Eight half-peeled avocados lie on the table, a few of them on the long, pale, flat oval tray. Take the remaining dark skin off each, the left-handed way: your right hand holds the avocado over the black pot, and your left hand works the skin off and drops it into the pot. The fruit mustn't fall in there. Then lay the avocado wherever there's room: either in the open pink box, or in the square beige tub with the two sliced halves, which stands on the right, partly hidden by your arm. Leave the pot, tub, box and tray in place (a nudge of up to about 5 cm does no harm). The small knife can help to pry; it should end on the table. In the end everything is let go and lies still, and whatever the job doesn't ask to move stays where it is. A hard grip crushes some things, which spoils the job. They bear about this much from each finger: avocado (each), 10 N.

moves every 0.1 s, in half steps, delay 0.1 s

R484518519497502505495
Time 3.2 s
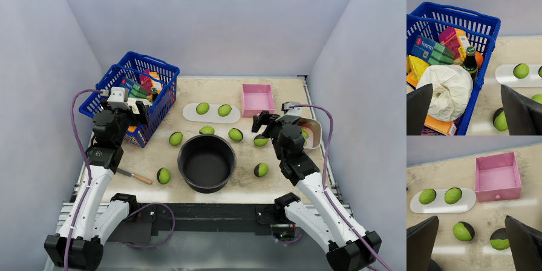C561 R556674371495519598598522501087 L434663376515514598599493485087

R467538538492504510495
R452564561479514530493
R440578577468524550493
R443576584465536568493
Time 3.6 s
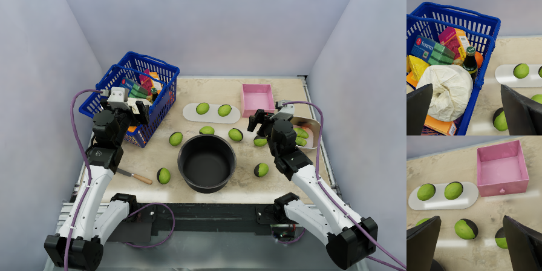C561 R551684376496529595597525497080 L434663376515514598599493485087

R443552590468546581493
R441532593471550588493
R439542593466552591493
R440556585461548586494
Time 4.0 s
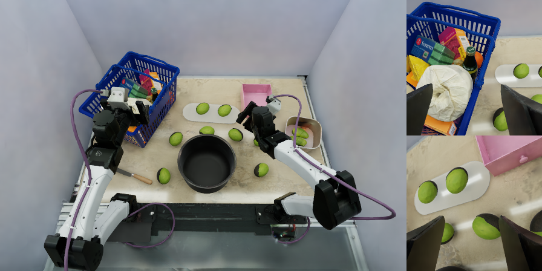C561 R543700388500551586582549471070 L434663376515514598599493485087

R442564579460544581500
R443560573469534565500
R441554571481524549500
R451540563491516533500
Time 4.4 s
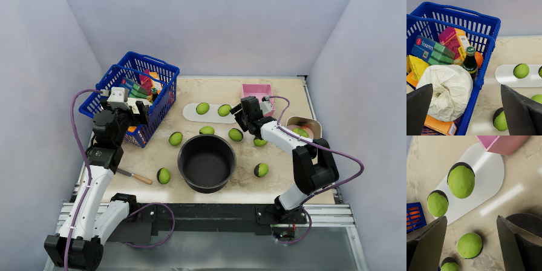C561 R534717400495569572553563443066 L434663376515514598599493485087

R460524561502510521500
R472494551509506514500
R480472543514504511500
R486460536514504509500
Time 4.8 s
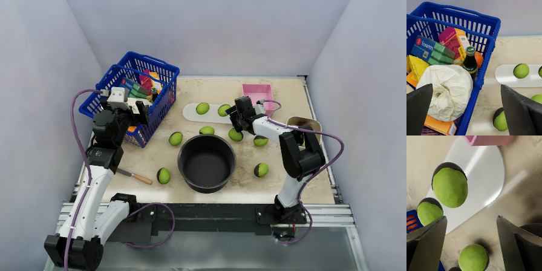C561 R531725403494573568548562438066 L434663376515514598599493485087

R489460532515504507500
R489462530513504507500
R492466529511504506500
R494470525509502504500
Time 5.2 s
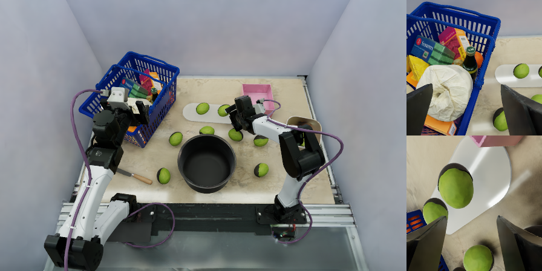C561 R530723405493571570546564439066 L434663376515514598599493485087

R497482516507502504500
R499496504
R500506498
R503508497
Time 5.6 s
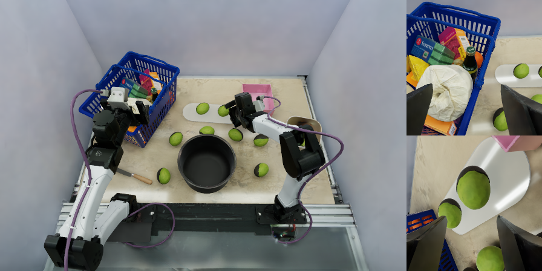C561 R529719408492568573544568442066 L434663376515514598599493485087

R505508495
R505508495
R503508495
R503508495
R503508495
R503508495
R503508495
R503508497
R503506497
hold
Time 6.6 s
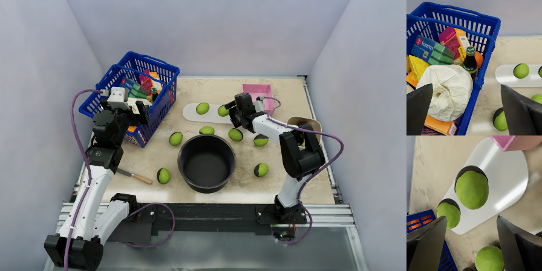C561 R529720408492568573544568441066 L434663376515514598599493485087

hold
hold
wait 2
R495506505511490480500
R492512510521480462500
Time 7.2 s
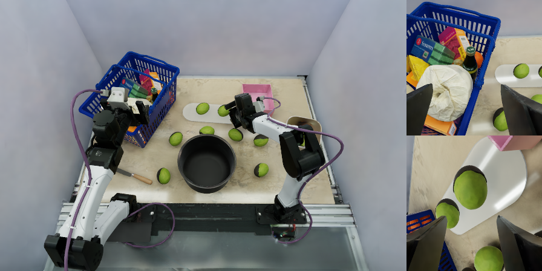C561 R529720407492568573544568441066 L434663376515514598599493485087

R488516516527474451500
R482516517530470447500
R486512528525478460500
R495510540518486475500
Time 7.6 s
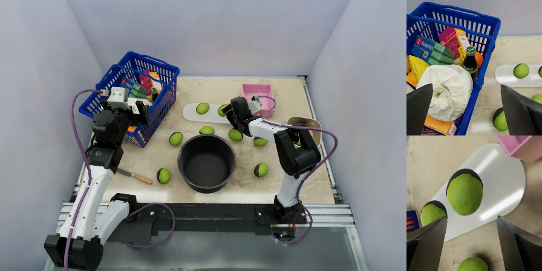C561 R528724408497563578562562452066 L434663376515514598599493485087

R496510546513494487500
R494508546510496492500
R491502543507496495500
R492502537505496495500
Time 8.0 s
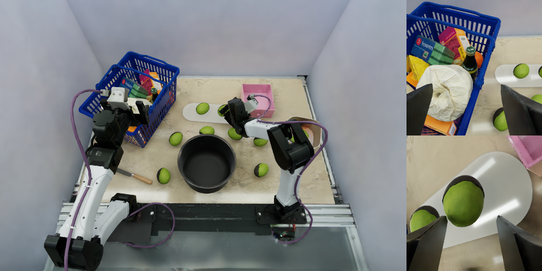C561 R527728413498559581567560457065 L434663376515514598599493485087

R495498534505496497500
R497496532505496497500
R498496528
R499496524
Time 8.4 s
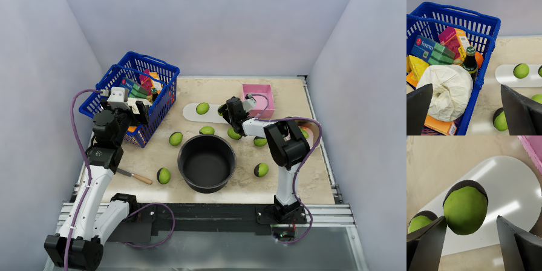C561 R526730416498558581568560458065 L434663376515514598599493485087

R500496518
R501494515
R501494513
R501494513
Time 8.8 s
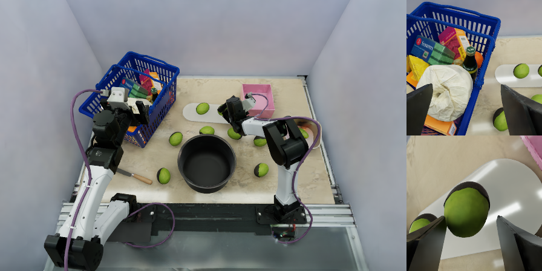C561 R526730417498557582568561459065 L434663376515514598599493485087

R501494513
R502494511
R501494506
R498496502
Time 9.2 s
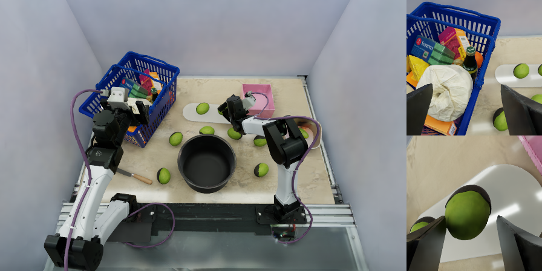C561 R526730418499557582569560460065 L434663376515514598599493485087

R496498499
R496498499
R496498499
R496498499
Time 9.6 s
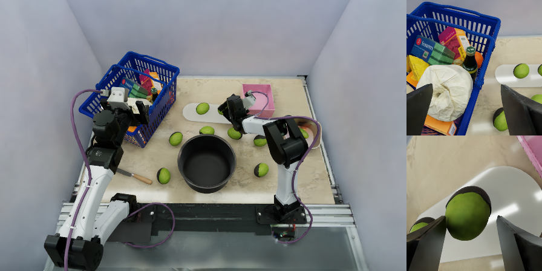C561 R526730419498557582570559460065 L434663376515514598599493485087

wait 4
R496490489
R496484479
R499474467
R506464456
R507458448
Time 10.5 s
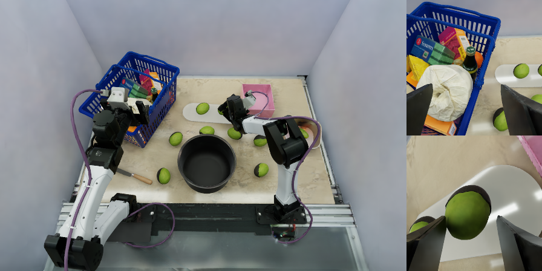C561 R527730418498558581570559460065 L434663376515514598599493485087

R505456450
R502466464
R502482474
R502492480
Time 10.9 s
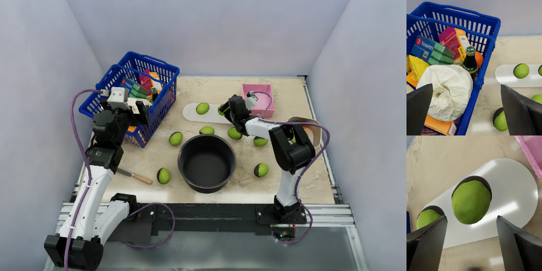C561 R527724413497557582570560461065 L434663376515514598599493485087

R504496480
R504494482
R504494482
R501492486
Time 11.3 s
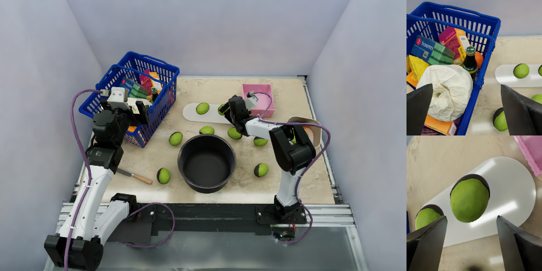C561 R527725412498558581570559460065 L434663376515514598599493485087

R499486494
R500488500
R502494500
hold
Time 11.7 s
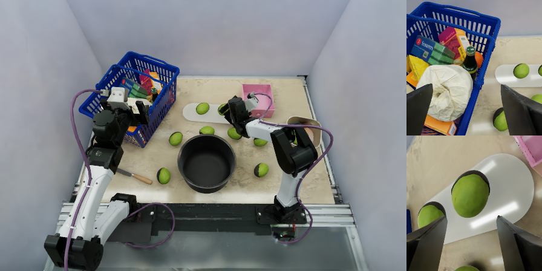C561 R527723411498557582569560460065 L434663376515514598599493485087

R502504500
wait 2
R502504509490516516500
R505508515481532533500
R504508521476540542500
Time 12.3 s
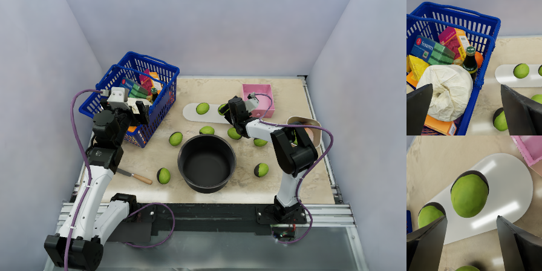C561 R527724410499559581567561457065 L434664376515514598599493485087

R502508529476544544500
R502526527479532530500
R507550524480520518500
R509558523484510509500
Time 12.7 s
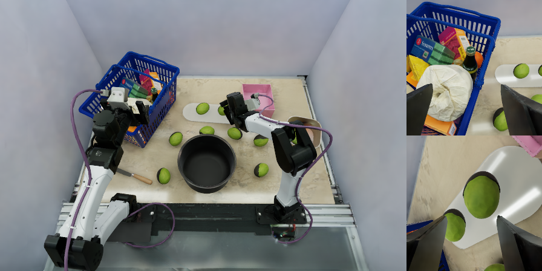C561 R526721413501563577546568444065 L434664376515514598599493485087

R505550526489506504500
R500538529493502505500
R497528530
R498524528
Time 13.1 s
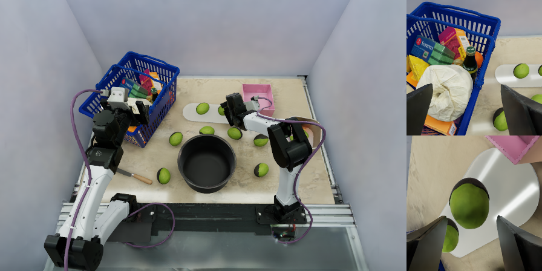C561 R527727415503567574543566439065 L434664376515514598599493485087

R500524527
R498520526
R497518524
R497514524
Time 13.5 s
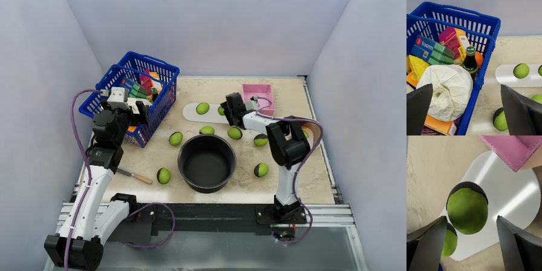C561 R527729416503568573543565438065 L434664376515514598599493485087

R497512522
R497512522
R500512520
R500512520
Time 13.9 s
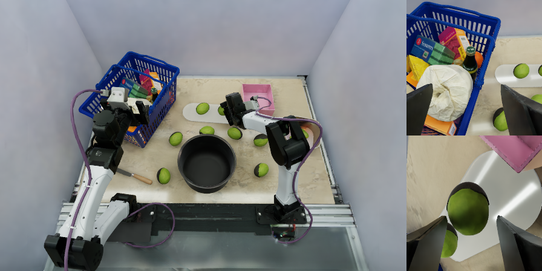C561 R527729417503568574543566438065 L434664376515514598599493485087

R500512516
R498506510
R495500505
R495494505
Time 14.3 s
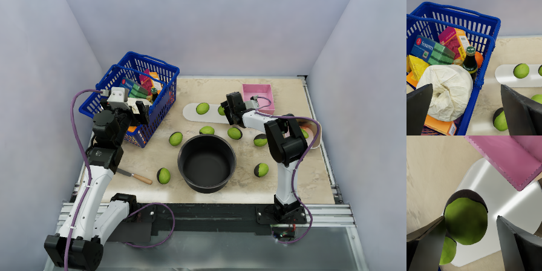C561 R528731418502569572542565437065 L434664376515514598599493485087

R497494503
R498496502
hold
hold
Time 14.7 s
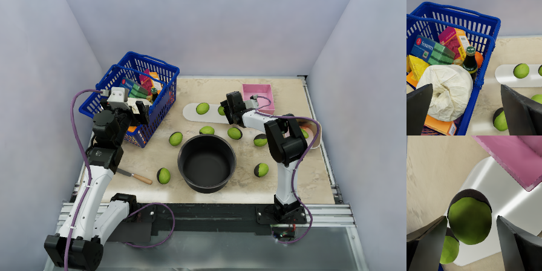C561 R527730419501568573542566438065 L434664376515514598599493485087

hold
R489500494
R480502489
R484502490
R487502493
R491502494
R495502495
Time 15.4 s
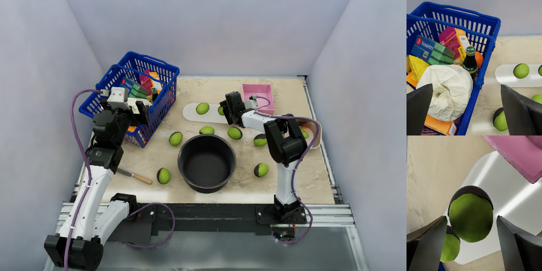C561 R526730419501568573541566438065 L434664376515514598599493485087

R497502495
R497502495
R497502495
R499502496
hold
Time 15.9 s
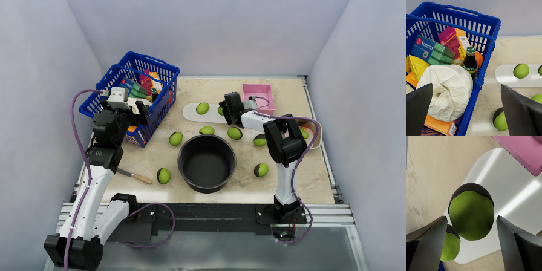C561 R525730418501568573542566438065 L434664376515514598599493485087

R502502498
R502502498
R502504498
hold
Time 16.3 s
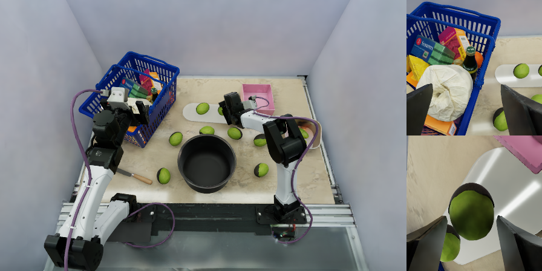C561 R525730418502568574542566438065 L434664376515514598599493485087

R500504498
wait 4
R500504498
R501504496
R500504498
R500504498
R500504498
R500504498
R500504498500498500495
R500502498500498500495
R500502498500498500493
R500502498500498500493
R500502498500498500493
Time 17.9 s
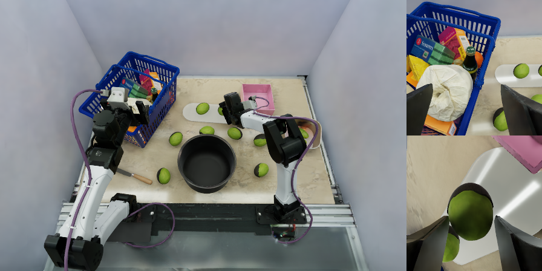C561 R525730418502568573542566438058 L434664376515514598599493485087

R500502498500498500493
R500502498500498500495
hold
hold
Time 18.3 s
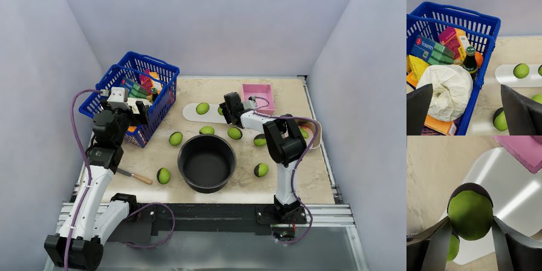C561 R525730418502568573542566438051 L434664376515514598599493485087

hold
R501478496500498500495 L524504485499508504500
R499452494500498500495 L548508469498518508500
R500412480506488501495 L570514452496536518500
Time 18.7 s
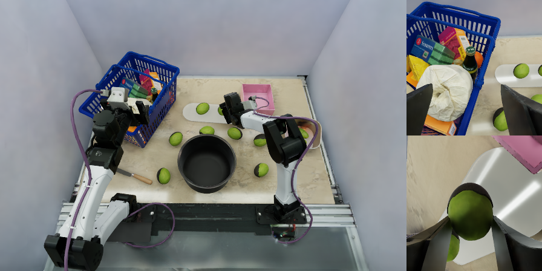C561 R525730418502568574542566438051 L435663376517514598599493484087

R501370466514480503507 L582522442494552525500
R497340448529460508500 L583532438491562533500
R490322441546446514500 L592538436488574538500
R482330433555434518500 L603538430487582542500
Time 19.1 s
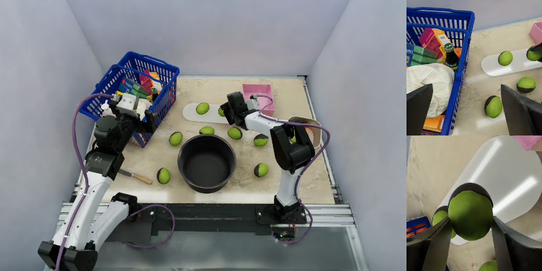C561 R525722410493567574549567444051 L445664369535517592593502464087

R477342436561430522500 L606524427489588541500
R470352430565426522500 L607510425493590540500
R462354422569422523500 L603508424494590538500
R458354413572420526500 L602514420492590537500
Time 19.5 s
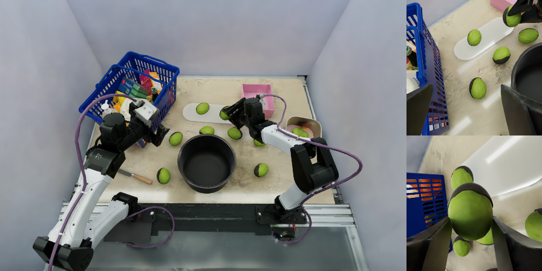C561 R524709397465553577555578472051 L459669360562531572572515432087

R457354407576420527500 L598516415492590537500
R457358398576418527500 L595516414492590537500
R459364389576418527500 L591516413492590537500
R461372381576418525500 L582516418492584535500
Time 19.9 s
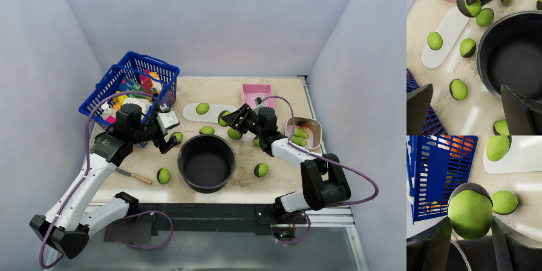C561 R520698383434530569549587509051 L474672352578548541536520409087

R464380373576416525500 L573512420493578531500
R464390363576416525500 L564510422494568525500
R466396357576416525500 L560510423493558521500
R466406347569426523500 L552510430493544515500
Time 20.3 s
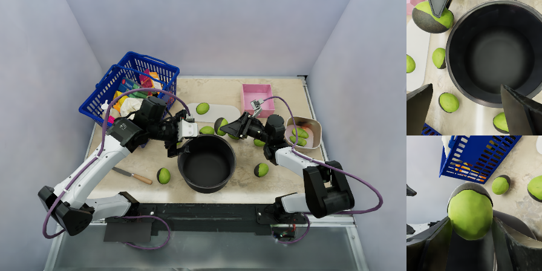C561 R514689365411507545529585545051 L487675343578562512499520402087

R467412341561436520500 L549506437494532509500
R469424354546456516500 L530498457495520503500
R469432368534470512500 L516492475498512502500
R470448405523486509500 L505488489
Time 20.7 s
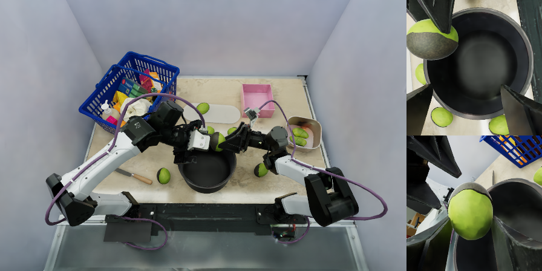C561 R509681344402492517506573569051 L494678335575566498482517403087

R469466436511496506500 L502486490
R477486474 L502488490
R487498501496510501500 L502488490
R497496514496512501500 L502490490
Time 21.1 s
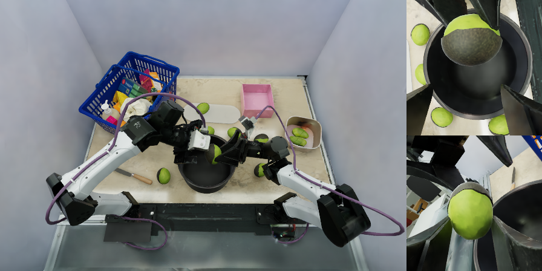C561 R505676331401488507497567574051 L494677335575566497482517403087

R499490514500510502500 L502496490
R498488510502508502500 L500500492
R498486508502506502500 L501500496
R499486504503504503500
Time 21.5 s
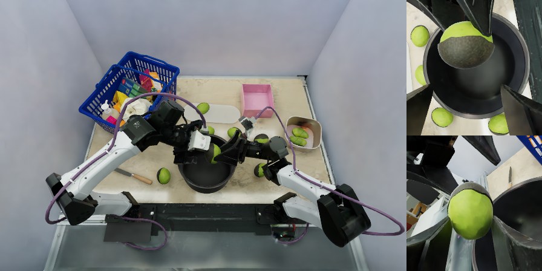C561 R505677332401489511500568573051 L494676334574567496481517403087

R500486502
R498486500
R498490500
R498490500
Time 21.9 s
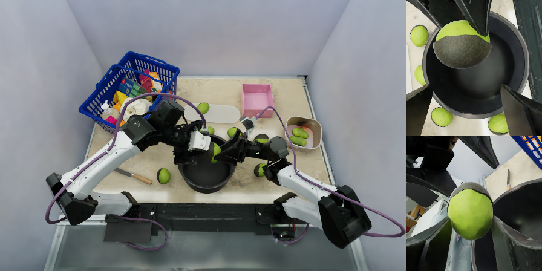C561 R505676333401488513501568573051 L494677334574567496480516403087

R500492500
R500492500
R500492500
R500492500
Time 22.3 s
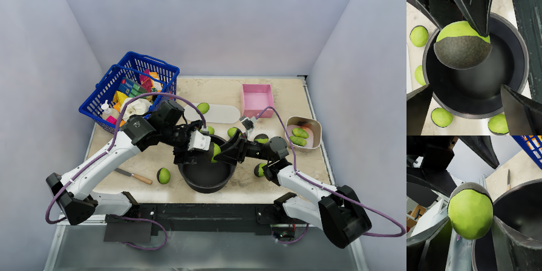C561 R505676333401488513501568573051 L494676334574567496480516403087

R500492500
R500494500
hold
hold
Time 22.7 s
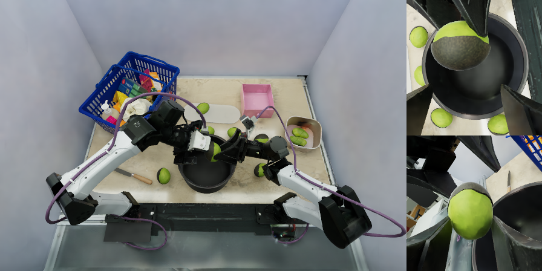C561 R505675333402488512501567574051 L494676334575567496480516403087

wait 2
L512500501498488500500
L525498499494478501500
L537502500496480501500
L540506507498480502500
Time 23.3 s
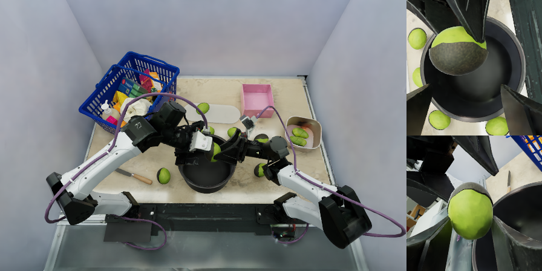C561 R505675333402488512501567574051 L496676332575566495481514403087

L537506516502482502500
L535504518502484500500
L531500517504486499500
L527498516504488499500
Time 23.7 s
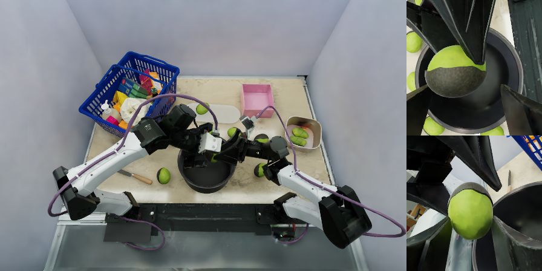C561 R505675333401488512501567574051 L502678331574567496484512402087

L523498515504490499500
L521496515506490499500
L517498514506490499500
L513496513506490499500
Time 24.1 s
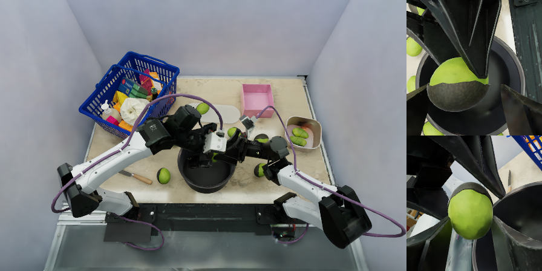C561 R505675333401488512501567574051 L505678331574567496485512402087

L509496514504490499500
L505496515504490499500
L503496515504490499500
L503496515504492499500
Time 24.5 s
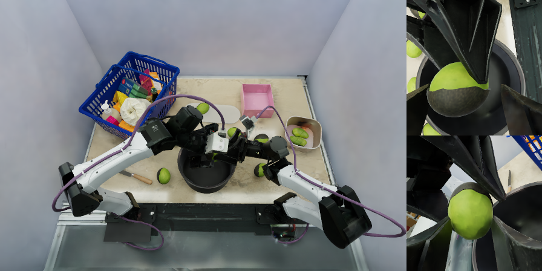C561 R505675333401488512501567574051 L506678331574567497485512402087

L503496515504492499495
L501498513504492499495
L502498509504494501494
L501500504502496500494
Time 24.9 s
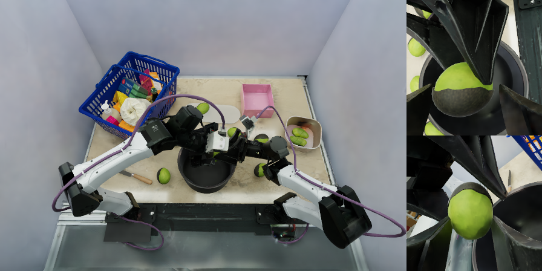C561 R505675333401488512501567574051 L506678333575567500488514402083

L500500500500500500494
L500500500500500500494
L500500500500502500494
L500500500500502500494
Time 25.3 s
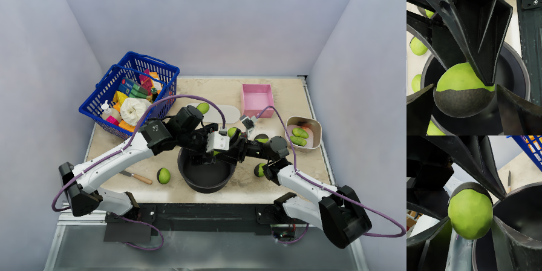C561 R505675333402488512501567574051 L506678333574567502489514402076

L500500500500502500494
L500500500500502500494
L500500500500500500495
L500500500500500500495
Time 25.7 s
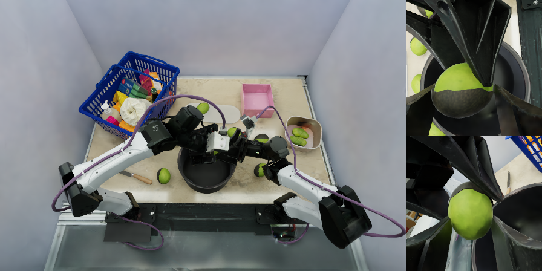C561 R505675333402487513501567574051 L506678333574567501489514402071

L498500500500500500507
hold
hold
L498500502
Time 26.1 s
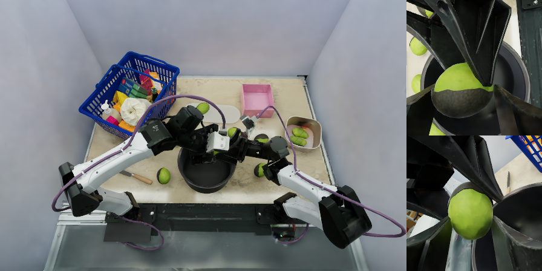C561 R505675333402487513501567574051 L506678333574567501489514402071

L495500503
L490498506
L489496504
L485496503
L474492505
L466490507
L451488508
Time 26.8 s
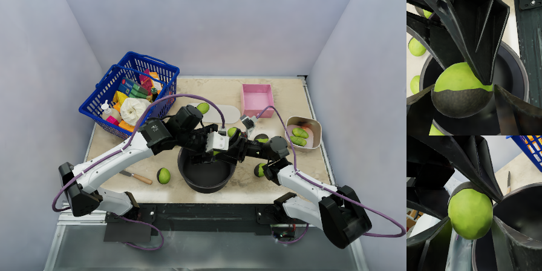C561 R505675333402487512501567574051 L506678333575566500488513402071

L439486509
L436488502
L435490496
R499500506 L448498486
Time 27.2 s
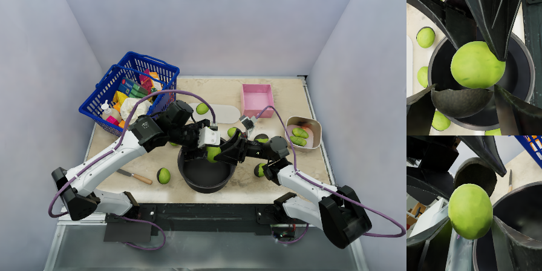C561 R505675332401488510500567574051 L498674337575566505492516402071

R499500506 L457506480495506503500
R499500506 L472512478493506505500
R499500506 L480514477493506505500
R499500506 L484516478491506504500
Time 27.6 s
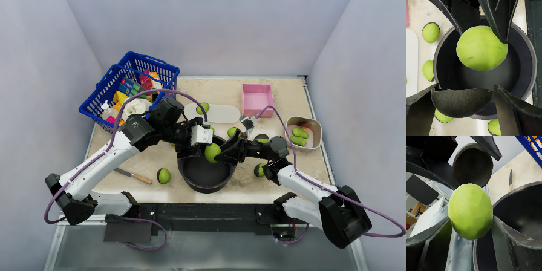C561 R505675332401488510500567574051 L495673337576565505492518402071

R499500506 L486514481491504504500
R499500504 L486514481493504505500
L486514481493504503500
L487512483493504503500
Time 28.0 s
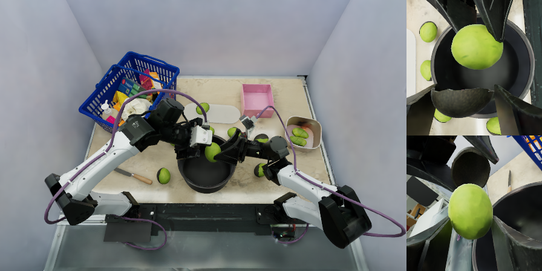C561 R505675333401488512501567574051 L494674336575566504490516402071

L490510488496502501500
L493512492
L499512496
L500508500
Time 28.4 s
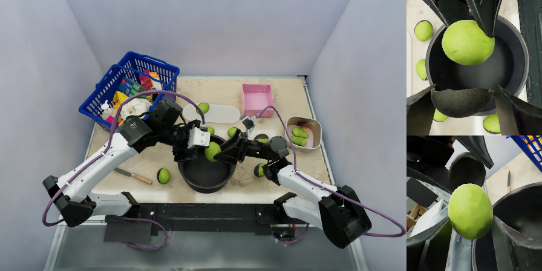C561 R505675333402488512501567574051 L493674335575566502489515402071

hold
hold
hold
hold
R524504520500502498500 L502498500500500500517
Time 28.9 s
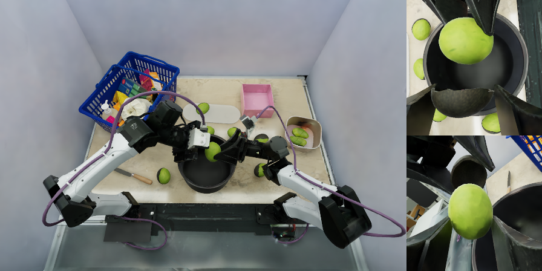C561 R505675333402488512501567574051 L493675335575567501489514402071

R548508541502506498500 L502498500500500500517
R571518579508516492500 L502498502500500500514
R583522608515524487500
R578526620524530477500
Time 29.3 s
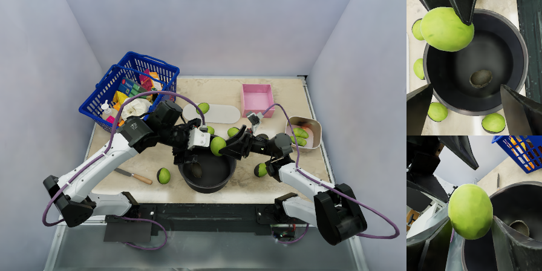C561 R512677342403490520508567574051 L493675335575567501489514402087

R575528625532534466500
R574542631532536456500
R575558635528538449500
R577574642523540444500
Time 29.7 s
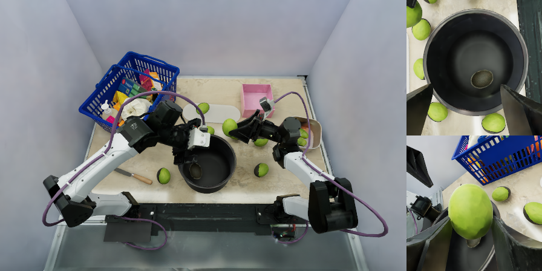C561 R522678362407498537531552580051 L493675335575567501489514402087

R581582645518542438500
R583584643517538434500
R588582642515534430500 L500496500
R590582639512530427500 L500494500
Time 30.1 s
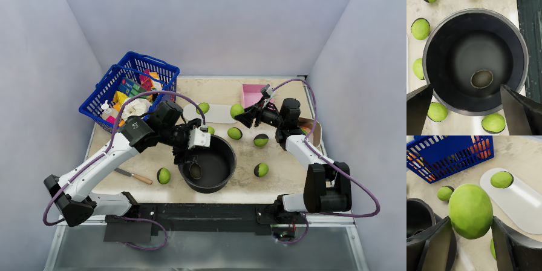C561 R532686385419516556558531576051 L493676335574567501489513402087

R593584635510526424500 L500494500
R592584631505520423500 L500494500
R593582629503514423500
R592582633497508428500
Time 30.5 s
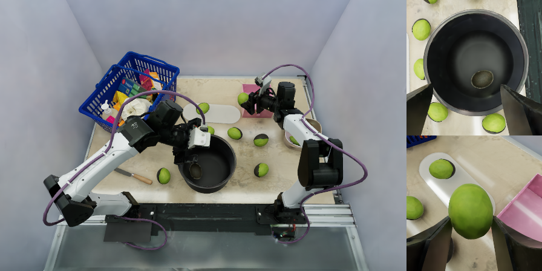C561 R544699411438541567574500567051 L493675335575567501489514402087

R592584633494504433500
R580592622493502449500
R568600609493500466500
R550606572492498482500
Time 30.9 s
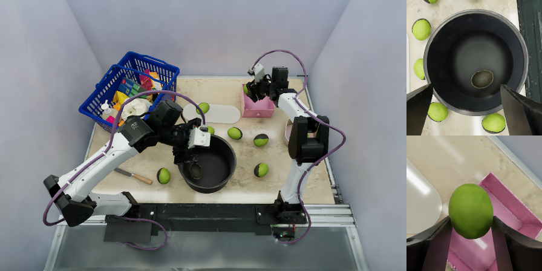C561 R553709431452555569573481566051 L493675335574567501489514402087

R532604548494498490500
R521586525
R512562521
R509524523510498502500
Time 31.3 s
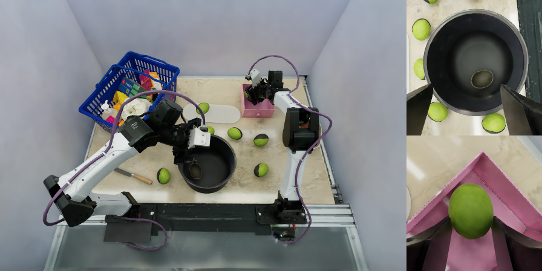C561 R557728437457563564572481567051 L493675335574567501489514402087

R510502521512498503500
R509490514512498503500
R508490510509498504500
R509494506505498503514
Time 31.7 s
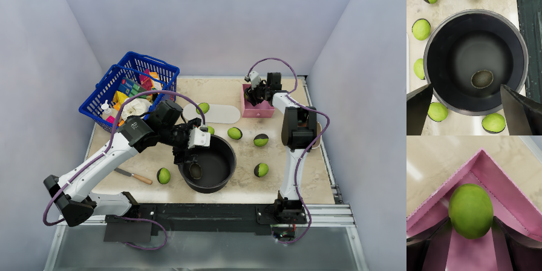C561 R557730439457562566571479567051 L493675335574567501489514402087

R507496504505498503513
R508498502503498503511
R505504497
R500508492
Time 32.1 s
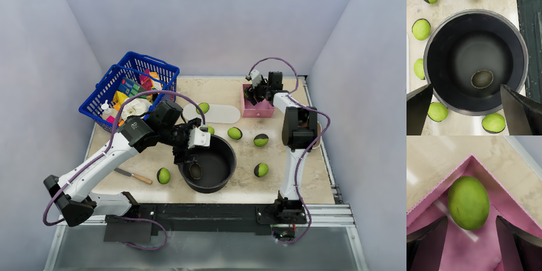C561 R558728441457559568572476566063 L493675335574567501489514402087

R494512489495498503500
R494512489493498503500
R496512489
R497506493
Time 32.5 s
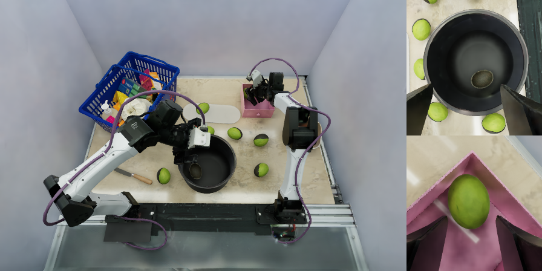C561 R558729441456559568571477566063 L493675335574567501489514402087

R499506494
R499506494
R499506494
R499504496
R500504498
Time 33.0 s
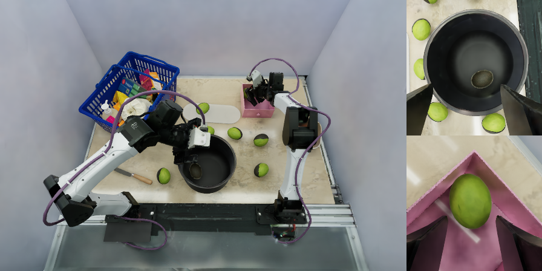C561 R558729440455559567571478567063 L493675335574567501489514402087

hold
hold
hold
hold
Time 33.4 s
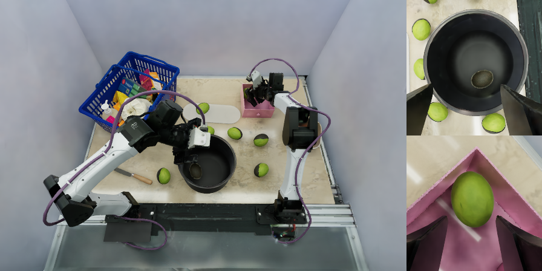C561 R558730439455560566571479567063 L493675335574567501489514402087

R500498502
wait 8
R499468496
R496438489
R485396474494508507500
R473350463489516514500
R453334455477536530500
R427342449466552542500
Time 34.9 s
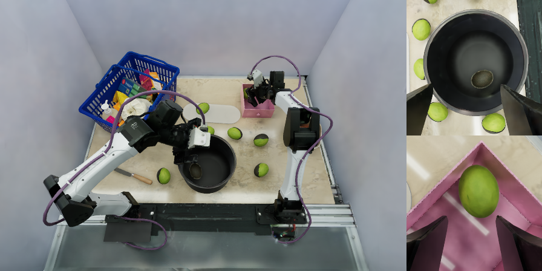C561 R558724436456563564575486565063 L493675335574567501489514402087

R403392436452562553500
R395448426438570558500
R400484423429574560500
R404490426429580562500
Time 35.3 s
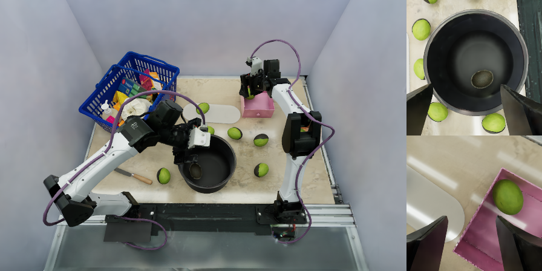C561 R544709430457566562588515544063 L493675335574567501489514402087

R404482434433582561500
R403478440435582562500
R400482443437582562500
R400488443435580562500
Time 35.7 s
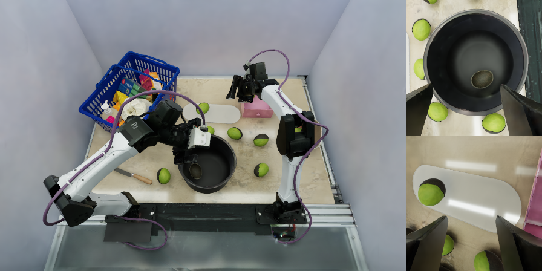C561 R529712421458574553588548501063 L493675335574567501489514402087

R401500448438576558500
R402508452441572553500
R405520465457556540500
R408526482471542529500
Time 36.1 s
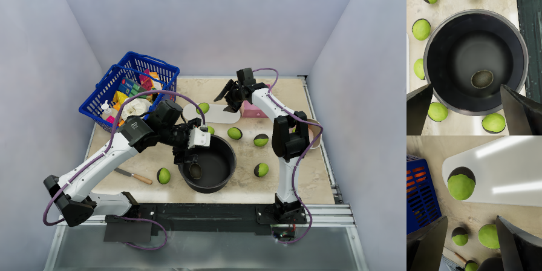C561 R514715414455577544566562458063 L493675335574567501489514402087

R426532502486528517500
R445544519494518509500
R473544521497512503500
R490530518500508500500
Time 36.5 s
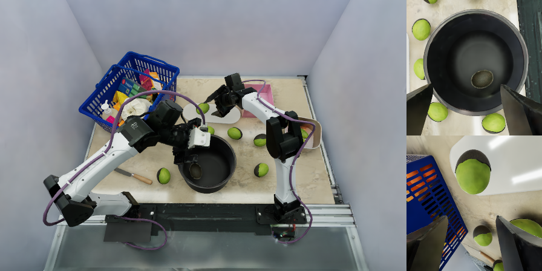C561 R503719412452577542554563445063 L493675335574567501489514402087

R495506515504506499500
R495494513506504499500
R495494511504504499500
R496494509
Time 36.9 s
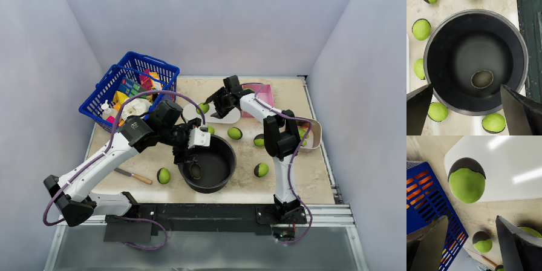C561 R503722413453578542553563443063 L493675335574567501489514402087

R494496507
R495494505
R493494505
R495496503
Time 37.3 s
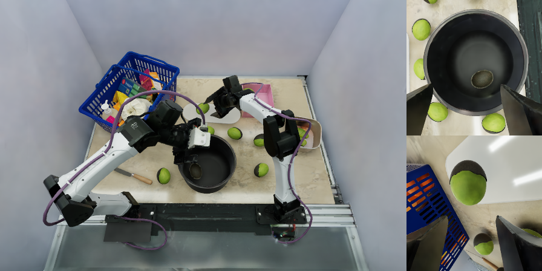C561 R503721414454578544552563443063 L493675335574567501489514402087

hold
hold
R500506498
R502506498
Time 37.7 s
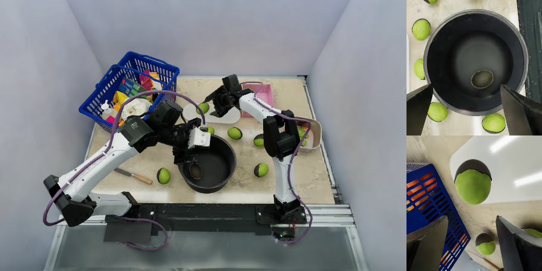C561 R502720414454577545552564443063 L493675335574567501489514402087

R500506498
R500504498
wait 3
R499506494510500500500
R498510489520502500500
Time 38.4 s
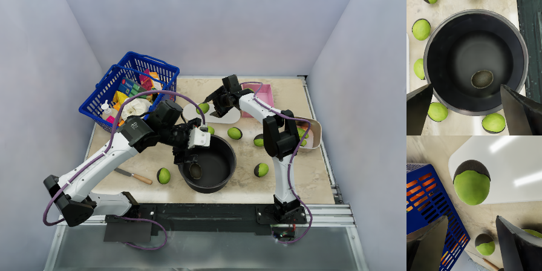C561 R502721414454577545552564444063 L493675335574567501489514402087

R496516491518502500500
R494500499516502501500
R487468524520502504500
R489470532517502506500
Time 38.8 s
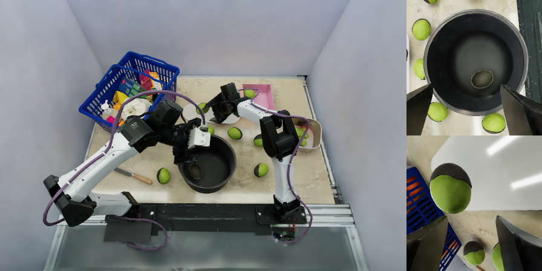C561 R502729412456577546553564445063 L493675335574567501489514402087

R487486532511502505500
R484500535507500504500
R484512535506500501500
R485522530
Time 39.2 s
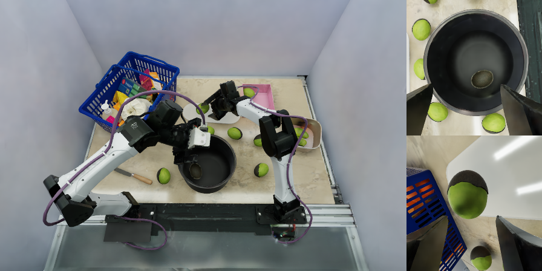C561 R500727417454573551552568448063 L493675335575567501489514402087

R489518520
R489508520
R490500516
R491500514
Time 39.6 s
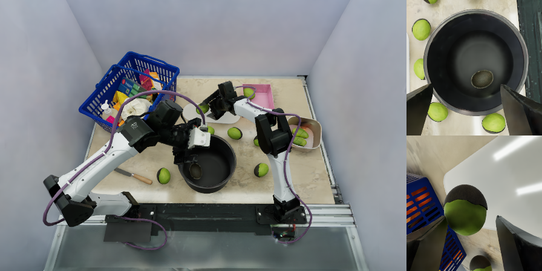C561 R499731420455574550552568448063 L493675335575567501489514402087

R494500509
R494496507
R497494505
R497494505
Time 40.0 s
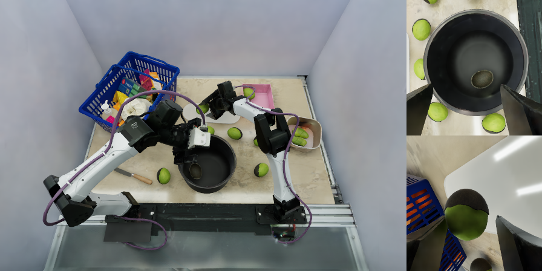C561 R498732420455574550552568448063 L493675335575567501489514402087

R497494505
R497494505
R497494503
R498496502
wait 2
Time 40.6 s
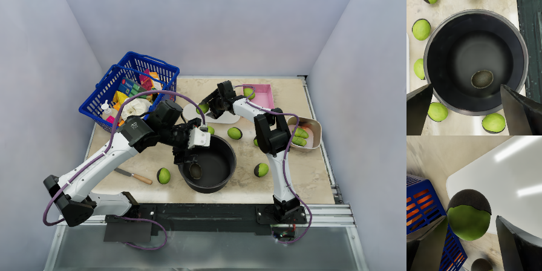C561 R498731421455573551552568449063 L493675335575567501489514402087

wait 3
R500500500500500500495
R500500500500500500495
R500498500500500500493
R500498500500500500493
R500498500500500500493
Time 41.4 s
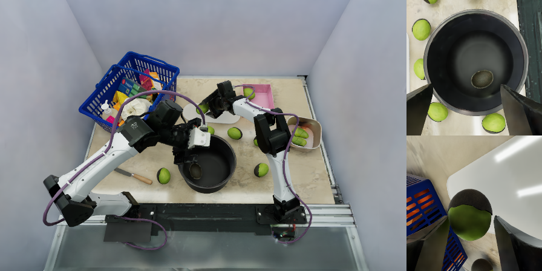C561 R498731421455573551552568449057 L493675335575567501489514402087

R500500500500500500493
R500500498500500500495
hold
hold
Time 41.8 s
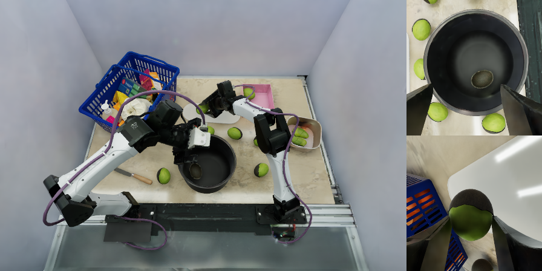C561 R497731421454573551552569449052 L493675335575567501489514402087

R500500498500500500507
R502476498 L504506499512508501500
R503454497 L507510497524516503500
R508410490506494501500 L509516498540526505500
R514368483513488505500 L510526502552530507500
R516328465530470511500 L507536504553530510500
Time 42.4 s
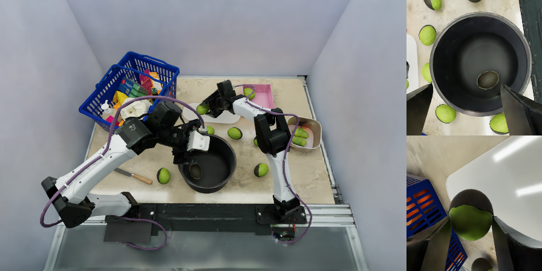C561 R498730420456575549553566447052 L494674333576565502480526406087

R521294451550456517500 L508536512553528510500
R522296427561442522500 L507532516547522508500
R529318414567436523500 L509530516541518507500
R531350404569432523500 L507526514529512506500
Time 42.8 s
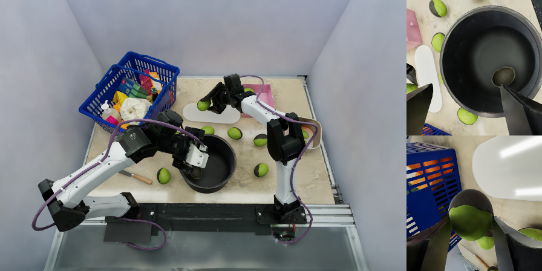C561 R500705410441561552556578473052 L494677333575566507468545417087

R530370392571430524500 L506522511519506506500
R527382379573426524500 L504520511513502505500
R527384369576426525500 L502522509507500506500
R526388362580424526500 L501524504505500505500
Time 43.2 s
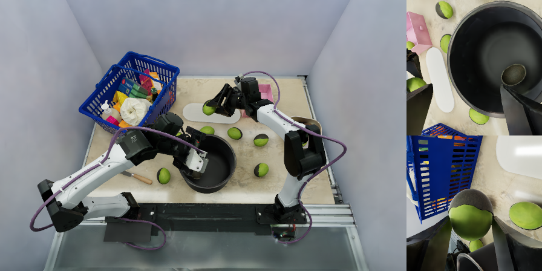C561 R504695396424546546553584503052 L495676334575566509465550421087

R528398355580424526500 L501524504503498507500
R527414348580424526500 L500522502503498507500
R528430342578422525500 L500512502
R528446336576424525500 L499508504
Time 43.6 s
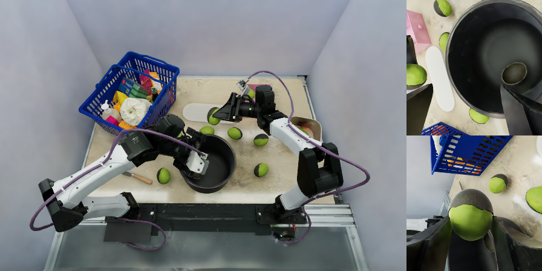C561 R508683374407523528534581547052 L495679334573567510464551422087

R526456334576424525500 L500504502
R521466331567434521500
R513474329557442519500
R499486346542458513500
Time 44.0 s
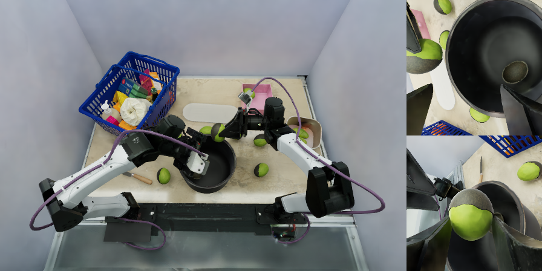C561 R511679354401510508513568572052 L495679335573567511464551422087

R482496365528470510500
R465504408517480506500
R456510447509490504500
R469508483
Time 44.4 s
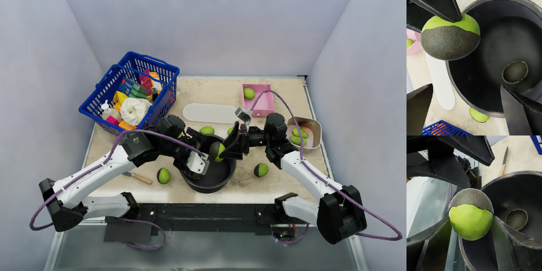C561 R508677334400505492496556583052 L495679335573567511464551422087

R484510499
R497512505
R502512502
R502512498
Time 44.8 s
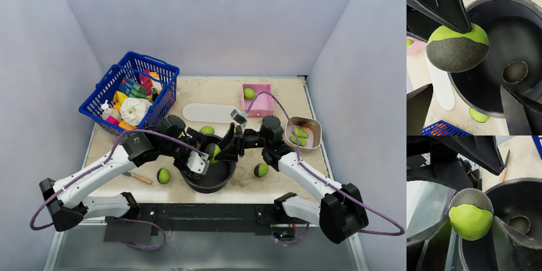C561 R504677333400505493496553584052 L495679335573568511464551422087

R503512497
R503512497
R502506498
hold
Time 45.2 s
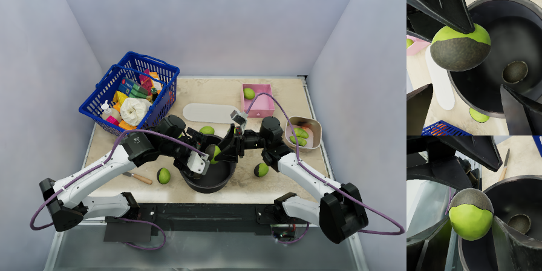C561 R505678333400505493497555584052 L495679335573568511464551422087

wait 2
L517502498499498494500
L534502495500494490500
L544506493500494490500
L546510498500492492500
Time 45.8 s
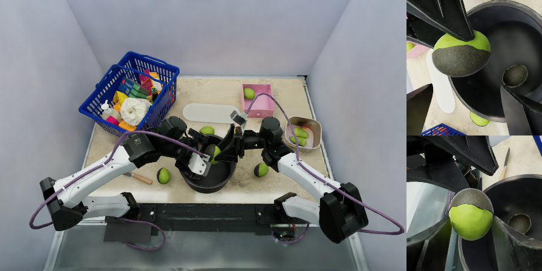C561 R505679333400505493497555583052 L498680332575566509464552422087

L540510507499490496500
L535508510501490496500
L529506508501490496500
L523502507501492496500
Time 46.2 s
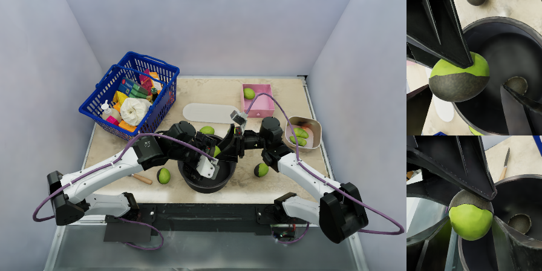C561 R505679333400505493497555583052 L504682331575566509465551422087

L519500508501492496500
L514500509501492496500
L510498510503492497500
L506496510503494497500
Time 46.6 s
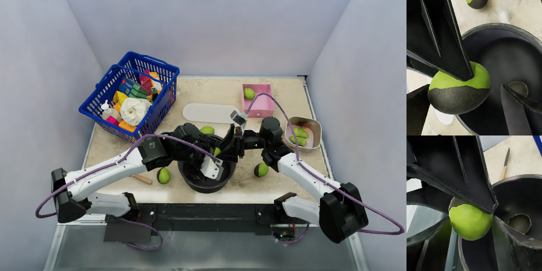C561 R505679333400505493497555583052 L506682331575565510465551422087

L502496511503494497500
L502496511500494498500
L500496510500494498495
L500498508500494498495
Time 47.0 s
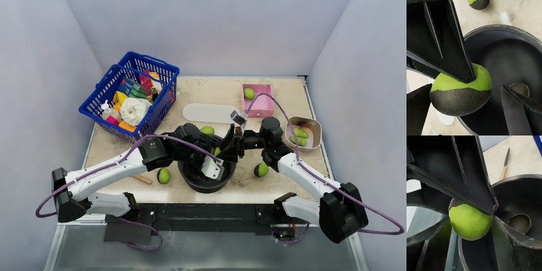C561 R505679333400505493497555583052 L507682331575565511466552422087

L501498506500496498494
L499498506500496498494
L499500504500498500494
L498502502500500500494
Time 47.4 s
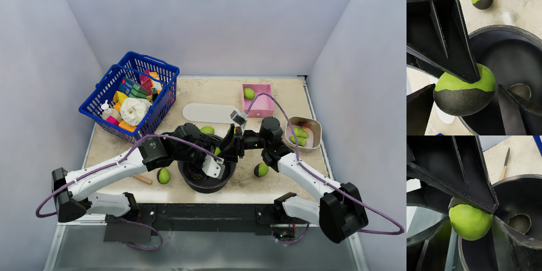C561 R505679333400505493497555583052 L507681332576564512468553421079

L498502502500500502495
hold
hold
hold
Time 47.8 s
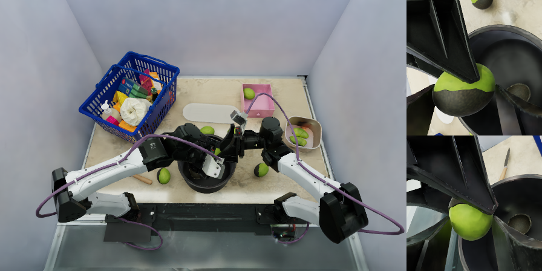C561 R505679333400505493497555583052 L507682332576564512469552421074

L498500500502500500495
L498500502502500500495
L495498503502500500495
L490498506502500500507
L489496506
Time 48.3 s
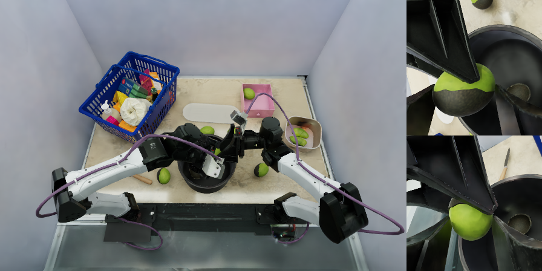C561 R505679333400505493497555583052 L507682332576564512469552421073

L485494505
L476490507
L467488509
L453484510
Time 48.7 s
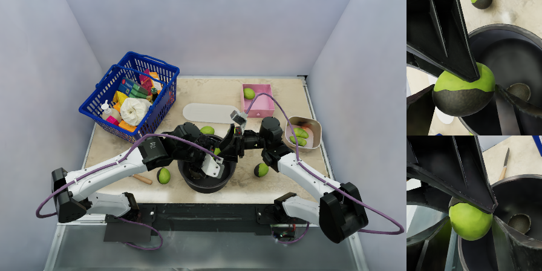C561 R504679333400505493497555583052 L506682333576564512468552421073

L444482510
L444484502
L448488495498506502500
L458494487496508501500
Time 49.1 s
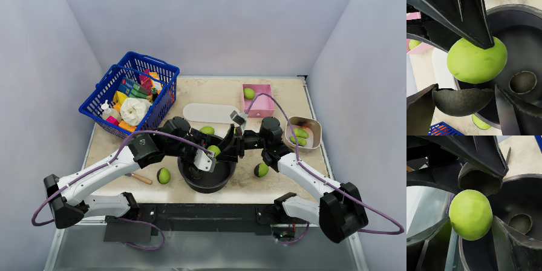C561 R505679332400505492496555583052 L499679337575563517472554421073

L467496483496510501500
L480498479496510501500
L490500479494510501500
L494502480494510501500
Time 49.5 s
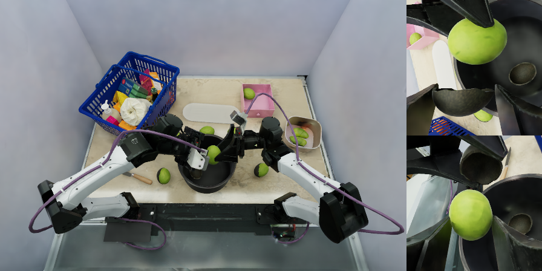C561 R505679332400505492496555583052 L494678338575564517472554421073

L496500483494508499500
L497498485496508499500
L498498483496508499500
L499498485496506499500
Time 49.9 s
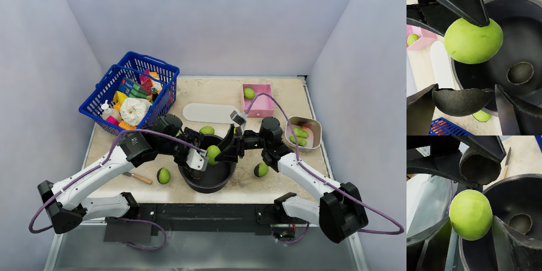C561 R505679332400505492496555583052 L494678337575565515470553421073

L498496489
L499494496
L498494498
L500494500
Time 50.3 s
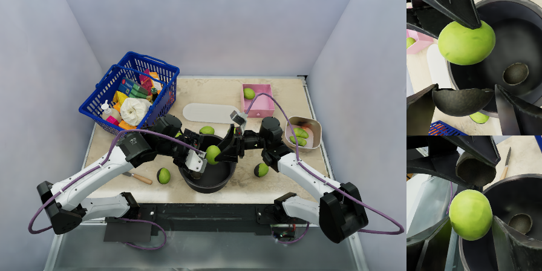C561 R505679332400505492496555583052 L494678335575565512468552420073

L502496502
L502496502
L502496502
L502496502
L502496502
L502496502
L502496502
L502496502
L502496502
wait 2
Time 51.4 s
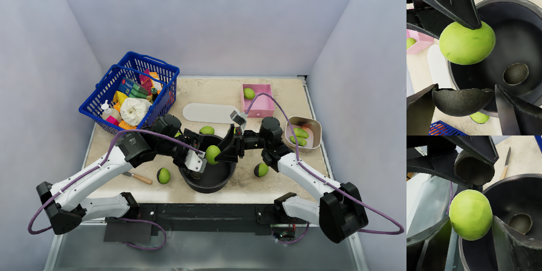C561 R505679333400505492496555583052 L494678335576564512468552421073

hold
hold
hold
R526496514 L500502502502500500515
R553492528502504498500 L500502502502500500515
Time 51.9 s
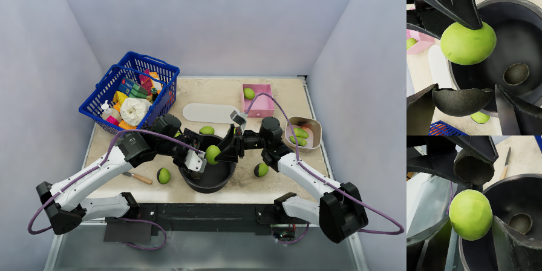C561 R505679333400505492497556583052 L494678335576564512468552421075

R576488564509514496500 L500502502502500500512
R585484588518520494500
R579490599529528488500
R569506605531534480500
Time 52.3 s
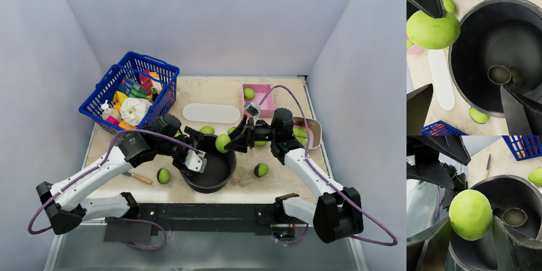C561 R516675345400507506509551586052 L494678335576564512468552421087

R560530609531540470500
R556542619532546464500
R554552627534548456500
R553560630535548450500
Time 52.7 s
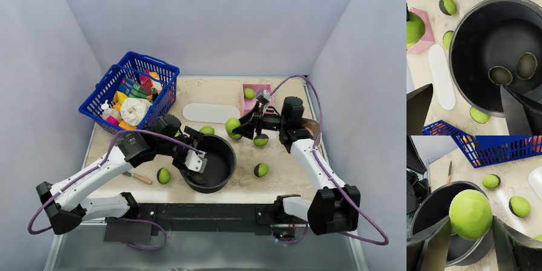C561 R525676364406517531535532588052 L494678335576564512468552421087

R555564633535546442500
R558566636535546436500
R558568636531542431500
R559570634530540427500
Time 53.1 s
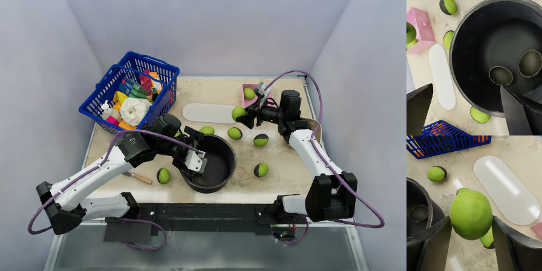C561 R532684381421532552558510581052 L494678336576564513468553421087

R558570627525534422500
R562570626524530417500
R571564624519526414500 L498504500
R578560621515522411500 L498504498
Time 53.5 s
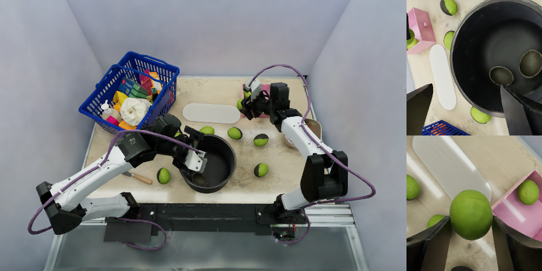C561 R540696399446550567569481570052 L494677336576564513469553421087

R585558617508518410500 L498504498
R588556613504514409500 L498504498
R600560612498510416500 L498504500
R611566612494508425500
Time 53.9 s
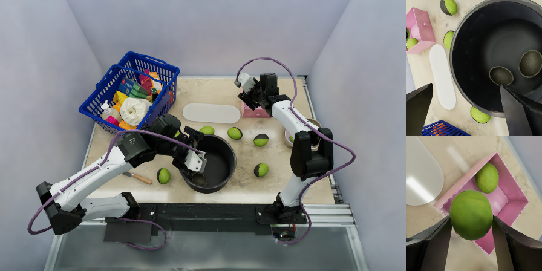C561 R553706420479566572560450563052 L494678336576564513468553421087

R606578603494504445500
R602584594494502462500
R586586574497502477500
R560582562501498486500
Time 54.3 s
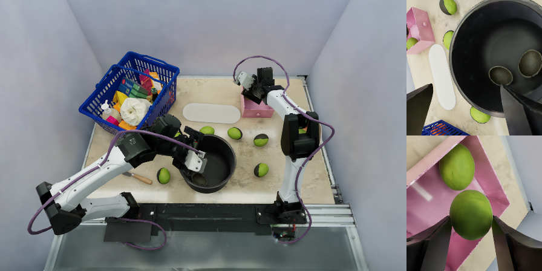C561 R565718433494572569550442564052 L494678336576564513468553421087

R530568550504496491500
R514552548509494496500
R503522542513494497500
R500500537515496499500
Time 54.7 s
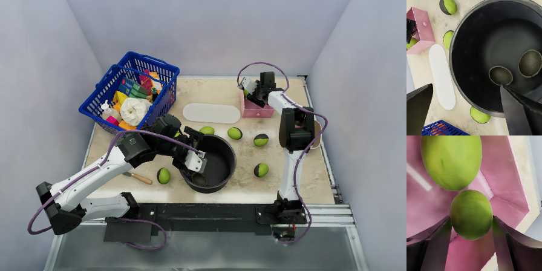C561 R572732437498575566548443567052 L494678336576564513468553421087

R496490528513496499500
R497494524511496498500
R497494522511496498514
R497494522511496498513
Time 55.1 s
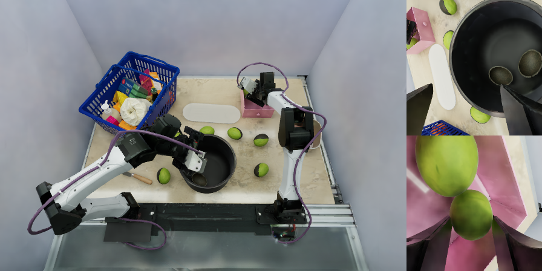C561 R571731439498574567548442566053 L494678336576564513468553421087

R498496520508496500510
R498504510
R498514500
R498518491
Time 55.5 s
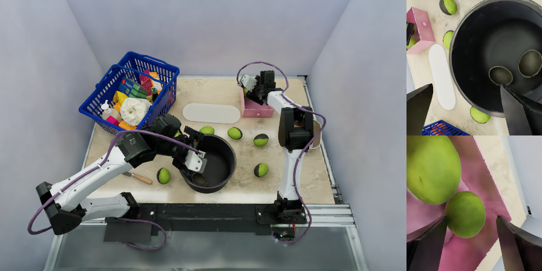C561 R571729442497569572546437563065 L494678336576564513468553421087

R498514491
R500510492
R500510492
R500510492
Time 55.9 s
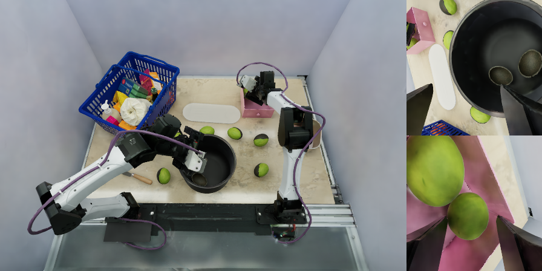C561 R571729442496570572546438563065 L494678336576564513468553421087

R502508492
R502508492
R502508492
R502508492
R502508492
R502508492
R501506494
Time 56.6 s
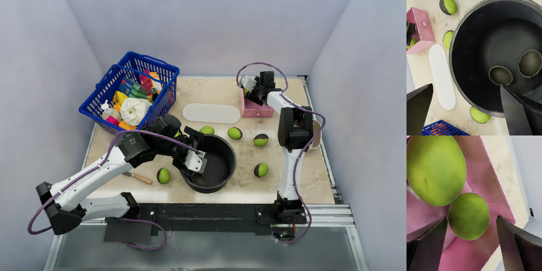C561 R571730442496570571546438564065 L494678336576564513468553421087

R501504496
R501504496
R501502496
hold
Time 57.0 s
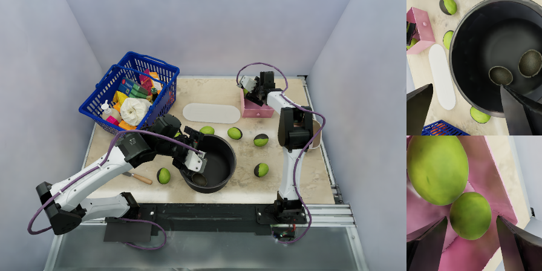C561 R571731441496571570546439564065 L494678336576564513468553421087

hold
R502496502
R502494502
R502494502
R500494502
R502494502
R492468492
R482442480
R477400456499504506500
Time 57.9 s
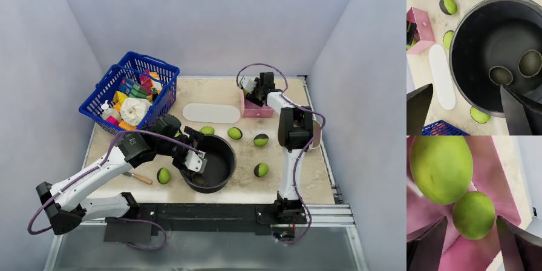C561 R571731441496572569546440565065 L494678336576564513468553421087

R475356437499510512500
R477340409493528531500
R477346391489542549500
R479396371478554565500
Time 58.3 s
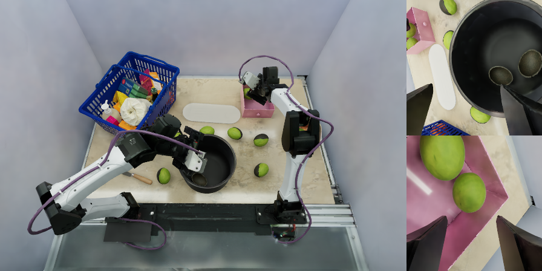C561 R570716433496573568554444563065 L494678336576564513468553421087

R482446357469560575500
R489488346464562582500
R495508343461566584500
R498510348465568584500
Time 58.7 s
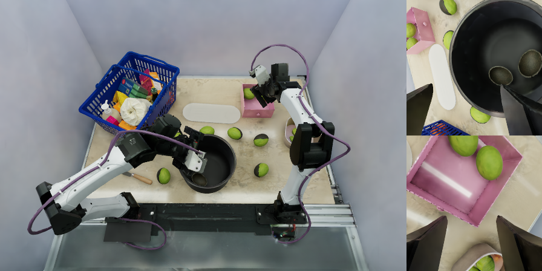C561 R569707411488580559585478547065 L494678336576564513468553421087

R492500359469568585500
R487500364473566586500
R486500370473564586500
R485504372473564586500
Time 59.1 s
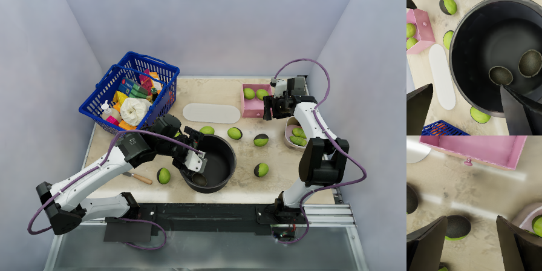C561 R572711389477582552597518515065 L494678336576564513468553421087

R482506375475562585500
R481508379475562585500
R481508383477560585500
R483506390480560584500
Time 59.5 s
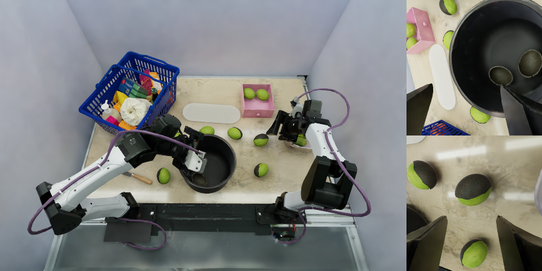C561 R573715371466579550586548483065 L494678336576564513468553421087

R483508390480558584500
R481512389484550574500
R480514385485540566500
R477516391491524551500
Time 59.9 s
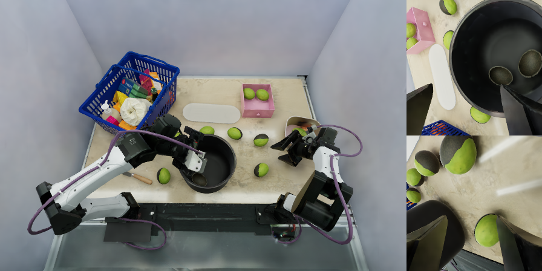C561 R575720353457571555554569452065 L494678336576564513468553421087

R473516398496512538500
R467516419501498523500
R461518434503490513500
R466506460507488508500
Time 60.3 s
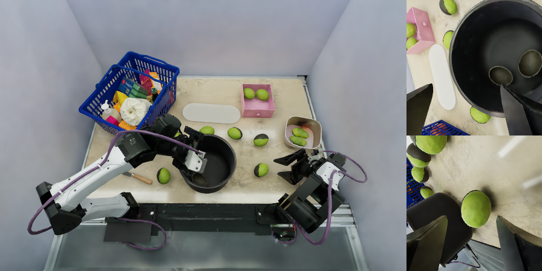C561 R575725339454567558535574442065 L494678336576564513468553421087

R472498478507490506500
R482490490507494506500
R483490494507494508500
R482490496504496509500
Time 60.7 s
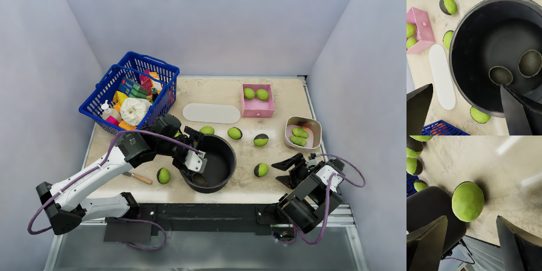C561 R574726336452567557537574445065 L494678336576564513468553421087

R482490496502496509500
R484492497502498509500
R489494495501498506500
R492496498
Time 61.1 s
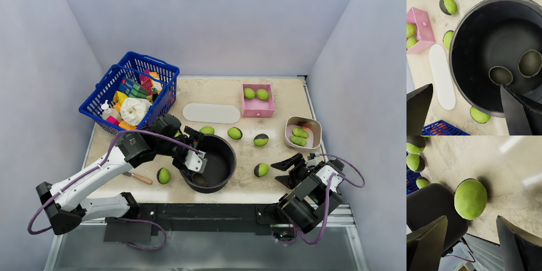C561 R572725335449564558536576446065 L494678336576564513468553421087

R496498499
hold
hold
hold
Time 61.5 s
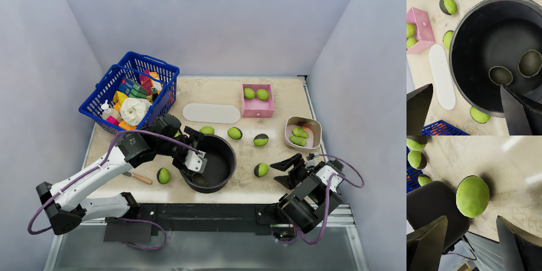C561 R571725335448564557535577447065 L494678336576564513468553421087

R490512508506500499500
R479522514512498501500
R473528521510500500500
R477524530509500498500
R489518539509504496500
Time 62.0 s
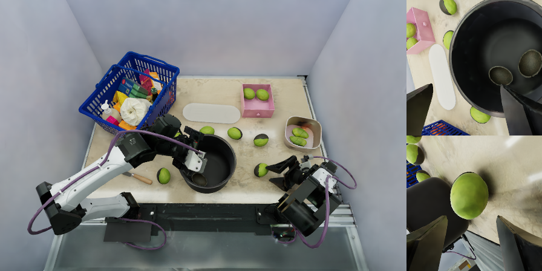C561 R566728334445562557534578448065 L494678336576564513468553421087

R495514540507506495500
R498512536507508497500
R501510533507508495500
R504508529505506495500
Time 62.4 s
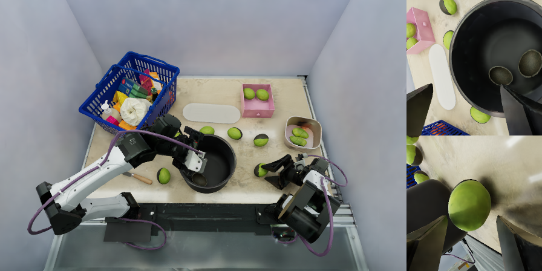C561 R563731337445561557534579449065 L494678336576564513468553421087

R507506526505506495500
R509504523503504495500
R511504517503504495500
R509504514501504494500
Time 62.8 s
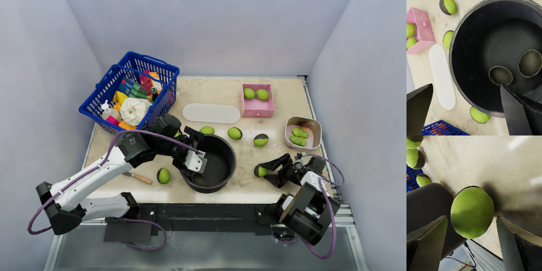C561 R562731339445560559533580450065 L494678336576564513468553421087

R508504512501504494500
R508506510501504494500
R508506508501502494500
R509504506501502494500
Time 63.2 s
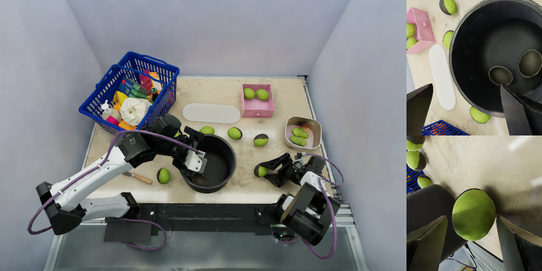C561 R562732340446559560533580450065 L494678336576564513468553421087

R507502506
R503502503
hold
hold
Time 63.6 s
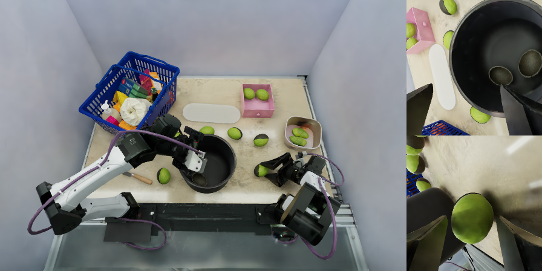C561 R563732340448560560534580450065 L494678336576564513468553421087

hold
R502500498
R505502497
R505502497
R504500499
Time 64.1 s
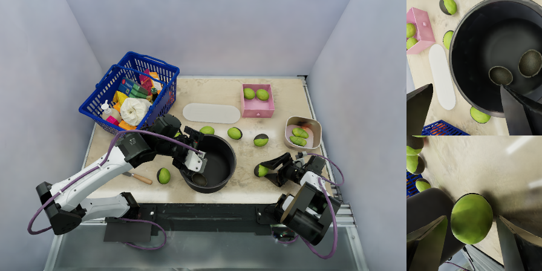C561 R563732340448561560534579450065 L494678336576564513468553421087

R502498498
hold
R502498500502500498495
R502498500502502500495
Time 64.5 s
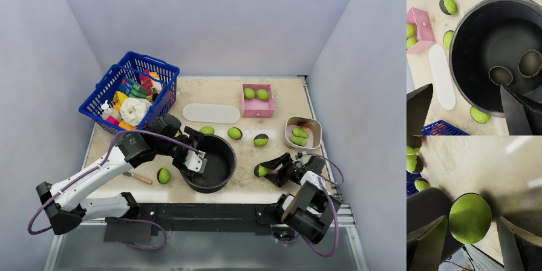C561 R563733340448561560535579450064 L494678336576564513468553421087

R502498500500502500493
R502498500500500500493
R500498500500500500493
R500498500500500500493
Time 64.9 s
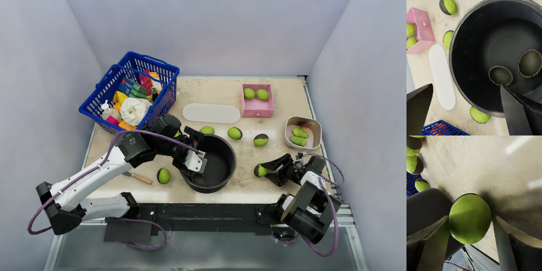C561 R564733340448561560535579450054 L494678336576564513468553421087

R500498500500500500495
hold
hold
hold
R498478500500500500495 L503502495491488494500
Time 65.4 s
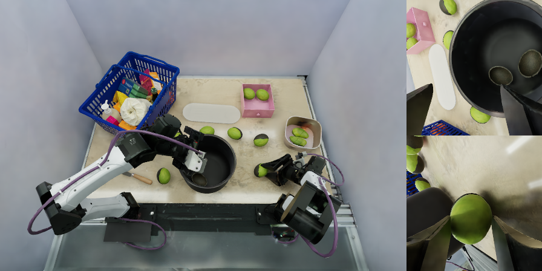C561 R563732340448560560535579450052 L494678336576564513468553421087

R496456499500500500507 L506502491484476488500
R487414501501492504500 L506504489474456480500
R480380506502486511500 L510494494469442473500
R454358502496472526500 L512484501468430466500
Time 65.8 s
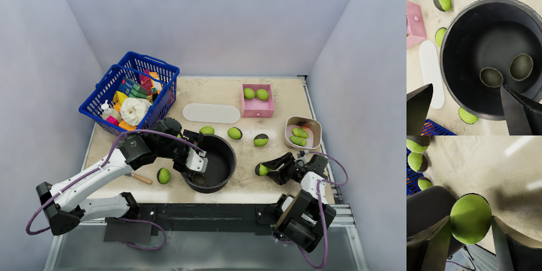C561 R564726341449561561537579451052 L493681333576564513477546414087

R427352496494458538500 L512480509467426464500
R396354489491448549500 L512482513471428465500
R380358488490446555500 L509482514472432467500
R365366491491446558500 L509480514478440471500
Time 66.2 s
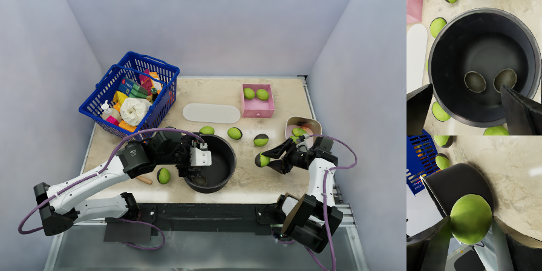C561 R557706343434556549539582458052 L494682331576559525506532405087

R360370496491448559500 L510480512481448473500
R356382501489452559500 L509480514491462477500
R358390512490456555500 L505480515496474483500
R369404518494466548500 L505478515501482486500
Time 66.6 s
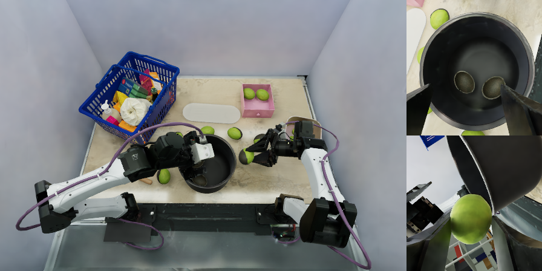C561 R535691340413542524532588464052 L495682331575557533526521406087

R380414523497474540500 L505476513505486489500
R391428521499484531500 L505476513506488489500
R396442516499490524500 L506476511506490489500
R408464510499496516500 L506478510506494491500
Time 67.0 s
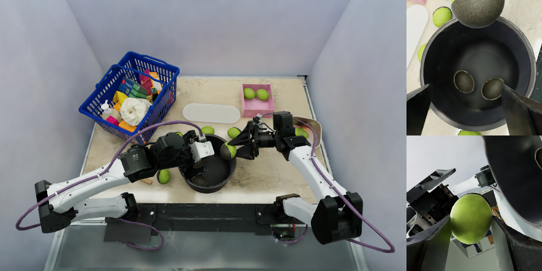C561 R517681341405529510524591467052 L495682332574556536531520407087

R422480512498502510500 L505484507504496493500
R450490516500506508500 L503494505
R470494516501508506500
R484496515503506507500
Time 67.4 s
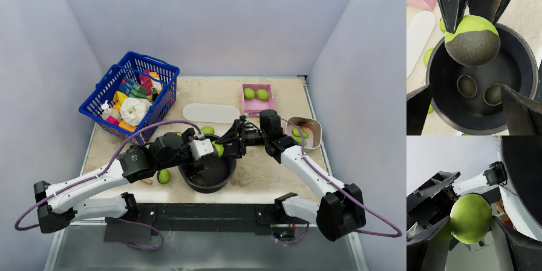C561 R507679340404526507522591466052 L496679333575552540534521408087

R490496510503504505500 L498504498
R489496504503500505500 L498504498
R489496502 L498504498
R491496502 L498504498
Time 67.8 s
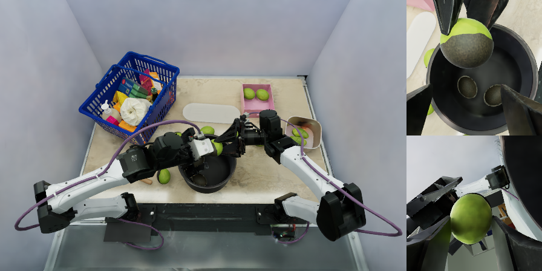C561 R506679342404526510521591465052 L496679333576552540534521408087

R493496503 L498504498
R497496503 L498504498
R498496502 L498504498
L498504498
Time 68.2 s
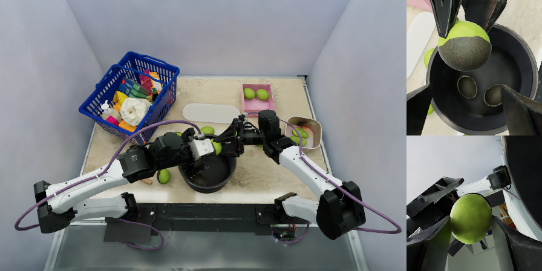C561 R506678342403524510519592466052 L496679333576552540534521408087

hold
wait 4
L506500510495498495500
L516498522492494488500
L527498524492496488500
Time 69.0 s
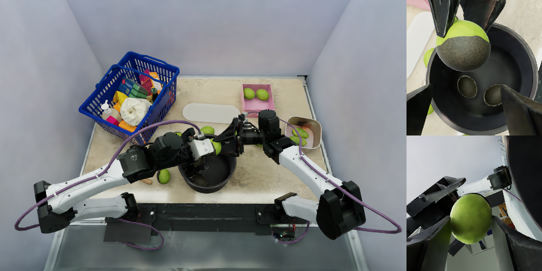C561 R505678342403524510519592467052 L496679333576552540534520408087

L542496524494498490500
L549492519496500491500
L550484517498500491500
L545468518501500488500
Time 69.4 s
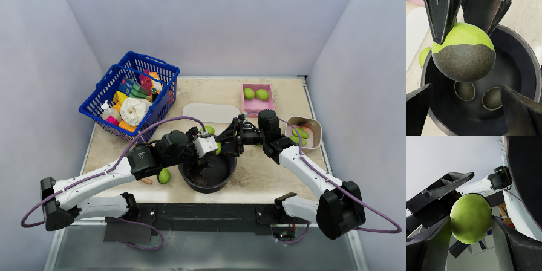C561 R505678342403524510519592467052 L499684336574556539535517408087

L545456520503500484500
L543450518504500482500
L541450517504500482500
L536454514503500484500
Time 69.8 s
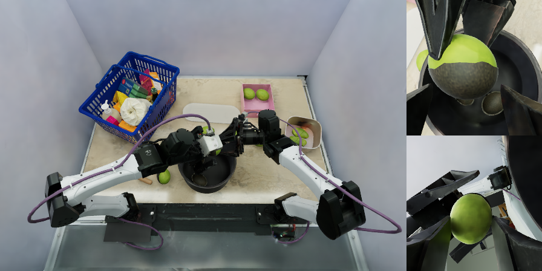C561 R505678342403524510519592467052 L502684337574556539536517408087

L534454512503500484500
L528456510505500485500
L527456508505500487500
L525458508505500487500
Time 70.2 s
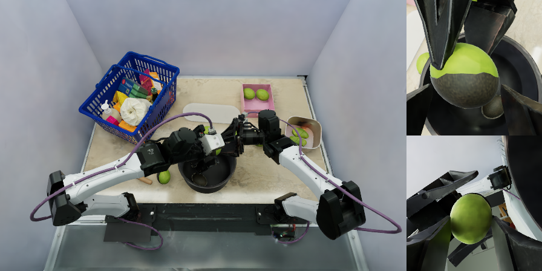C561 R505678342403524510519592466052 L504684338574555539536516408087

L523458509505500487500
L522460511505500487495
L522458511505500487495
L521462509503500488494
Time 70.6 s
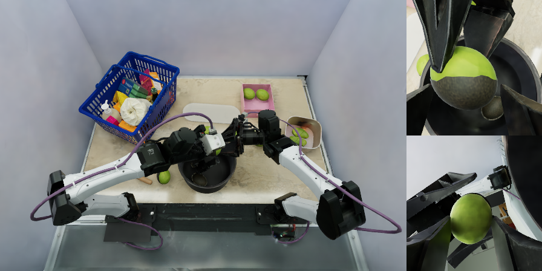C561 R505678342403524510519592466052 L505683338575554539536516408085

L513474507502500490494
L506490501501500496494
L500502500498500500494
L498506498498500502494
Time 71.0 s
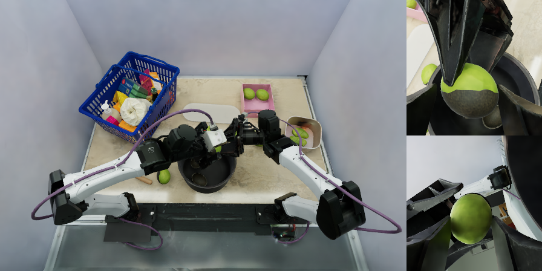C561 R505678342403524510519592466052 L507678339577549540537516409077

L497506497498500502494
L496506499500500502494
L496506501500500502494
L495506503
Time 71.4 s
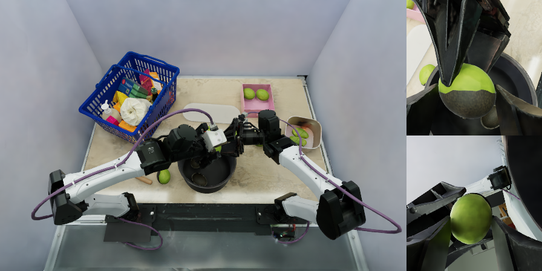C561 R505678342403524510519592466052 L507678339578549539536515408069

L495506503
L495506503
L496506501
L496506501502498502495
L496506501502500502495
L494506499500500502495
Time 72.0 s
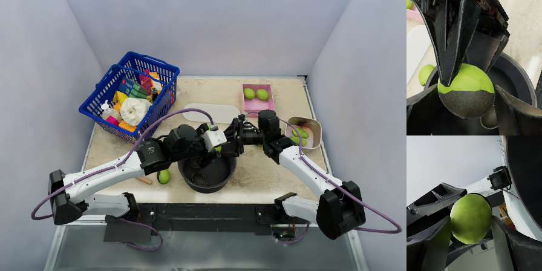C561 R505678342403524510519592466052 L507678338578549539536515408067

L490506498500500502507
L489506494
L484506488
L477506485
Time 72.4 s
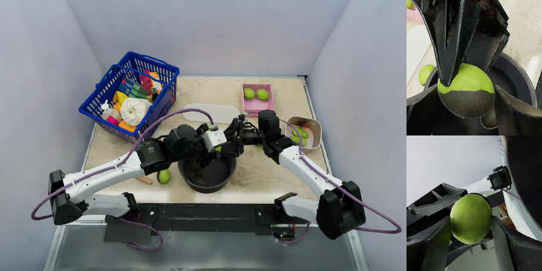C561 R505678342403524510519592466052 L507678338578549539536515408067

L469506483
L455508482499498504500
L447510482
L445514480
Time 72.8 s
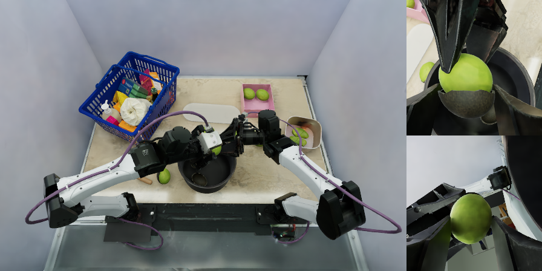C561 R505678342403524510519592466052 L504677336579548539536515408067

L445518480499498506500
L456518484499500506500
L464522486496500507500
L477520493496500507500
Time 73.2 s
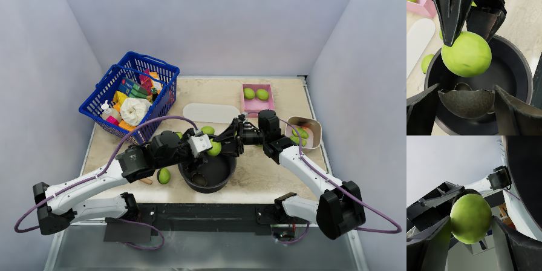C561 R505678342403524510519592466052 L496676334579547540537515409067

L485520495496500507500
L489520495498502508500
L490518498499500506500
L490516498
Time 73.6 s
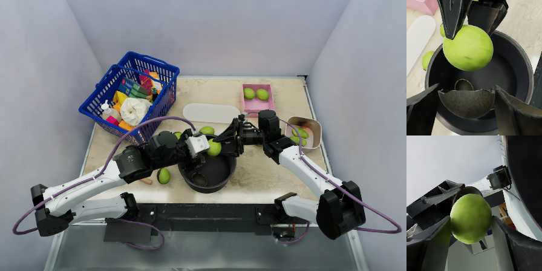C561 R505678342403524510519592466052 L495677333578548540537515409067

L492516498
L492512498
L496506499
L498504500
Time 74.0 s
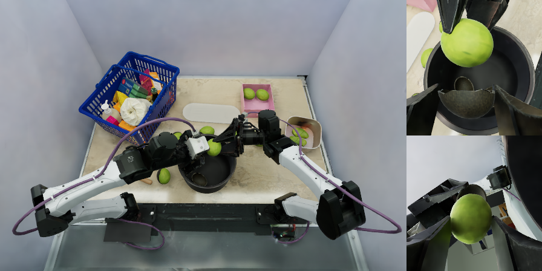C561 R505678342403524510519592466052 L494679333577549540537516408067

hold
hold
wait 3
R517500526502504498500 L500498500500500500521
R534500550506506499500 L500500500500500500521
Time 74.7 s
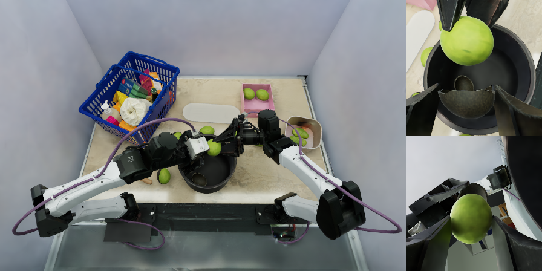C561 R505678342403524509519592466052 L494679333577550540537516408068

R543508593520512492500 L500498500500502500517
R546510625536516487500
R539516638552518477500
R537526639563520467500
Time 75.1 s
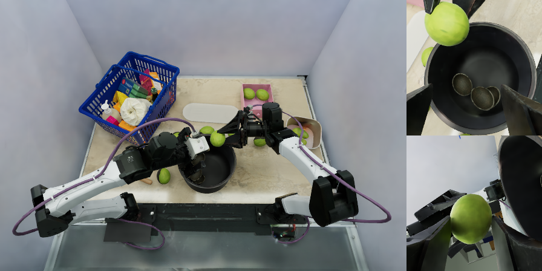C561 R511681355405526516521594472052 L494679334577550540537516409087

R543540642569522458500
R550548646570526452500
R566556646567526445500
R581560643566524441500
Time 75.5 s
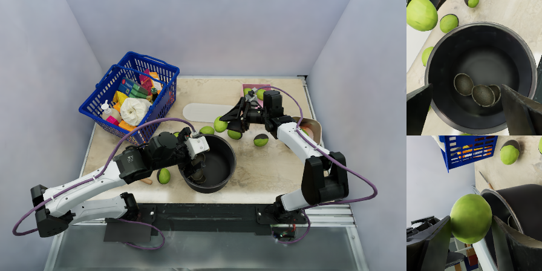C561 R516688376413536534538592499052 L494679334577550540537516408087

R600556634564522434500
R611554629562520430500
R623546621557516427500
R629538620552512423500
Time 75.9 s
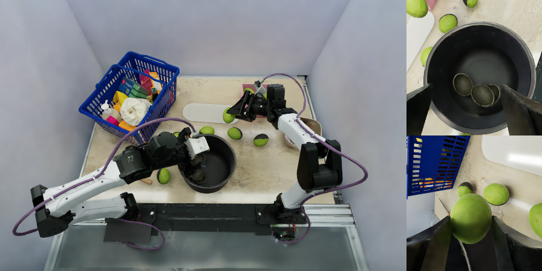C561 R527696392426546550560578517052 L494679333577550539536516408087

R635528624545510424500
R639522625539508423500
R640524627528506437500
R640530627519506451500
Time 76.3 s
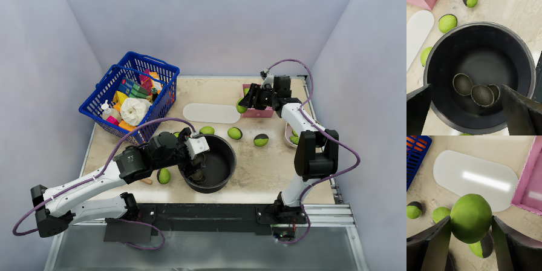C561 R543702409444555562581550529052 L494679333577550539536516408087

R614560607511504470500
R584588582504504480500
R537598547503502488500
R504586538508500492500
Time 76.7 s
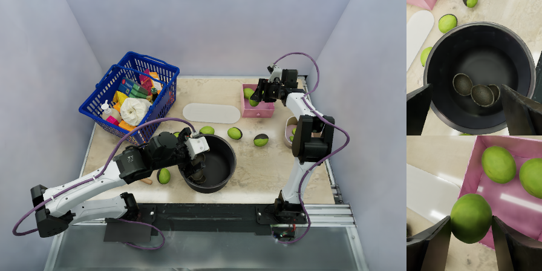C561 R559714424453561564588538528052 L494679333577550539536516408087

R492556535514500493500
R488542528516502493500
R493526523513504495500
R502514519511504496500
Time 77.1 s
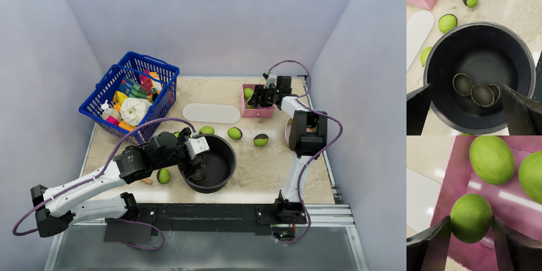C561 R557725426453562563588537530052 L494679333577550539536516408087

R508502518509506496500
R511494517509506496500
R509496514507506497514
R510498512505506497513
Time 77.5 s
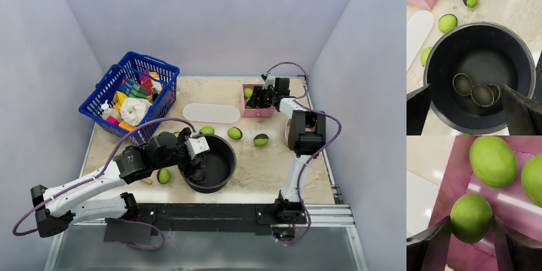C561 R556726427453561564588535531053 L494679333577550539536516408087

R508498508505506497510
R508504502
R505506497
R503506495
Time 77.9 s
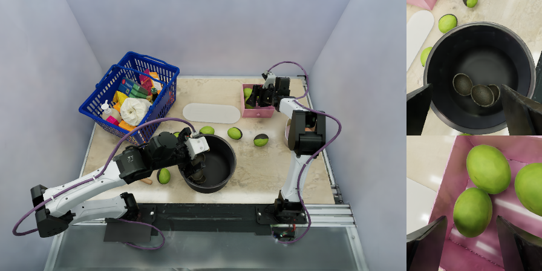C561 R557726429455559567589533531064 L494679333577550539536516408087

R501502496
R499500496
R499500496
R499500496
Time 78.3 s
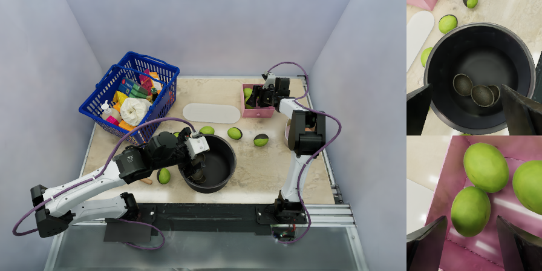C561 R558726429456559567590533530064 L494679333577550539536516408087

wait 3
R509472496
R520444494
R531402482500498498500
R538356476509494496500
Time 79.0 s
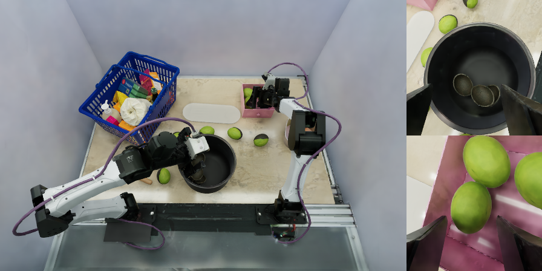C561 R558727427456562565590534528064 L494679333577550539536516408087

R540346439526484483500
R538362402539472474500
R522424362543464464500
R511482345542458460500
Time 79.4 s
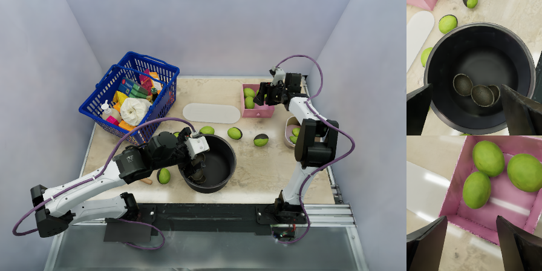C561 R563709416457559568590526535064 L494679333577550539536516408087

R507520354542456456522
R508528369549456455522
R507518391552460458517
R506510405551462462500
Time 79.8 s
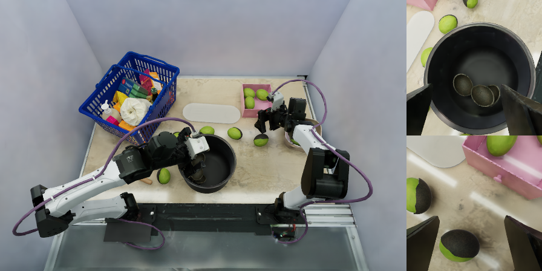C561 R563716388455559567585506553086 L494679333577550539536516408087

R504506427543472473500
R503510439533478481500
R496518460523484489500
R493522474518488494500
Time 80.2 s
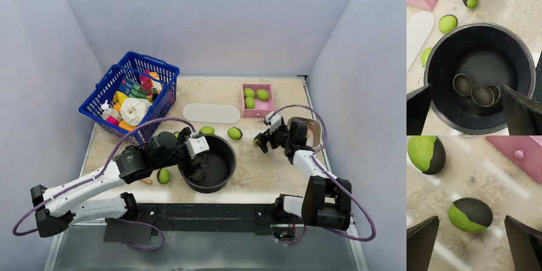C561 R562720373454555570578487562086 L494679333577550539536516408087

R495510495515492495500
R497498505513492497500
R499482514515494497500
R501480515513494497500
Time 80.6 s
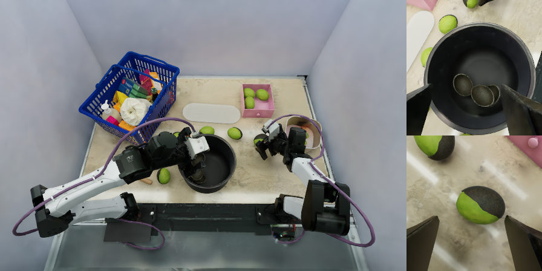C561 R562725369453554570576485563086 L494679333577550539536516408087

R497484512511494498500
R498486510509494498500
R498486508508496500500
R499490506506496499500
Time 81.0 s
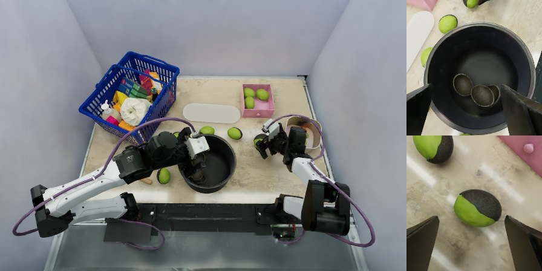C561 R562724370453552571575482563086 L494679333577550539536516408087

R499492506
R499494504
R502498502
hold
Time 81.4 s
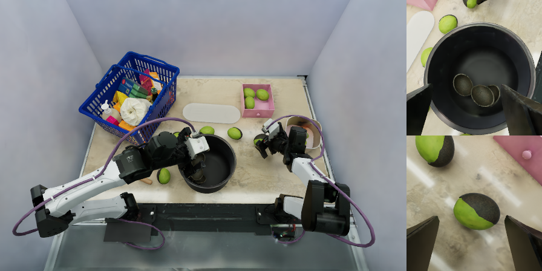C561 R561723370451551571574481564086 L494679333577550539536516408087

hold
R503504507486506489500
R504510511472508478500
R507516514466512470500
R508530508458512466500
R513556495463514473500
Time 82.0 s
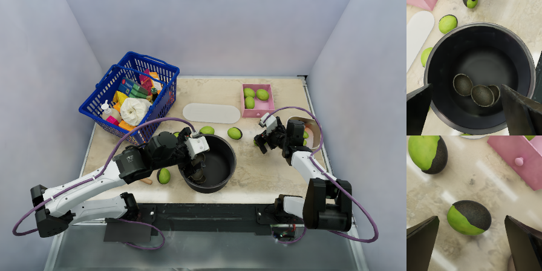C561 R561720375456557570573478564086 L494679333577550539536516408087

R514568491469512481500
R512564492478508487500
R507556497485506493500
R502544502491504494500
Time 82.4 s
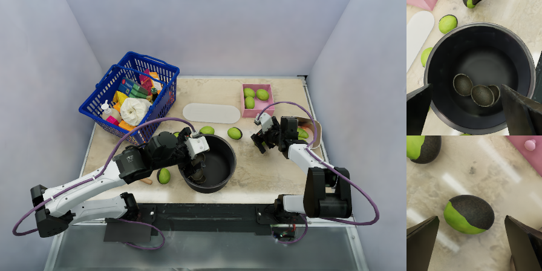C561 R562728375464569563574481564086 L494679333577550539536516408087

R498538508495502495500
R497534505
R497534503497502497500
R498530500
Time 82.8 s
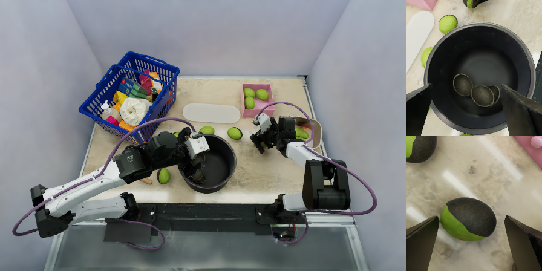C561 R562730377464569563574480564086 L494679333577550539536516408087

R498528498497504497500
R500528492495504497500
R498526489493504496500
R501526488493504496500
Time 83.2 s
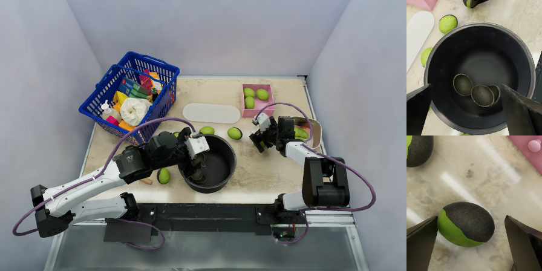C561 R562731378464568564574479564086 L494679333577550539536516408087

R501526488491504496500
R501526488490504498495
R501524488492504498495
R501516488494502499493
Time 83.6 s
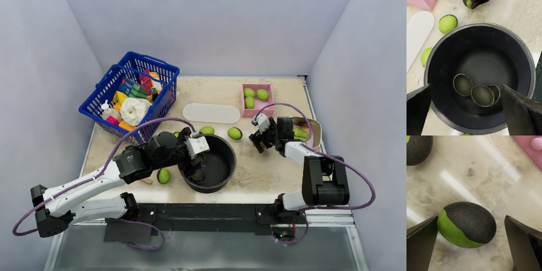C561 R562733378465570563574479564084 L494679333577550539536516408087

R499506494496502499493
R498500500500500500493
R498498500500500502493
R496498499500500502495
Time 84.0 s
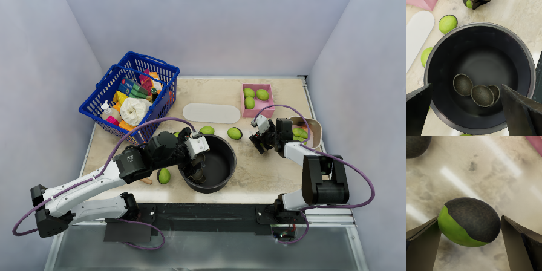C561 R562734377467571562575479563076 L494679333577550539536516408087

R496498499
R496498499
R496476499500498502507
R497454497
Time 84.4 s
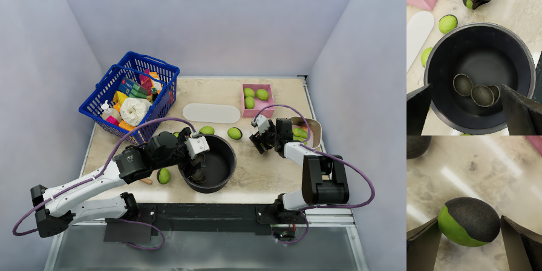C561 R562734376467571562575480563075 L494679333577550539536516408087

R498426491490500498500
R498400489482502496500
R499378487473506492500
R504380474460510485500
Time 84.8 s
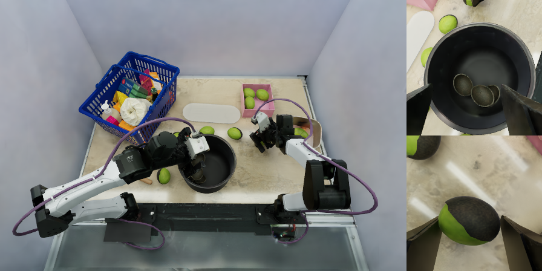C561 R561727375467575557575484564074 L494679333577550539536516408087

R506396444443514481500
R510410418431518479500
R515426393419520476500
R520436371412522472500
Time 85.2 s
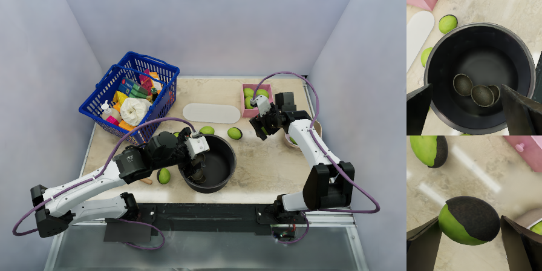C561 R559708375474585545577490564074 L494679333577550539536516408087

R525482378410522472500
R529524394408522472500
R535566432412522472500
R538582467416520471500
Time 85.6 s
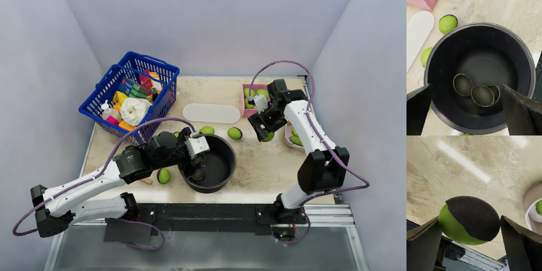C561 R560706364485598511582506557074 L494679333577550539536516408087

R533570497430518474500
R532556511440516477500
R526556491449512481500
R522562472452510483500
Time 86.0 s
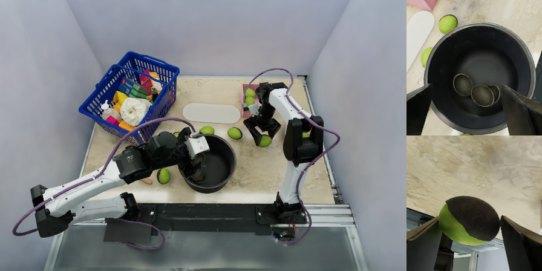C561 R561723366495598479587515548074 L494679333577550539536516408087

R522560458462508486500
R521558462472506490500
R519540467481504492500
R520526476487502493500
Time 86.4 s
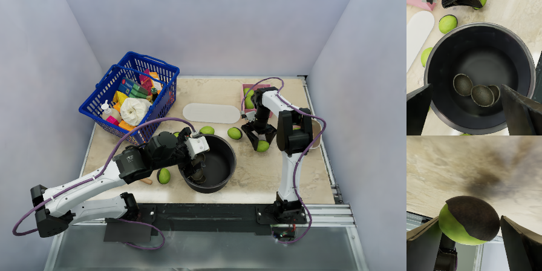C561 R562734364498594465589517542074 L494679333577550539536516408087

R518514482489500494500
R516512483491500496500
R518514483491500496500
R518516483491500496500
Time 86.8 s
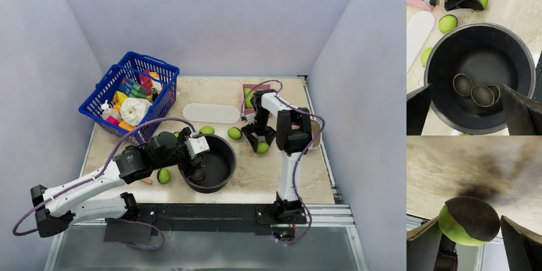C561 R562736364499593464589517542074 L494679333577550539536516408087

R516514485491500496500
R516514485491500496500
R516514485491500496500
R516512485490500498500
R516512485490500498500
R513512487492500498500
R511510488492500498500
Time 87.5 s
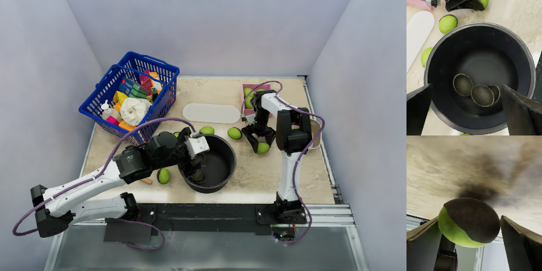C561 R563737363500593463589517542074 L494679333577550539536516408087

R511510488492500498500
R510508490494500499500
R510508490494500499500
R508508490494500499500
R508508492
R508508492494500499514
R508508492494500499512
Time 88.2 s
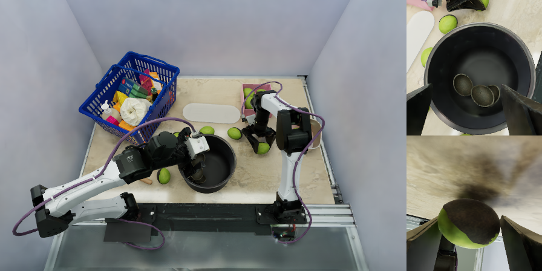C561 R563737363500593463589516542075 L494679333577550539536516408087

R508506492494500499510
R508494492
R507486495
R507486497
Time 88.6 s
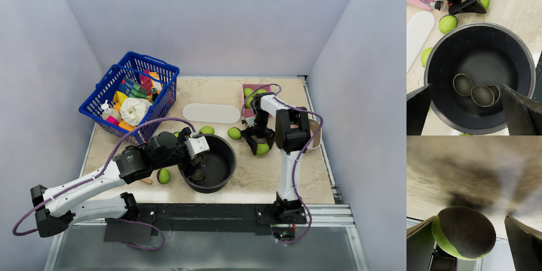C561 R564740362500592461590517541086 L494679333577550539536516408087

R505486497
R503486497
R501486496
R500488498
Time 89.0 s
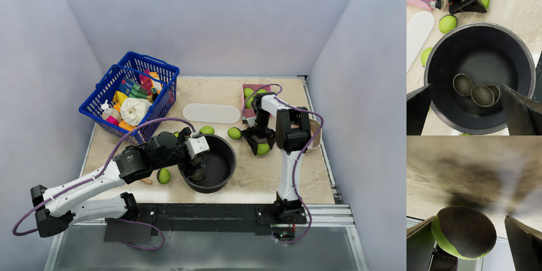C561 R564740362500592460590517540086 L494679333577550539536516408087

R500490500
R499492504
R499492506
R497494505
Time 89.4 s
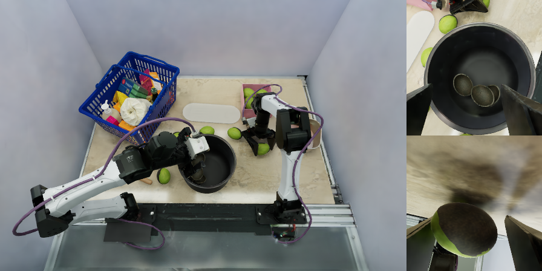C561 R565739361501591458590517540086 L494679333577550539536516408087

R499494506
R498494508
R498494508
R497496505
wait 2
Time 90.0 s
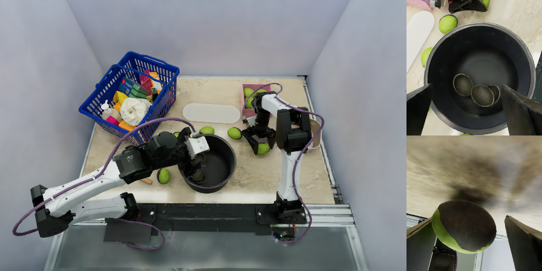C561 R565738362501592460590517541086 L494679333577550539536516408087

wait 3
R500476498502506502500
R503452497503510503500
R501446496516534510500
R499450496527558516500
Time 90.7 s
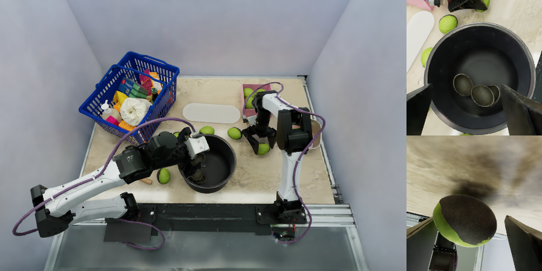C561 R565734362500593463590516540086 L494679333577550539536516408087

R497466495534578522500
R491486496537590527500
R482500506541594529500
R476506515545596530500
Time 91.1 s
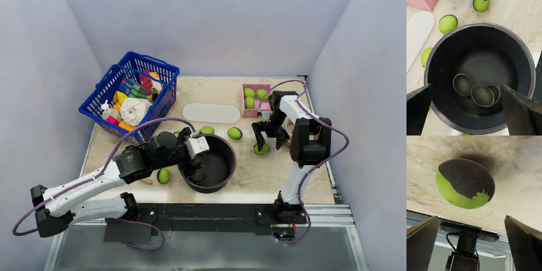C561 R567726358481597483598521507086 L494679333577550539536516408087

R478502526548596531495
R481498533550598532495
R482496537552598532493
R485494540552598532493
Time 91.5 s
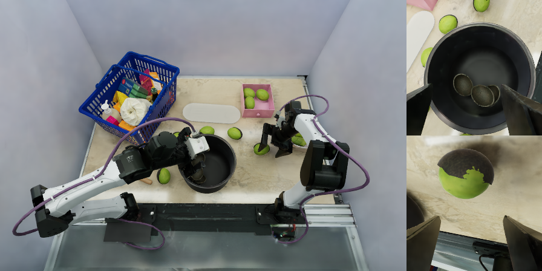C561 R566725355470595510591531474082 L494679333577550539536516408087

R487492540552592532493
R493490543550588532493
R498488538545576528493
R501488533538564525493
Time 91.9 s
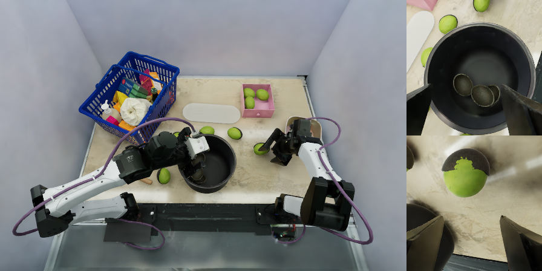C561 R565724354473585546567551446071 L494679333577550539536516408087

R503500525527544518500
R504514519518528512500
R506518518510518508500
R508516520507512506500
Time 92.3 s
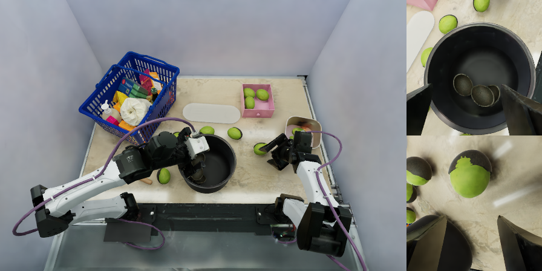C561 R565724354475579556555559442067 L494679333577550539536516408087

R509506524507508504500
R507502524510506502500
R505504522508506502500
R504504519508504502500
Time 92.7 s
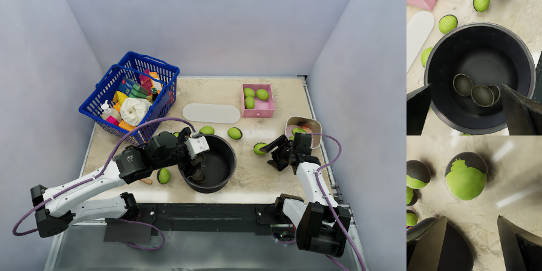C561 R565725354476578557553560440067 L494679333577550539536516408087

R504504519506504501500
R505502515
R503502513
R503500507
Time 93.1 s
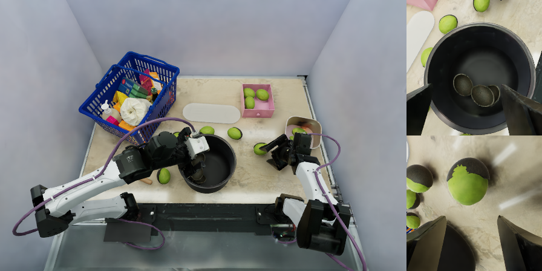C561 R566726356476577559552561440067 L494679333577550539536516408087

hold
hold
hold
hold
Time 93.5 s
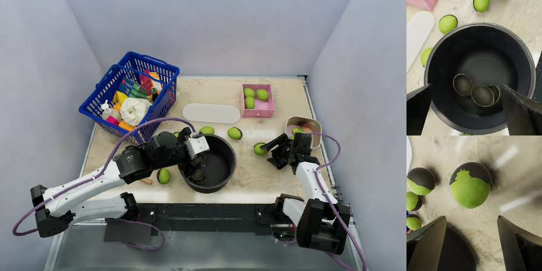C561 R566725357477576561552562441067 L494679333577550539536516408087

hold
R492506510483498486500
R487508524467496474500
R489512530469498475500
R499508534482500480500
R512514519495506487500
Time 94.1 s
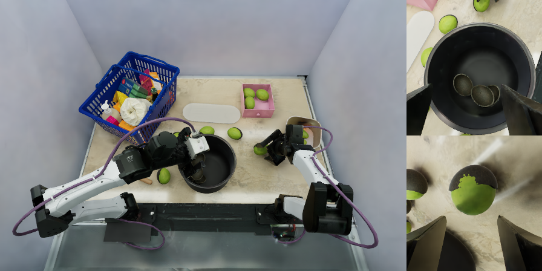C561 R563728360480585550558551437067 L494679333577550539536516408087

R511514517498504491500
R507510522501504494500
R505510524
R503504525505502497500
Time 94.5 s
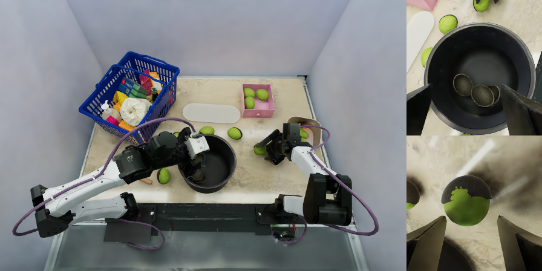C561 R564732361484587547558546433067 L494679333577550539536516408087

R503502523
R502502519
R500500516
R501496513
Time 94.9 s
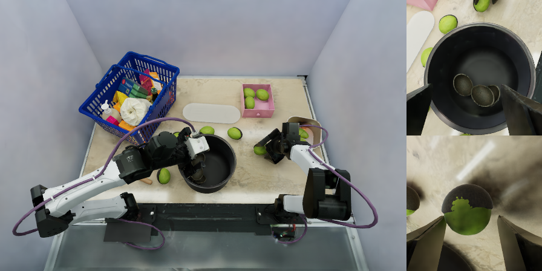C561 R565733363484587547558547434067 L494679333577550539536516408087

R502496511
R500494508
R501494506
R501496506
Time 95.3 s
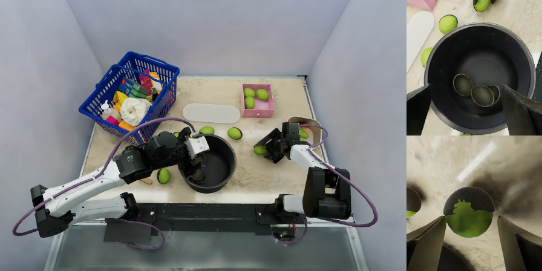C561 R565733363484586548558547434067 L494679333577550539536516408087

R501496506
R501496506
R499494506
R499494506
R497494505
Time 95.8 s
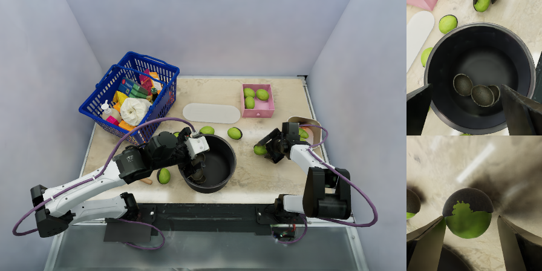C561 R565734363485587548558547433067 L494679333577550539536516408087

R499494506
R499494506
R499496504
hold
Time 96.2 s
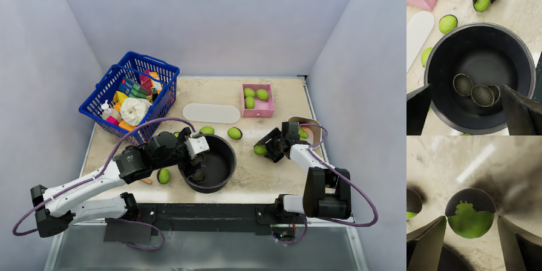C561 R565733364485586549558547434067 L494679333577550539536516408087

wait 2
R504500499
R506500499
R506500499
R506500499
R504500499
hold
R502500498500500500495
R502498498500500500495
R502500498500500500493
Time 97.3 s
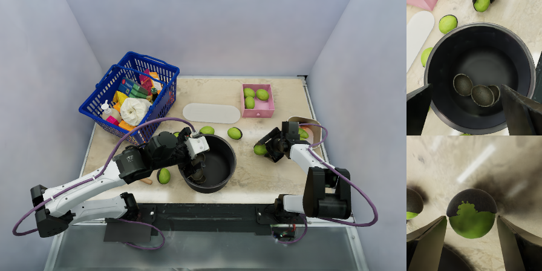C561 R565733364485586549559547434063 L494679333577550539536516408087

R502500498500500500493
R502500498500500500493
R500500498500500500493
hold
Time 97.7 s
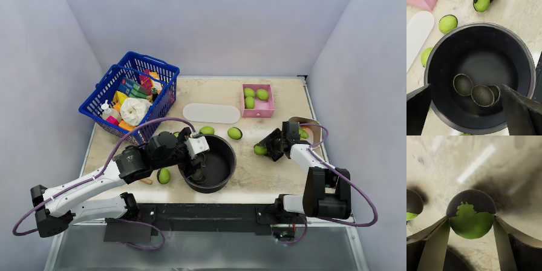C561 R565733364486586549558547434056 L494679333577550539536516408087

hold
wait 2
R498474498500500500495 L502500500505512505500
R497450497500498500507 L503498503512524509500
R491406494505486503500 L505498503523544517500
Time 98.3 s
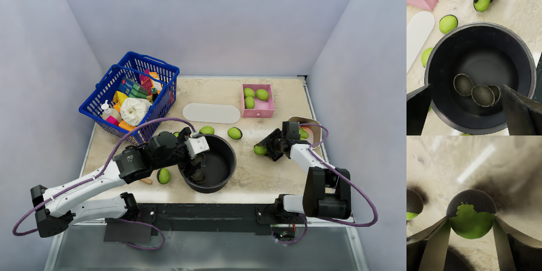C561 R565732364485587548558547433054 L494679334577550539535517408087

R486370497517474508500 L508494500530562523500
R474356488528452514500 L510490492537576527500
R462362475532434521500 L511490488541586529500
R443380459533420526500 L510496482538588531500
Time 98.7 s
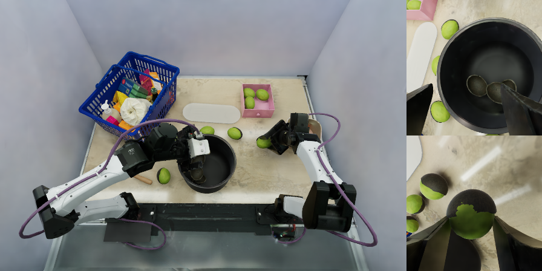C561 R565714366479581554564554445054 L494679337579554529513532406087

R429386452535412528500 L509500479536586530500
R408390445539406529500 L505504477531578527500
R396386440544404532500 L502506474525572524500
R388394432548404533500 L500504473520560521500
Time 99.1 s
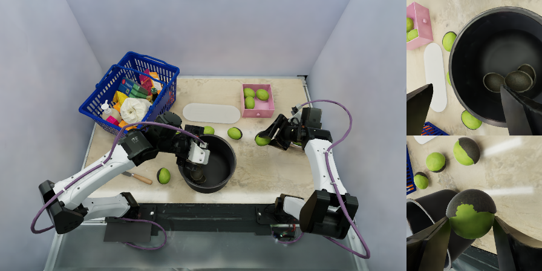C561 R558699361452570553572566479054 L496678338578561512476548415087

R385402426548404535500 L501504476515550516500
R374414419548402535500 L499504475508536510500
R373420417547402537500 L497506477501524506500
R373432417547406539500 L496504479497516503500
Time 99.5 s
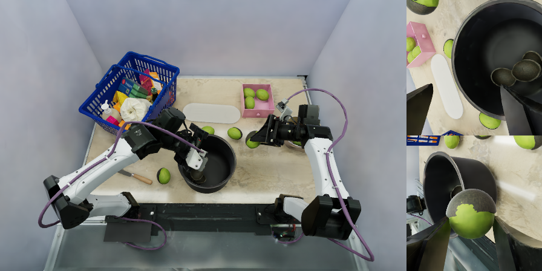C561 R543688353425554538564574523054 L496678337575566503456553427087

R375440417545408538500 L498500481493512503500
R372452419541418536500 L498500483494510501500
R371464425537428535500 L500500484492508500500
R383476437525452528500 L500502484494506501500
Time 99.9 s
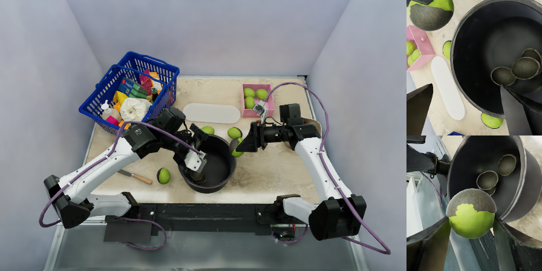C561 R524682341408539511537572559054 L496678336574567501453553429087

R395486446514472521500 L499500487494504501500
R413484467506488518500 L500500492
R423484485505498513500 L501500496
R449486501502502509500
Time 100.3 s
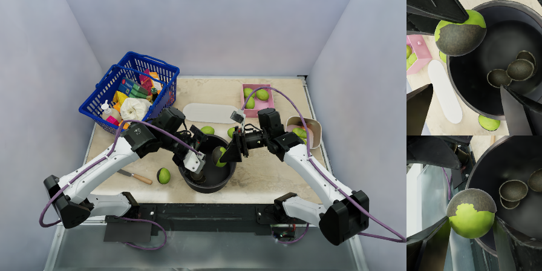C561 R509682331405531496520569570054 L496678334574567497451551429087

R468490505501504506500
R485494505499504506500
R489498502
R491500496
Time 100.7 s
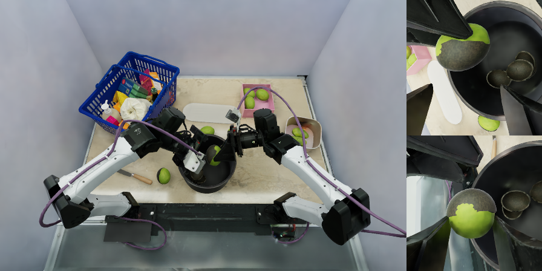C561 R505680332405530499520568571054 L496678334574567497451550429087

R491504494
R493504492
R495502495
R497498497
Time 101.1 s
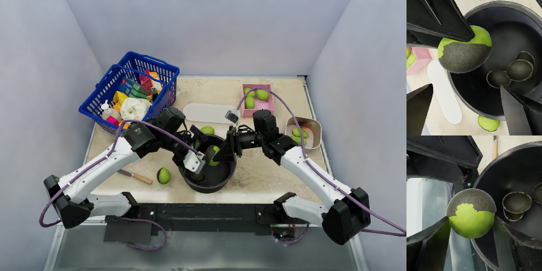C561 R504681332404529499520569570054 L496678334574567497451550429087

hold
hold
hold
hold
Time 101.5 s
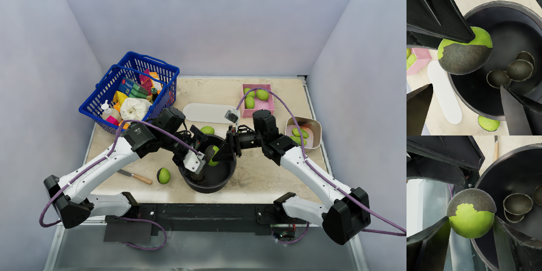C561 R504680332404528499519569570054 L496678334574567497451550429087

L506502499489494504500
L513502495477488509500
L518500494471484512500
L518496492468480514500
L518500482477486509500
L519506478484490507500
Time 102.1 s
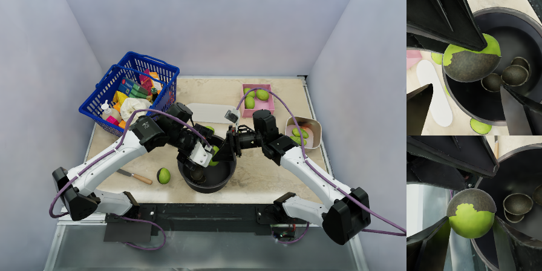C561 R504680332404528499519569570054 L499678335572570493454540421087

L519510478490492506500
L522508482495494505500
L523506489499494504500
L526504495
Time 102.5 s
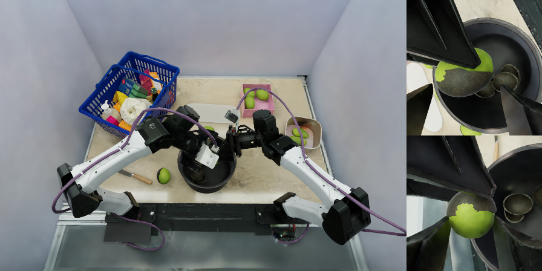C561 R504680332404528499519569570054 L502680332569571490454533418087

L523498499504494499500
L520496500505496497500
L518496502503496497500
L516496501
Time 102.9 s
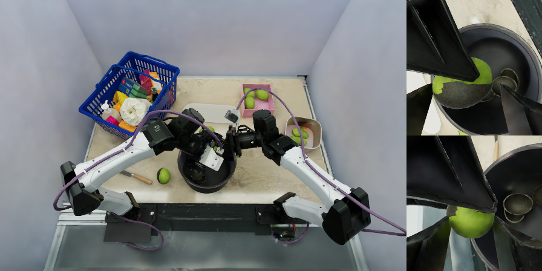C561 R504680332404528499519569570054 L505681330569572490454533417087

L512498503
L510498502
L508496502
L506496501
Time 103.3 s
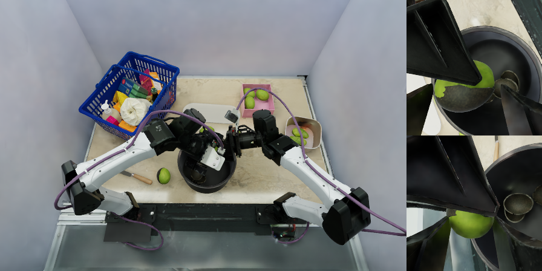C561 R504680332404528498519569570054 L506681331569571490455533417087

L506496501504498499495
L506496501504498499495
L503496503502498500494
L502498502502498500494
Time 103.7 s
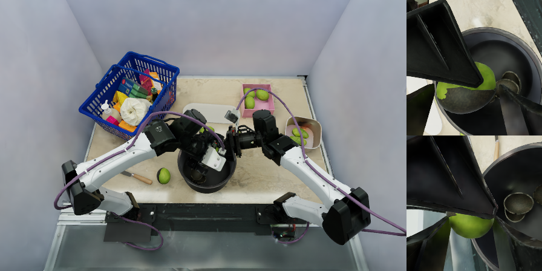C561 R504680332404528498519569570054 L507681330570571492455534417082

L500498502500498500495
L500496502500500500494
L499496504502500498494
L499496504502500498495
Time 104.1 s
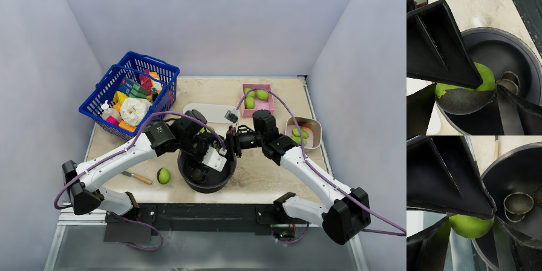C561 R504680332404528498519569570054 L507681330569572492456533417076

L499496504
L499496504502500498507
L499496504
L499496506
L496496507
L494494509
L492492508
L487492512
L481488514
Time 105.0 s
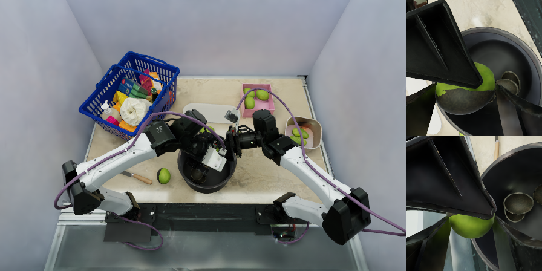C561 R504680332404528498519569570054 L506681330569572492455533417076

L472484516
L461482518
L452478512
L449474507
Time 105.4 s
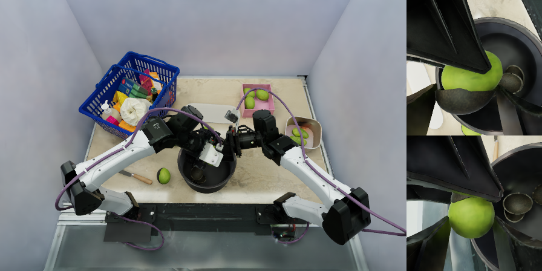C561 R504680332404528498519569570054 L503681335569572495458535416076

L447476497496506499500
L458482485492508498500
L466490478490510500500
L477496474490510500500
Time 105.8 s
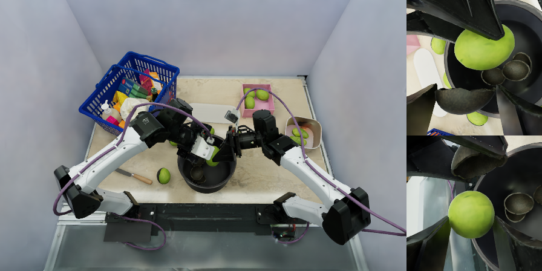C561 R504680332404528498518569570054 L497677339570572498460538417076

L486496472490510500500
L490496471490508500500
L492496472490508498500
L491496474490506498500
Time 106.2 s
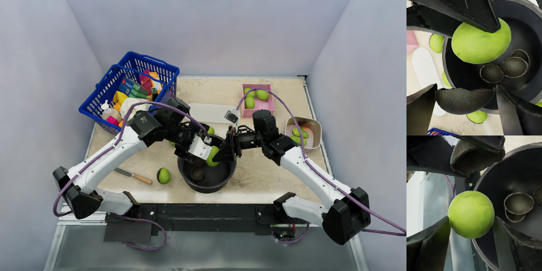C561 R504680332404528498518569570054 L496677339569572497458537417076

L493496474490506498500
L493496478492506498500
L495498485494504501500
L498500491
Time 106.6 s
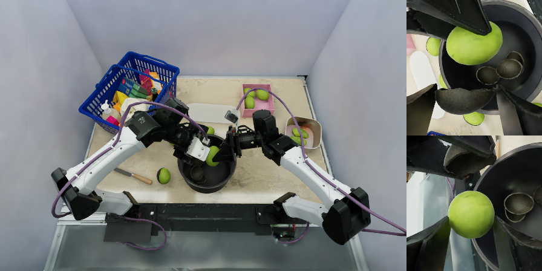C561 R504680332404528498518569570054 L495677337570571494457535417076

hold
hold
L502504502
L502502502
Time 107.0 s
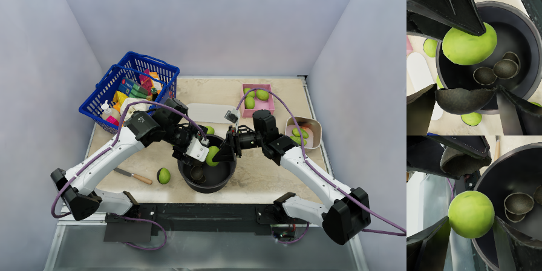C561 R504680332404528498518569570054 L494677336570571492456534417076

L502502502
hold
L502502502
L502502502
L502502502
L501502504
L501502504
L501502504
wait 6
R529500506501500496500 L500498502502500498514
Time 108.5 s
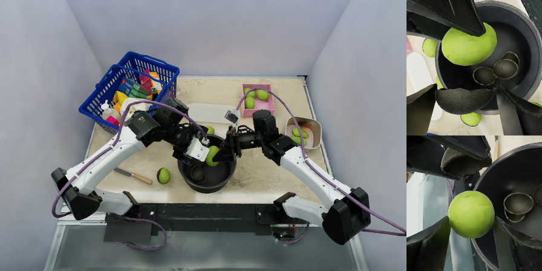C561 R504680332404528498519569570054 L495677336569572492456533417076

R558502515501502494500 L500498502502500498512
R587502525505504487500 L500500502502500498510
R604492531510504484500
R614486531517502471500
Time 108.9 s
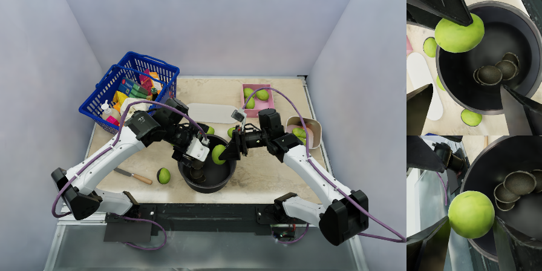C561 R514683337406535505529567568054 L495677336570571492456534417087

R625496529517502461500
R635508528515506448500
R645520528516510438500 L497502497
R651524529517512430500 L497502497
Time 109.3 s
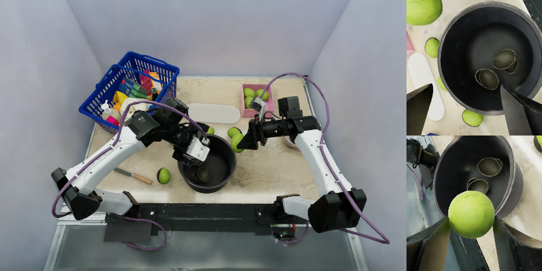C561 R530682346414550515544555571054 L495676336570571492456535417087

R654524534516512428500 L497502497
R657524541516514426500 L497504497
R660524547516516426500 L498506498
R660524554518518426500 L498506498
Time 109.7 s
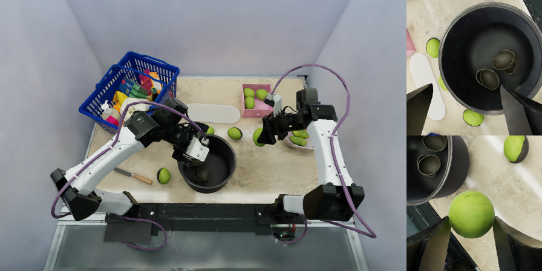C561 R552686354437572528566531569054 L495676336571571493456535417087

R661522558519518424500 L498508500
R664522567521520425500 L498506500
R665518577525520422500 L500504500
R668520586530522421500
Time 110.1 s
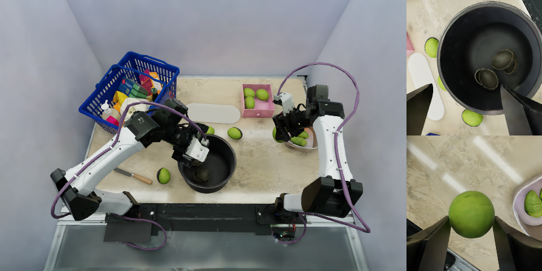C561 R573692361467587537578503562054 L495677336570571492456535417087

R669528588530522421500
R669552586527522424500
R669566590524522427500
R653582589523518442500
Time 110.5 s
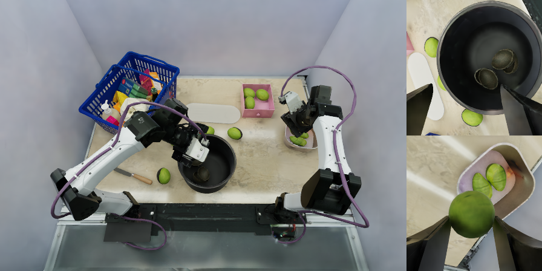C561 R594700371500588547579471554054 L495677336570571493456535417087

R635588587522514454500
R606582576521508468500
R585574568520504476500
R565554559518500482500
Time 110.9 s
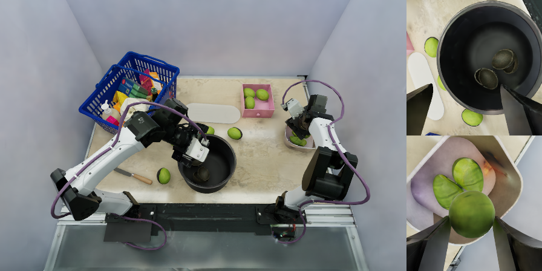C561 R610719379517586548576457548054 L495677336570571493456535417087

R554542553518500485500
R543516538515500487500
R533498528515500489500
R525492516510500490500
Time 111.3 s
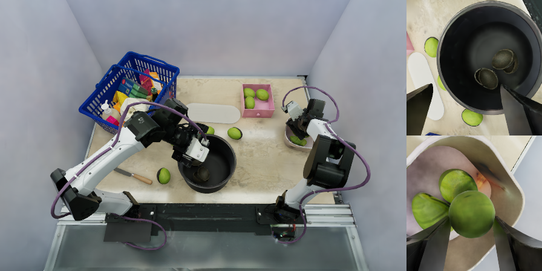C561 R615727385521583552574452546054 L495677336570571493456535417087

R521494509506500493500
R519494506506502493514
R517494506503502495513
R518496504503502495511
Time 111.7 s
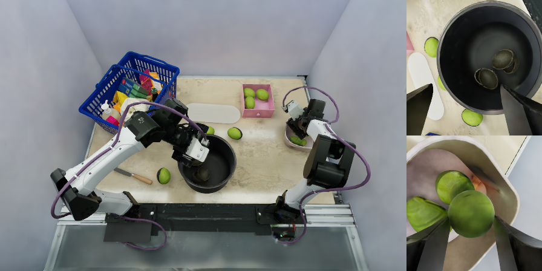C561 R616726386522581554574450545062 L495677336570571493456535417087

R510500500
R507502497
R503502497
R501504496
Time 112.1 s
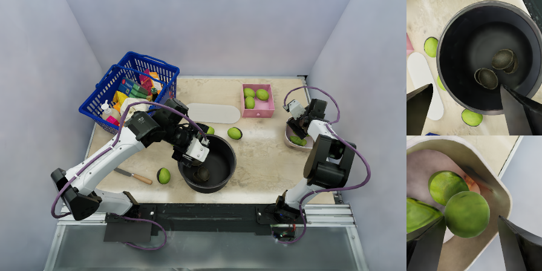C561 R617726387523580556573448544067 L495677336570571492456534417087

R501504496
R498504498
R498502498
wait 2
R488474491
R474448486
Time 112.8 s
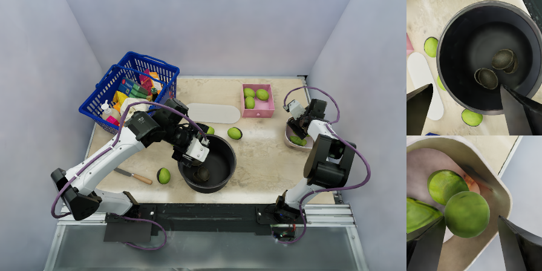C561 R618726387524580555573447544067 L495677336570571492456534417087

R442420475502508509500
R415390469507518516500
R389392476514542532500
R380416480516564549500
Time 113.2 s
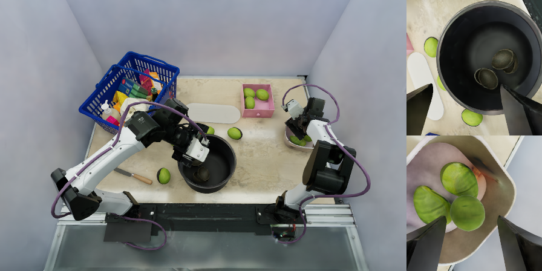C561 R611719383524581554575450542067 L495677336570571492456534417087

R385458473515582563500
R389486465511594570500
R391492464513598572500
R389482474517600573500
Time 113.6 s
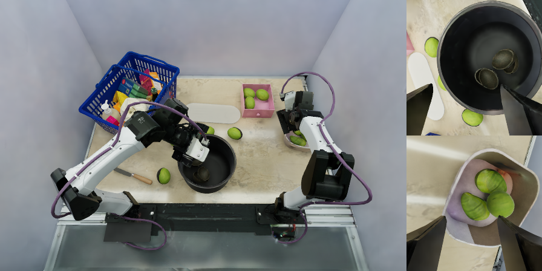C561 R595714382520583551594469512067 L495677336570571493456535417087

R389476482519602572500
R389476484521604572500
R388478486521604572500
R389482484521604572500
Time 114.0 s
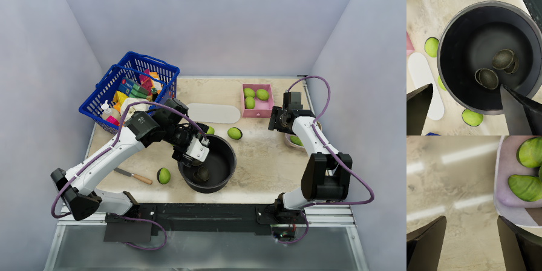C561 R578715380515586549593505463067 L495677336570571493456535417087

R392492480517602571500
R392500478515602573500
R395502483515602573500
R398500490517604571500
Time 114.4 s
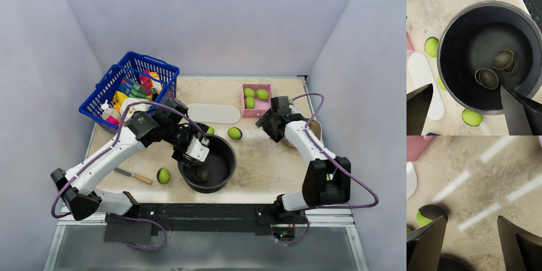C561 R565716377510587548568530433067 L495677336570571493456535417087

R398496496520598566500
R397494504522592560500
R402498507518572547500
R408500510515556534500
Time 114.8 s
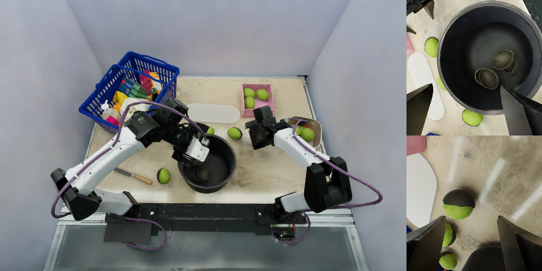C561 R548720375505587549526547415067 L495677336570571493456535417087

R429510515512538521500
R445522517506528511500
R472514516505520505500
R487500512505514503500
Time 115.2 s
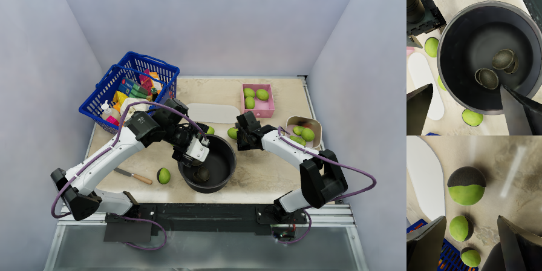C561 R537723375504586552507551415067 L495677336570571493456535417087

R496488509506510501500
R497486505504506501500
R497488503
R496488501
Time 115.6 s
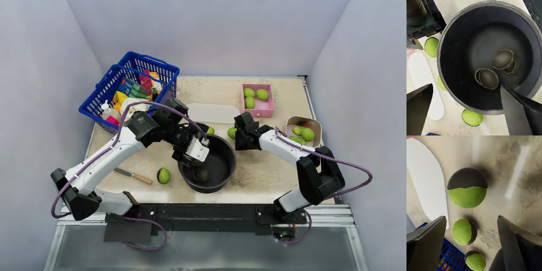C561 R537724377505585552503552415067 L495677336570571493456535417087

R496488501
R496488501
R498490502
R500494500
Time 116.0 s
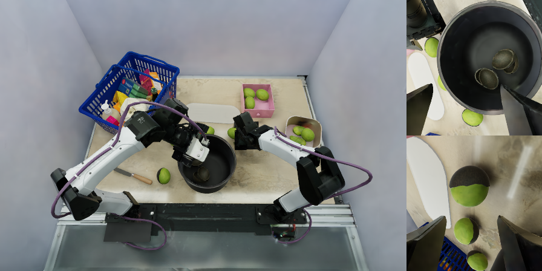C561 R536723377505584553502553416067 L495677336570571493456535417087

R503498497
R503502495
hold
hold
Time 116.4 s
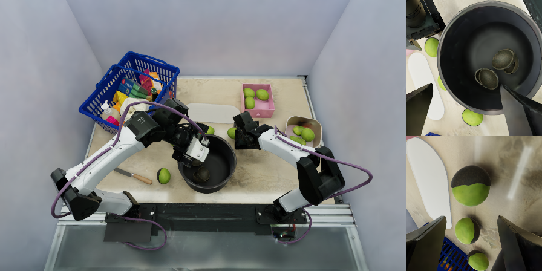C561 R536722377506585553502553415067 L495677336570571493456535417087

hold
hold
R495502521499494496505
R493506543495490493505
R496520546493490492500
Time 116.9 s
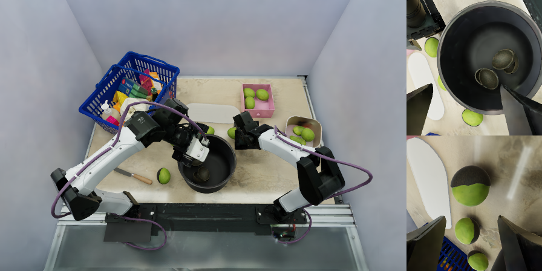C561 R536722378506584553502553415070 L495677336570571493456535417087

R502540537492492492500
R513552517491496494500
R509548514494496499500
R506542518
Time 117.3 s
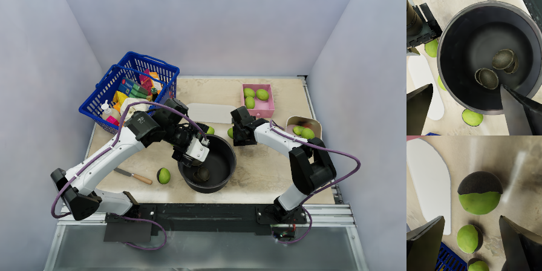C561 R535725383508586551506550414072 L495677336570571493456535417087

R507542516496496501500
R506544510
R507544504494498499500
R506540499494498501500
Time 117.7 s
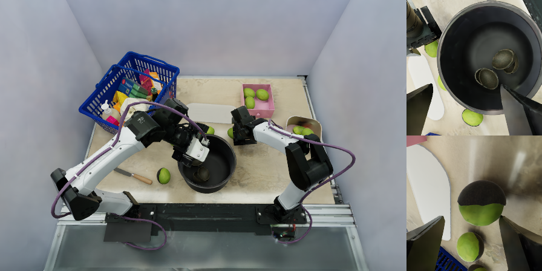C561 R536729385509586550507550414072 L495677336570571493456535417087

R507536497
R507534495
R509532496
R509530496
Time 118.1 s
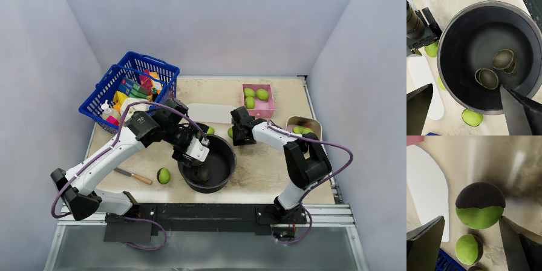C561 R536729385508586550507550414072 L495677336570571493456535417087

R509530496
R509530496
R509530496
R507526495
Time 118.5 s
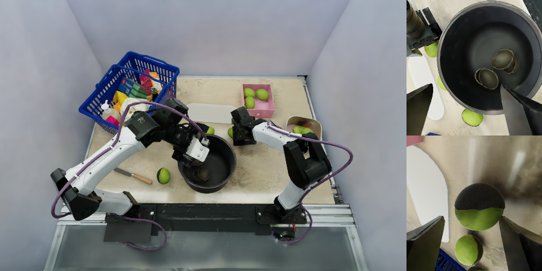C561 R536731385508586550506549413072 L495677336570571493456535417087

R503516495
R497504497
hold
hold
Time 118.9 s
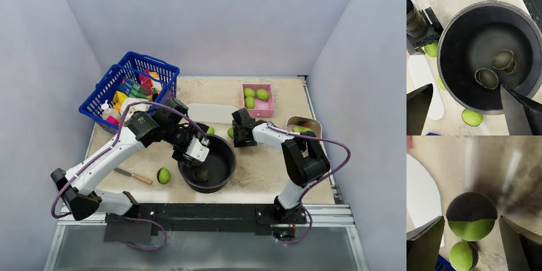C561 R537734385508587548507548412072 L495677336570571493456535417087

hold
hold
R500498498500500498495
R500498498500500498495
R500498498500500498493
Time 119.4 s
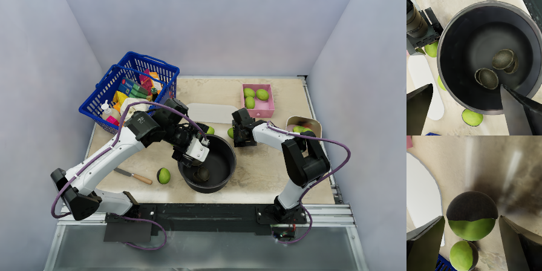C561 R537733385508587548507548413069 L495677336570571493456535417087

R502498500500500498493
R502498500500500498493
R502498500500500498493
R502498500500500498493
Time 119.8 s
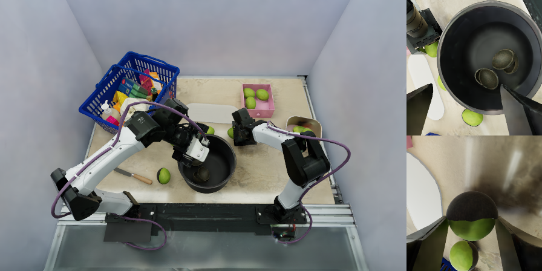C561 R537733385508587548507548413060 L495677336570571493456535417087

R502498500500500500494
hold
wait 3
R500474498500500500495 L502502498496512491500
R498448498500500500507 L505504497494522480500
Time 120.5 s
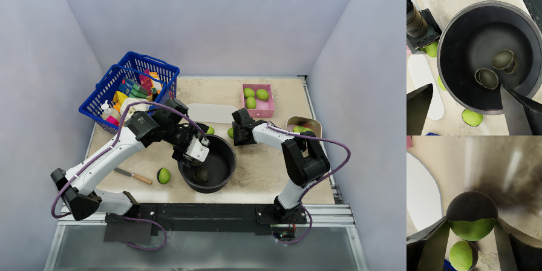C561 R537733385508587548507548413056 L495677336570571493456535417087

R495408493508484502500 L507506495490536471500
R493370494516468503500 L511510486487544464500
R484348497531442509500 L515516479485546466500
R476346497540424513500 L515520470484544470500
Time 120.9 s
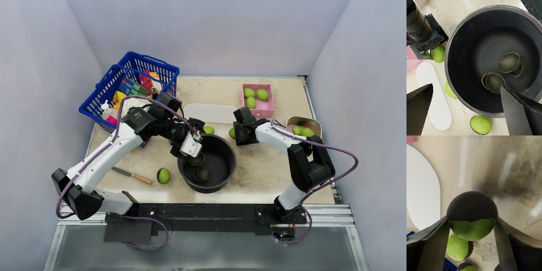C561 R538726381506587549515547413056 L494675339576563485452539422087

R472364488542410513500 L513512468487534477500
R464382478543402511500 L509510469489524485500
R454398465543396511500 L504510470490516492500
R447398460546392512500 L502512474489510495500
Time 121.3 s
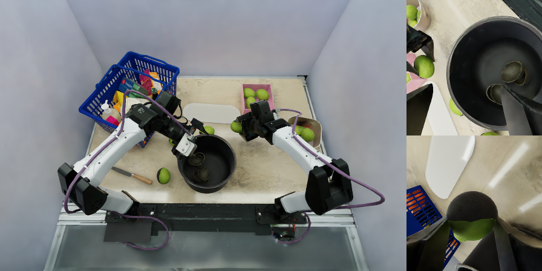C561 R536707379482579559541561432056 L496676338579555474446543428087

R441396450550390515500 L501514478488508497500
R439394442553390518500 L498514479486506497500
R435400431553390518500 L498514481488504497500
R435402422553388520500 L499512487490502500500
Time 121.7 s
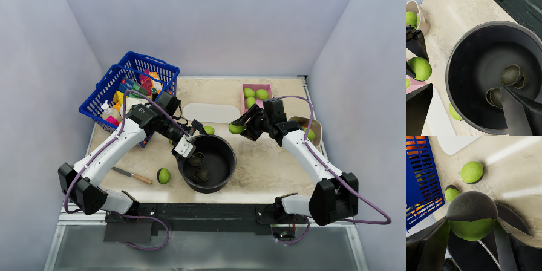C561 R531697372453568556562571466056 L496676336579553470444542429087

R435410412553388520500 L499506496
R435410406553386522500
R435412402554388524500
R436414398554388524500
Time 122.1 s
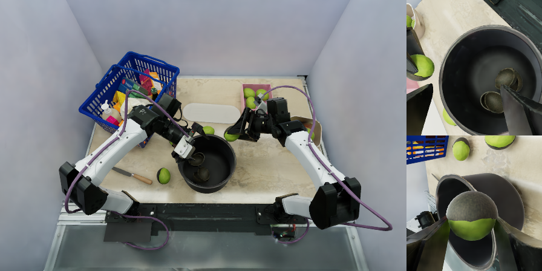C561 R524691360427558537565576510056 L496677335579552467444540428087

R434428389550396525500
R428442380544400524500
R424458379530424521500
R427464384520446519500
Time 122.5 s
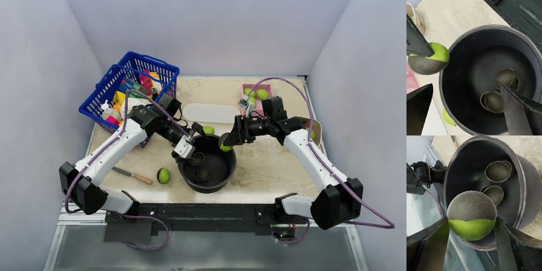C561 R515685346414550511548572550056 L496677335579552467444540428087

R431466411514468519500
R438474435510482519500
R455476474507494516500
R468478497503498513500
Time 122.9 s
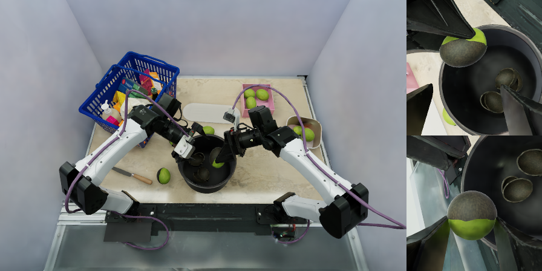C561 R507684331412547497535570562056 L496678335579552467444540428087

R481474504503500513500
R483474502503498513500
R485474501501496513500
R486476499501496513500
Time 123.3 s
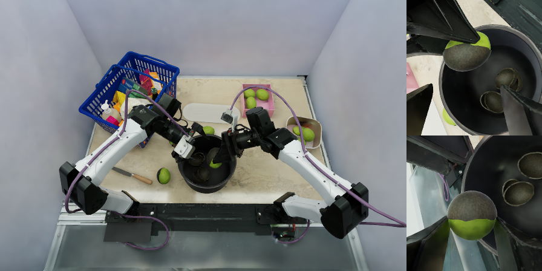C561 R505684331412547499536570562056 L496678335579552467444540428087

R486478497502496511500
R489480495502494511500
R492484492500494508500
R495490493501494506500
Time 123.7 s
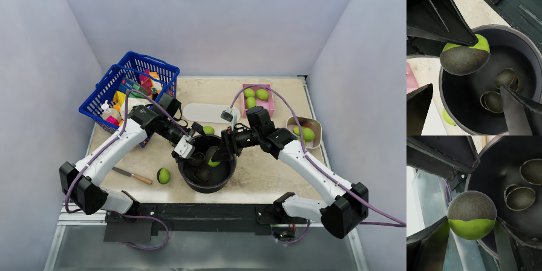C561 R504682332410544500534570563056 L496678335579552467444540428087

R499496494
R501498496
hold
hold
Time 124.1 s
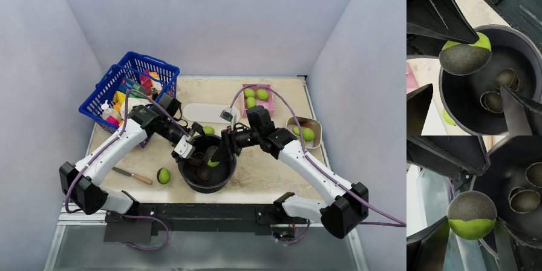C561 R503681331409541498530571563056 L496678335579552467444540428087

hold
hold
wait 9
L512504490508500492500
L522508482512500482500
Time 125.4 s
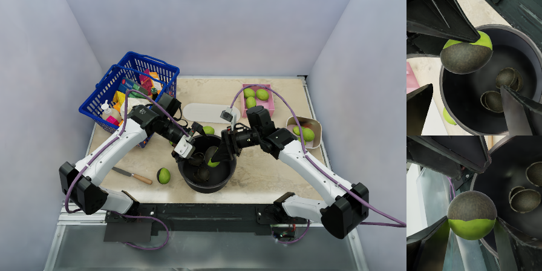C561 R503681331409541497530571563056 L496677335579552468444540427087

L532510476512500482500
L537506471511502486500
L544498479509502488500
L540504484506500493500
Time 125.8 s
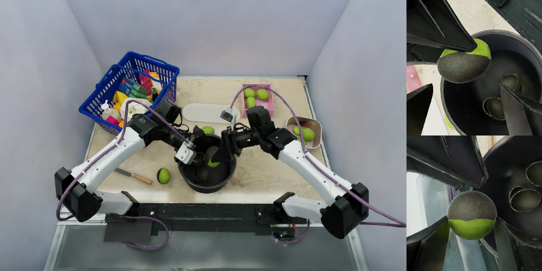C561 R503681331409541497530571563056 L499678332582549470447546429087

L532512485
L528508484
L522508484
L518510485
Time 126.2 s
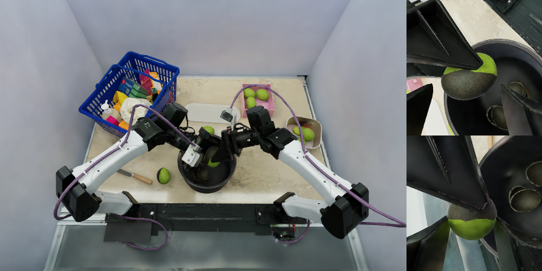C561 R503681331409541497530571563056 L504679331583548471447547429087

L513510487
L511510486
L509508488
L506508489
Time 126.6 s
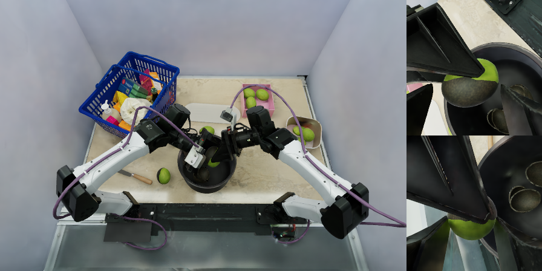C561 R503681331409541497530571563056 L506679330583548471448547428087

L505508489
L505506489
L505506489505504497495
L502504490505502497495
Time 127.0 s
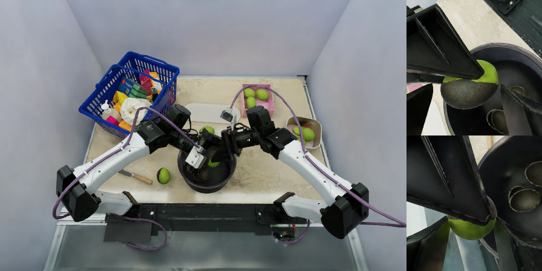C561 R503681331409542498531571563056 L506680330583548471448547428087

L501500494503502497494
L500498498502500498494
L500498500500500498495
L500500500500500500494
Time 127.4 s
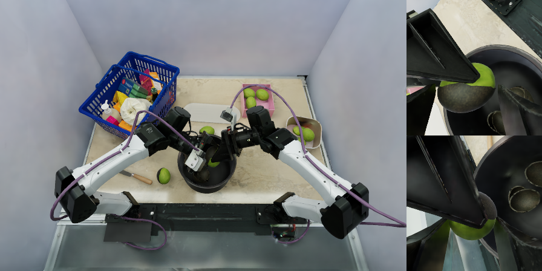C561 R503681331409542498531571563056 L506680329583548471448548430079

L500500502500500500494
L500498502500500500495
hold
hold
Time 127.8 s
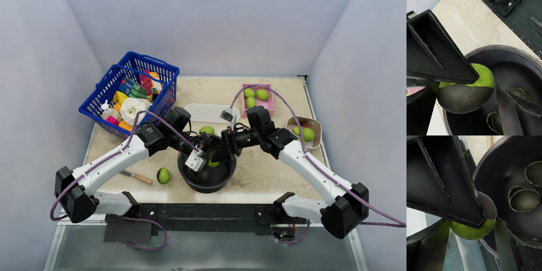C561 R503681331409542498531571563056 L506680329583548471448548430076

L499500504500500500495
L499500506500500500507
L496498507
L494498509
L492496508
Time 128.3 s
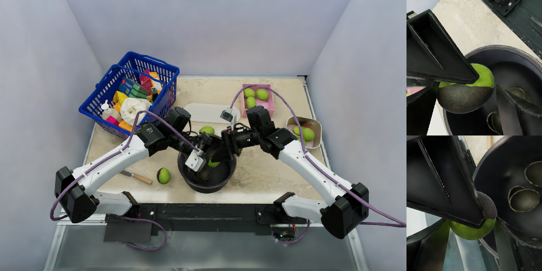C561 R503681331409542498531571563056 L506680329583548471448548430075

L489496512
L482494517
L475492519
L466488523
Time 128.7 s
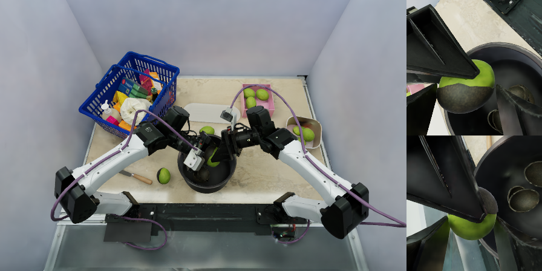C561 R504681331409542498531571563056 L505680330583548472449549430075

L461484520
L459482518496506499500
L459484511494508499500
L469488501494508499500
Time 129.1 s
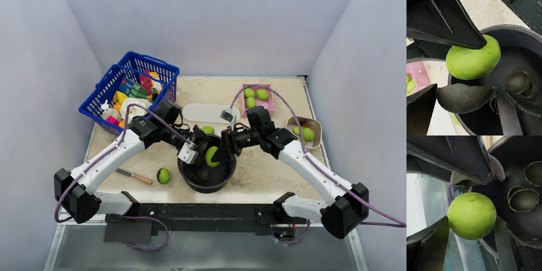C561 R504681331409542498531571563056 L499679336584549476450550429075

L477488495493510496500
L486490489493510496500
L494488489493508496500
L498488489493508496500
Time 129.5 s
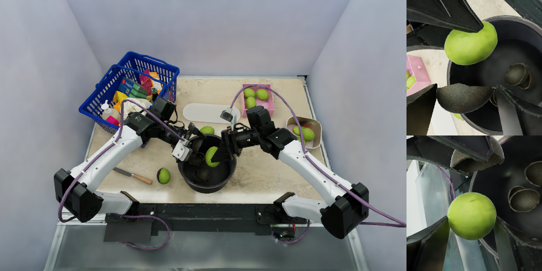C561 R503681331409542498531571563056 L495679338583550475449549429075

L500486490493506494500
L502486490493506494500
L502486490493506494500
L502488492495504497500
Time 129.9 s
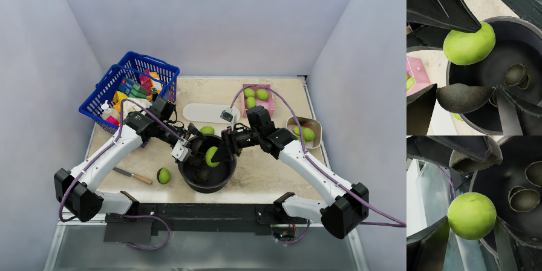C561 R503681331409542498531571563056 L495679337583549474449549430075

L501492494
L499498496
hold
hold
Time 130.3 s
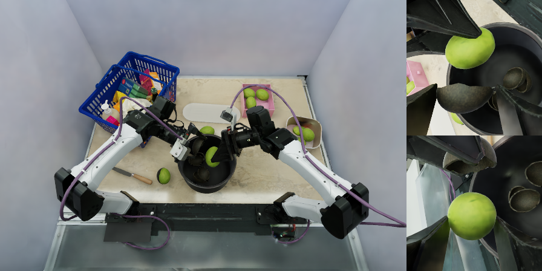C561 R503681331409542498531571563056 L495677336583547471448548430075

hold
hold
R529502508501502496500 L502500502500500500514
R558502517501504494500 L502500502500500500512
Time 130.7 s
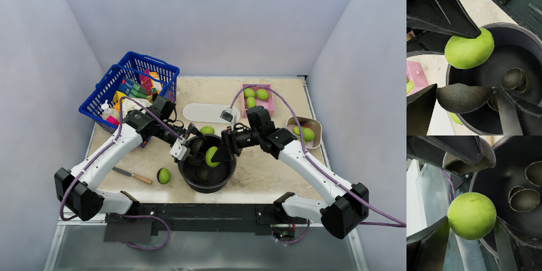C561 R504681331409542497531571563056 L495677336583547471448548429076

R587508550506504483500 L502500502500500500510
R607508581512506474500
R604510605518502463500
R602526614517500450500
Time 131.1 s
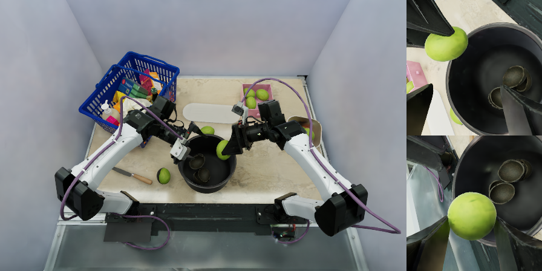C561 R515682341412548505540566564056 L495677336583547471448548429087

R600542614515500442500
R603546619516502436500
R606548624517506432500
R607548628517508430500
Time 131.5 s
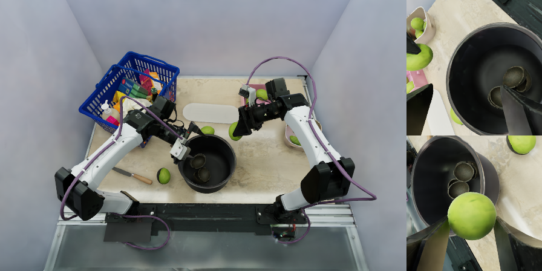C561 R529686364427567514556546569056 L495677336583547471448548429087

R608550634517510430500
R609550639517512430500
R610552641518512428500
R612550641520514429500
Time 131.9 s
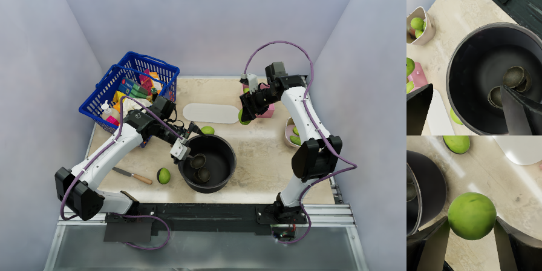C561 R539692383446581523567524570056 L495677336583547471448548429087

R612552641520514429500
R614552642520516429500
R615560648521516433500
R615566650520516437500
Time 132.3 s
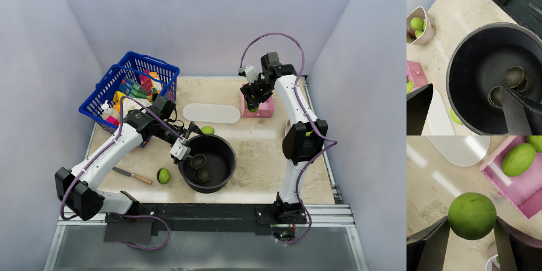C561 R551700404472590533573498568056 L495677336583547471448548429087

R606582634517512449500
R597590618515510460500
R580594585510508474500
R563586567510506482500
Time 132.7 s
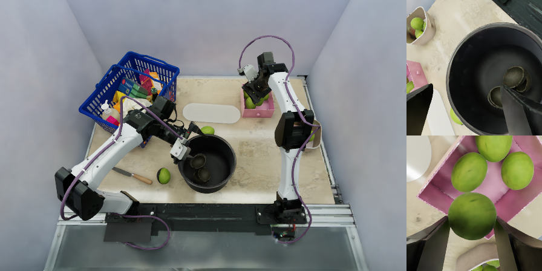C561 R561716421490592537573482565056 L495677336583547471448548429087

R548568553511506486500
R538562541511504488500
R529550527505504489500
R523546515500504490500
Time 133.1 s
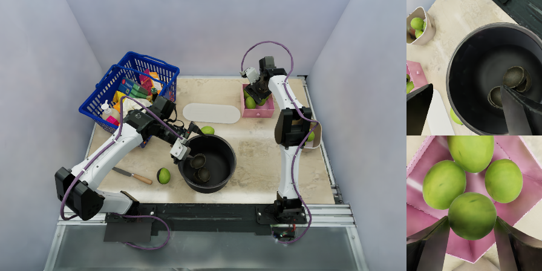C561 R567724428494591542574476563056 L495677336583547471448548429087

R517538506498502491500
R516530501498502491500
R515526499496502491514
R515522499495504493513
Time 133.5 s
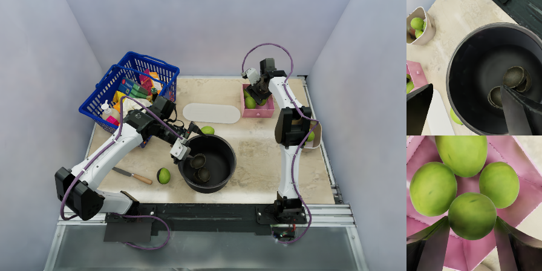C561 R568726430495590543574474562057 L495677336583547471448548429087

R513518499495504493510
R511516498497502493500
R510508500
R506500501
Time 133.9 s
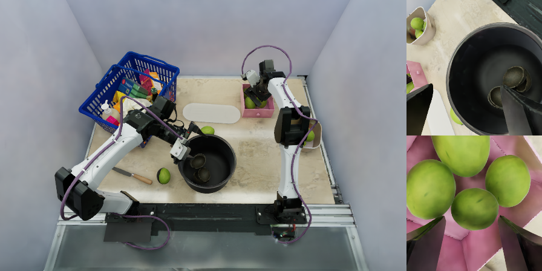C561 R569729430498591542574473562069 L495677336583547471448548429087

hold
hold
hold
hold
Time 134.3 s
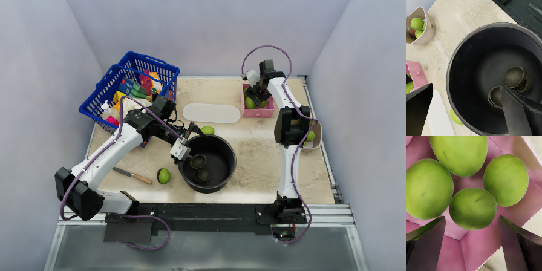C561 R570729430499591542573473562069 L495677336583547471448548429087

R493472492
R486444489
R467404472497498505500
R450366458496496509500
R420374437490486528500
R398398414478480544500
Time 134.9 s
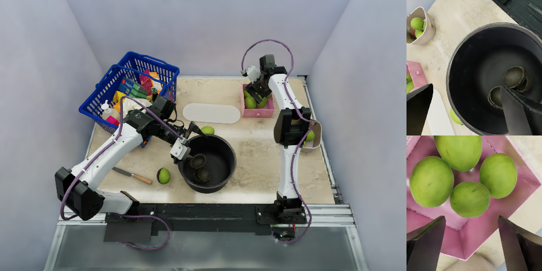C561 R568720429498591542573473563069 L495677336583547471448548429087

R389428398468474561500
R389434398467472568500
R381442400467470575500
R377448399466468579500
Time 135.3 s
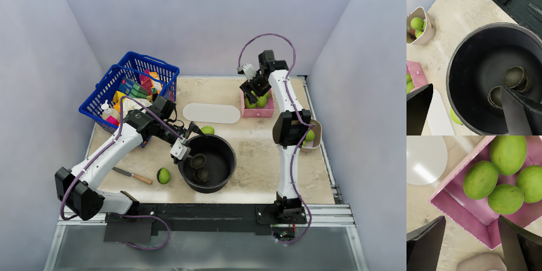C561 R554714420473592529568497573069 L495677336583547471448548429087

R372450402468466581500
R370454402468464581500
R369472408466464581500
R367482418466462583500
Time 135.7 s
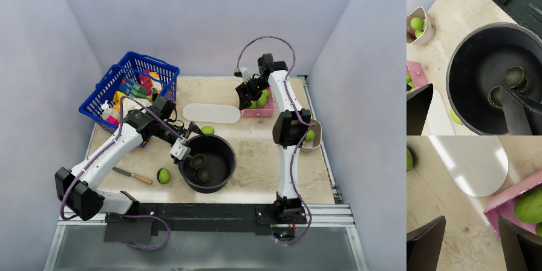C561 R539712410442581511554528579069 L495677336583547471448548429087

R363498433466462583500
R363520441462462582500
R366528448464468572500
R370520447470474563500
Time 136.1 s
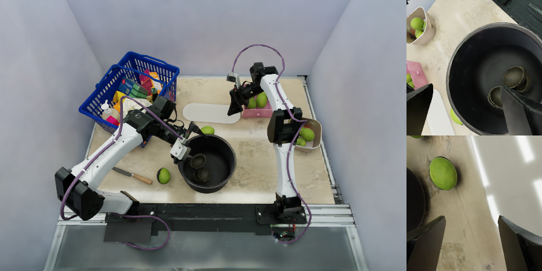C561 R521719403418556488525554580069 L495677336583547471448548429087

R391498445480484547500
R408482453488490534500
R434482463492496525500
R451462479500500520500
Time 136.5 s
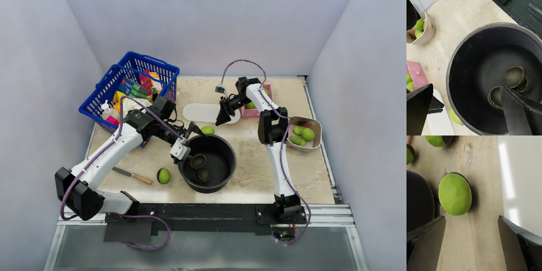C561 R509728395413543475512565575069 L495677336583547471448548429087

R464436494506502520500
R474428498507502516500
R476430497505502515500
R479434491499500514500
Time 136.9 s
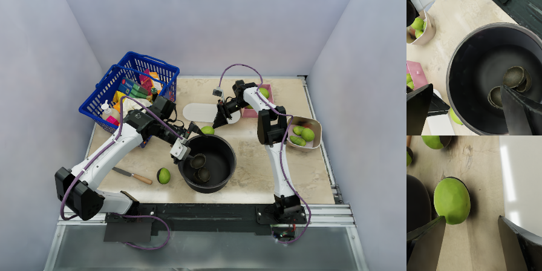C561 R506730395412542477511564576069 L495677336583547471448548429087

R480434487497500514500
R480434487499500514500
R482436490499500514500
R488450491500500510500
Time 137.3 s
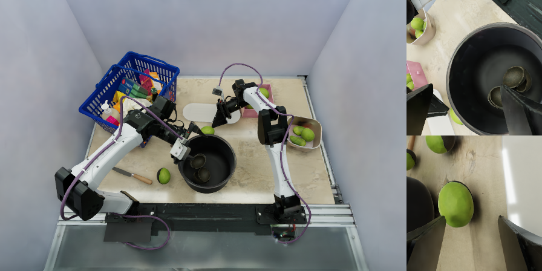C561 R505727394411540477510565576069 L495677336583547471448548429087

R493474494499500506500
R501504496
R503518497494500499500
R504520499
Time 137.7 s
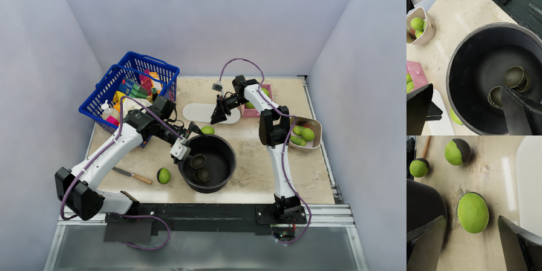C561 R503719394409536478506564577069 L495677336583547471448548429087

R504520499
R504520501
R504518501
R504518501
R502516500
R502512502
R501502504
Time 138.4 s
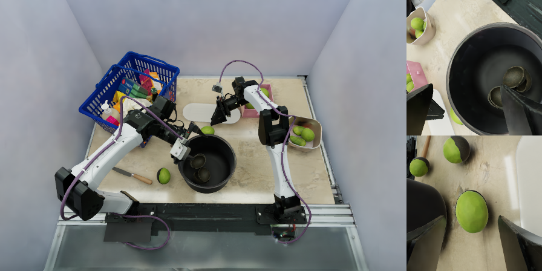C561 R503721393409536477507566575069 L495677336583547471448548429087

R501496504
R501496504
R502496502
R502498502
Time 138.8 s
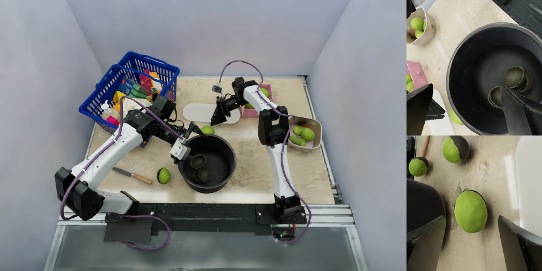C561 R503722394409536477507566575069 L495677336583547471448548429087

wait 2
R493508492500496498495
R485518482498492498495
R481526475497490497500
R476536468493488496500
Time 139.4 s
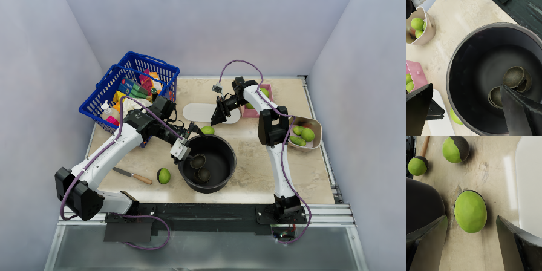C561 R503721394410536476506565576064 L495677336583547471448548429087

R475540466491488496500
R477536466491488496500
R482528471495490497500
R485522476495492497500
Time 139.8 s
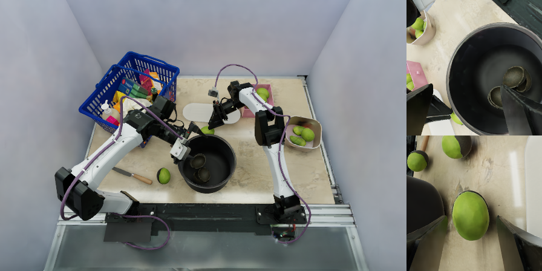C561 R500726390411536471502567574064 L495677336583547471448548429087

R488516481497494497500
R490516481495494497500
R491516484495496497500
R493514486495496497500
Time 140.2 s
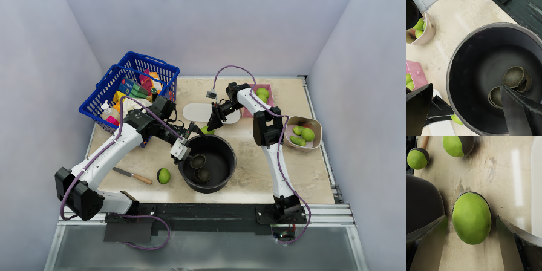C561 R499727388412535469501567574064 L495677336583547471448548429087

R495512487
R494512489
R494512489
R494510490
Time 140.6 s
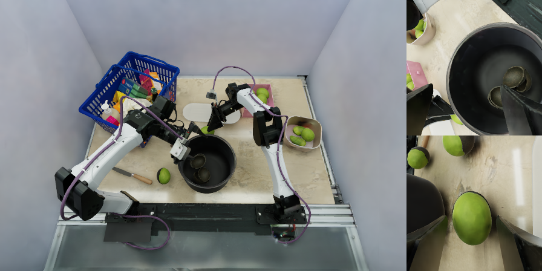C561 R499728388412535468501568574064 L495677336583547471448548429087

R495508493
R498502498
hold
hold
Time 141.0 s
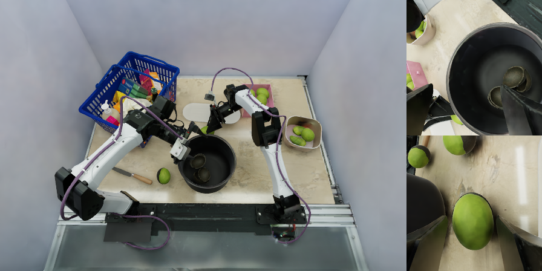C561 R498729387413536466500569573064 L495677336583547471448548429087

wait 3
R503502503
R505504505
R505504505
R505504503
R506504501
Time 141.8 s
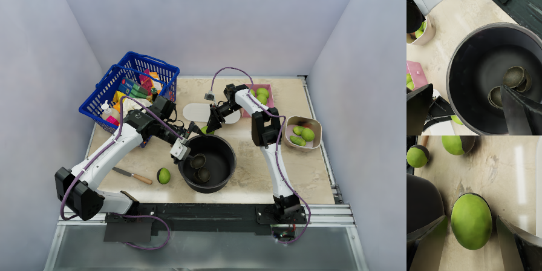C561 R498729387413536466500568573064 L495677336583547471448548429087

R504502501
R504500501500502500495
R504500501500502500495
R504500501500502500493
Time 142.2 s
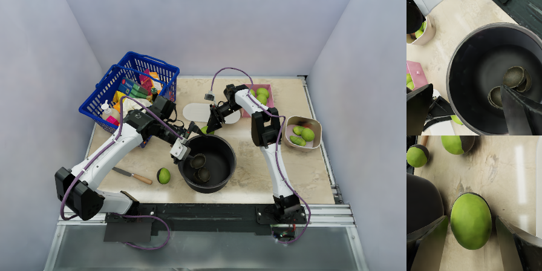C561 R498729387413536466500569573061 L495677336583547471448548429087

R504500501500502500493
R502500500500502500493
R500496502502502500494
R500494502
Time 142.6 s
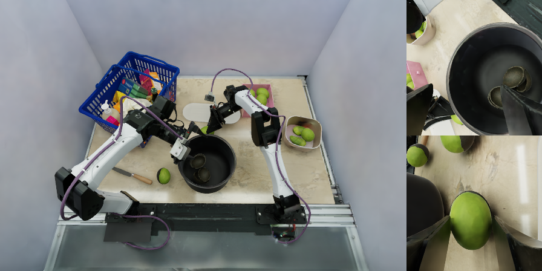C561 R498730386413535466500570572053 L495677336583547471448548429087

R500494502
R501470504504500499495 L501500496494490501500
R502446502502500498507 L504500491487478503500
R503404503490506492500 L505502489474458505500
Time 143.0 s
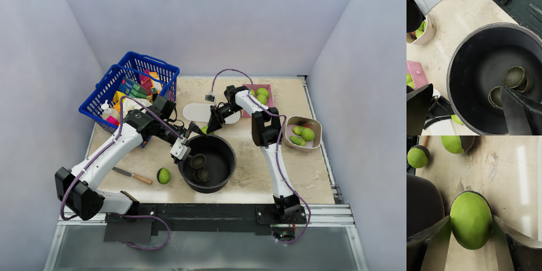C561 R498730386413535466501570571052 L495676337584546472450548428087

R503362505478514487500 L501508486463440510500
R502332500451530481500 L502510490452426512500
R500324490426542474500 L504510501446414515500
R503326478407550467500 L504516509442406514500
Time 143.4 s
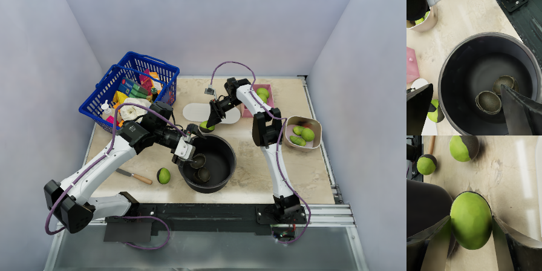C561 R498719389414540469511575565052 L496675333588545484465535413087

R505330479399554464500 L503518513439400515500
R507338467394556462500 L501520515441398516500
R513342460392558460500 L499518516442396514500
R520368439396556463500 L494516517448400513500
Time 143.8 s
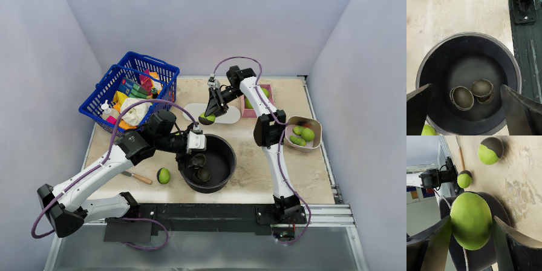C561 R498701388414544473538589525052 L497677331586551504499508400087

R523388425403554464500 L494506519453404510500
R529420406405554465500 L491500521461414508500
R528444408413554467500 L492498519465422509500
R528466412413554467500 L491502514472434508500
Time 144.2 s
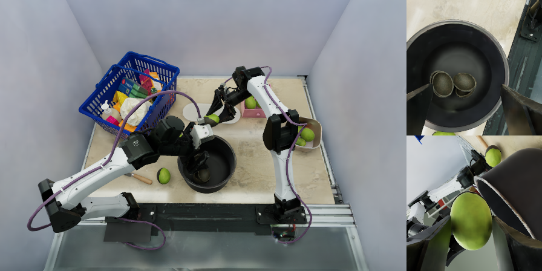C561 R503690375418549471556577470052 L498678331578559521536487408087

R529480416412556464500 L492504510478444507500
R529480414417554467500 L490502510487458505500
R533474407424550471500 L489500512495470505500
R515470405449536481500 L491498512500480502500
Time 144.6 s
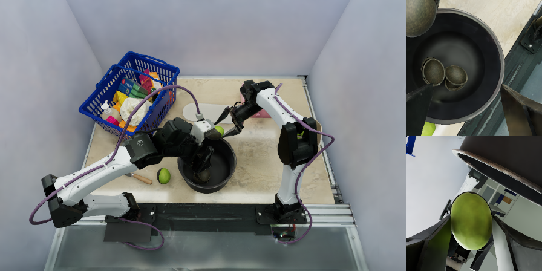C561 R509690359421553469556545431052 L498679331570565529554477419087

R496468407467524491500 L495496513504484501500
R473478428482514498500 L497494512504488501500
R457486445489506502500 L497494512506490501500
R461490473493504505500 L498494510506492501500
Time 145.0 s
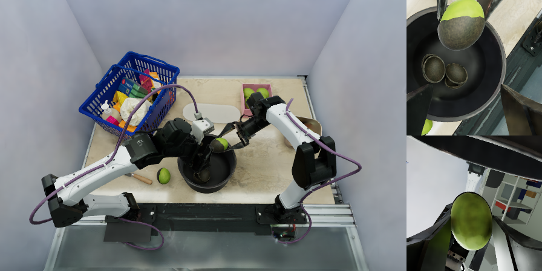C561 R511688344421555471550528418052 L497679332569566531558477422087

R473490494495504505500 L498496508504494501500
R487488505495504505500 L499496506
R491486502497502505500 L499498504
R492484498497500505500
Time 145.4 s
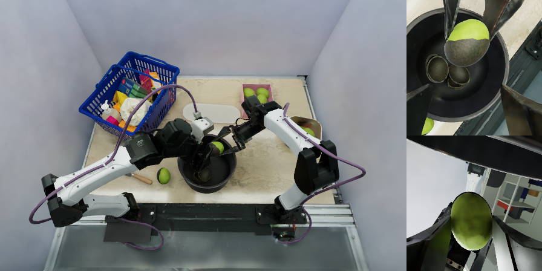C561 R507689342421554471549527417052 L497678333567566535560478423087

R492484498497500505500
R492486498
R493486496
R495486497
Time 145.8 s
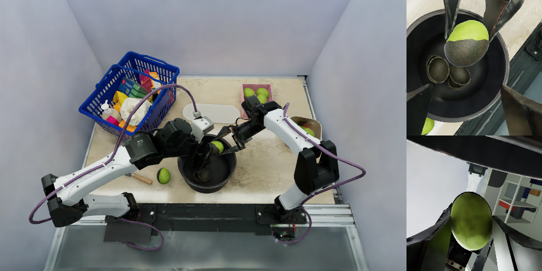C561 R507689342421554471548526416052 L497678333567565535561479423087

R494486499
R496488499
R498490500
R498492502
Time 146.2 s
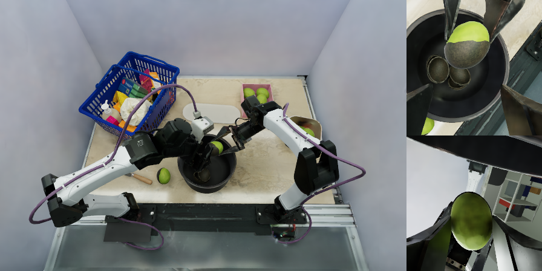C561 R507688341421553471548526416052 L497678333567565535561479424087

R500494502
R500494502
hold
hold
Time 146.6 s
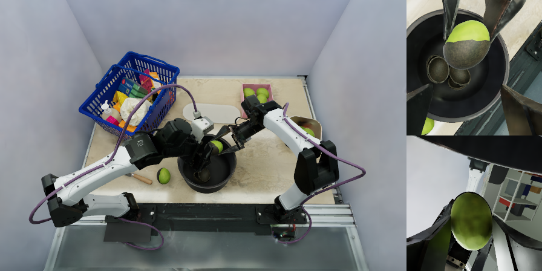C561 R506687342420552471548527416052 L497678333567565535561479424087

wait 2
L510502508505496497500
L518504518509492496500
L529506529510492494500
L535508534507494495500
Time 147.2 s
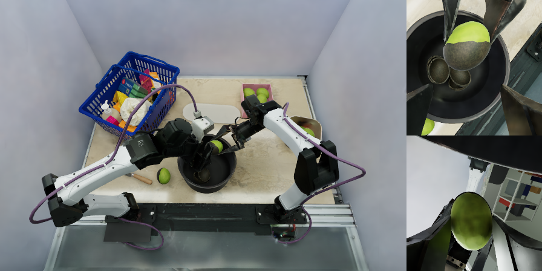C561 R506687342420552471548527416052 L497678334567565536561479424087

L536510532505494495500
L534506532503496497500
L530496529505496495500
L528488531506496493500
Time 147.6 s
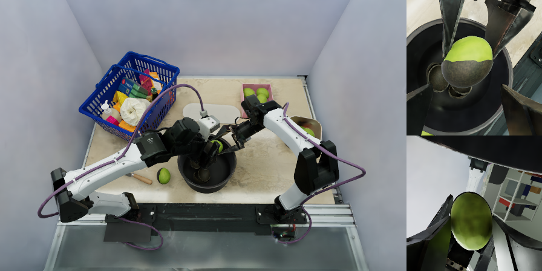C561 R506687342420552471548527416052 L502682337565566536562480424087

L529480527506496491500
L525476526508496490500
L522476523508496490500
L518478522506498491500
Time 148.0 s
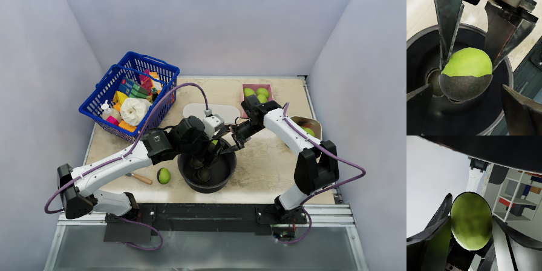C561 R506687342420552471548527416052 L505683338565566536562480424087

L514478519506498491500
L513480517506496491500
L509480514506498491500
L508480512506498493500
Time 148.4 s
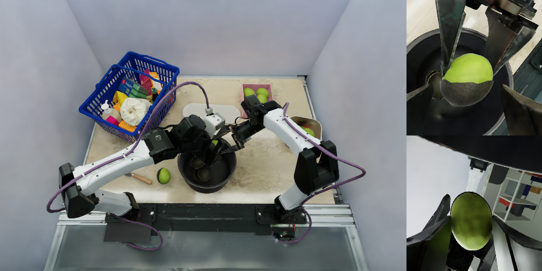C561 R506687342420552471548527416052 L505682339566566537562480424087

L508482512506498493495
L506482510506498493495
L506484510505498495494
L503488507503498497494
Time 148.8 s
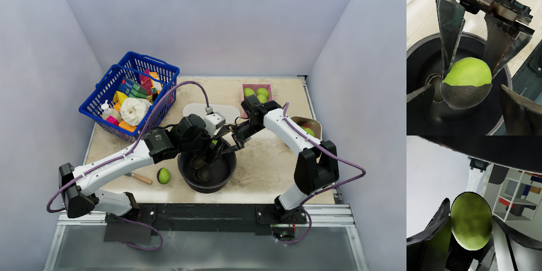C561 R506687342420552471548527416052 L506681340567564538562480424082

L499492504502498498494
L497498503500498500494
L498502502500500500494
L498502500500500502494
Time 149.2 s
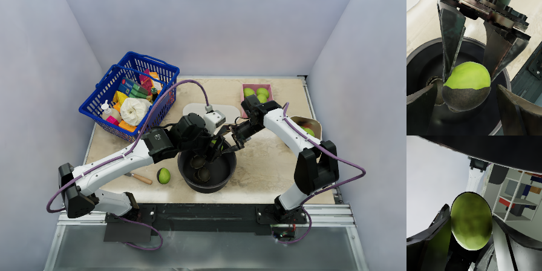C561 R506687342420552471548527416052 L507680341568562539562480424075

L498502498500500502494
L498502498500500502494
L499502496500500502494
L498504498500500502495
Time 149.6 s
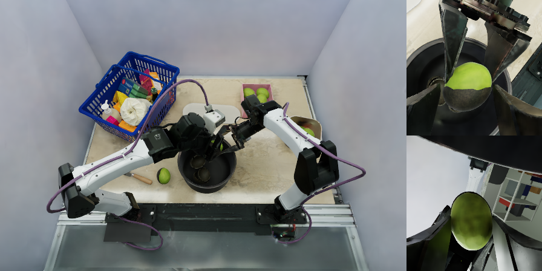C561 R506687342420552471548527417052 L507679341568562540563480425066

L498506498
L496506499
L497506497500500502495
L497506497500500502495
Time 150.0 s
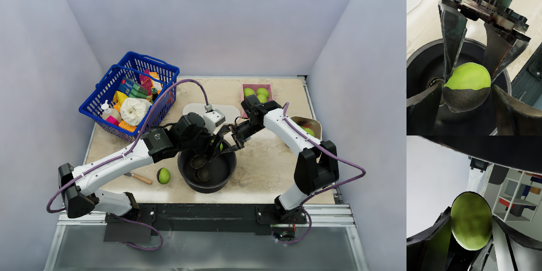C561 R506687342420552471548527417052 L507679341568562540563480425064

L493506496500500502495
L490506498500500502507
L487506495
L484506490
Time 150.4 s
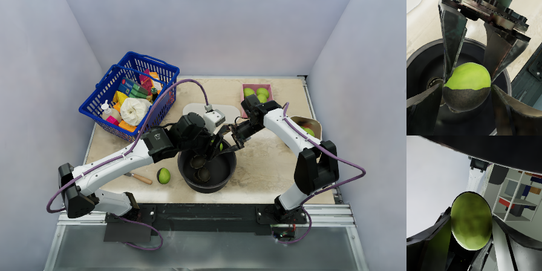C561 R506686342420552471548528417052 L507679341568562540563480425063

L478506481
L471506475
L458506466
L453506461
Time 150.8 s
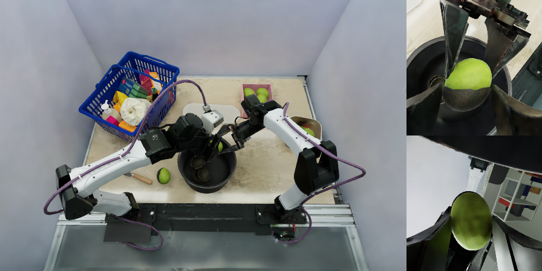C561 R506686342420552471548527417052 L505678341568561540563480425063

L454510457
L456514456495504505500
L466522460493504505500
L473526465492504507500
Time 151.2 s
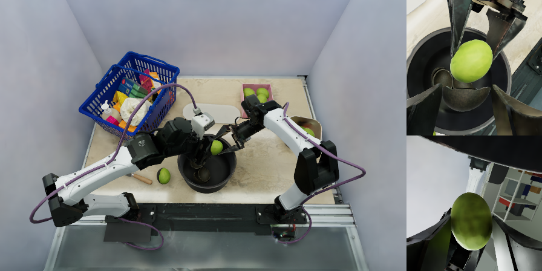C561 R506686342420552471548527416052 L499675337569559542563481425063

L482530471492504507500
L489528477492504507500
L494528482492502507500
L496526483493502505500
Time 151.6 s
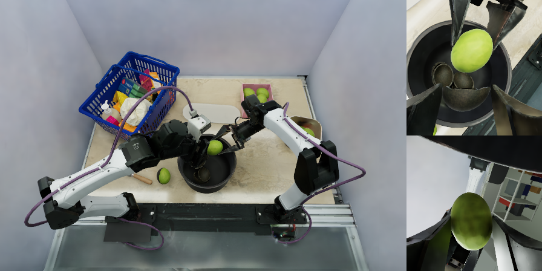C561 R506686342420552471548527416052 L496676335568560542563481424063

L495526485493502505500
L498524483493502505500
L497520485495502503500
L498512489
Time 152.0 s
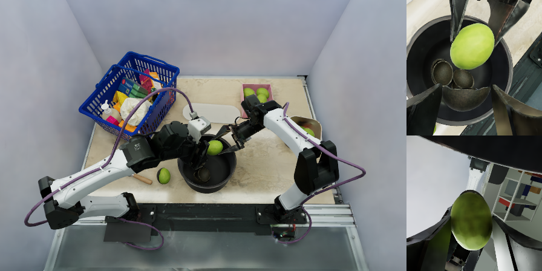C561 R506686342420552471548527417052 L496678334567562541563481425063

L499504496
hold
hold
hold
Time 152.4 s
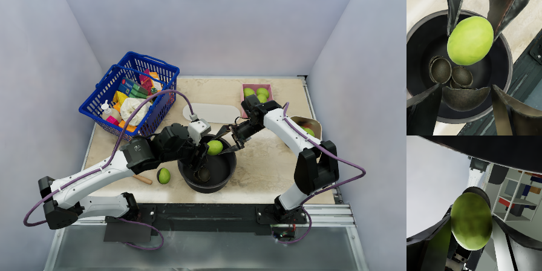C561 R506686342420552471548527417052 L495679333567563540563480425063

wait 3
R524498520 L502498500500502500525
R549494539 L502498500500502500525
R584488565506506491500 L502498502500500500519
R610488586510510482500
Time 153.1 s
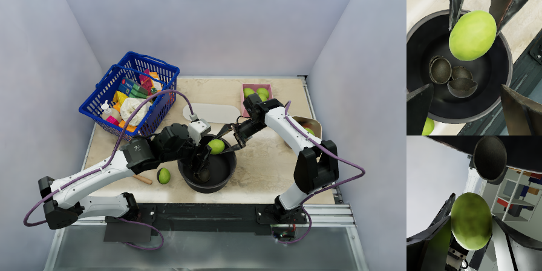C561 R509685344420553472548529417052 L495679333567563540563480425086

R617494575520514463500
R615498562527514451500
R609504553531516441500
R609506553535520436500
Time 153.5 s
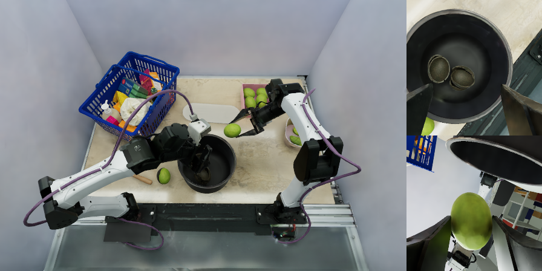C561 R526682359426566489543535417052 L495679333567563540563480425087

R613506555537522434500
R620502559541526433500
R623500566546528432500
R624500570548530433500
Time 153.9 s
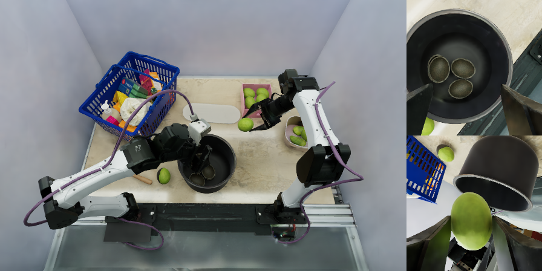C561 R541683366447585508546536419052 L495679333567563540563480425087

R626502581552530432500 L500496500
R630500588554532432500 L500494500
R626506597556532432500 L500494500
R623514601556532430500 L500494500
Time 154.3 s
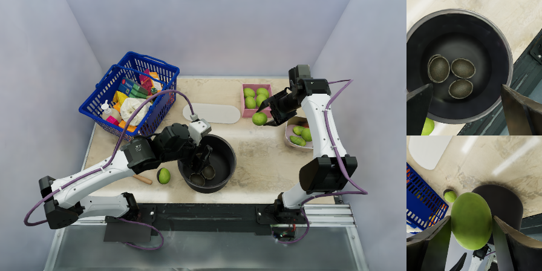C561 R556683374476592532548540422052 L496679333567563540563480425087

R597522619556532430500
R572522639559532429500
R598526612556530439500
R627532575552528448500
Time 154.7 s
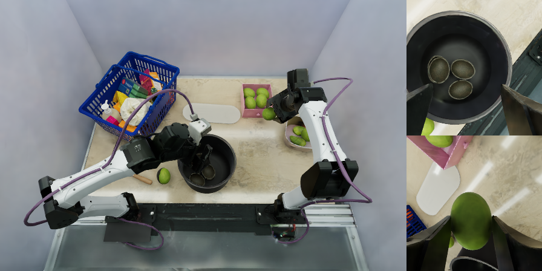C561 R567688385506586550552540425052 L496679333567562540563480425087

R672538529541524464500
R695522506535520473500
R687516504531510480500
R667532506526500483500
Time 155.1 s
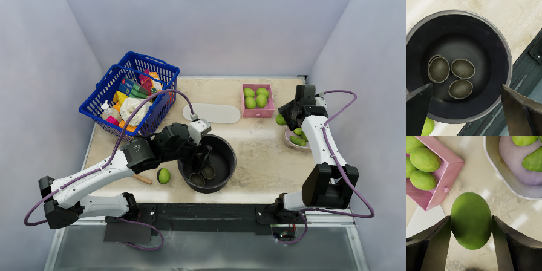C561 R589700384523579556549540423052 L496679333567563540563480425087

R619566520521494488500
R583590534517490489500
R543594555517490489500
R520592566517490489500
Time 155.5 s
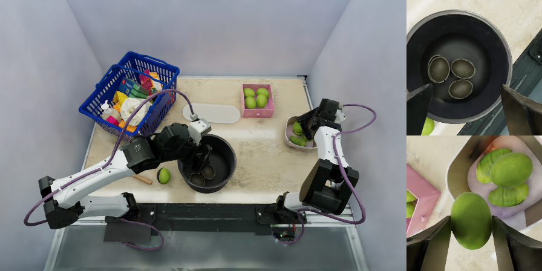C561 R607711381526577558548542423052 L496679333567563540563480425087

R515572563517494489500
R517550561519498488500
R517520555519500488500
R517504545517502487500
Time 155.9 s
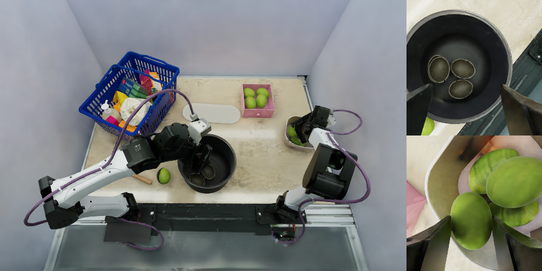C561 R607726386523577560551543426052 L496679333567563540563480425087

R515494532515502489500
R517494526512502490500
R514498519508504492514
R515500518506504493513
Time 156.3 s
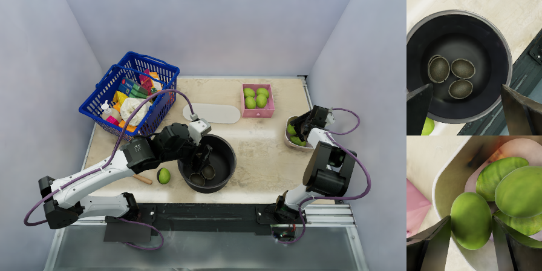C561 R607725388524574563552545427053 L496679333567563540563480425087

R513502515506504493510
R510506508503504495500
R507506504
R505506497
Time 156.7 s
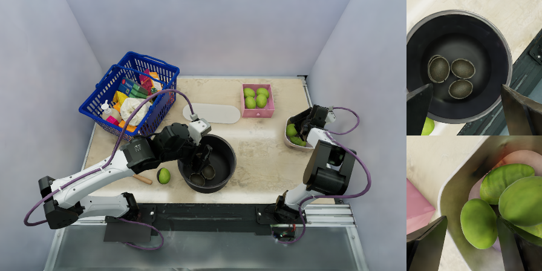C561 R608724391526571566553546429065 L496679333567563540563480425087

R503506497
R501506494
R501506494
R501506494
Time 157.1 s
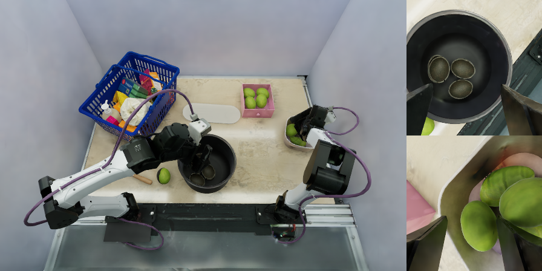C561 R609724391527570566553546429065 L496679333567563540563480425087

R499506494
R499504496
R499502496
R500500498
hold
R503472488
R505442479
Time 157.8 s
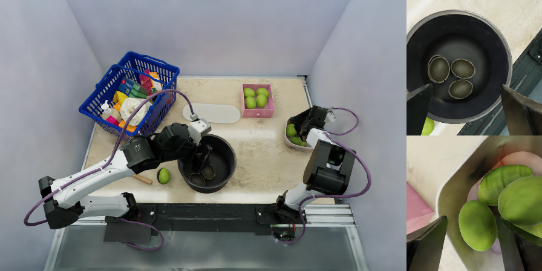C561 R609725391527571565553546428065 L496679333567563540563480425087

R469412473497496503500
R431374479502490502500
R385374493505480507500
R345402499501470515500
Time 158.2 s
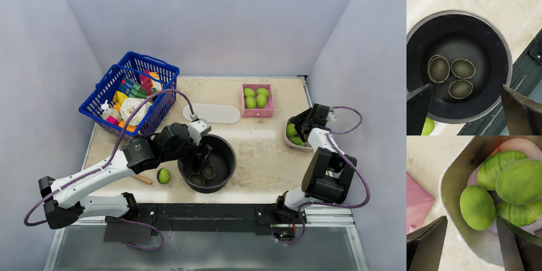C561 R604717387525573563554544428065 L496679333567563540563480425087

R327446497492462525500
R325472494485460530500
R326474499487456532500
R323474506488454534500
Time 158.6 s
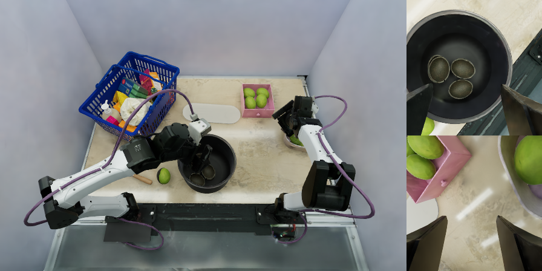C561 R575709387504577564565547440065 L496679333567563540563480425087

R318482507486450534500
R317486505486450536500
R315486503488450536500
R315482503488450538500
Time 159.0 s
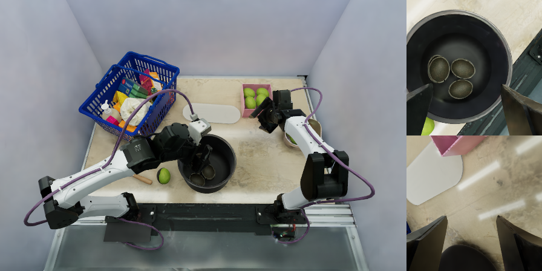C561 R552710389482580557571550451065 L496679333567563540563480425087

R314484500489450539500
R314484500489448539500
R313490496489448539500
R312488498491448541500
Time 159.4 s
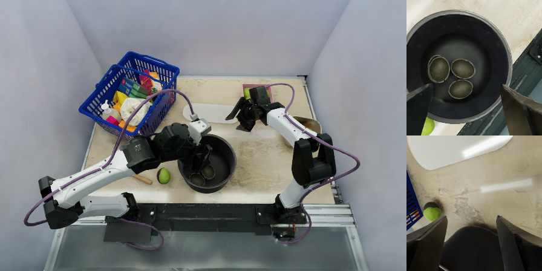C561 R526714388459581543574556464065 L496679333567563540563480425087

R313490496493448541500
R313492494493450541500
R323498488496456538500
R332502484497464534500
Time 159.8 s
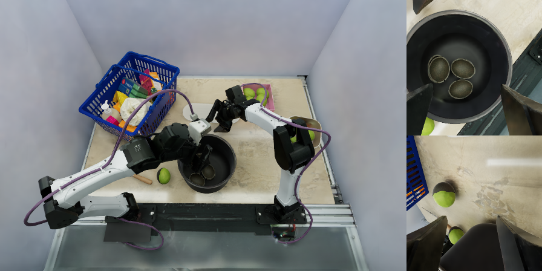C561 R499720387441577524573564477065 L496679333567563540563480425087

R357502479500474529500
R375500483501484525500
R398494488504490521500
R415490494506496518500
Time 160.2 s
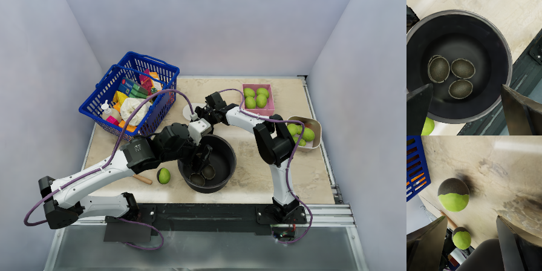C561 R480727382433573514571568484065 L496679333567563540563480425087

R440480503507498516500
R459470509507498514500
R474468515505498513500
R481468514506500511500
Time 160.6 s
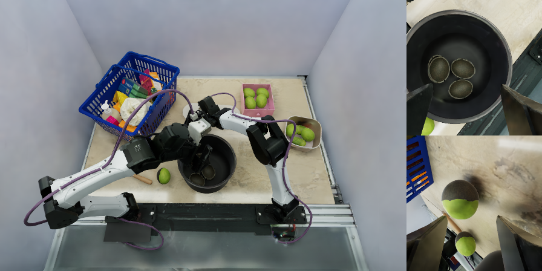C561 R473729380431571513570570485065 L496679333567563540563480425087

R481470514504498511500
R483470513504498511500
R483472511504498509500
R489480504503498507500
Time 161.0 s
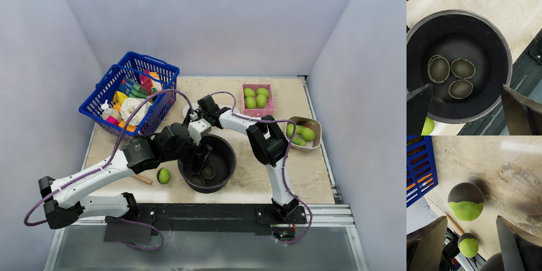C561 R472727381430570515568572486065 L496679333567563540563480425087

R494490499
R497494495
R499496496
hold
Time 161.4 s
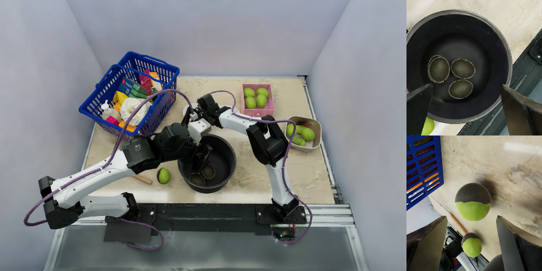C561 R471726382428568515567573486065 L496679333567563540563480425087

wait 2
R487508495500498500500
R475518491498496500500
R466526486
R463532482498494500500
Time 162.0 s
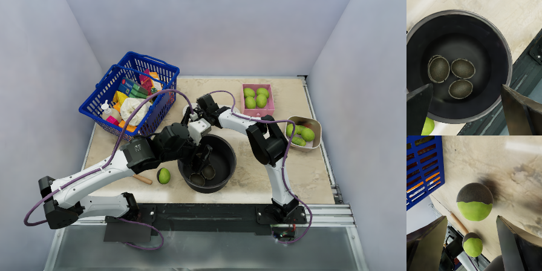C561 R469726381428567514566574487065 L496679333567563540563480425087

R468534479497494497500
R472530486
R477522493
R481520494
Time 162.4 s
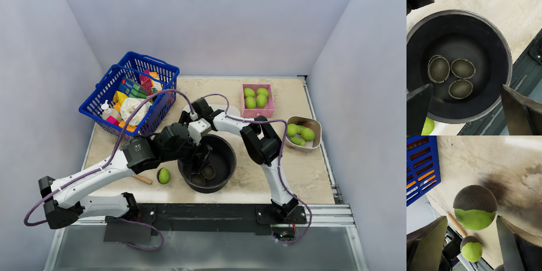C561 R465730378427568511567573488065 L496679333567563540563480425087

R485518495500500498500
R487518495
R490514498
R494512501
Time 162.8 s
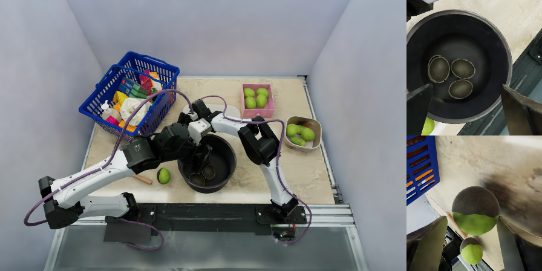C561 R463731377427568510567573488065 L496679333567563540563480425087

R495510503
R497510503
R497510503
R497510503
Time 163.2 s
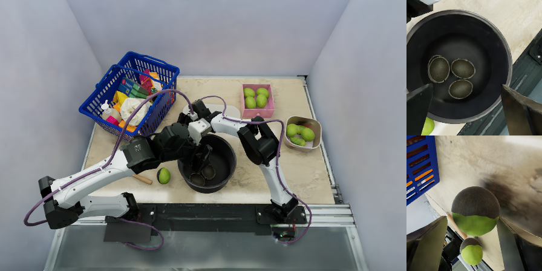C561 R462732377427568510567573488065 L496679333567563540563480425087

R498508502
R500504502
hold
hold
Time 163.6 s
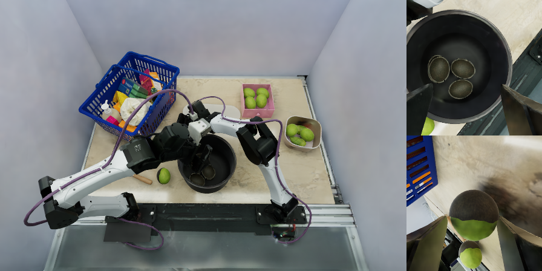C561 R462733377428568511567573488065 L496679333567563540563480425087

hold
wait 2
R506504499498500500495
R510508502498500500495
R510508500498500500494
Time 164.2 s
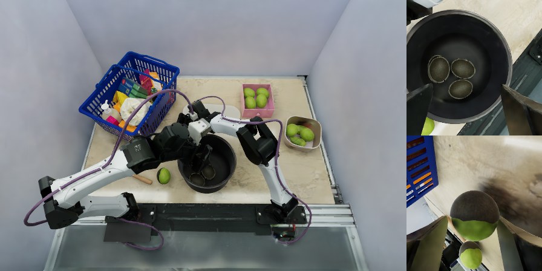C561 R462733377428568511567573489062 L496679333567563540563480425087

R510508500
R510508500
R510508500
R510508500498500500495
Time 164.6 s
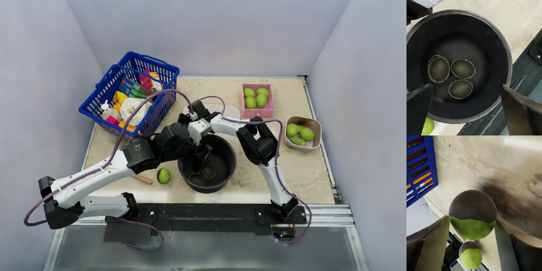C561 R462733377428568511567573489058 L496679333567563540563480425087

R508506500498500500495
R507506497498498500493
R505506495
R505506495
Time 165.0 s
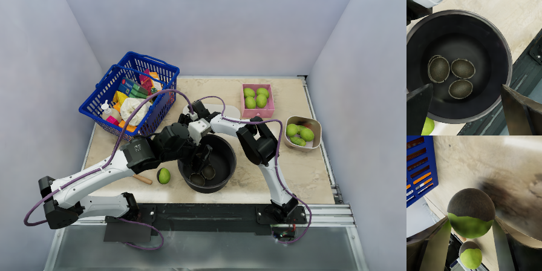C561 R462733377428568511567573489053 L496679333567563540563480425087

R505506495
R505506495
R503506495
R508482502498500500495 L499500504508514502500
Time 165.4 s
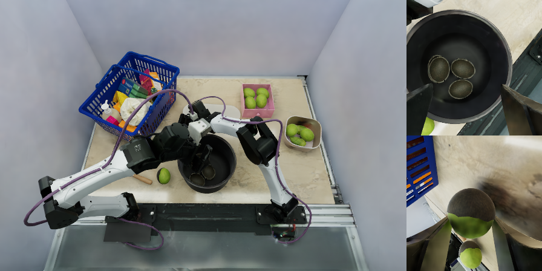C561 R462733377427568510567573488052 L496679333567563540563480425087

R513460507500500498507 L499498506518526504500
R545438528504496501500 L501496506529548506500
R577414552509494504500 L503496505541566509500
R610382561524484511500 L507500504548582513500
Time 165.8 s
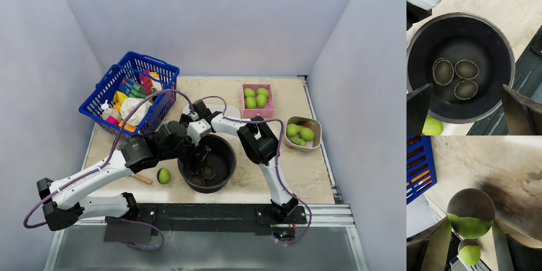C561 R465733378427568508567573488052 L495677334570561537555487417087

R627352565540476521500 L510506500554592514500
R622316541554464532500 L511510496556598516500
R608298509563452538500 L511510494556602516500
R599300470565446539500 L514512493556602516500
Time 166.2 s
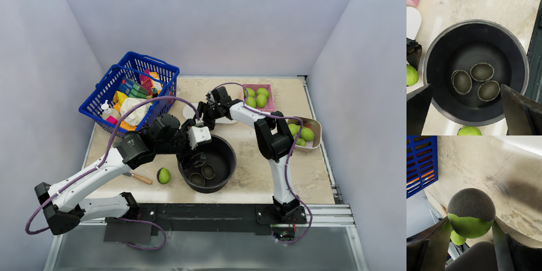C561 R486721390424563512564577500052 L494675335578558523521511403087

R594310445565442539500 L512512490556604516500
R590330409561442538500 L509506488552598515500
R586342388561442538500 L506506483548594515500
R572366356561444538500 L504508480540584513500
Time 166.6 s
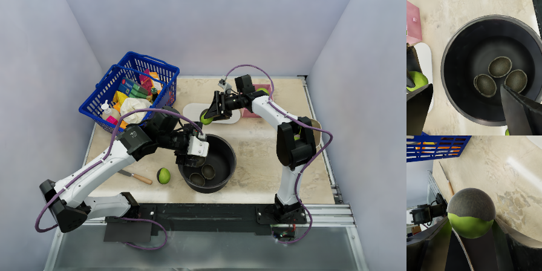C561 R501699385413547510548581534052 L496675337579560506478537410087

R559382335561444538500 L500514480532576513500
R535410311559446538500 L498516479524562511500
R519426303557448537500 L498516481518552510500
R500446312544458532500 L496516479508538508500
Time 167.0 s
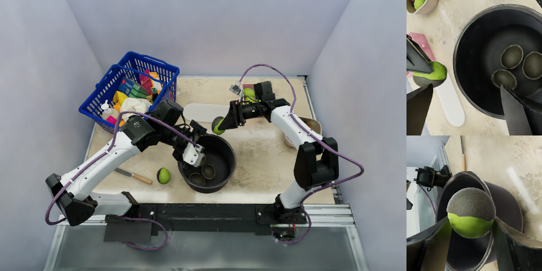C561 R512686359405532499524572565052 L496674337575565493448552432087

R487456325533468526500 L496514481499526506500
R468464358524478520500 L498516481493516505500
R458468384517486516500 L498516481491510504500
R445466435510492512500 L500516482489508504500
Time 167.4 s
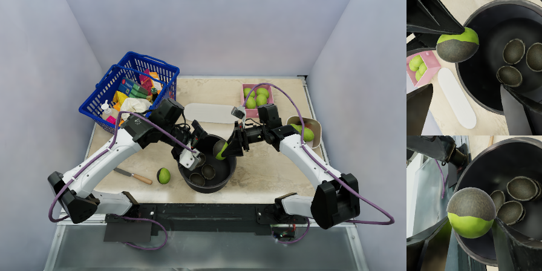C561 R511685336404526490510565575052 L496674337574567490442554439087

R440468475507500508500 L500516484489508504500
R454470504505504505500 L499514485489506502500
R470476514505506505500 L500510490492504500500
R485480513503506505500 L499504494
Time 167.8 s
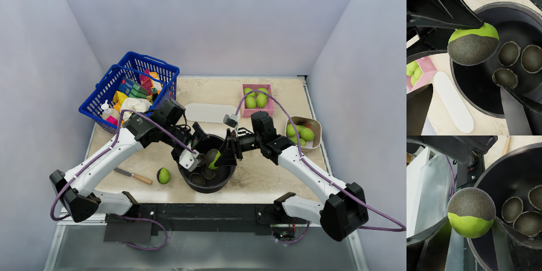C561 R504683329404523487505563577052 L496676335573567485440552439087

R490482508502504502500
R491484504
R493486503
R494484501 L498504502
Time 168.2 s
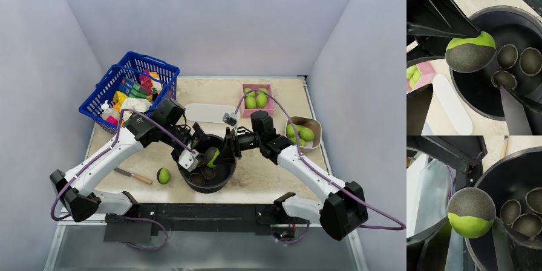C561 R503683330403523489506564577052 L496676334573566484440551439087

R494484501 L498504502
R496486501
R498486502
R499488504
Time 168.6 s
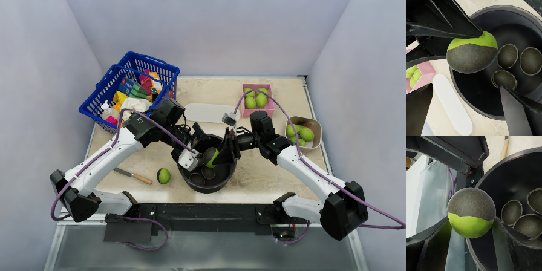C561 R503683330403523489506564576052 L496676335573566484440551439087

R499488504
R500490502
R500494500
hold
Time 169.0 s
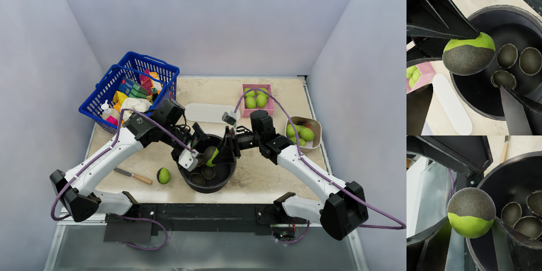C561 R503681330403523489506563577052 L496676334573567484440551438087

hold
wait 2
L509508496506492499500
L519520490513482499500
L527520488513482499500
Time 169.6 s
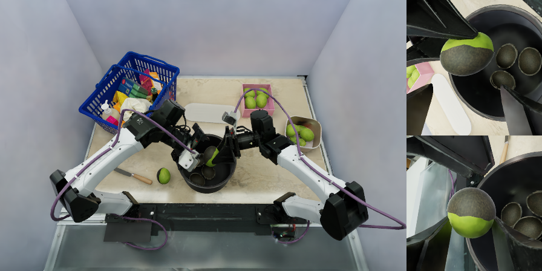C561 R503681330403523489506563577052 L496678334573567484440551438087

L537508492511484498500
L541494507509486496500
L539500511507486497500
L536506506504490499500
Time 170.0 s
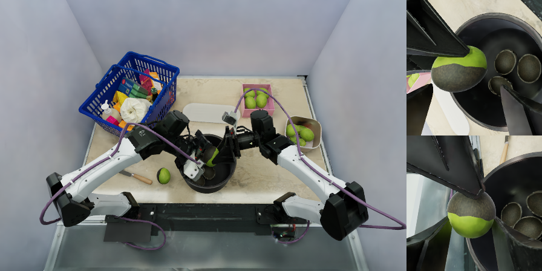C561 R503681330403522489506563577052 L499680330574567489443553438087

L532510505502492500500
L529510506502492500500
L525510506502492502500
L521510505503492503500
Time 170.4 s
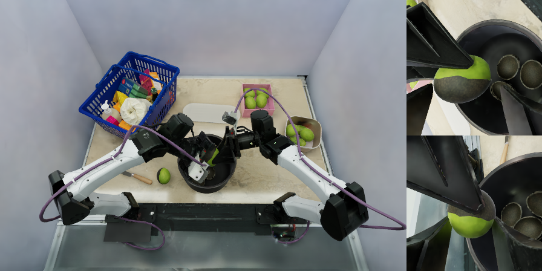C561 R503681330403522489506563577052 L502680329574566490444554437087

L519506506504494501500
L517506508504494501500
L514506509502494500500
L514504509502494500500
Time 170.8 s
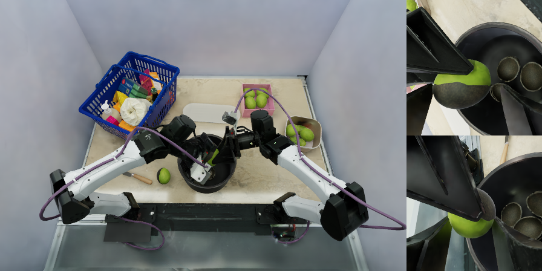C561 R503681330403522489506563577052 L503681328574567491444554437087

L512504509
L512504509502496500495
L511504506502496502495
L507502506502498500494
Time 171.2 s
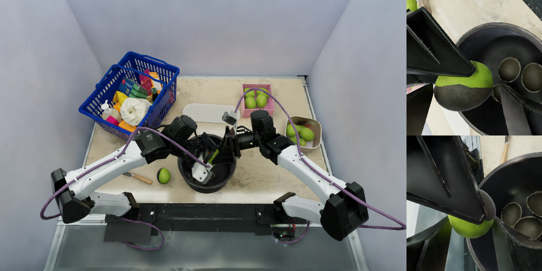C561 R503681330403522489506563577052 L504681329574567492445554437084

L503498503502498500494
L502494502502498498494
L500494502500500498494
L500494500500500498495
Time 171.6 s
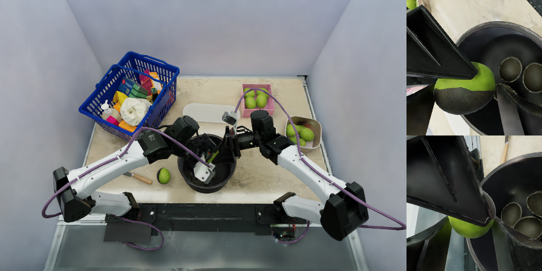C561 R503681330403522489506563577052 L505682330573568493445554436077

L500494498
L500496498
L500496500500502498507
L498496500
L498496502
L495494503500500498500
L492494507
L490492508
L488490508
L481486512
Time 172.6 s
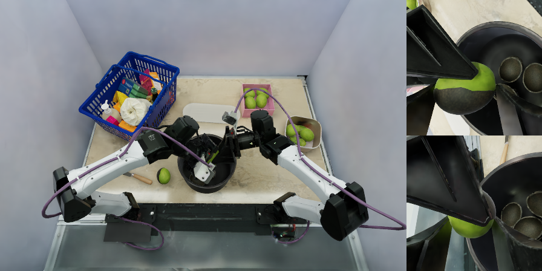C561 R503681330403522489506563577052 L505682330574567493445554436076

L474482517
L460478522
L452476522
L451472516
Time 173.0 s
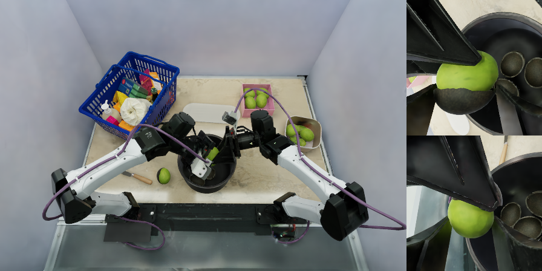C561 R503681330403523490506563577052 L502682333574567495447554435075

L455468511500508498500
L465470501500510498500
L472474496498510498500
L482480490498510500500
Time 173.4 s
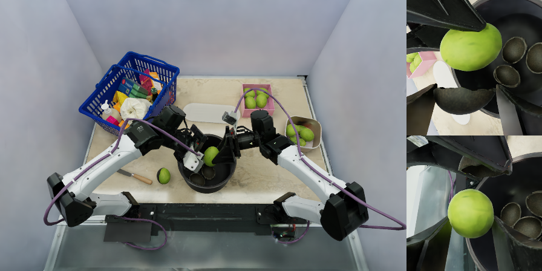C561 R503681330403523490506563577052 L496680338574568497447554434075

L488482487498508498500
L492482488498508498500
L494484489498506498500
L494484489498506498500
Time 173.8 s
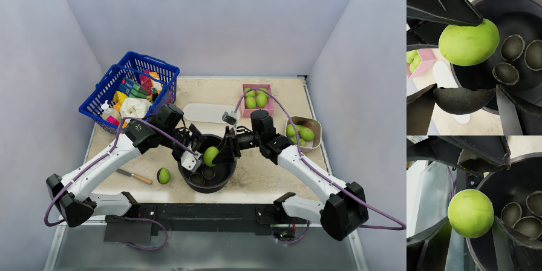C561 R503681330403522489506563577052 L495679337573568495446554435075

L496484491498506498500
L495484493
L497490493
L499496496
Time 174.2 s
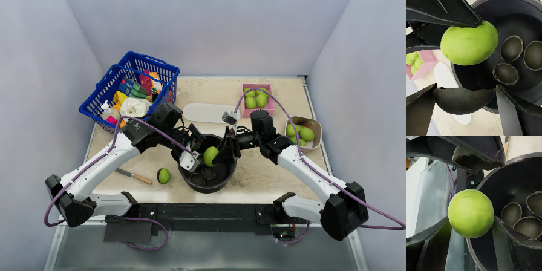C561 R503681330403522489506563577052 L494677337574567494445554436075

hold
hold
hold
hold
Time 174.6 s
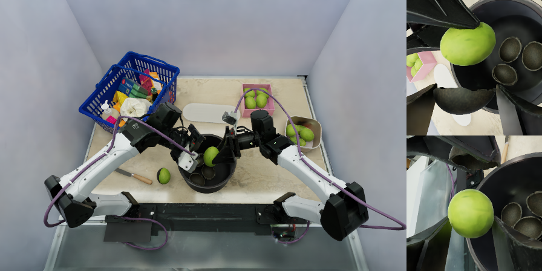C561 R503681330403522489506563577052 L494677336574567493445554436075

hold
R531502497498506498500 L502500502500498500514
R561506493497512495500 L502502502500498500512
R598508511490528488500 L502502502500498500510
R621516528484542480500
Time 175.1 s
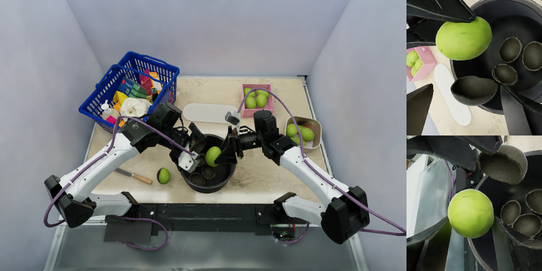C561 R507680330403522493508562578052 L494677336574567493445554436086

R620528549470556469500
R614528560463564463500
R606524568461570461500
R606530576458574456500
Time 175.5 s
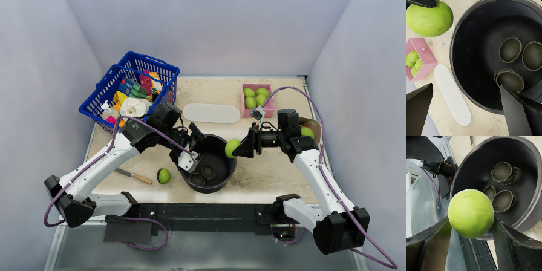C561 R524681340407533518536566566052 L494677336574567493445554436087

R610542579455578455500 L475498501496488499500
R613548580450580456500 L449494497490478498500
R619554573448582456500 L426498490480454496500
R624556568448584456500 L414510481468436495500
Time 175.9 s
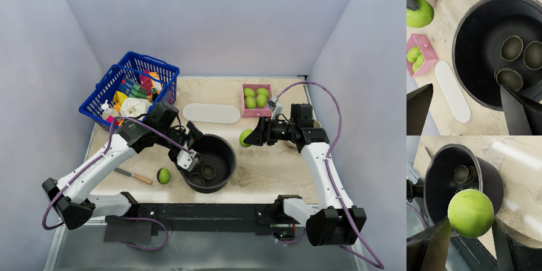C561 R539685352426554540567564538052 L491674337576565497450555433087

R630558561448584456500 L416528473458422497500
R636560554448584458500 L422536483452412496500
R639562547446582457500 L424544494450402495495
R642562541446580457500 L423550497448396495495
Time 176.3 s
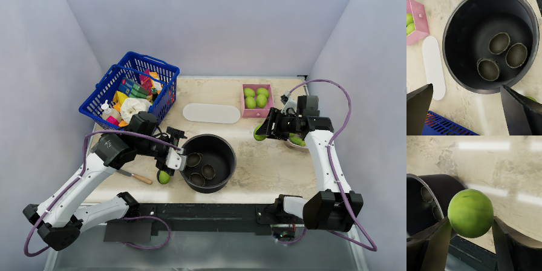C561 R555692363454575548585553498052 L479674332578562512478545413086

R642562533444578457500 L422552499448394495493
R644562525444576457500 L424554502448392495494
R653564519443572459500 L426562500448392495495
R661564515445570459500 L427570496448392495500
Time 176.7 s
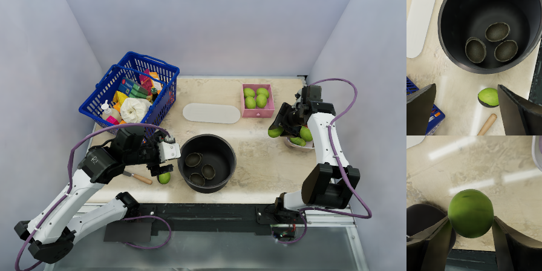C561 R574701371483591538586533460052 L469677331571562535524525406078

R668562508454556467500 L428582494446392496500
R669558502465542474500 L426586494445392498500
R630568494476526480500 L429590497447392499500
R588582489483514486500 L431592497449390499500
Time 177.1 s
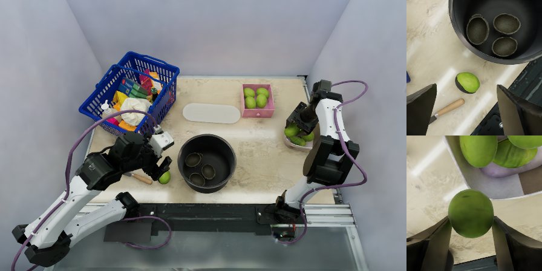C561 R597711375501597523575515435052 L460684330555568548565500424077

R543584489488502489500 L439596499449390499500
R518586492492498492500 L443598500451390498500
R516566491492500492500 L451602501453398500500
R518542494493502492500 L454606504457404501500
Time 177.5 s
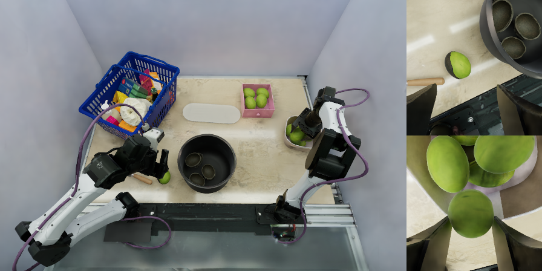C561 R603721375503598519573511432052 L454695330535578551592482464077

R518524494493502492500 L464610506467424503500
R515518489492502492500 L472612508476442505500
R514518485489502494514 L483600513489464506500
R514518483489502494513 L490582518499478506500
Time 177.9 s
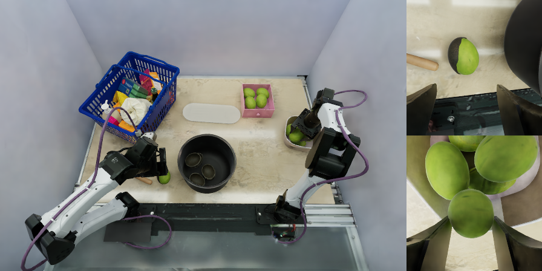C561 R604723376504598521573511433053 L451711329519588544598478501077

R512518484489502494510 L493550521505488505500
R509516486491502496500 L491530521507492506500
R505512487493502496500 L488516516507494508500
R502508490 L483516511504494509500
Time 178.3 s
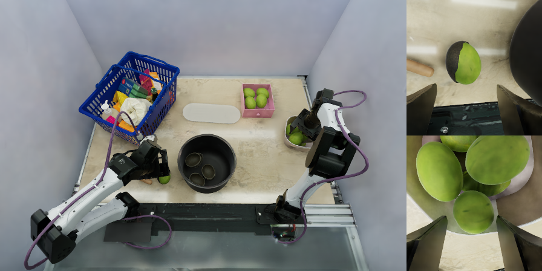C561 R605725375507598518573507432065 L452717331519587545597476506077

R499502494 L480518506502494511500
L479520504501494513500
L481518502500496510500
L485512503500496508500
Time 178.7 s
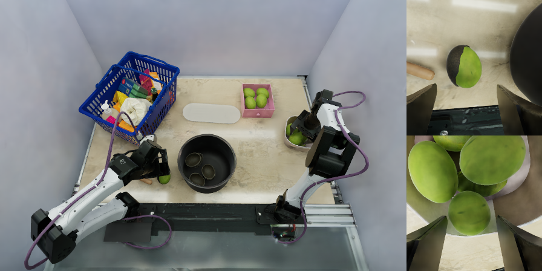C561 R605725374508598517573506432065 L450718331516588546597478508077

L491506502
hold
hold
hold
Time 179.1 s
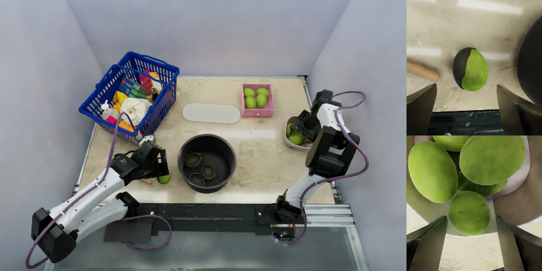C561 R605725374508598517573506432065 L449719332513588546598480509077

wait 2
R492468498 L522512519508500493500
R488438497 L542522540516496485500
R449410509511496506500 L541540536513496488500
R412390526522494511500 L534546524508496492500
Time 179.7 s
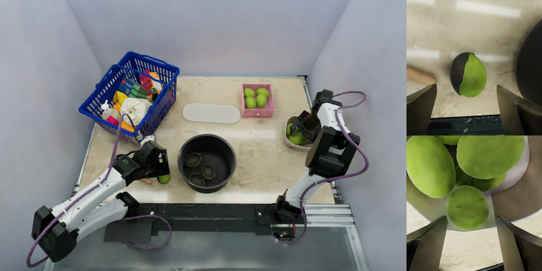C561 R605723373507599514573505432065 L451722334514587548597479510077

R378400533542490522500 L526542510505500495500
R361408537558488533500 L518538502502500498500
R362426539571486542500 L513530497500502498500
R363442546574486547500 L509528496498502500500
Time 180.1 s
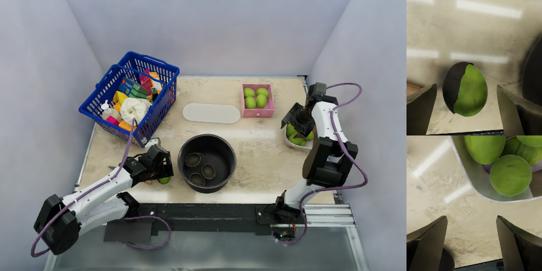C561 R589712375498596529576520438065 L452731334513587547597480511077

R360448561580482548500 L506522493498502502500
R357442573583482549500 L504518491498502502500
R362436576584482547500 L506510491
R371426576584484545500 L505504495
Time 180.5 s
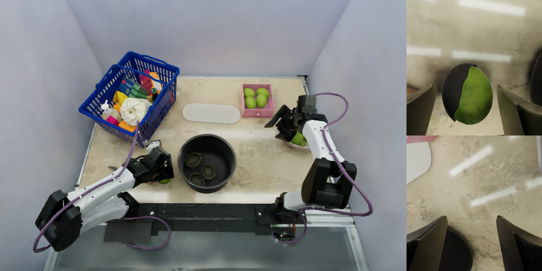C561 R566711377474580555572554456065 L452735333512588546598481511077

R381424574574486537500 L505500497
R389424568565490531500 L504498499
R422424557550494523500 L505498497500502500495
R456432544539498517500 L505498497500502500495
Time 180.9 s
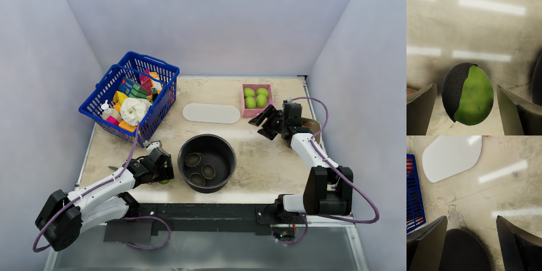C561 R549708383460561568565571475065 L452735333512588546598481511076

R486444534528502510500 L505498497500502500494
R494454525523500507500 L504498499500500500494
R496462518520500504500 L502498500500500500494
R495466515518500504500 L500498500500500500494
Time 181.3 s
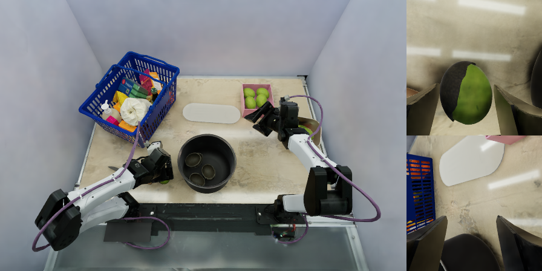C561 R548704386459556572563575478065 L453735333512588546598481510069

R495470511516500503500 L500498500500500500494
R496474509512498503500 L500498500500500500494
R497480505508498502500 L500498502500500500494
R498490502 L500498500500500500495
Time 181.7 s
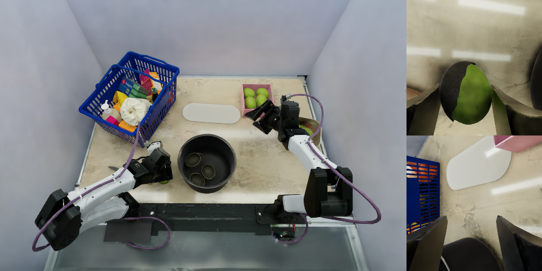C561 R548701388459551576562577482065 L453735333512588546598481510062

R498496500
hold
L499474504500500500507
L497448505
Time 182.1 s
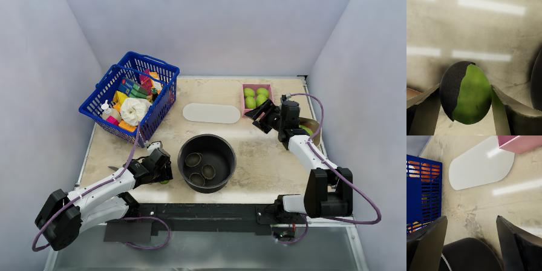C561 R547700388458550576562577484065 L453735333512588546598481510061

L497402516503506497500
L498360528508514492500
L498336555513528488500
L494336566511542488500
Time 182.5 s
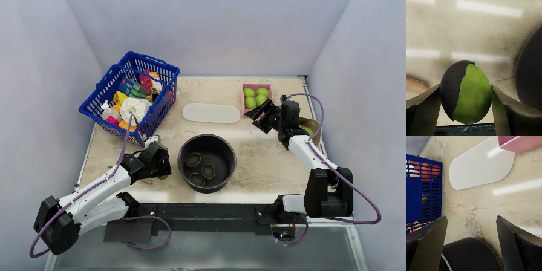C561 R547700388458550576562577484065 L453722336514586548597479509061

L507362592511552488500
L523384609511562488500
L577420615514568485500
L620440616516572481500
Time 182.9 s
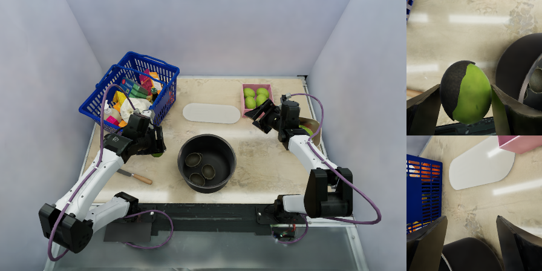C561 R547700388458550576562577484065 L451701352524583551597475495061

L656462610524568477500
L678462613531566472500
L668476631534560468500
L651488650534554466500
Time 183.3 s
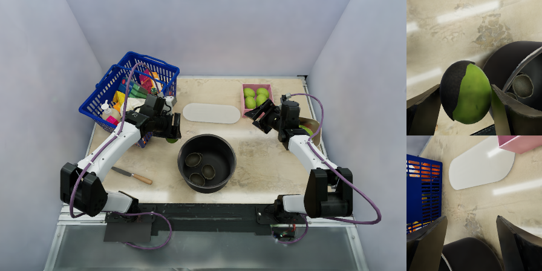C561 R547700388458550576562577483065 L469702367540582541591471469061

L613526648531542470500
L585556635530532474500
L558576599527524477500
L539580576525518479500
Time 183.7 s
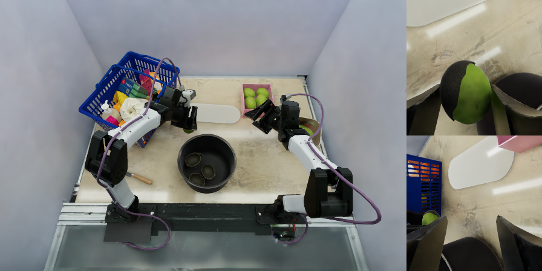C561 R547701387458550575562577483065 L484717386552577537582467453061

L528572551523514480500
L523566534518512482500
L523536527518510483500
L521512525518510483500
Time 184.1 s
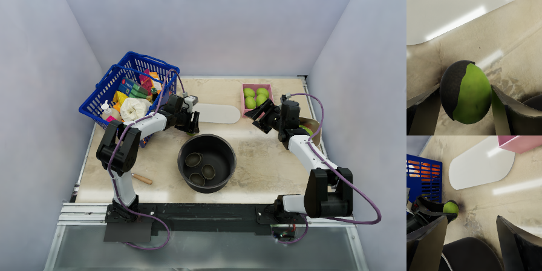C561 R547700388458550576562577483065 L485731389554575538581467451061

L519492525518510483500
L518488522516510485500
L515492516511510486500
L512498511508510490500
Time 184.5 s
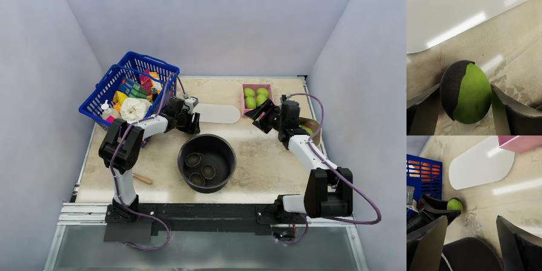C561 R547700388458550576562577483065 L486733391556572541580467449061

L511496506506510489500
L511492506506510489500
L511490506506510489500
L509490506506510489500
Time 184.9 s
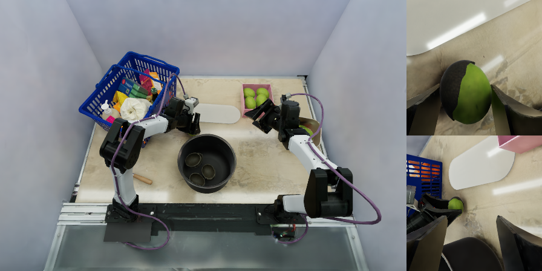C561 R547700388458550576562577483065 L486734391556572541580467449061

L509490506506510489518
L509490506506508491518
L508494502504506493515
L505500497
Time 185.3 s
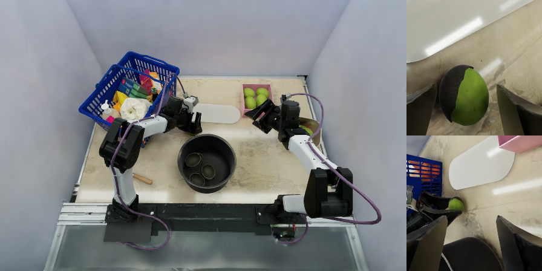C561 R547700388458550576562577483065 L487732393560568542577466446077

L499506494
L497506493
L495506495
L495506497
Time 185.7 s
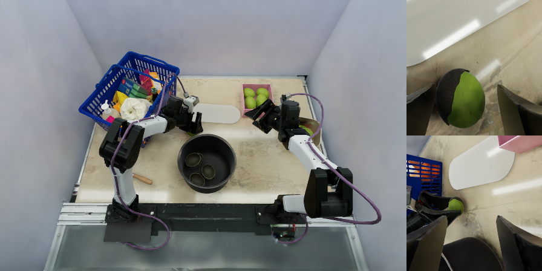C561 R547700388458550576562577483065 L488732393562567541575465444078

L495506497
L497504497
L497504497
L497504497
L497504497
L497504497
L496504499
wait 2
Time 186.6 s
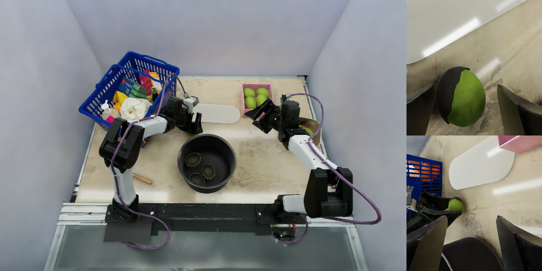C561 R547700388458550576562577483065 L488732392562568540575464444078

hold
hold
L491474504502498500509
L483450504502498500509
L474402498500504500507
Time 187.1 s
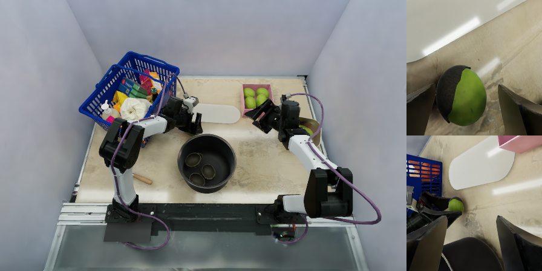C561 R547700388458550576562577483065 L487733392561569540576464445083

L472350498501510496500
R469512499498494500500 L488298481502524490500
R440522501496488499500 L507274457501538486500
R394540499490472498500 L526290409491550486500
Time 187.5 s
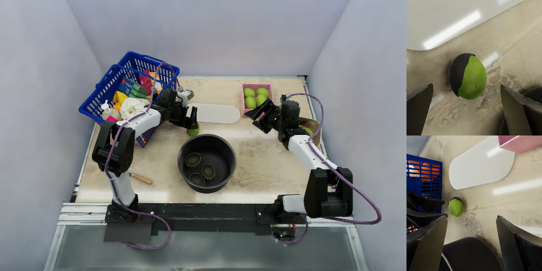C561 R545700387456550575562577485065 L482714392561570537575464444087

R364558503484460497500 L534316372482558488500
R349574508481452494500 L538340347474560488500
R343580507479448493500 L544348329472562488500
R348576502481446494500 L549356314474562486500
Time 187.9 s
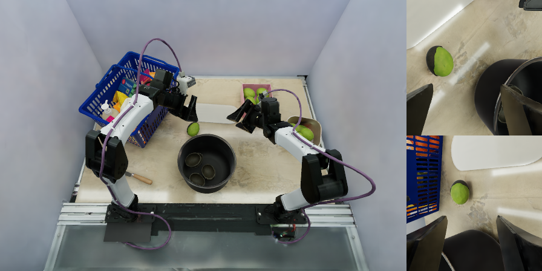C561 R522708388442557559566575492065 L486691380570570517560457432087

R354576493481446494500 L549360306476562487500
R374574487485458495500 L544392301478554487500
R389574484487470495500 L539418302481546486500
R412570483489482495500 L529460322487532487500
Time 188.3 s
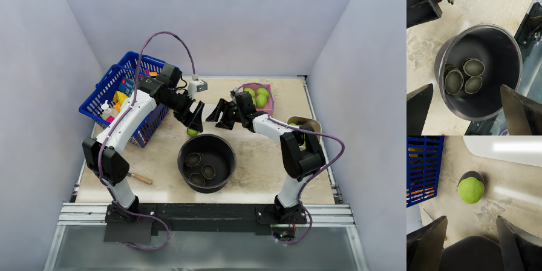C561 R503715390433560544567574502065 L493678360573568496543450425087

R428562490493490496500 L522492345488522487500
R458544497495496497500 L517514387492512490500
R477530503 L522520427496506489500
R491520504 L524504464501502486500
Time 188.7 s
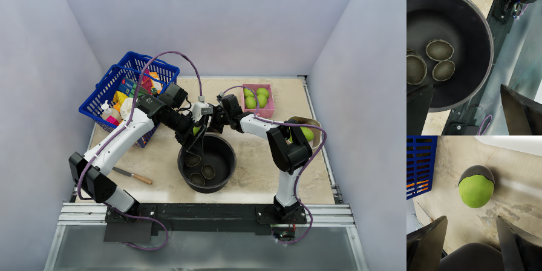C561 R493722387431562536568573505065 L494680337571568483534445424087

R493518505 L522490484503500486500
R494520501 L520476494505500487500
R494520501 L515472495507502487500
R494520499 L512474490505504489500
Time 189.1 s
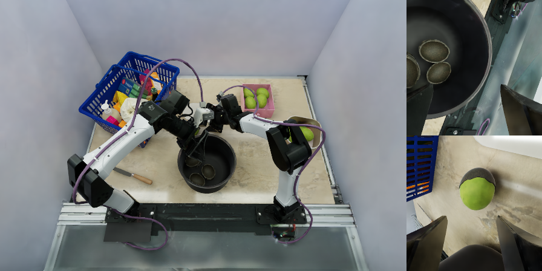C561 R492722388431562537568573504065 L495683335573567483534443425087

R494516499 L511476488504504491500
R496508499 L509478488504504491500
L508482490502504492500
L505490495
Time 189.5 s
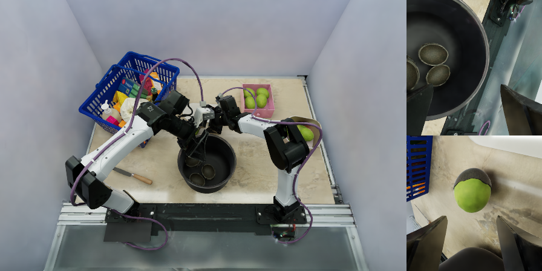C561 R492724388432563536569572503065 L496680334574565484532444423087

L503496497
hold
hold
hold
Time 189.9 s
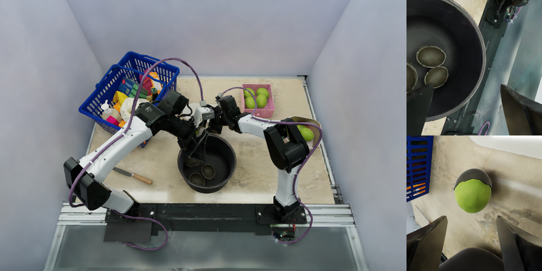C561 R492724388432563536569572503065 L497679334575564483530444423087

hold
L500504502
L500504502
L500504502
L500504502
L500504502
L500504502
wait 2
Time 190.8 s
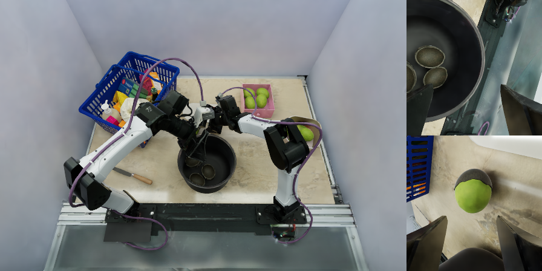C561 R492724388432563536569572503065 L497679334575563483530443423087

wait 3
R496514507502504492500
R492532517501506484500
R484536519502506482500
R477546511500502482500
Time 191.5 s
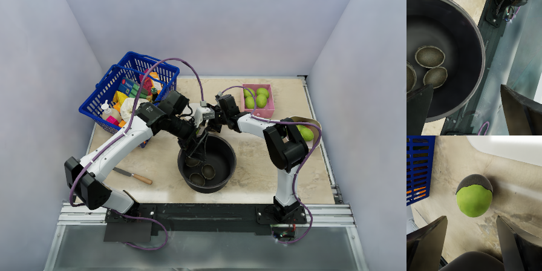C561 R491724391433563539570571504065 L497679334575563483530443423087

R480546498498498483500
R482542496497498485500
R485534495498496489500
R487530495498496489500
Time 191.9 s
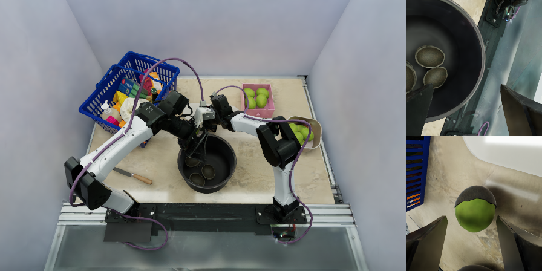C561 R486728392436566539573568504065 L497679334575563483530443423087

R492528492498496491500
R493524492498496491500
R496522491497496493500
R498518489497496493500
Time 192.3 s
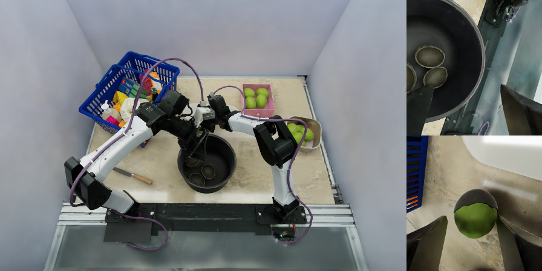C561 R484729393437567539574567504065 L497679334575563483530443423087

R500518490497496493500
R500518490497496493500
R500518490497496493500
R500518490499496494500
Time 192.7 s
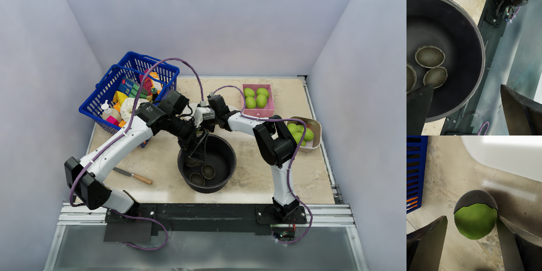C561 R484730393437567539574567504065 L497679334575563483530443423087

R502516490499496496500
R504512491
R505510495
R505508495
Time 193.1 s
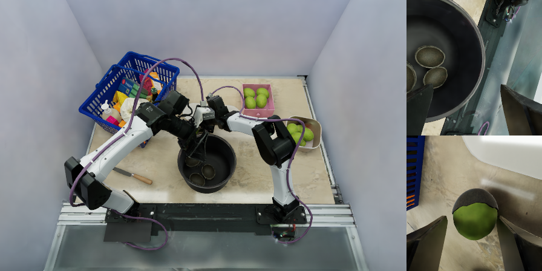C561 R483731392437568538575566506065 L497679334575563483530443423087

R505508497
R505508497
R505508497
R505506497
R505506497
R505506497
R505506497
R502502498
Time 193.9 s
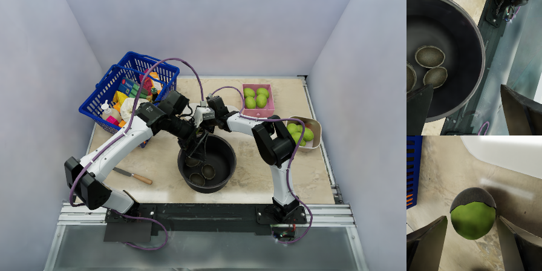C561 R484731392438568538575566506065 L497679334575563483530443423087

hold
hold
R500498502
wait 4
R500496502500502500495
R500498502500502500495
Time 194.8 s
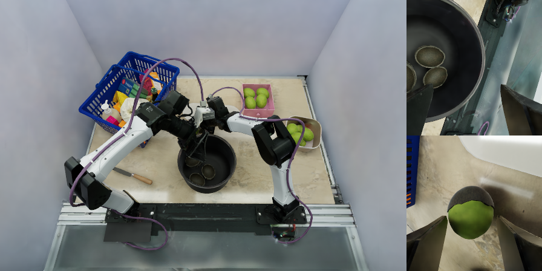C561 R484732391438569537575565506064 L497679334575563483530443423087

R500498502500500500493
R500496502500500500493
R500496502500500500493
R500496502500500500494
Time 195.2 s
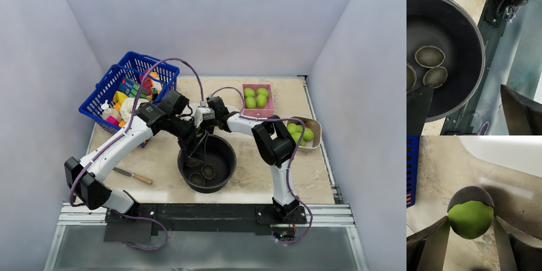C561 R484732391438569537575565506055 L497679334575563483530443423087

hold
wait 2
R500498502500500500507
R500472502 L497498503
R502446502 L495496505500498500500
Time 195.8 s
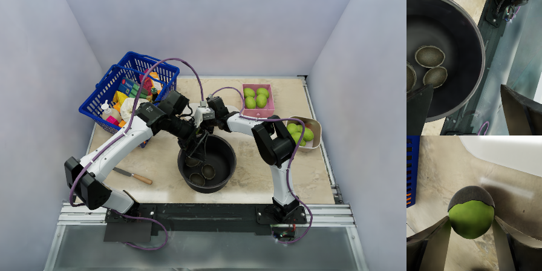C561 R484732391438569537575565506054 L497679334575563483530443423087

R506402501512494501500 L495498505
R510358502525486506500 L497496503
R513320497553468512500 L499496504
R511288498576452519500 L499496504
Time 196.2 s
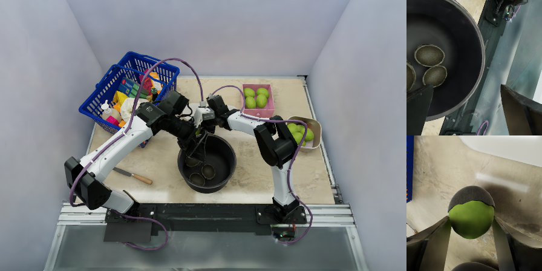C561 R486726389440572535578562508054 L496680333575564482531443424087

R517288489591438524500 L499496504
R526312475596432521500 L499496504
R538344459596428519500 L500496502
R544358448598426519500 L502496502
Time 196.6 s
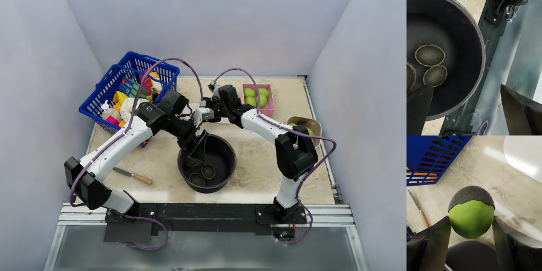C561 R490703387427555541568559544054 L496680334575564483531443424087

R555368434602424520500 L502496500
R563370426605422523500 L502496500
R563386409609420524500 L502496500
R558402396611420524500 L502496500
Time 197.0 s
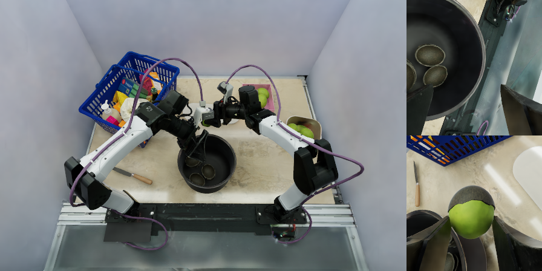C561 R501691379413537533547539579054 L496680334575564483531443424087

R543428376610418522500 L502496500
R534444364610418522500 L502496500
R520452351600424520500 L502496500
R514460341592430520500 L502496502
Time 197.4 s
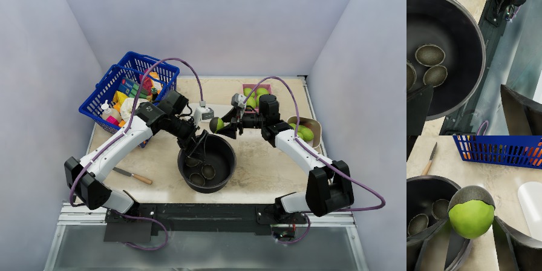C561 R510685362403520515516504599054 L496680334575564483531443424087

R498466348568448517500
R488476358546462512500
R469490391525476508500
R456496419513482505500
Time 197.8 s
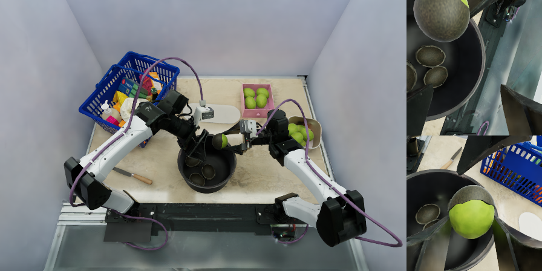C561 R511681342401512499496473596054 L496679334575563483531443424087

R466498460507492504500
R481498486
R494494499505502505500
R497492497505500505500
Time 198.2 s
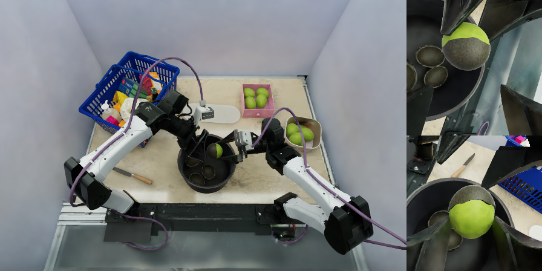C561 R506681335401512494491471595054 L496679334575563483531443423087

R497492493505498505500
R497492493505496505500
R498492491505496505500
R498492491505496503500
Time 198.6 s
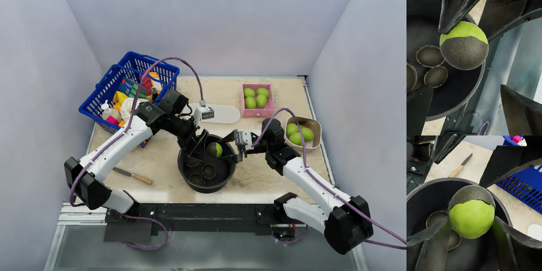C561 R506681335401511495492470595054 L496679334575564483531443424087

R498492491
R497494493
R498498498
hold
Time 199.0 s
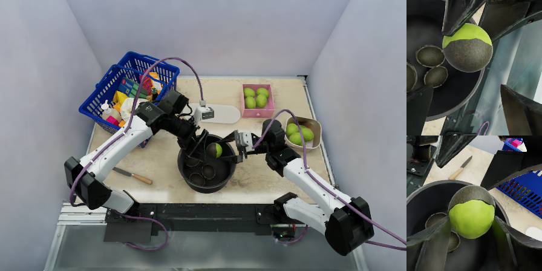C561 R506680334401510495492469595054 L496679334575564483531443424087

hold
hold
hold
hold
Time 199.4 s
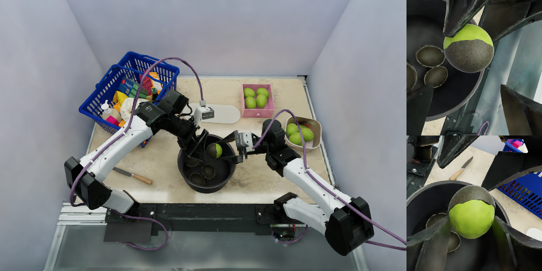C561 R506680334401510494491469594054 L496679334575564483531443424087

hold
L513504499501496496500
L525506497500494492500
L534508501500494492500
L540514503499494494500
L541512501
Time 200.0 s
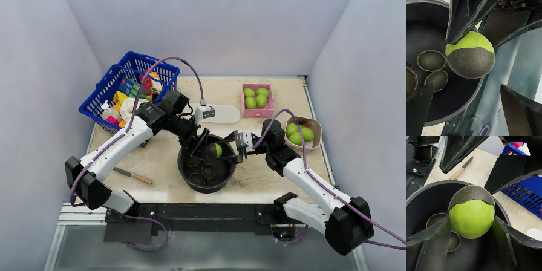C561 R506680334401510494491469594054 L498679335577562485531443424087

L540518503
L536522506
L533522507
L529516508
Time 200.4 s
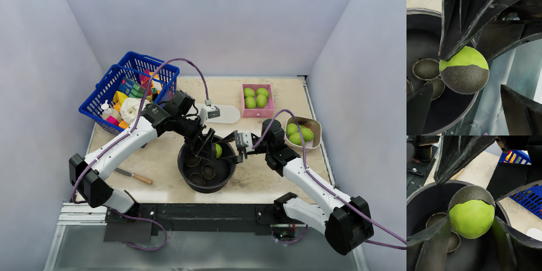C561 R506681334401510494491468594054 L503680335578560484529441424087

L527512508
L523510507
L521506507
L517502506506496499500
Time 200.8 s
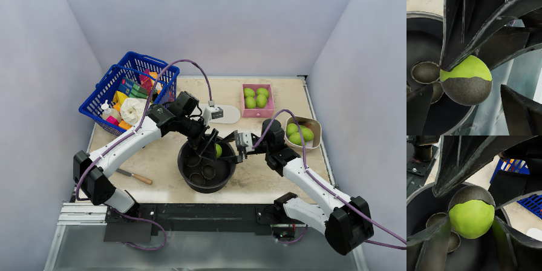C561 R506681334401510494491469594054 L505682335578561483530441425087

L513502505506496499500
L513502507504496499500
L511502505
L511502505504496501495
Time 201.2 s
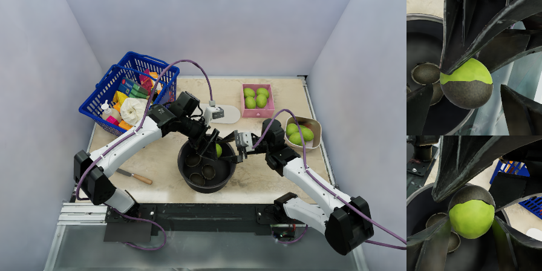C561 R506680334401510494491469594054 L506682336578561484530441425087

L509502504504498501495
L505504503502498500494
L503502503502498500494
L500502502500500500495
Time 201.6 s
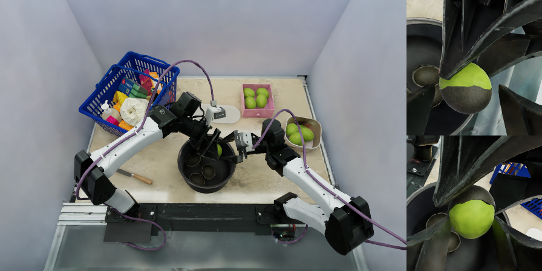C561 R506680334401510494491469594054 L508682336578561486531442424080

L498502500500500502494
L498502498500500502494
L498502498500500502494
L498502498498502500494
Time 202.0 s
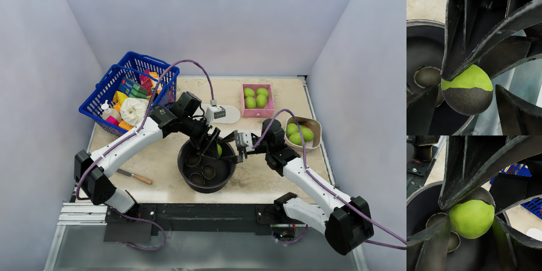C561 R506680334401510494491469594054 L508682337578561486531443424073

L498502498498502500494
L498502498498502500494
L498500498498502500495
hold
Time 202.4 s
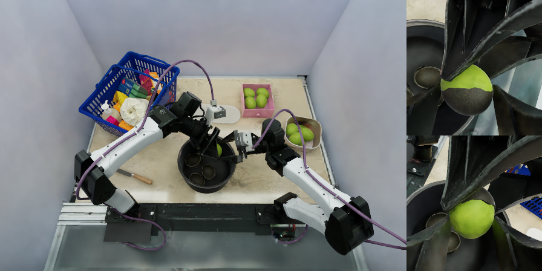C561 R506680334401510494491469595053 L508682336578561486531443424065

hold
L497502497498500500495
L496500499500500500495
L494500501500500500495
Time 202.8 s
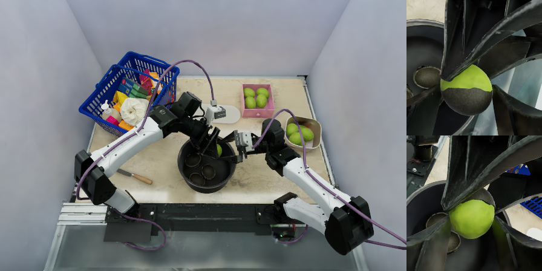C561 R506681334401511494491469595053 L508682336578561486531443424064

L489498502500498500507
L486496499
L483494494
L475492492
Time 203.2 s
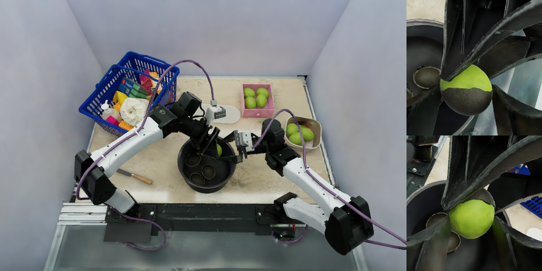C561 R506681334401511494491469595053 L508682336578561486531443424064

L465488490
L450486485
L438484482
L437484480
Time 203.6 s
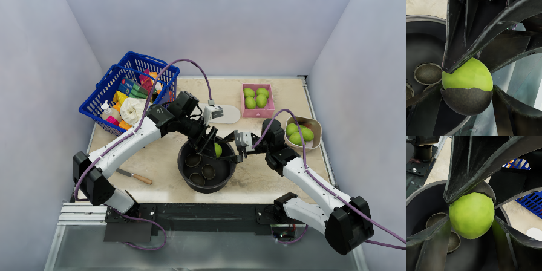C561 R506680334401511494491469595053 L505681336578561486532442425064

L440486477
L452490475
L460496475496504501500
L472498478496504501500
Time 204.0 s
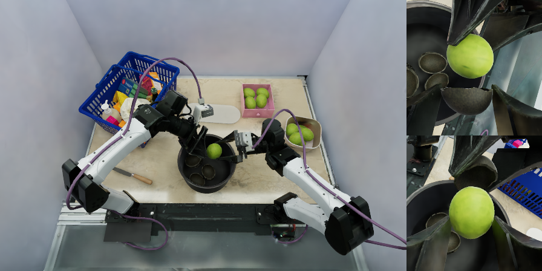C561 R506680334401511494491469595053 L497678335578561488533443424064

L482500482
L485500484
L489498485
L488498487
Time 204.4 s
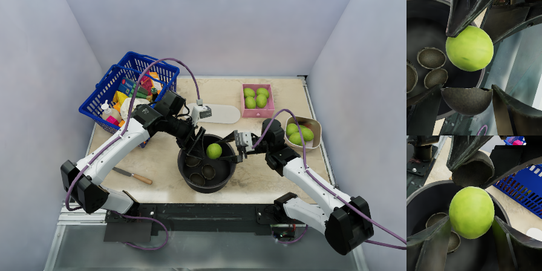C561 R506680334401511494491469595053 L496679335578562487533443425064

L488498487
L490496490
L493496492
L499498496
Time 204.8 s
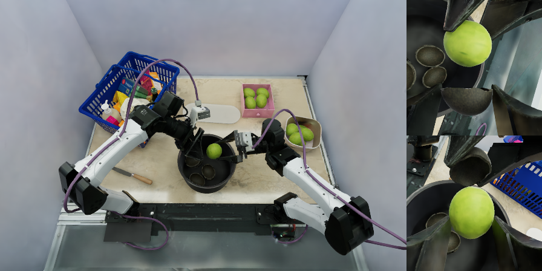C561 R506680334401511494491469595053 L495678333578561486532442425064

hold
hold
hold
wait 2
R516500528 L502502500500500500524
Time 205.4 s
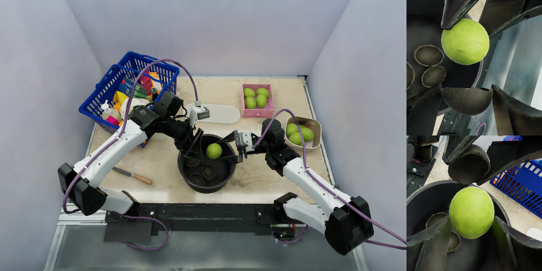C561 R506680334401511494491469595053 L495678333578561486532442425064

R531502556 L502502500500500500524
R532508599 L502500500500500500519
R525522628 L502500502
R510534643490502498500
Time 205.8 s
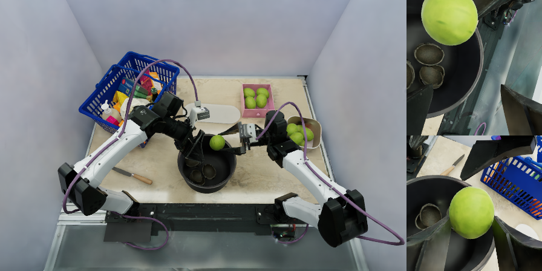C561 R509679345401510496493467594053 L494678333578561486532442425087

R502540652486508497500
R499540643477528493500
R496534638472546490500
R504534632464564486500
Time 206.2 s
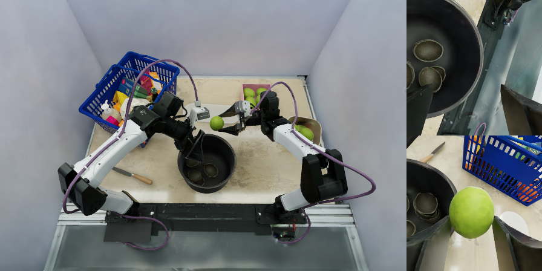C561 R509685368401512501498475597053 L494678333578561486532442425087

R511538638456576484500
R530552642452584483500
R547564639448588485500
R570572622446590484500
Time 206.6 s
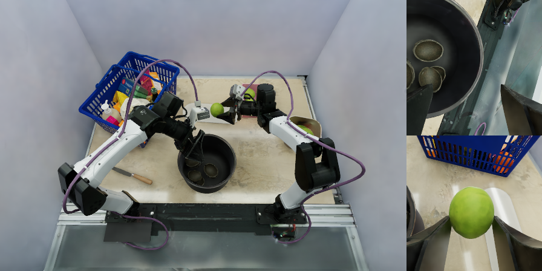C561 R511689388407522529528490596053 L494678333578561486532442425087

R589576608444590484500
R608572587442590483500
R628568577443592481500
R641560566443592481500
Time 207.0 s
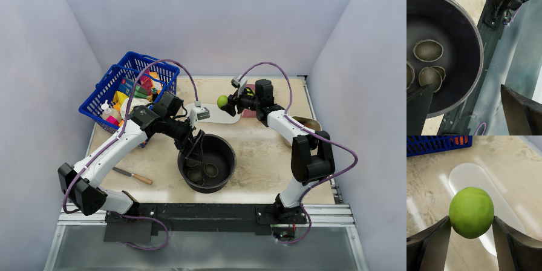C561 R520697403425537555561506579053 L494678333578561486532442425087

R646556554443592481500
R652554544443588481500
R658556537443586481500
R665562530452570485500
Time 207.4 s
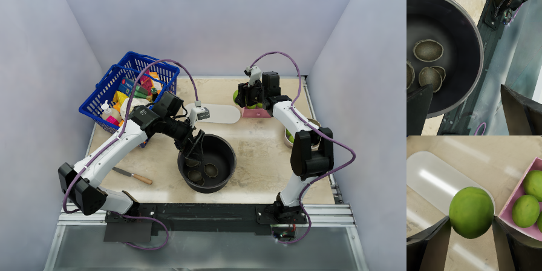C561 R542701416458558570589515542053 L495678333578561486532442425087

R669566525460556487500
R636588515471536492500
R600600512479520493500
R544600506487508495500
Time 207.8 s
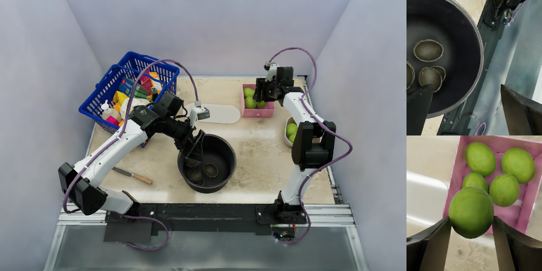C561 R563708421475568569597516519053 L495678333578561485532442425087

R507592504493500496500
R494566501
R494542501
R496526501
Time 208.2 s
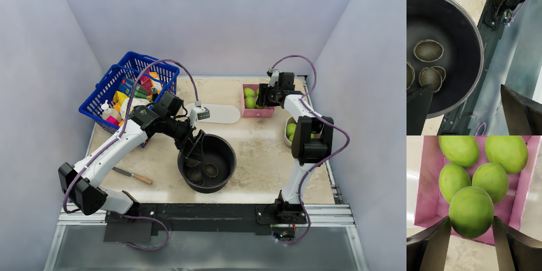C561 R567719421477572566597517516053 L495678333578561486532442425087

R494520499
R495522497499498496514
R495524495499498496513
R495522493497498497510
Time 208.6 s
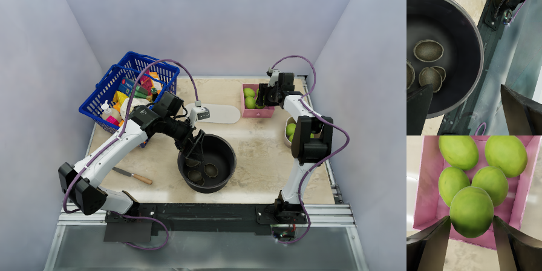C561 R567718423477570568597516517066 L495678333578561486532442425087

R498524489495500497500
R502520490494502499500
R504516493
R503512495
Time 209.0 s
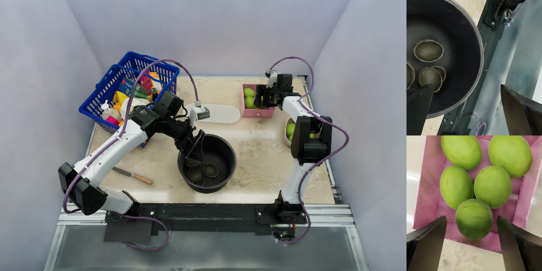C561 R566720422477570567597515518066 L495678333578561486532442425087

R503506497
hold
hold
hold
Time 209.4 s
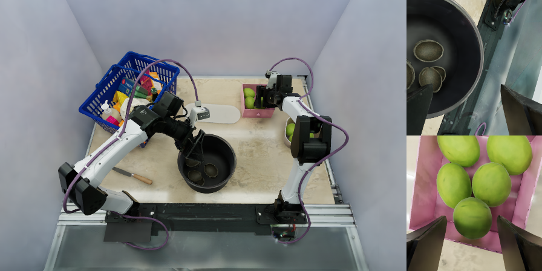C561 R567721422478571566597515517066 L495678333578561486532442425087

hold
R505472495
R512444490
R515406479
R518364473
R515340468506500499500
R514332462510500500500
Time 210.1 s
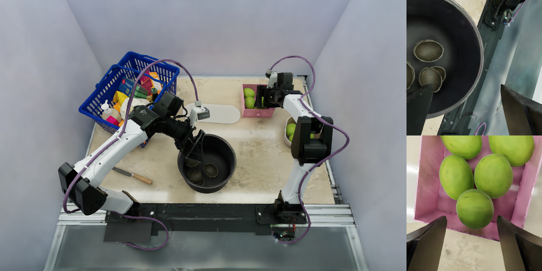C561 R566717419478575563597516516066 L495678333578561486532442425087

R515356460508500500521
R516390456504500499521
R514428466500500500516
R513448476
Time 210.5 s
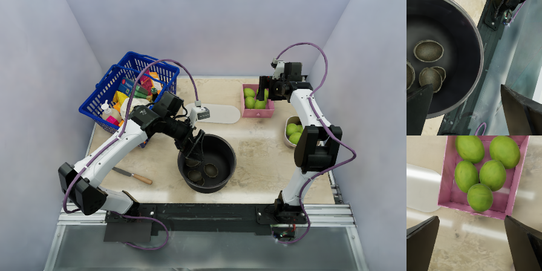C561 R567700415478572565598515516086 L495678333578561486532442425087

R514454485
R512452492506500499500
R511450496510500500500
R511450498510500500500
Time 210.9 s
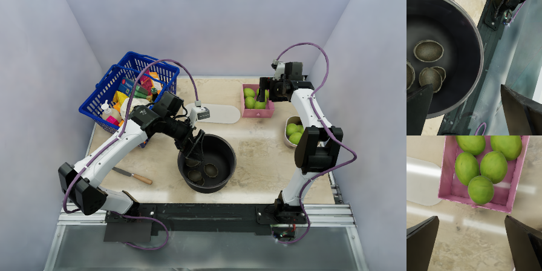C561 R567700413478575563598516516086 L495678333578561486532442425087

R511452498510500500500
R506460499508498500500
R500476500
R496496499
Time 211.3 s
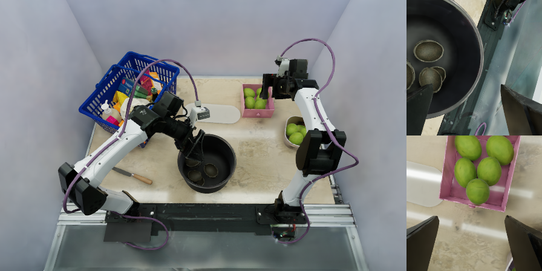C561 R569693413479572566598514516086 L495678333578561486532442425087

R497512497
R497516497
R498514500
R498514500
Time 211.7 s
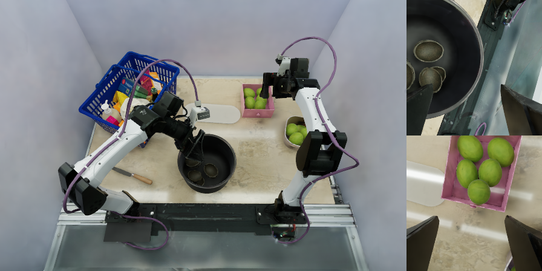C561 R569692413478571567597514517086 L495678333578561486532442425087

R500514500
R500512500
R498512500
R500512500
R500512500
R500512500
R500512500
R500512500
R500510500
R498510500
R500506500
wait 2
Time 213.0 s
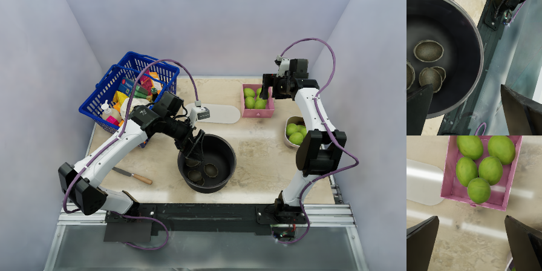C561 R569694412478572565597515517086 L495678333578561486532442425087

hold
hold
hold
hold
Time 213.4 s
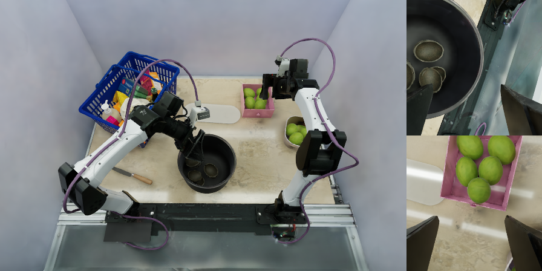C561 R569694412478572565597515517086 L495678333578561486532442425087

hold
hold
hold
hold
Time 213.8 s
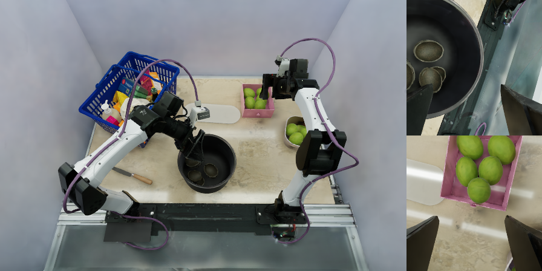C561 R569694412478572565597515517086 L495678333578561486532442425087

hold
hold
hold
hold
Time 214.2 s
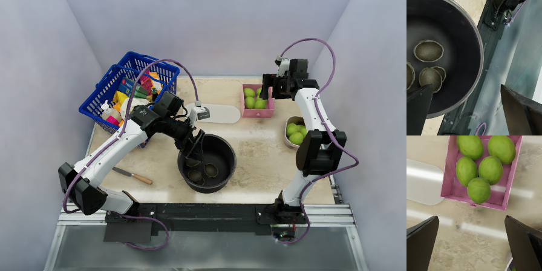C561 R569694412478572565597515517086 L495678333578561486532442425087

done
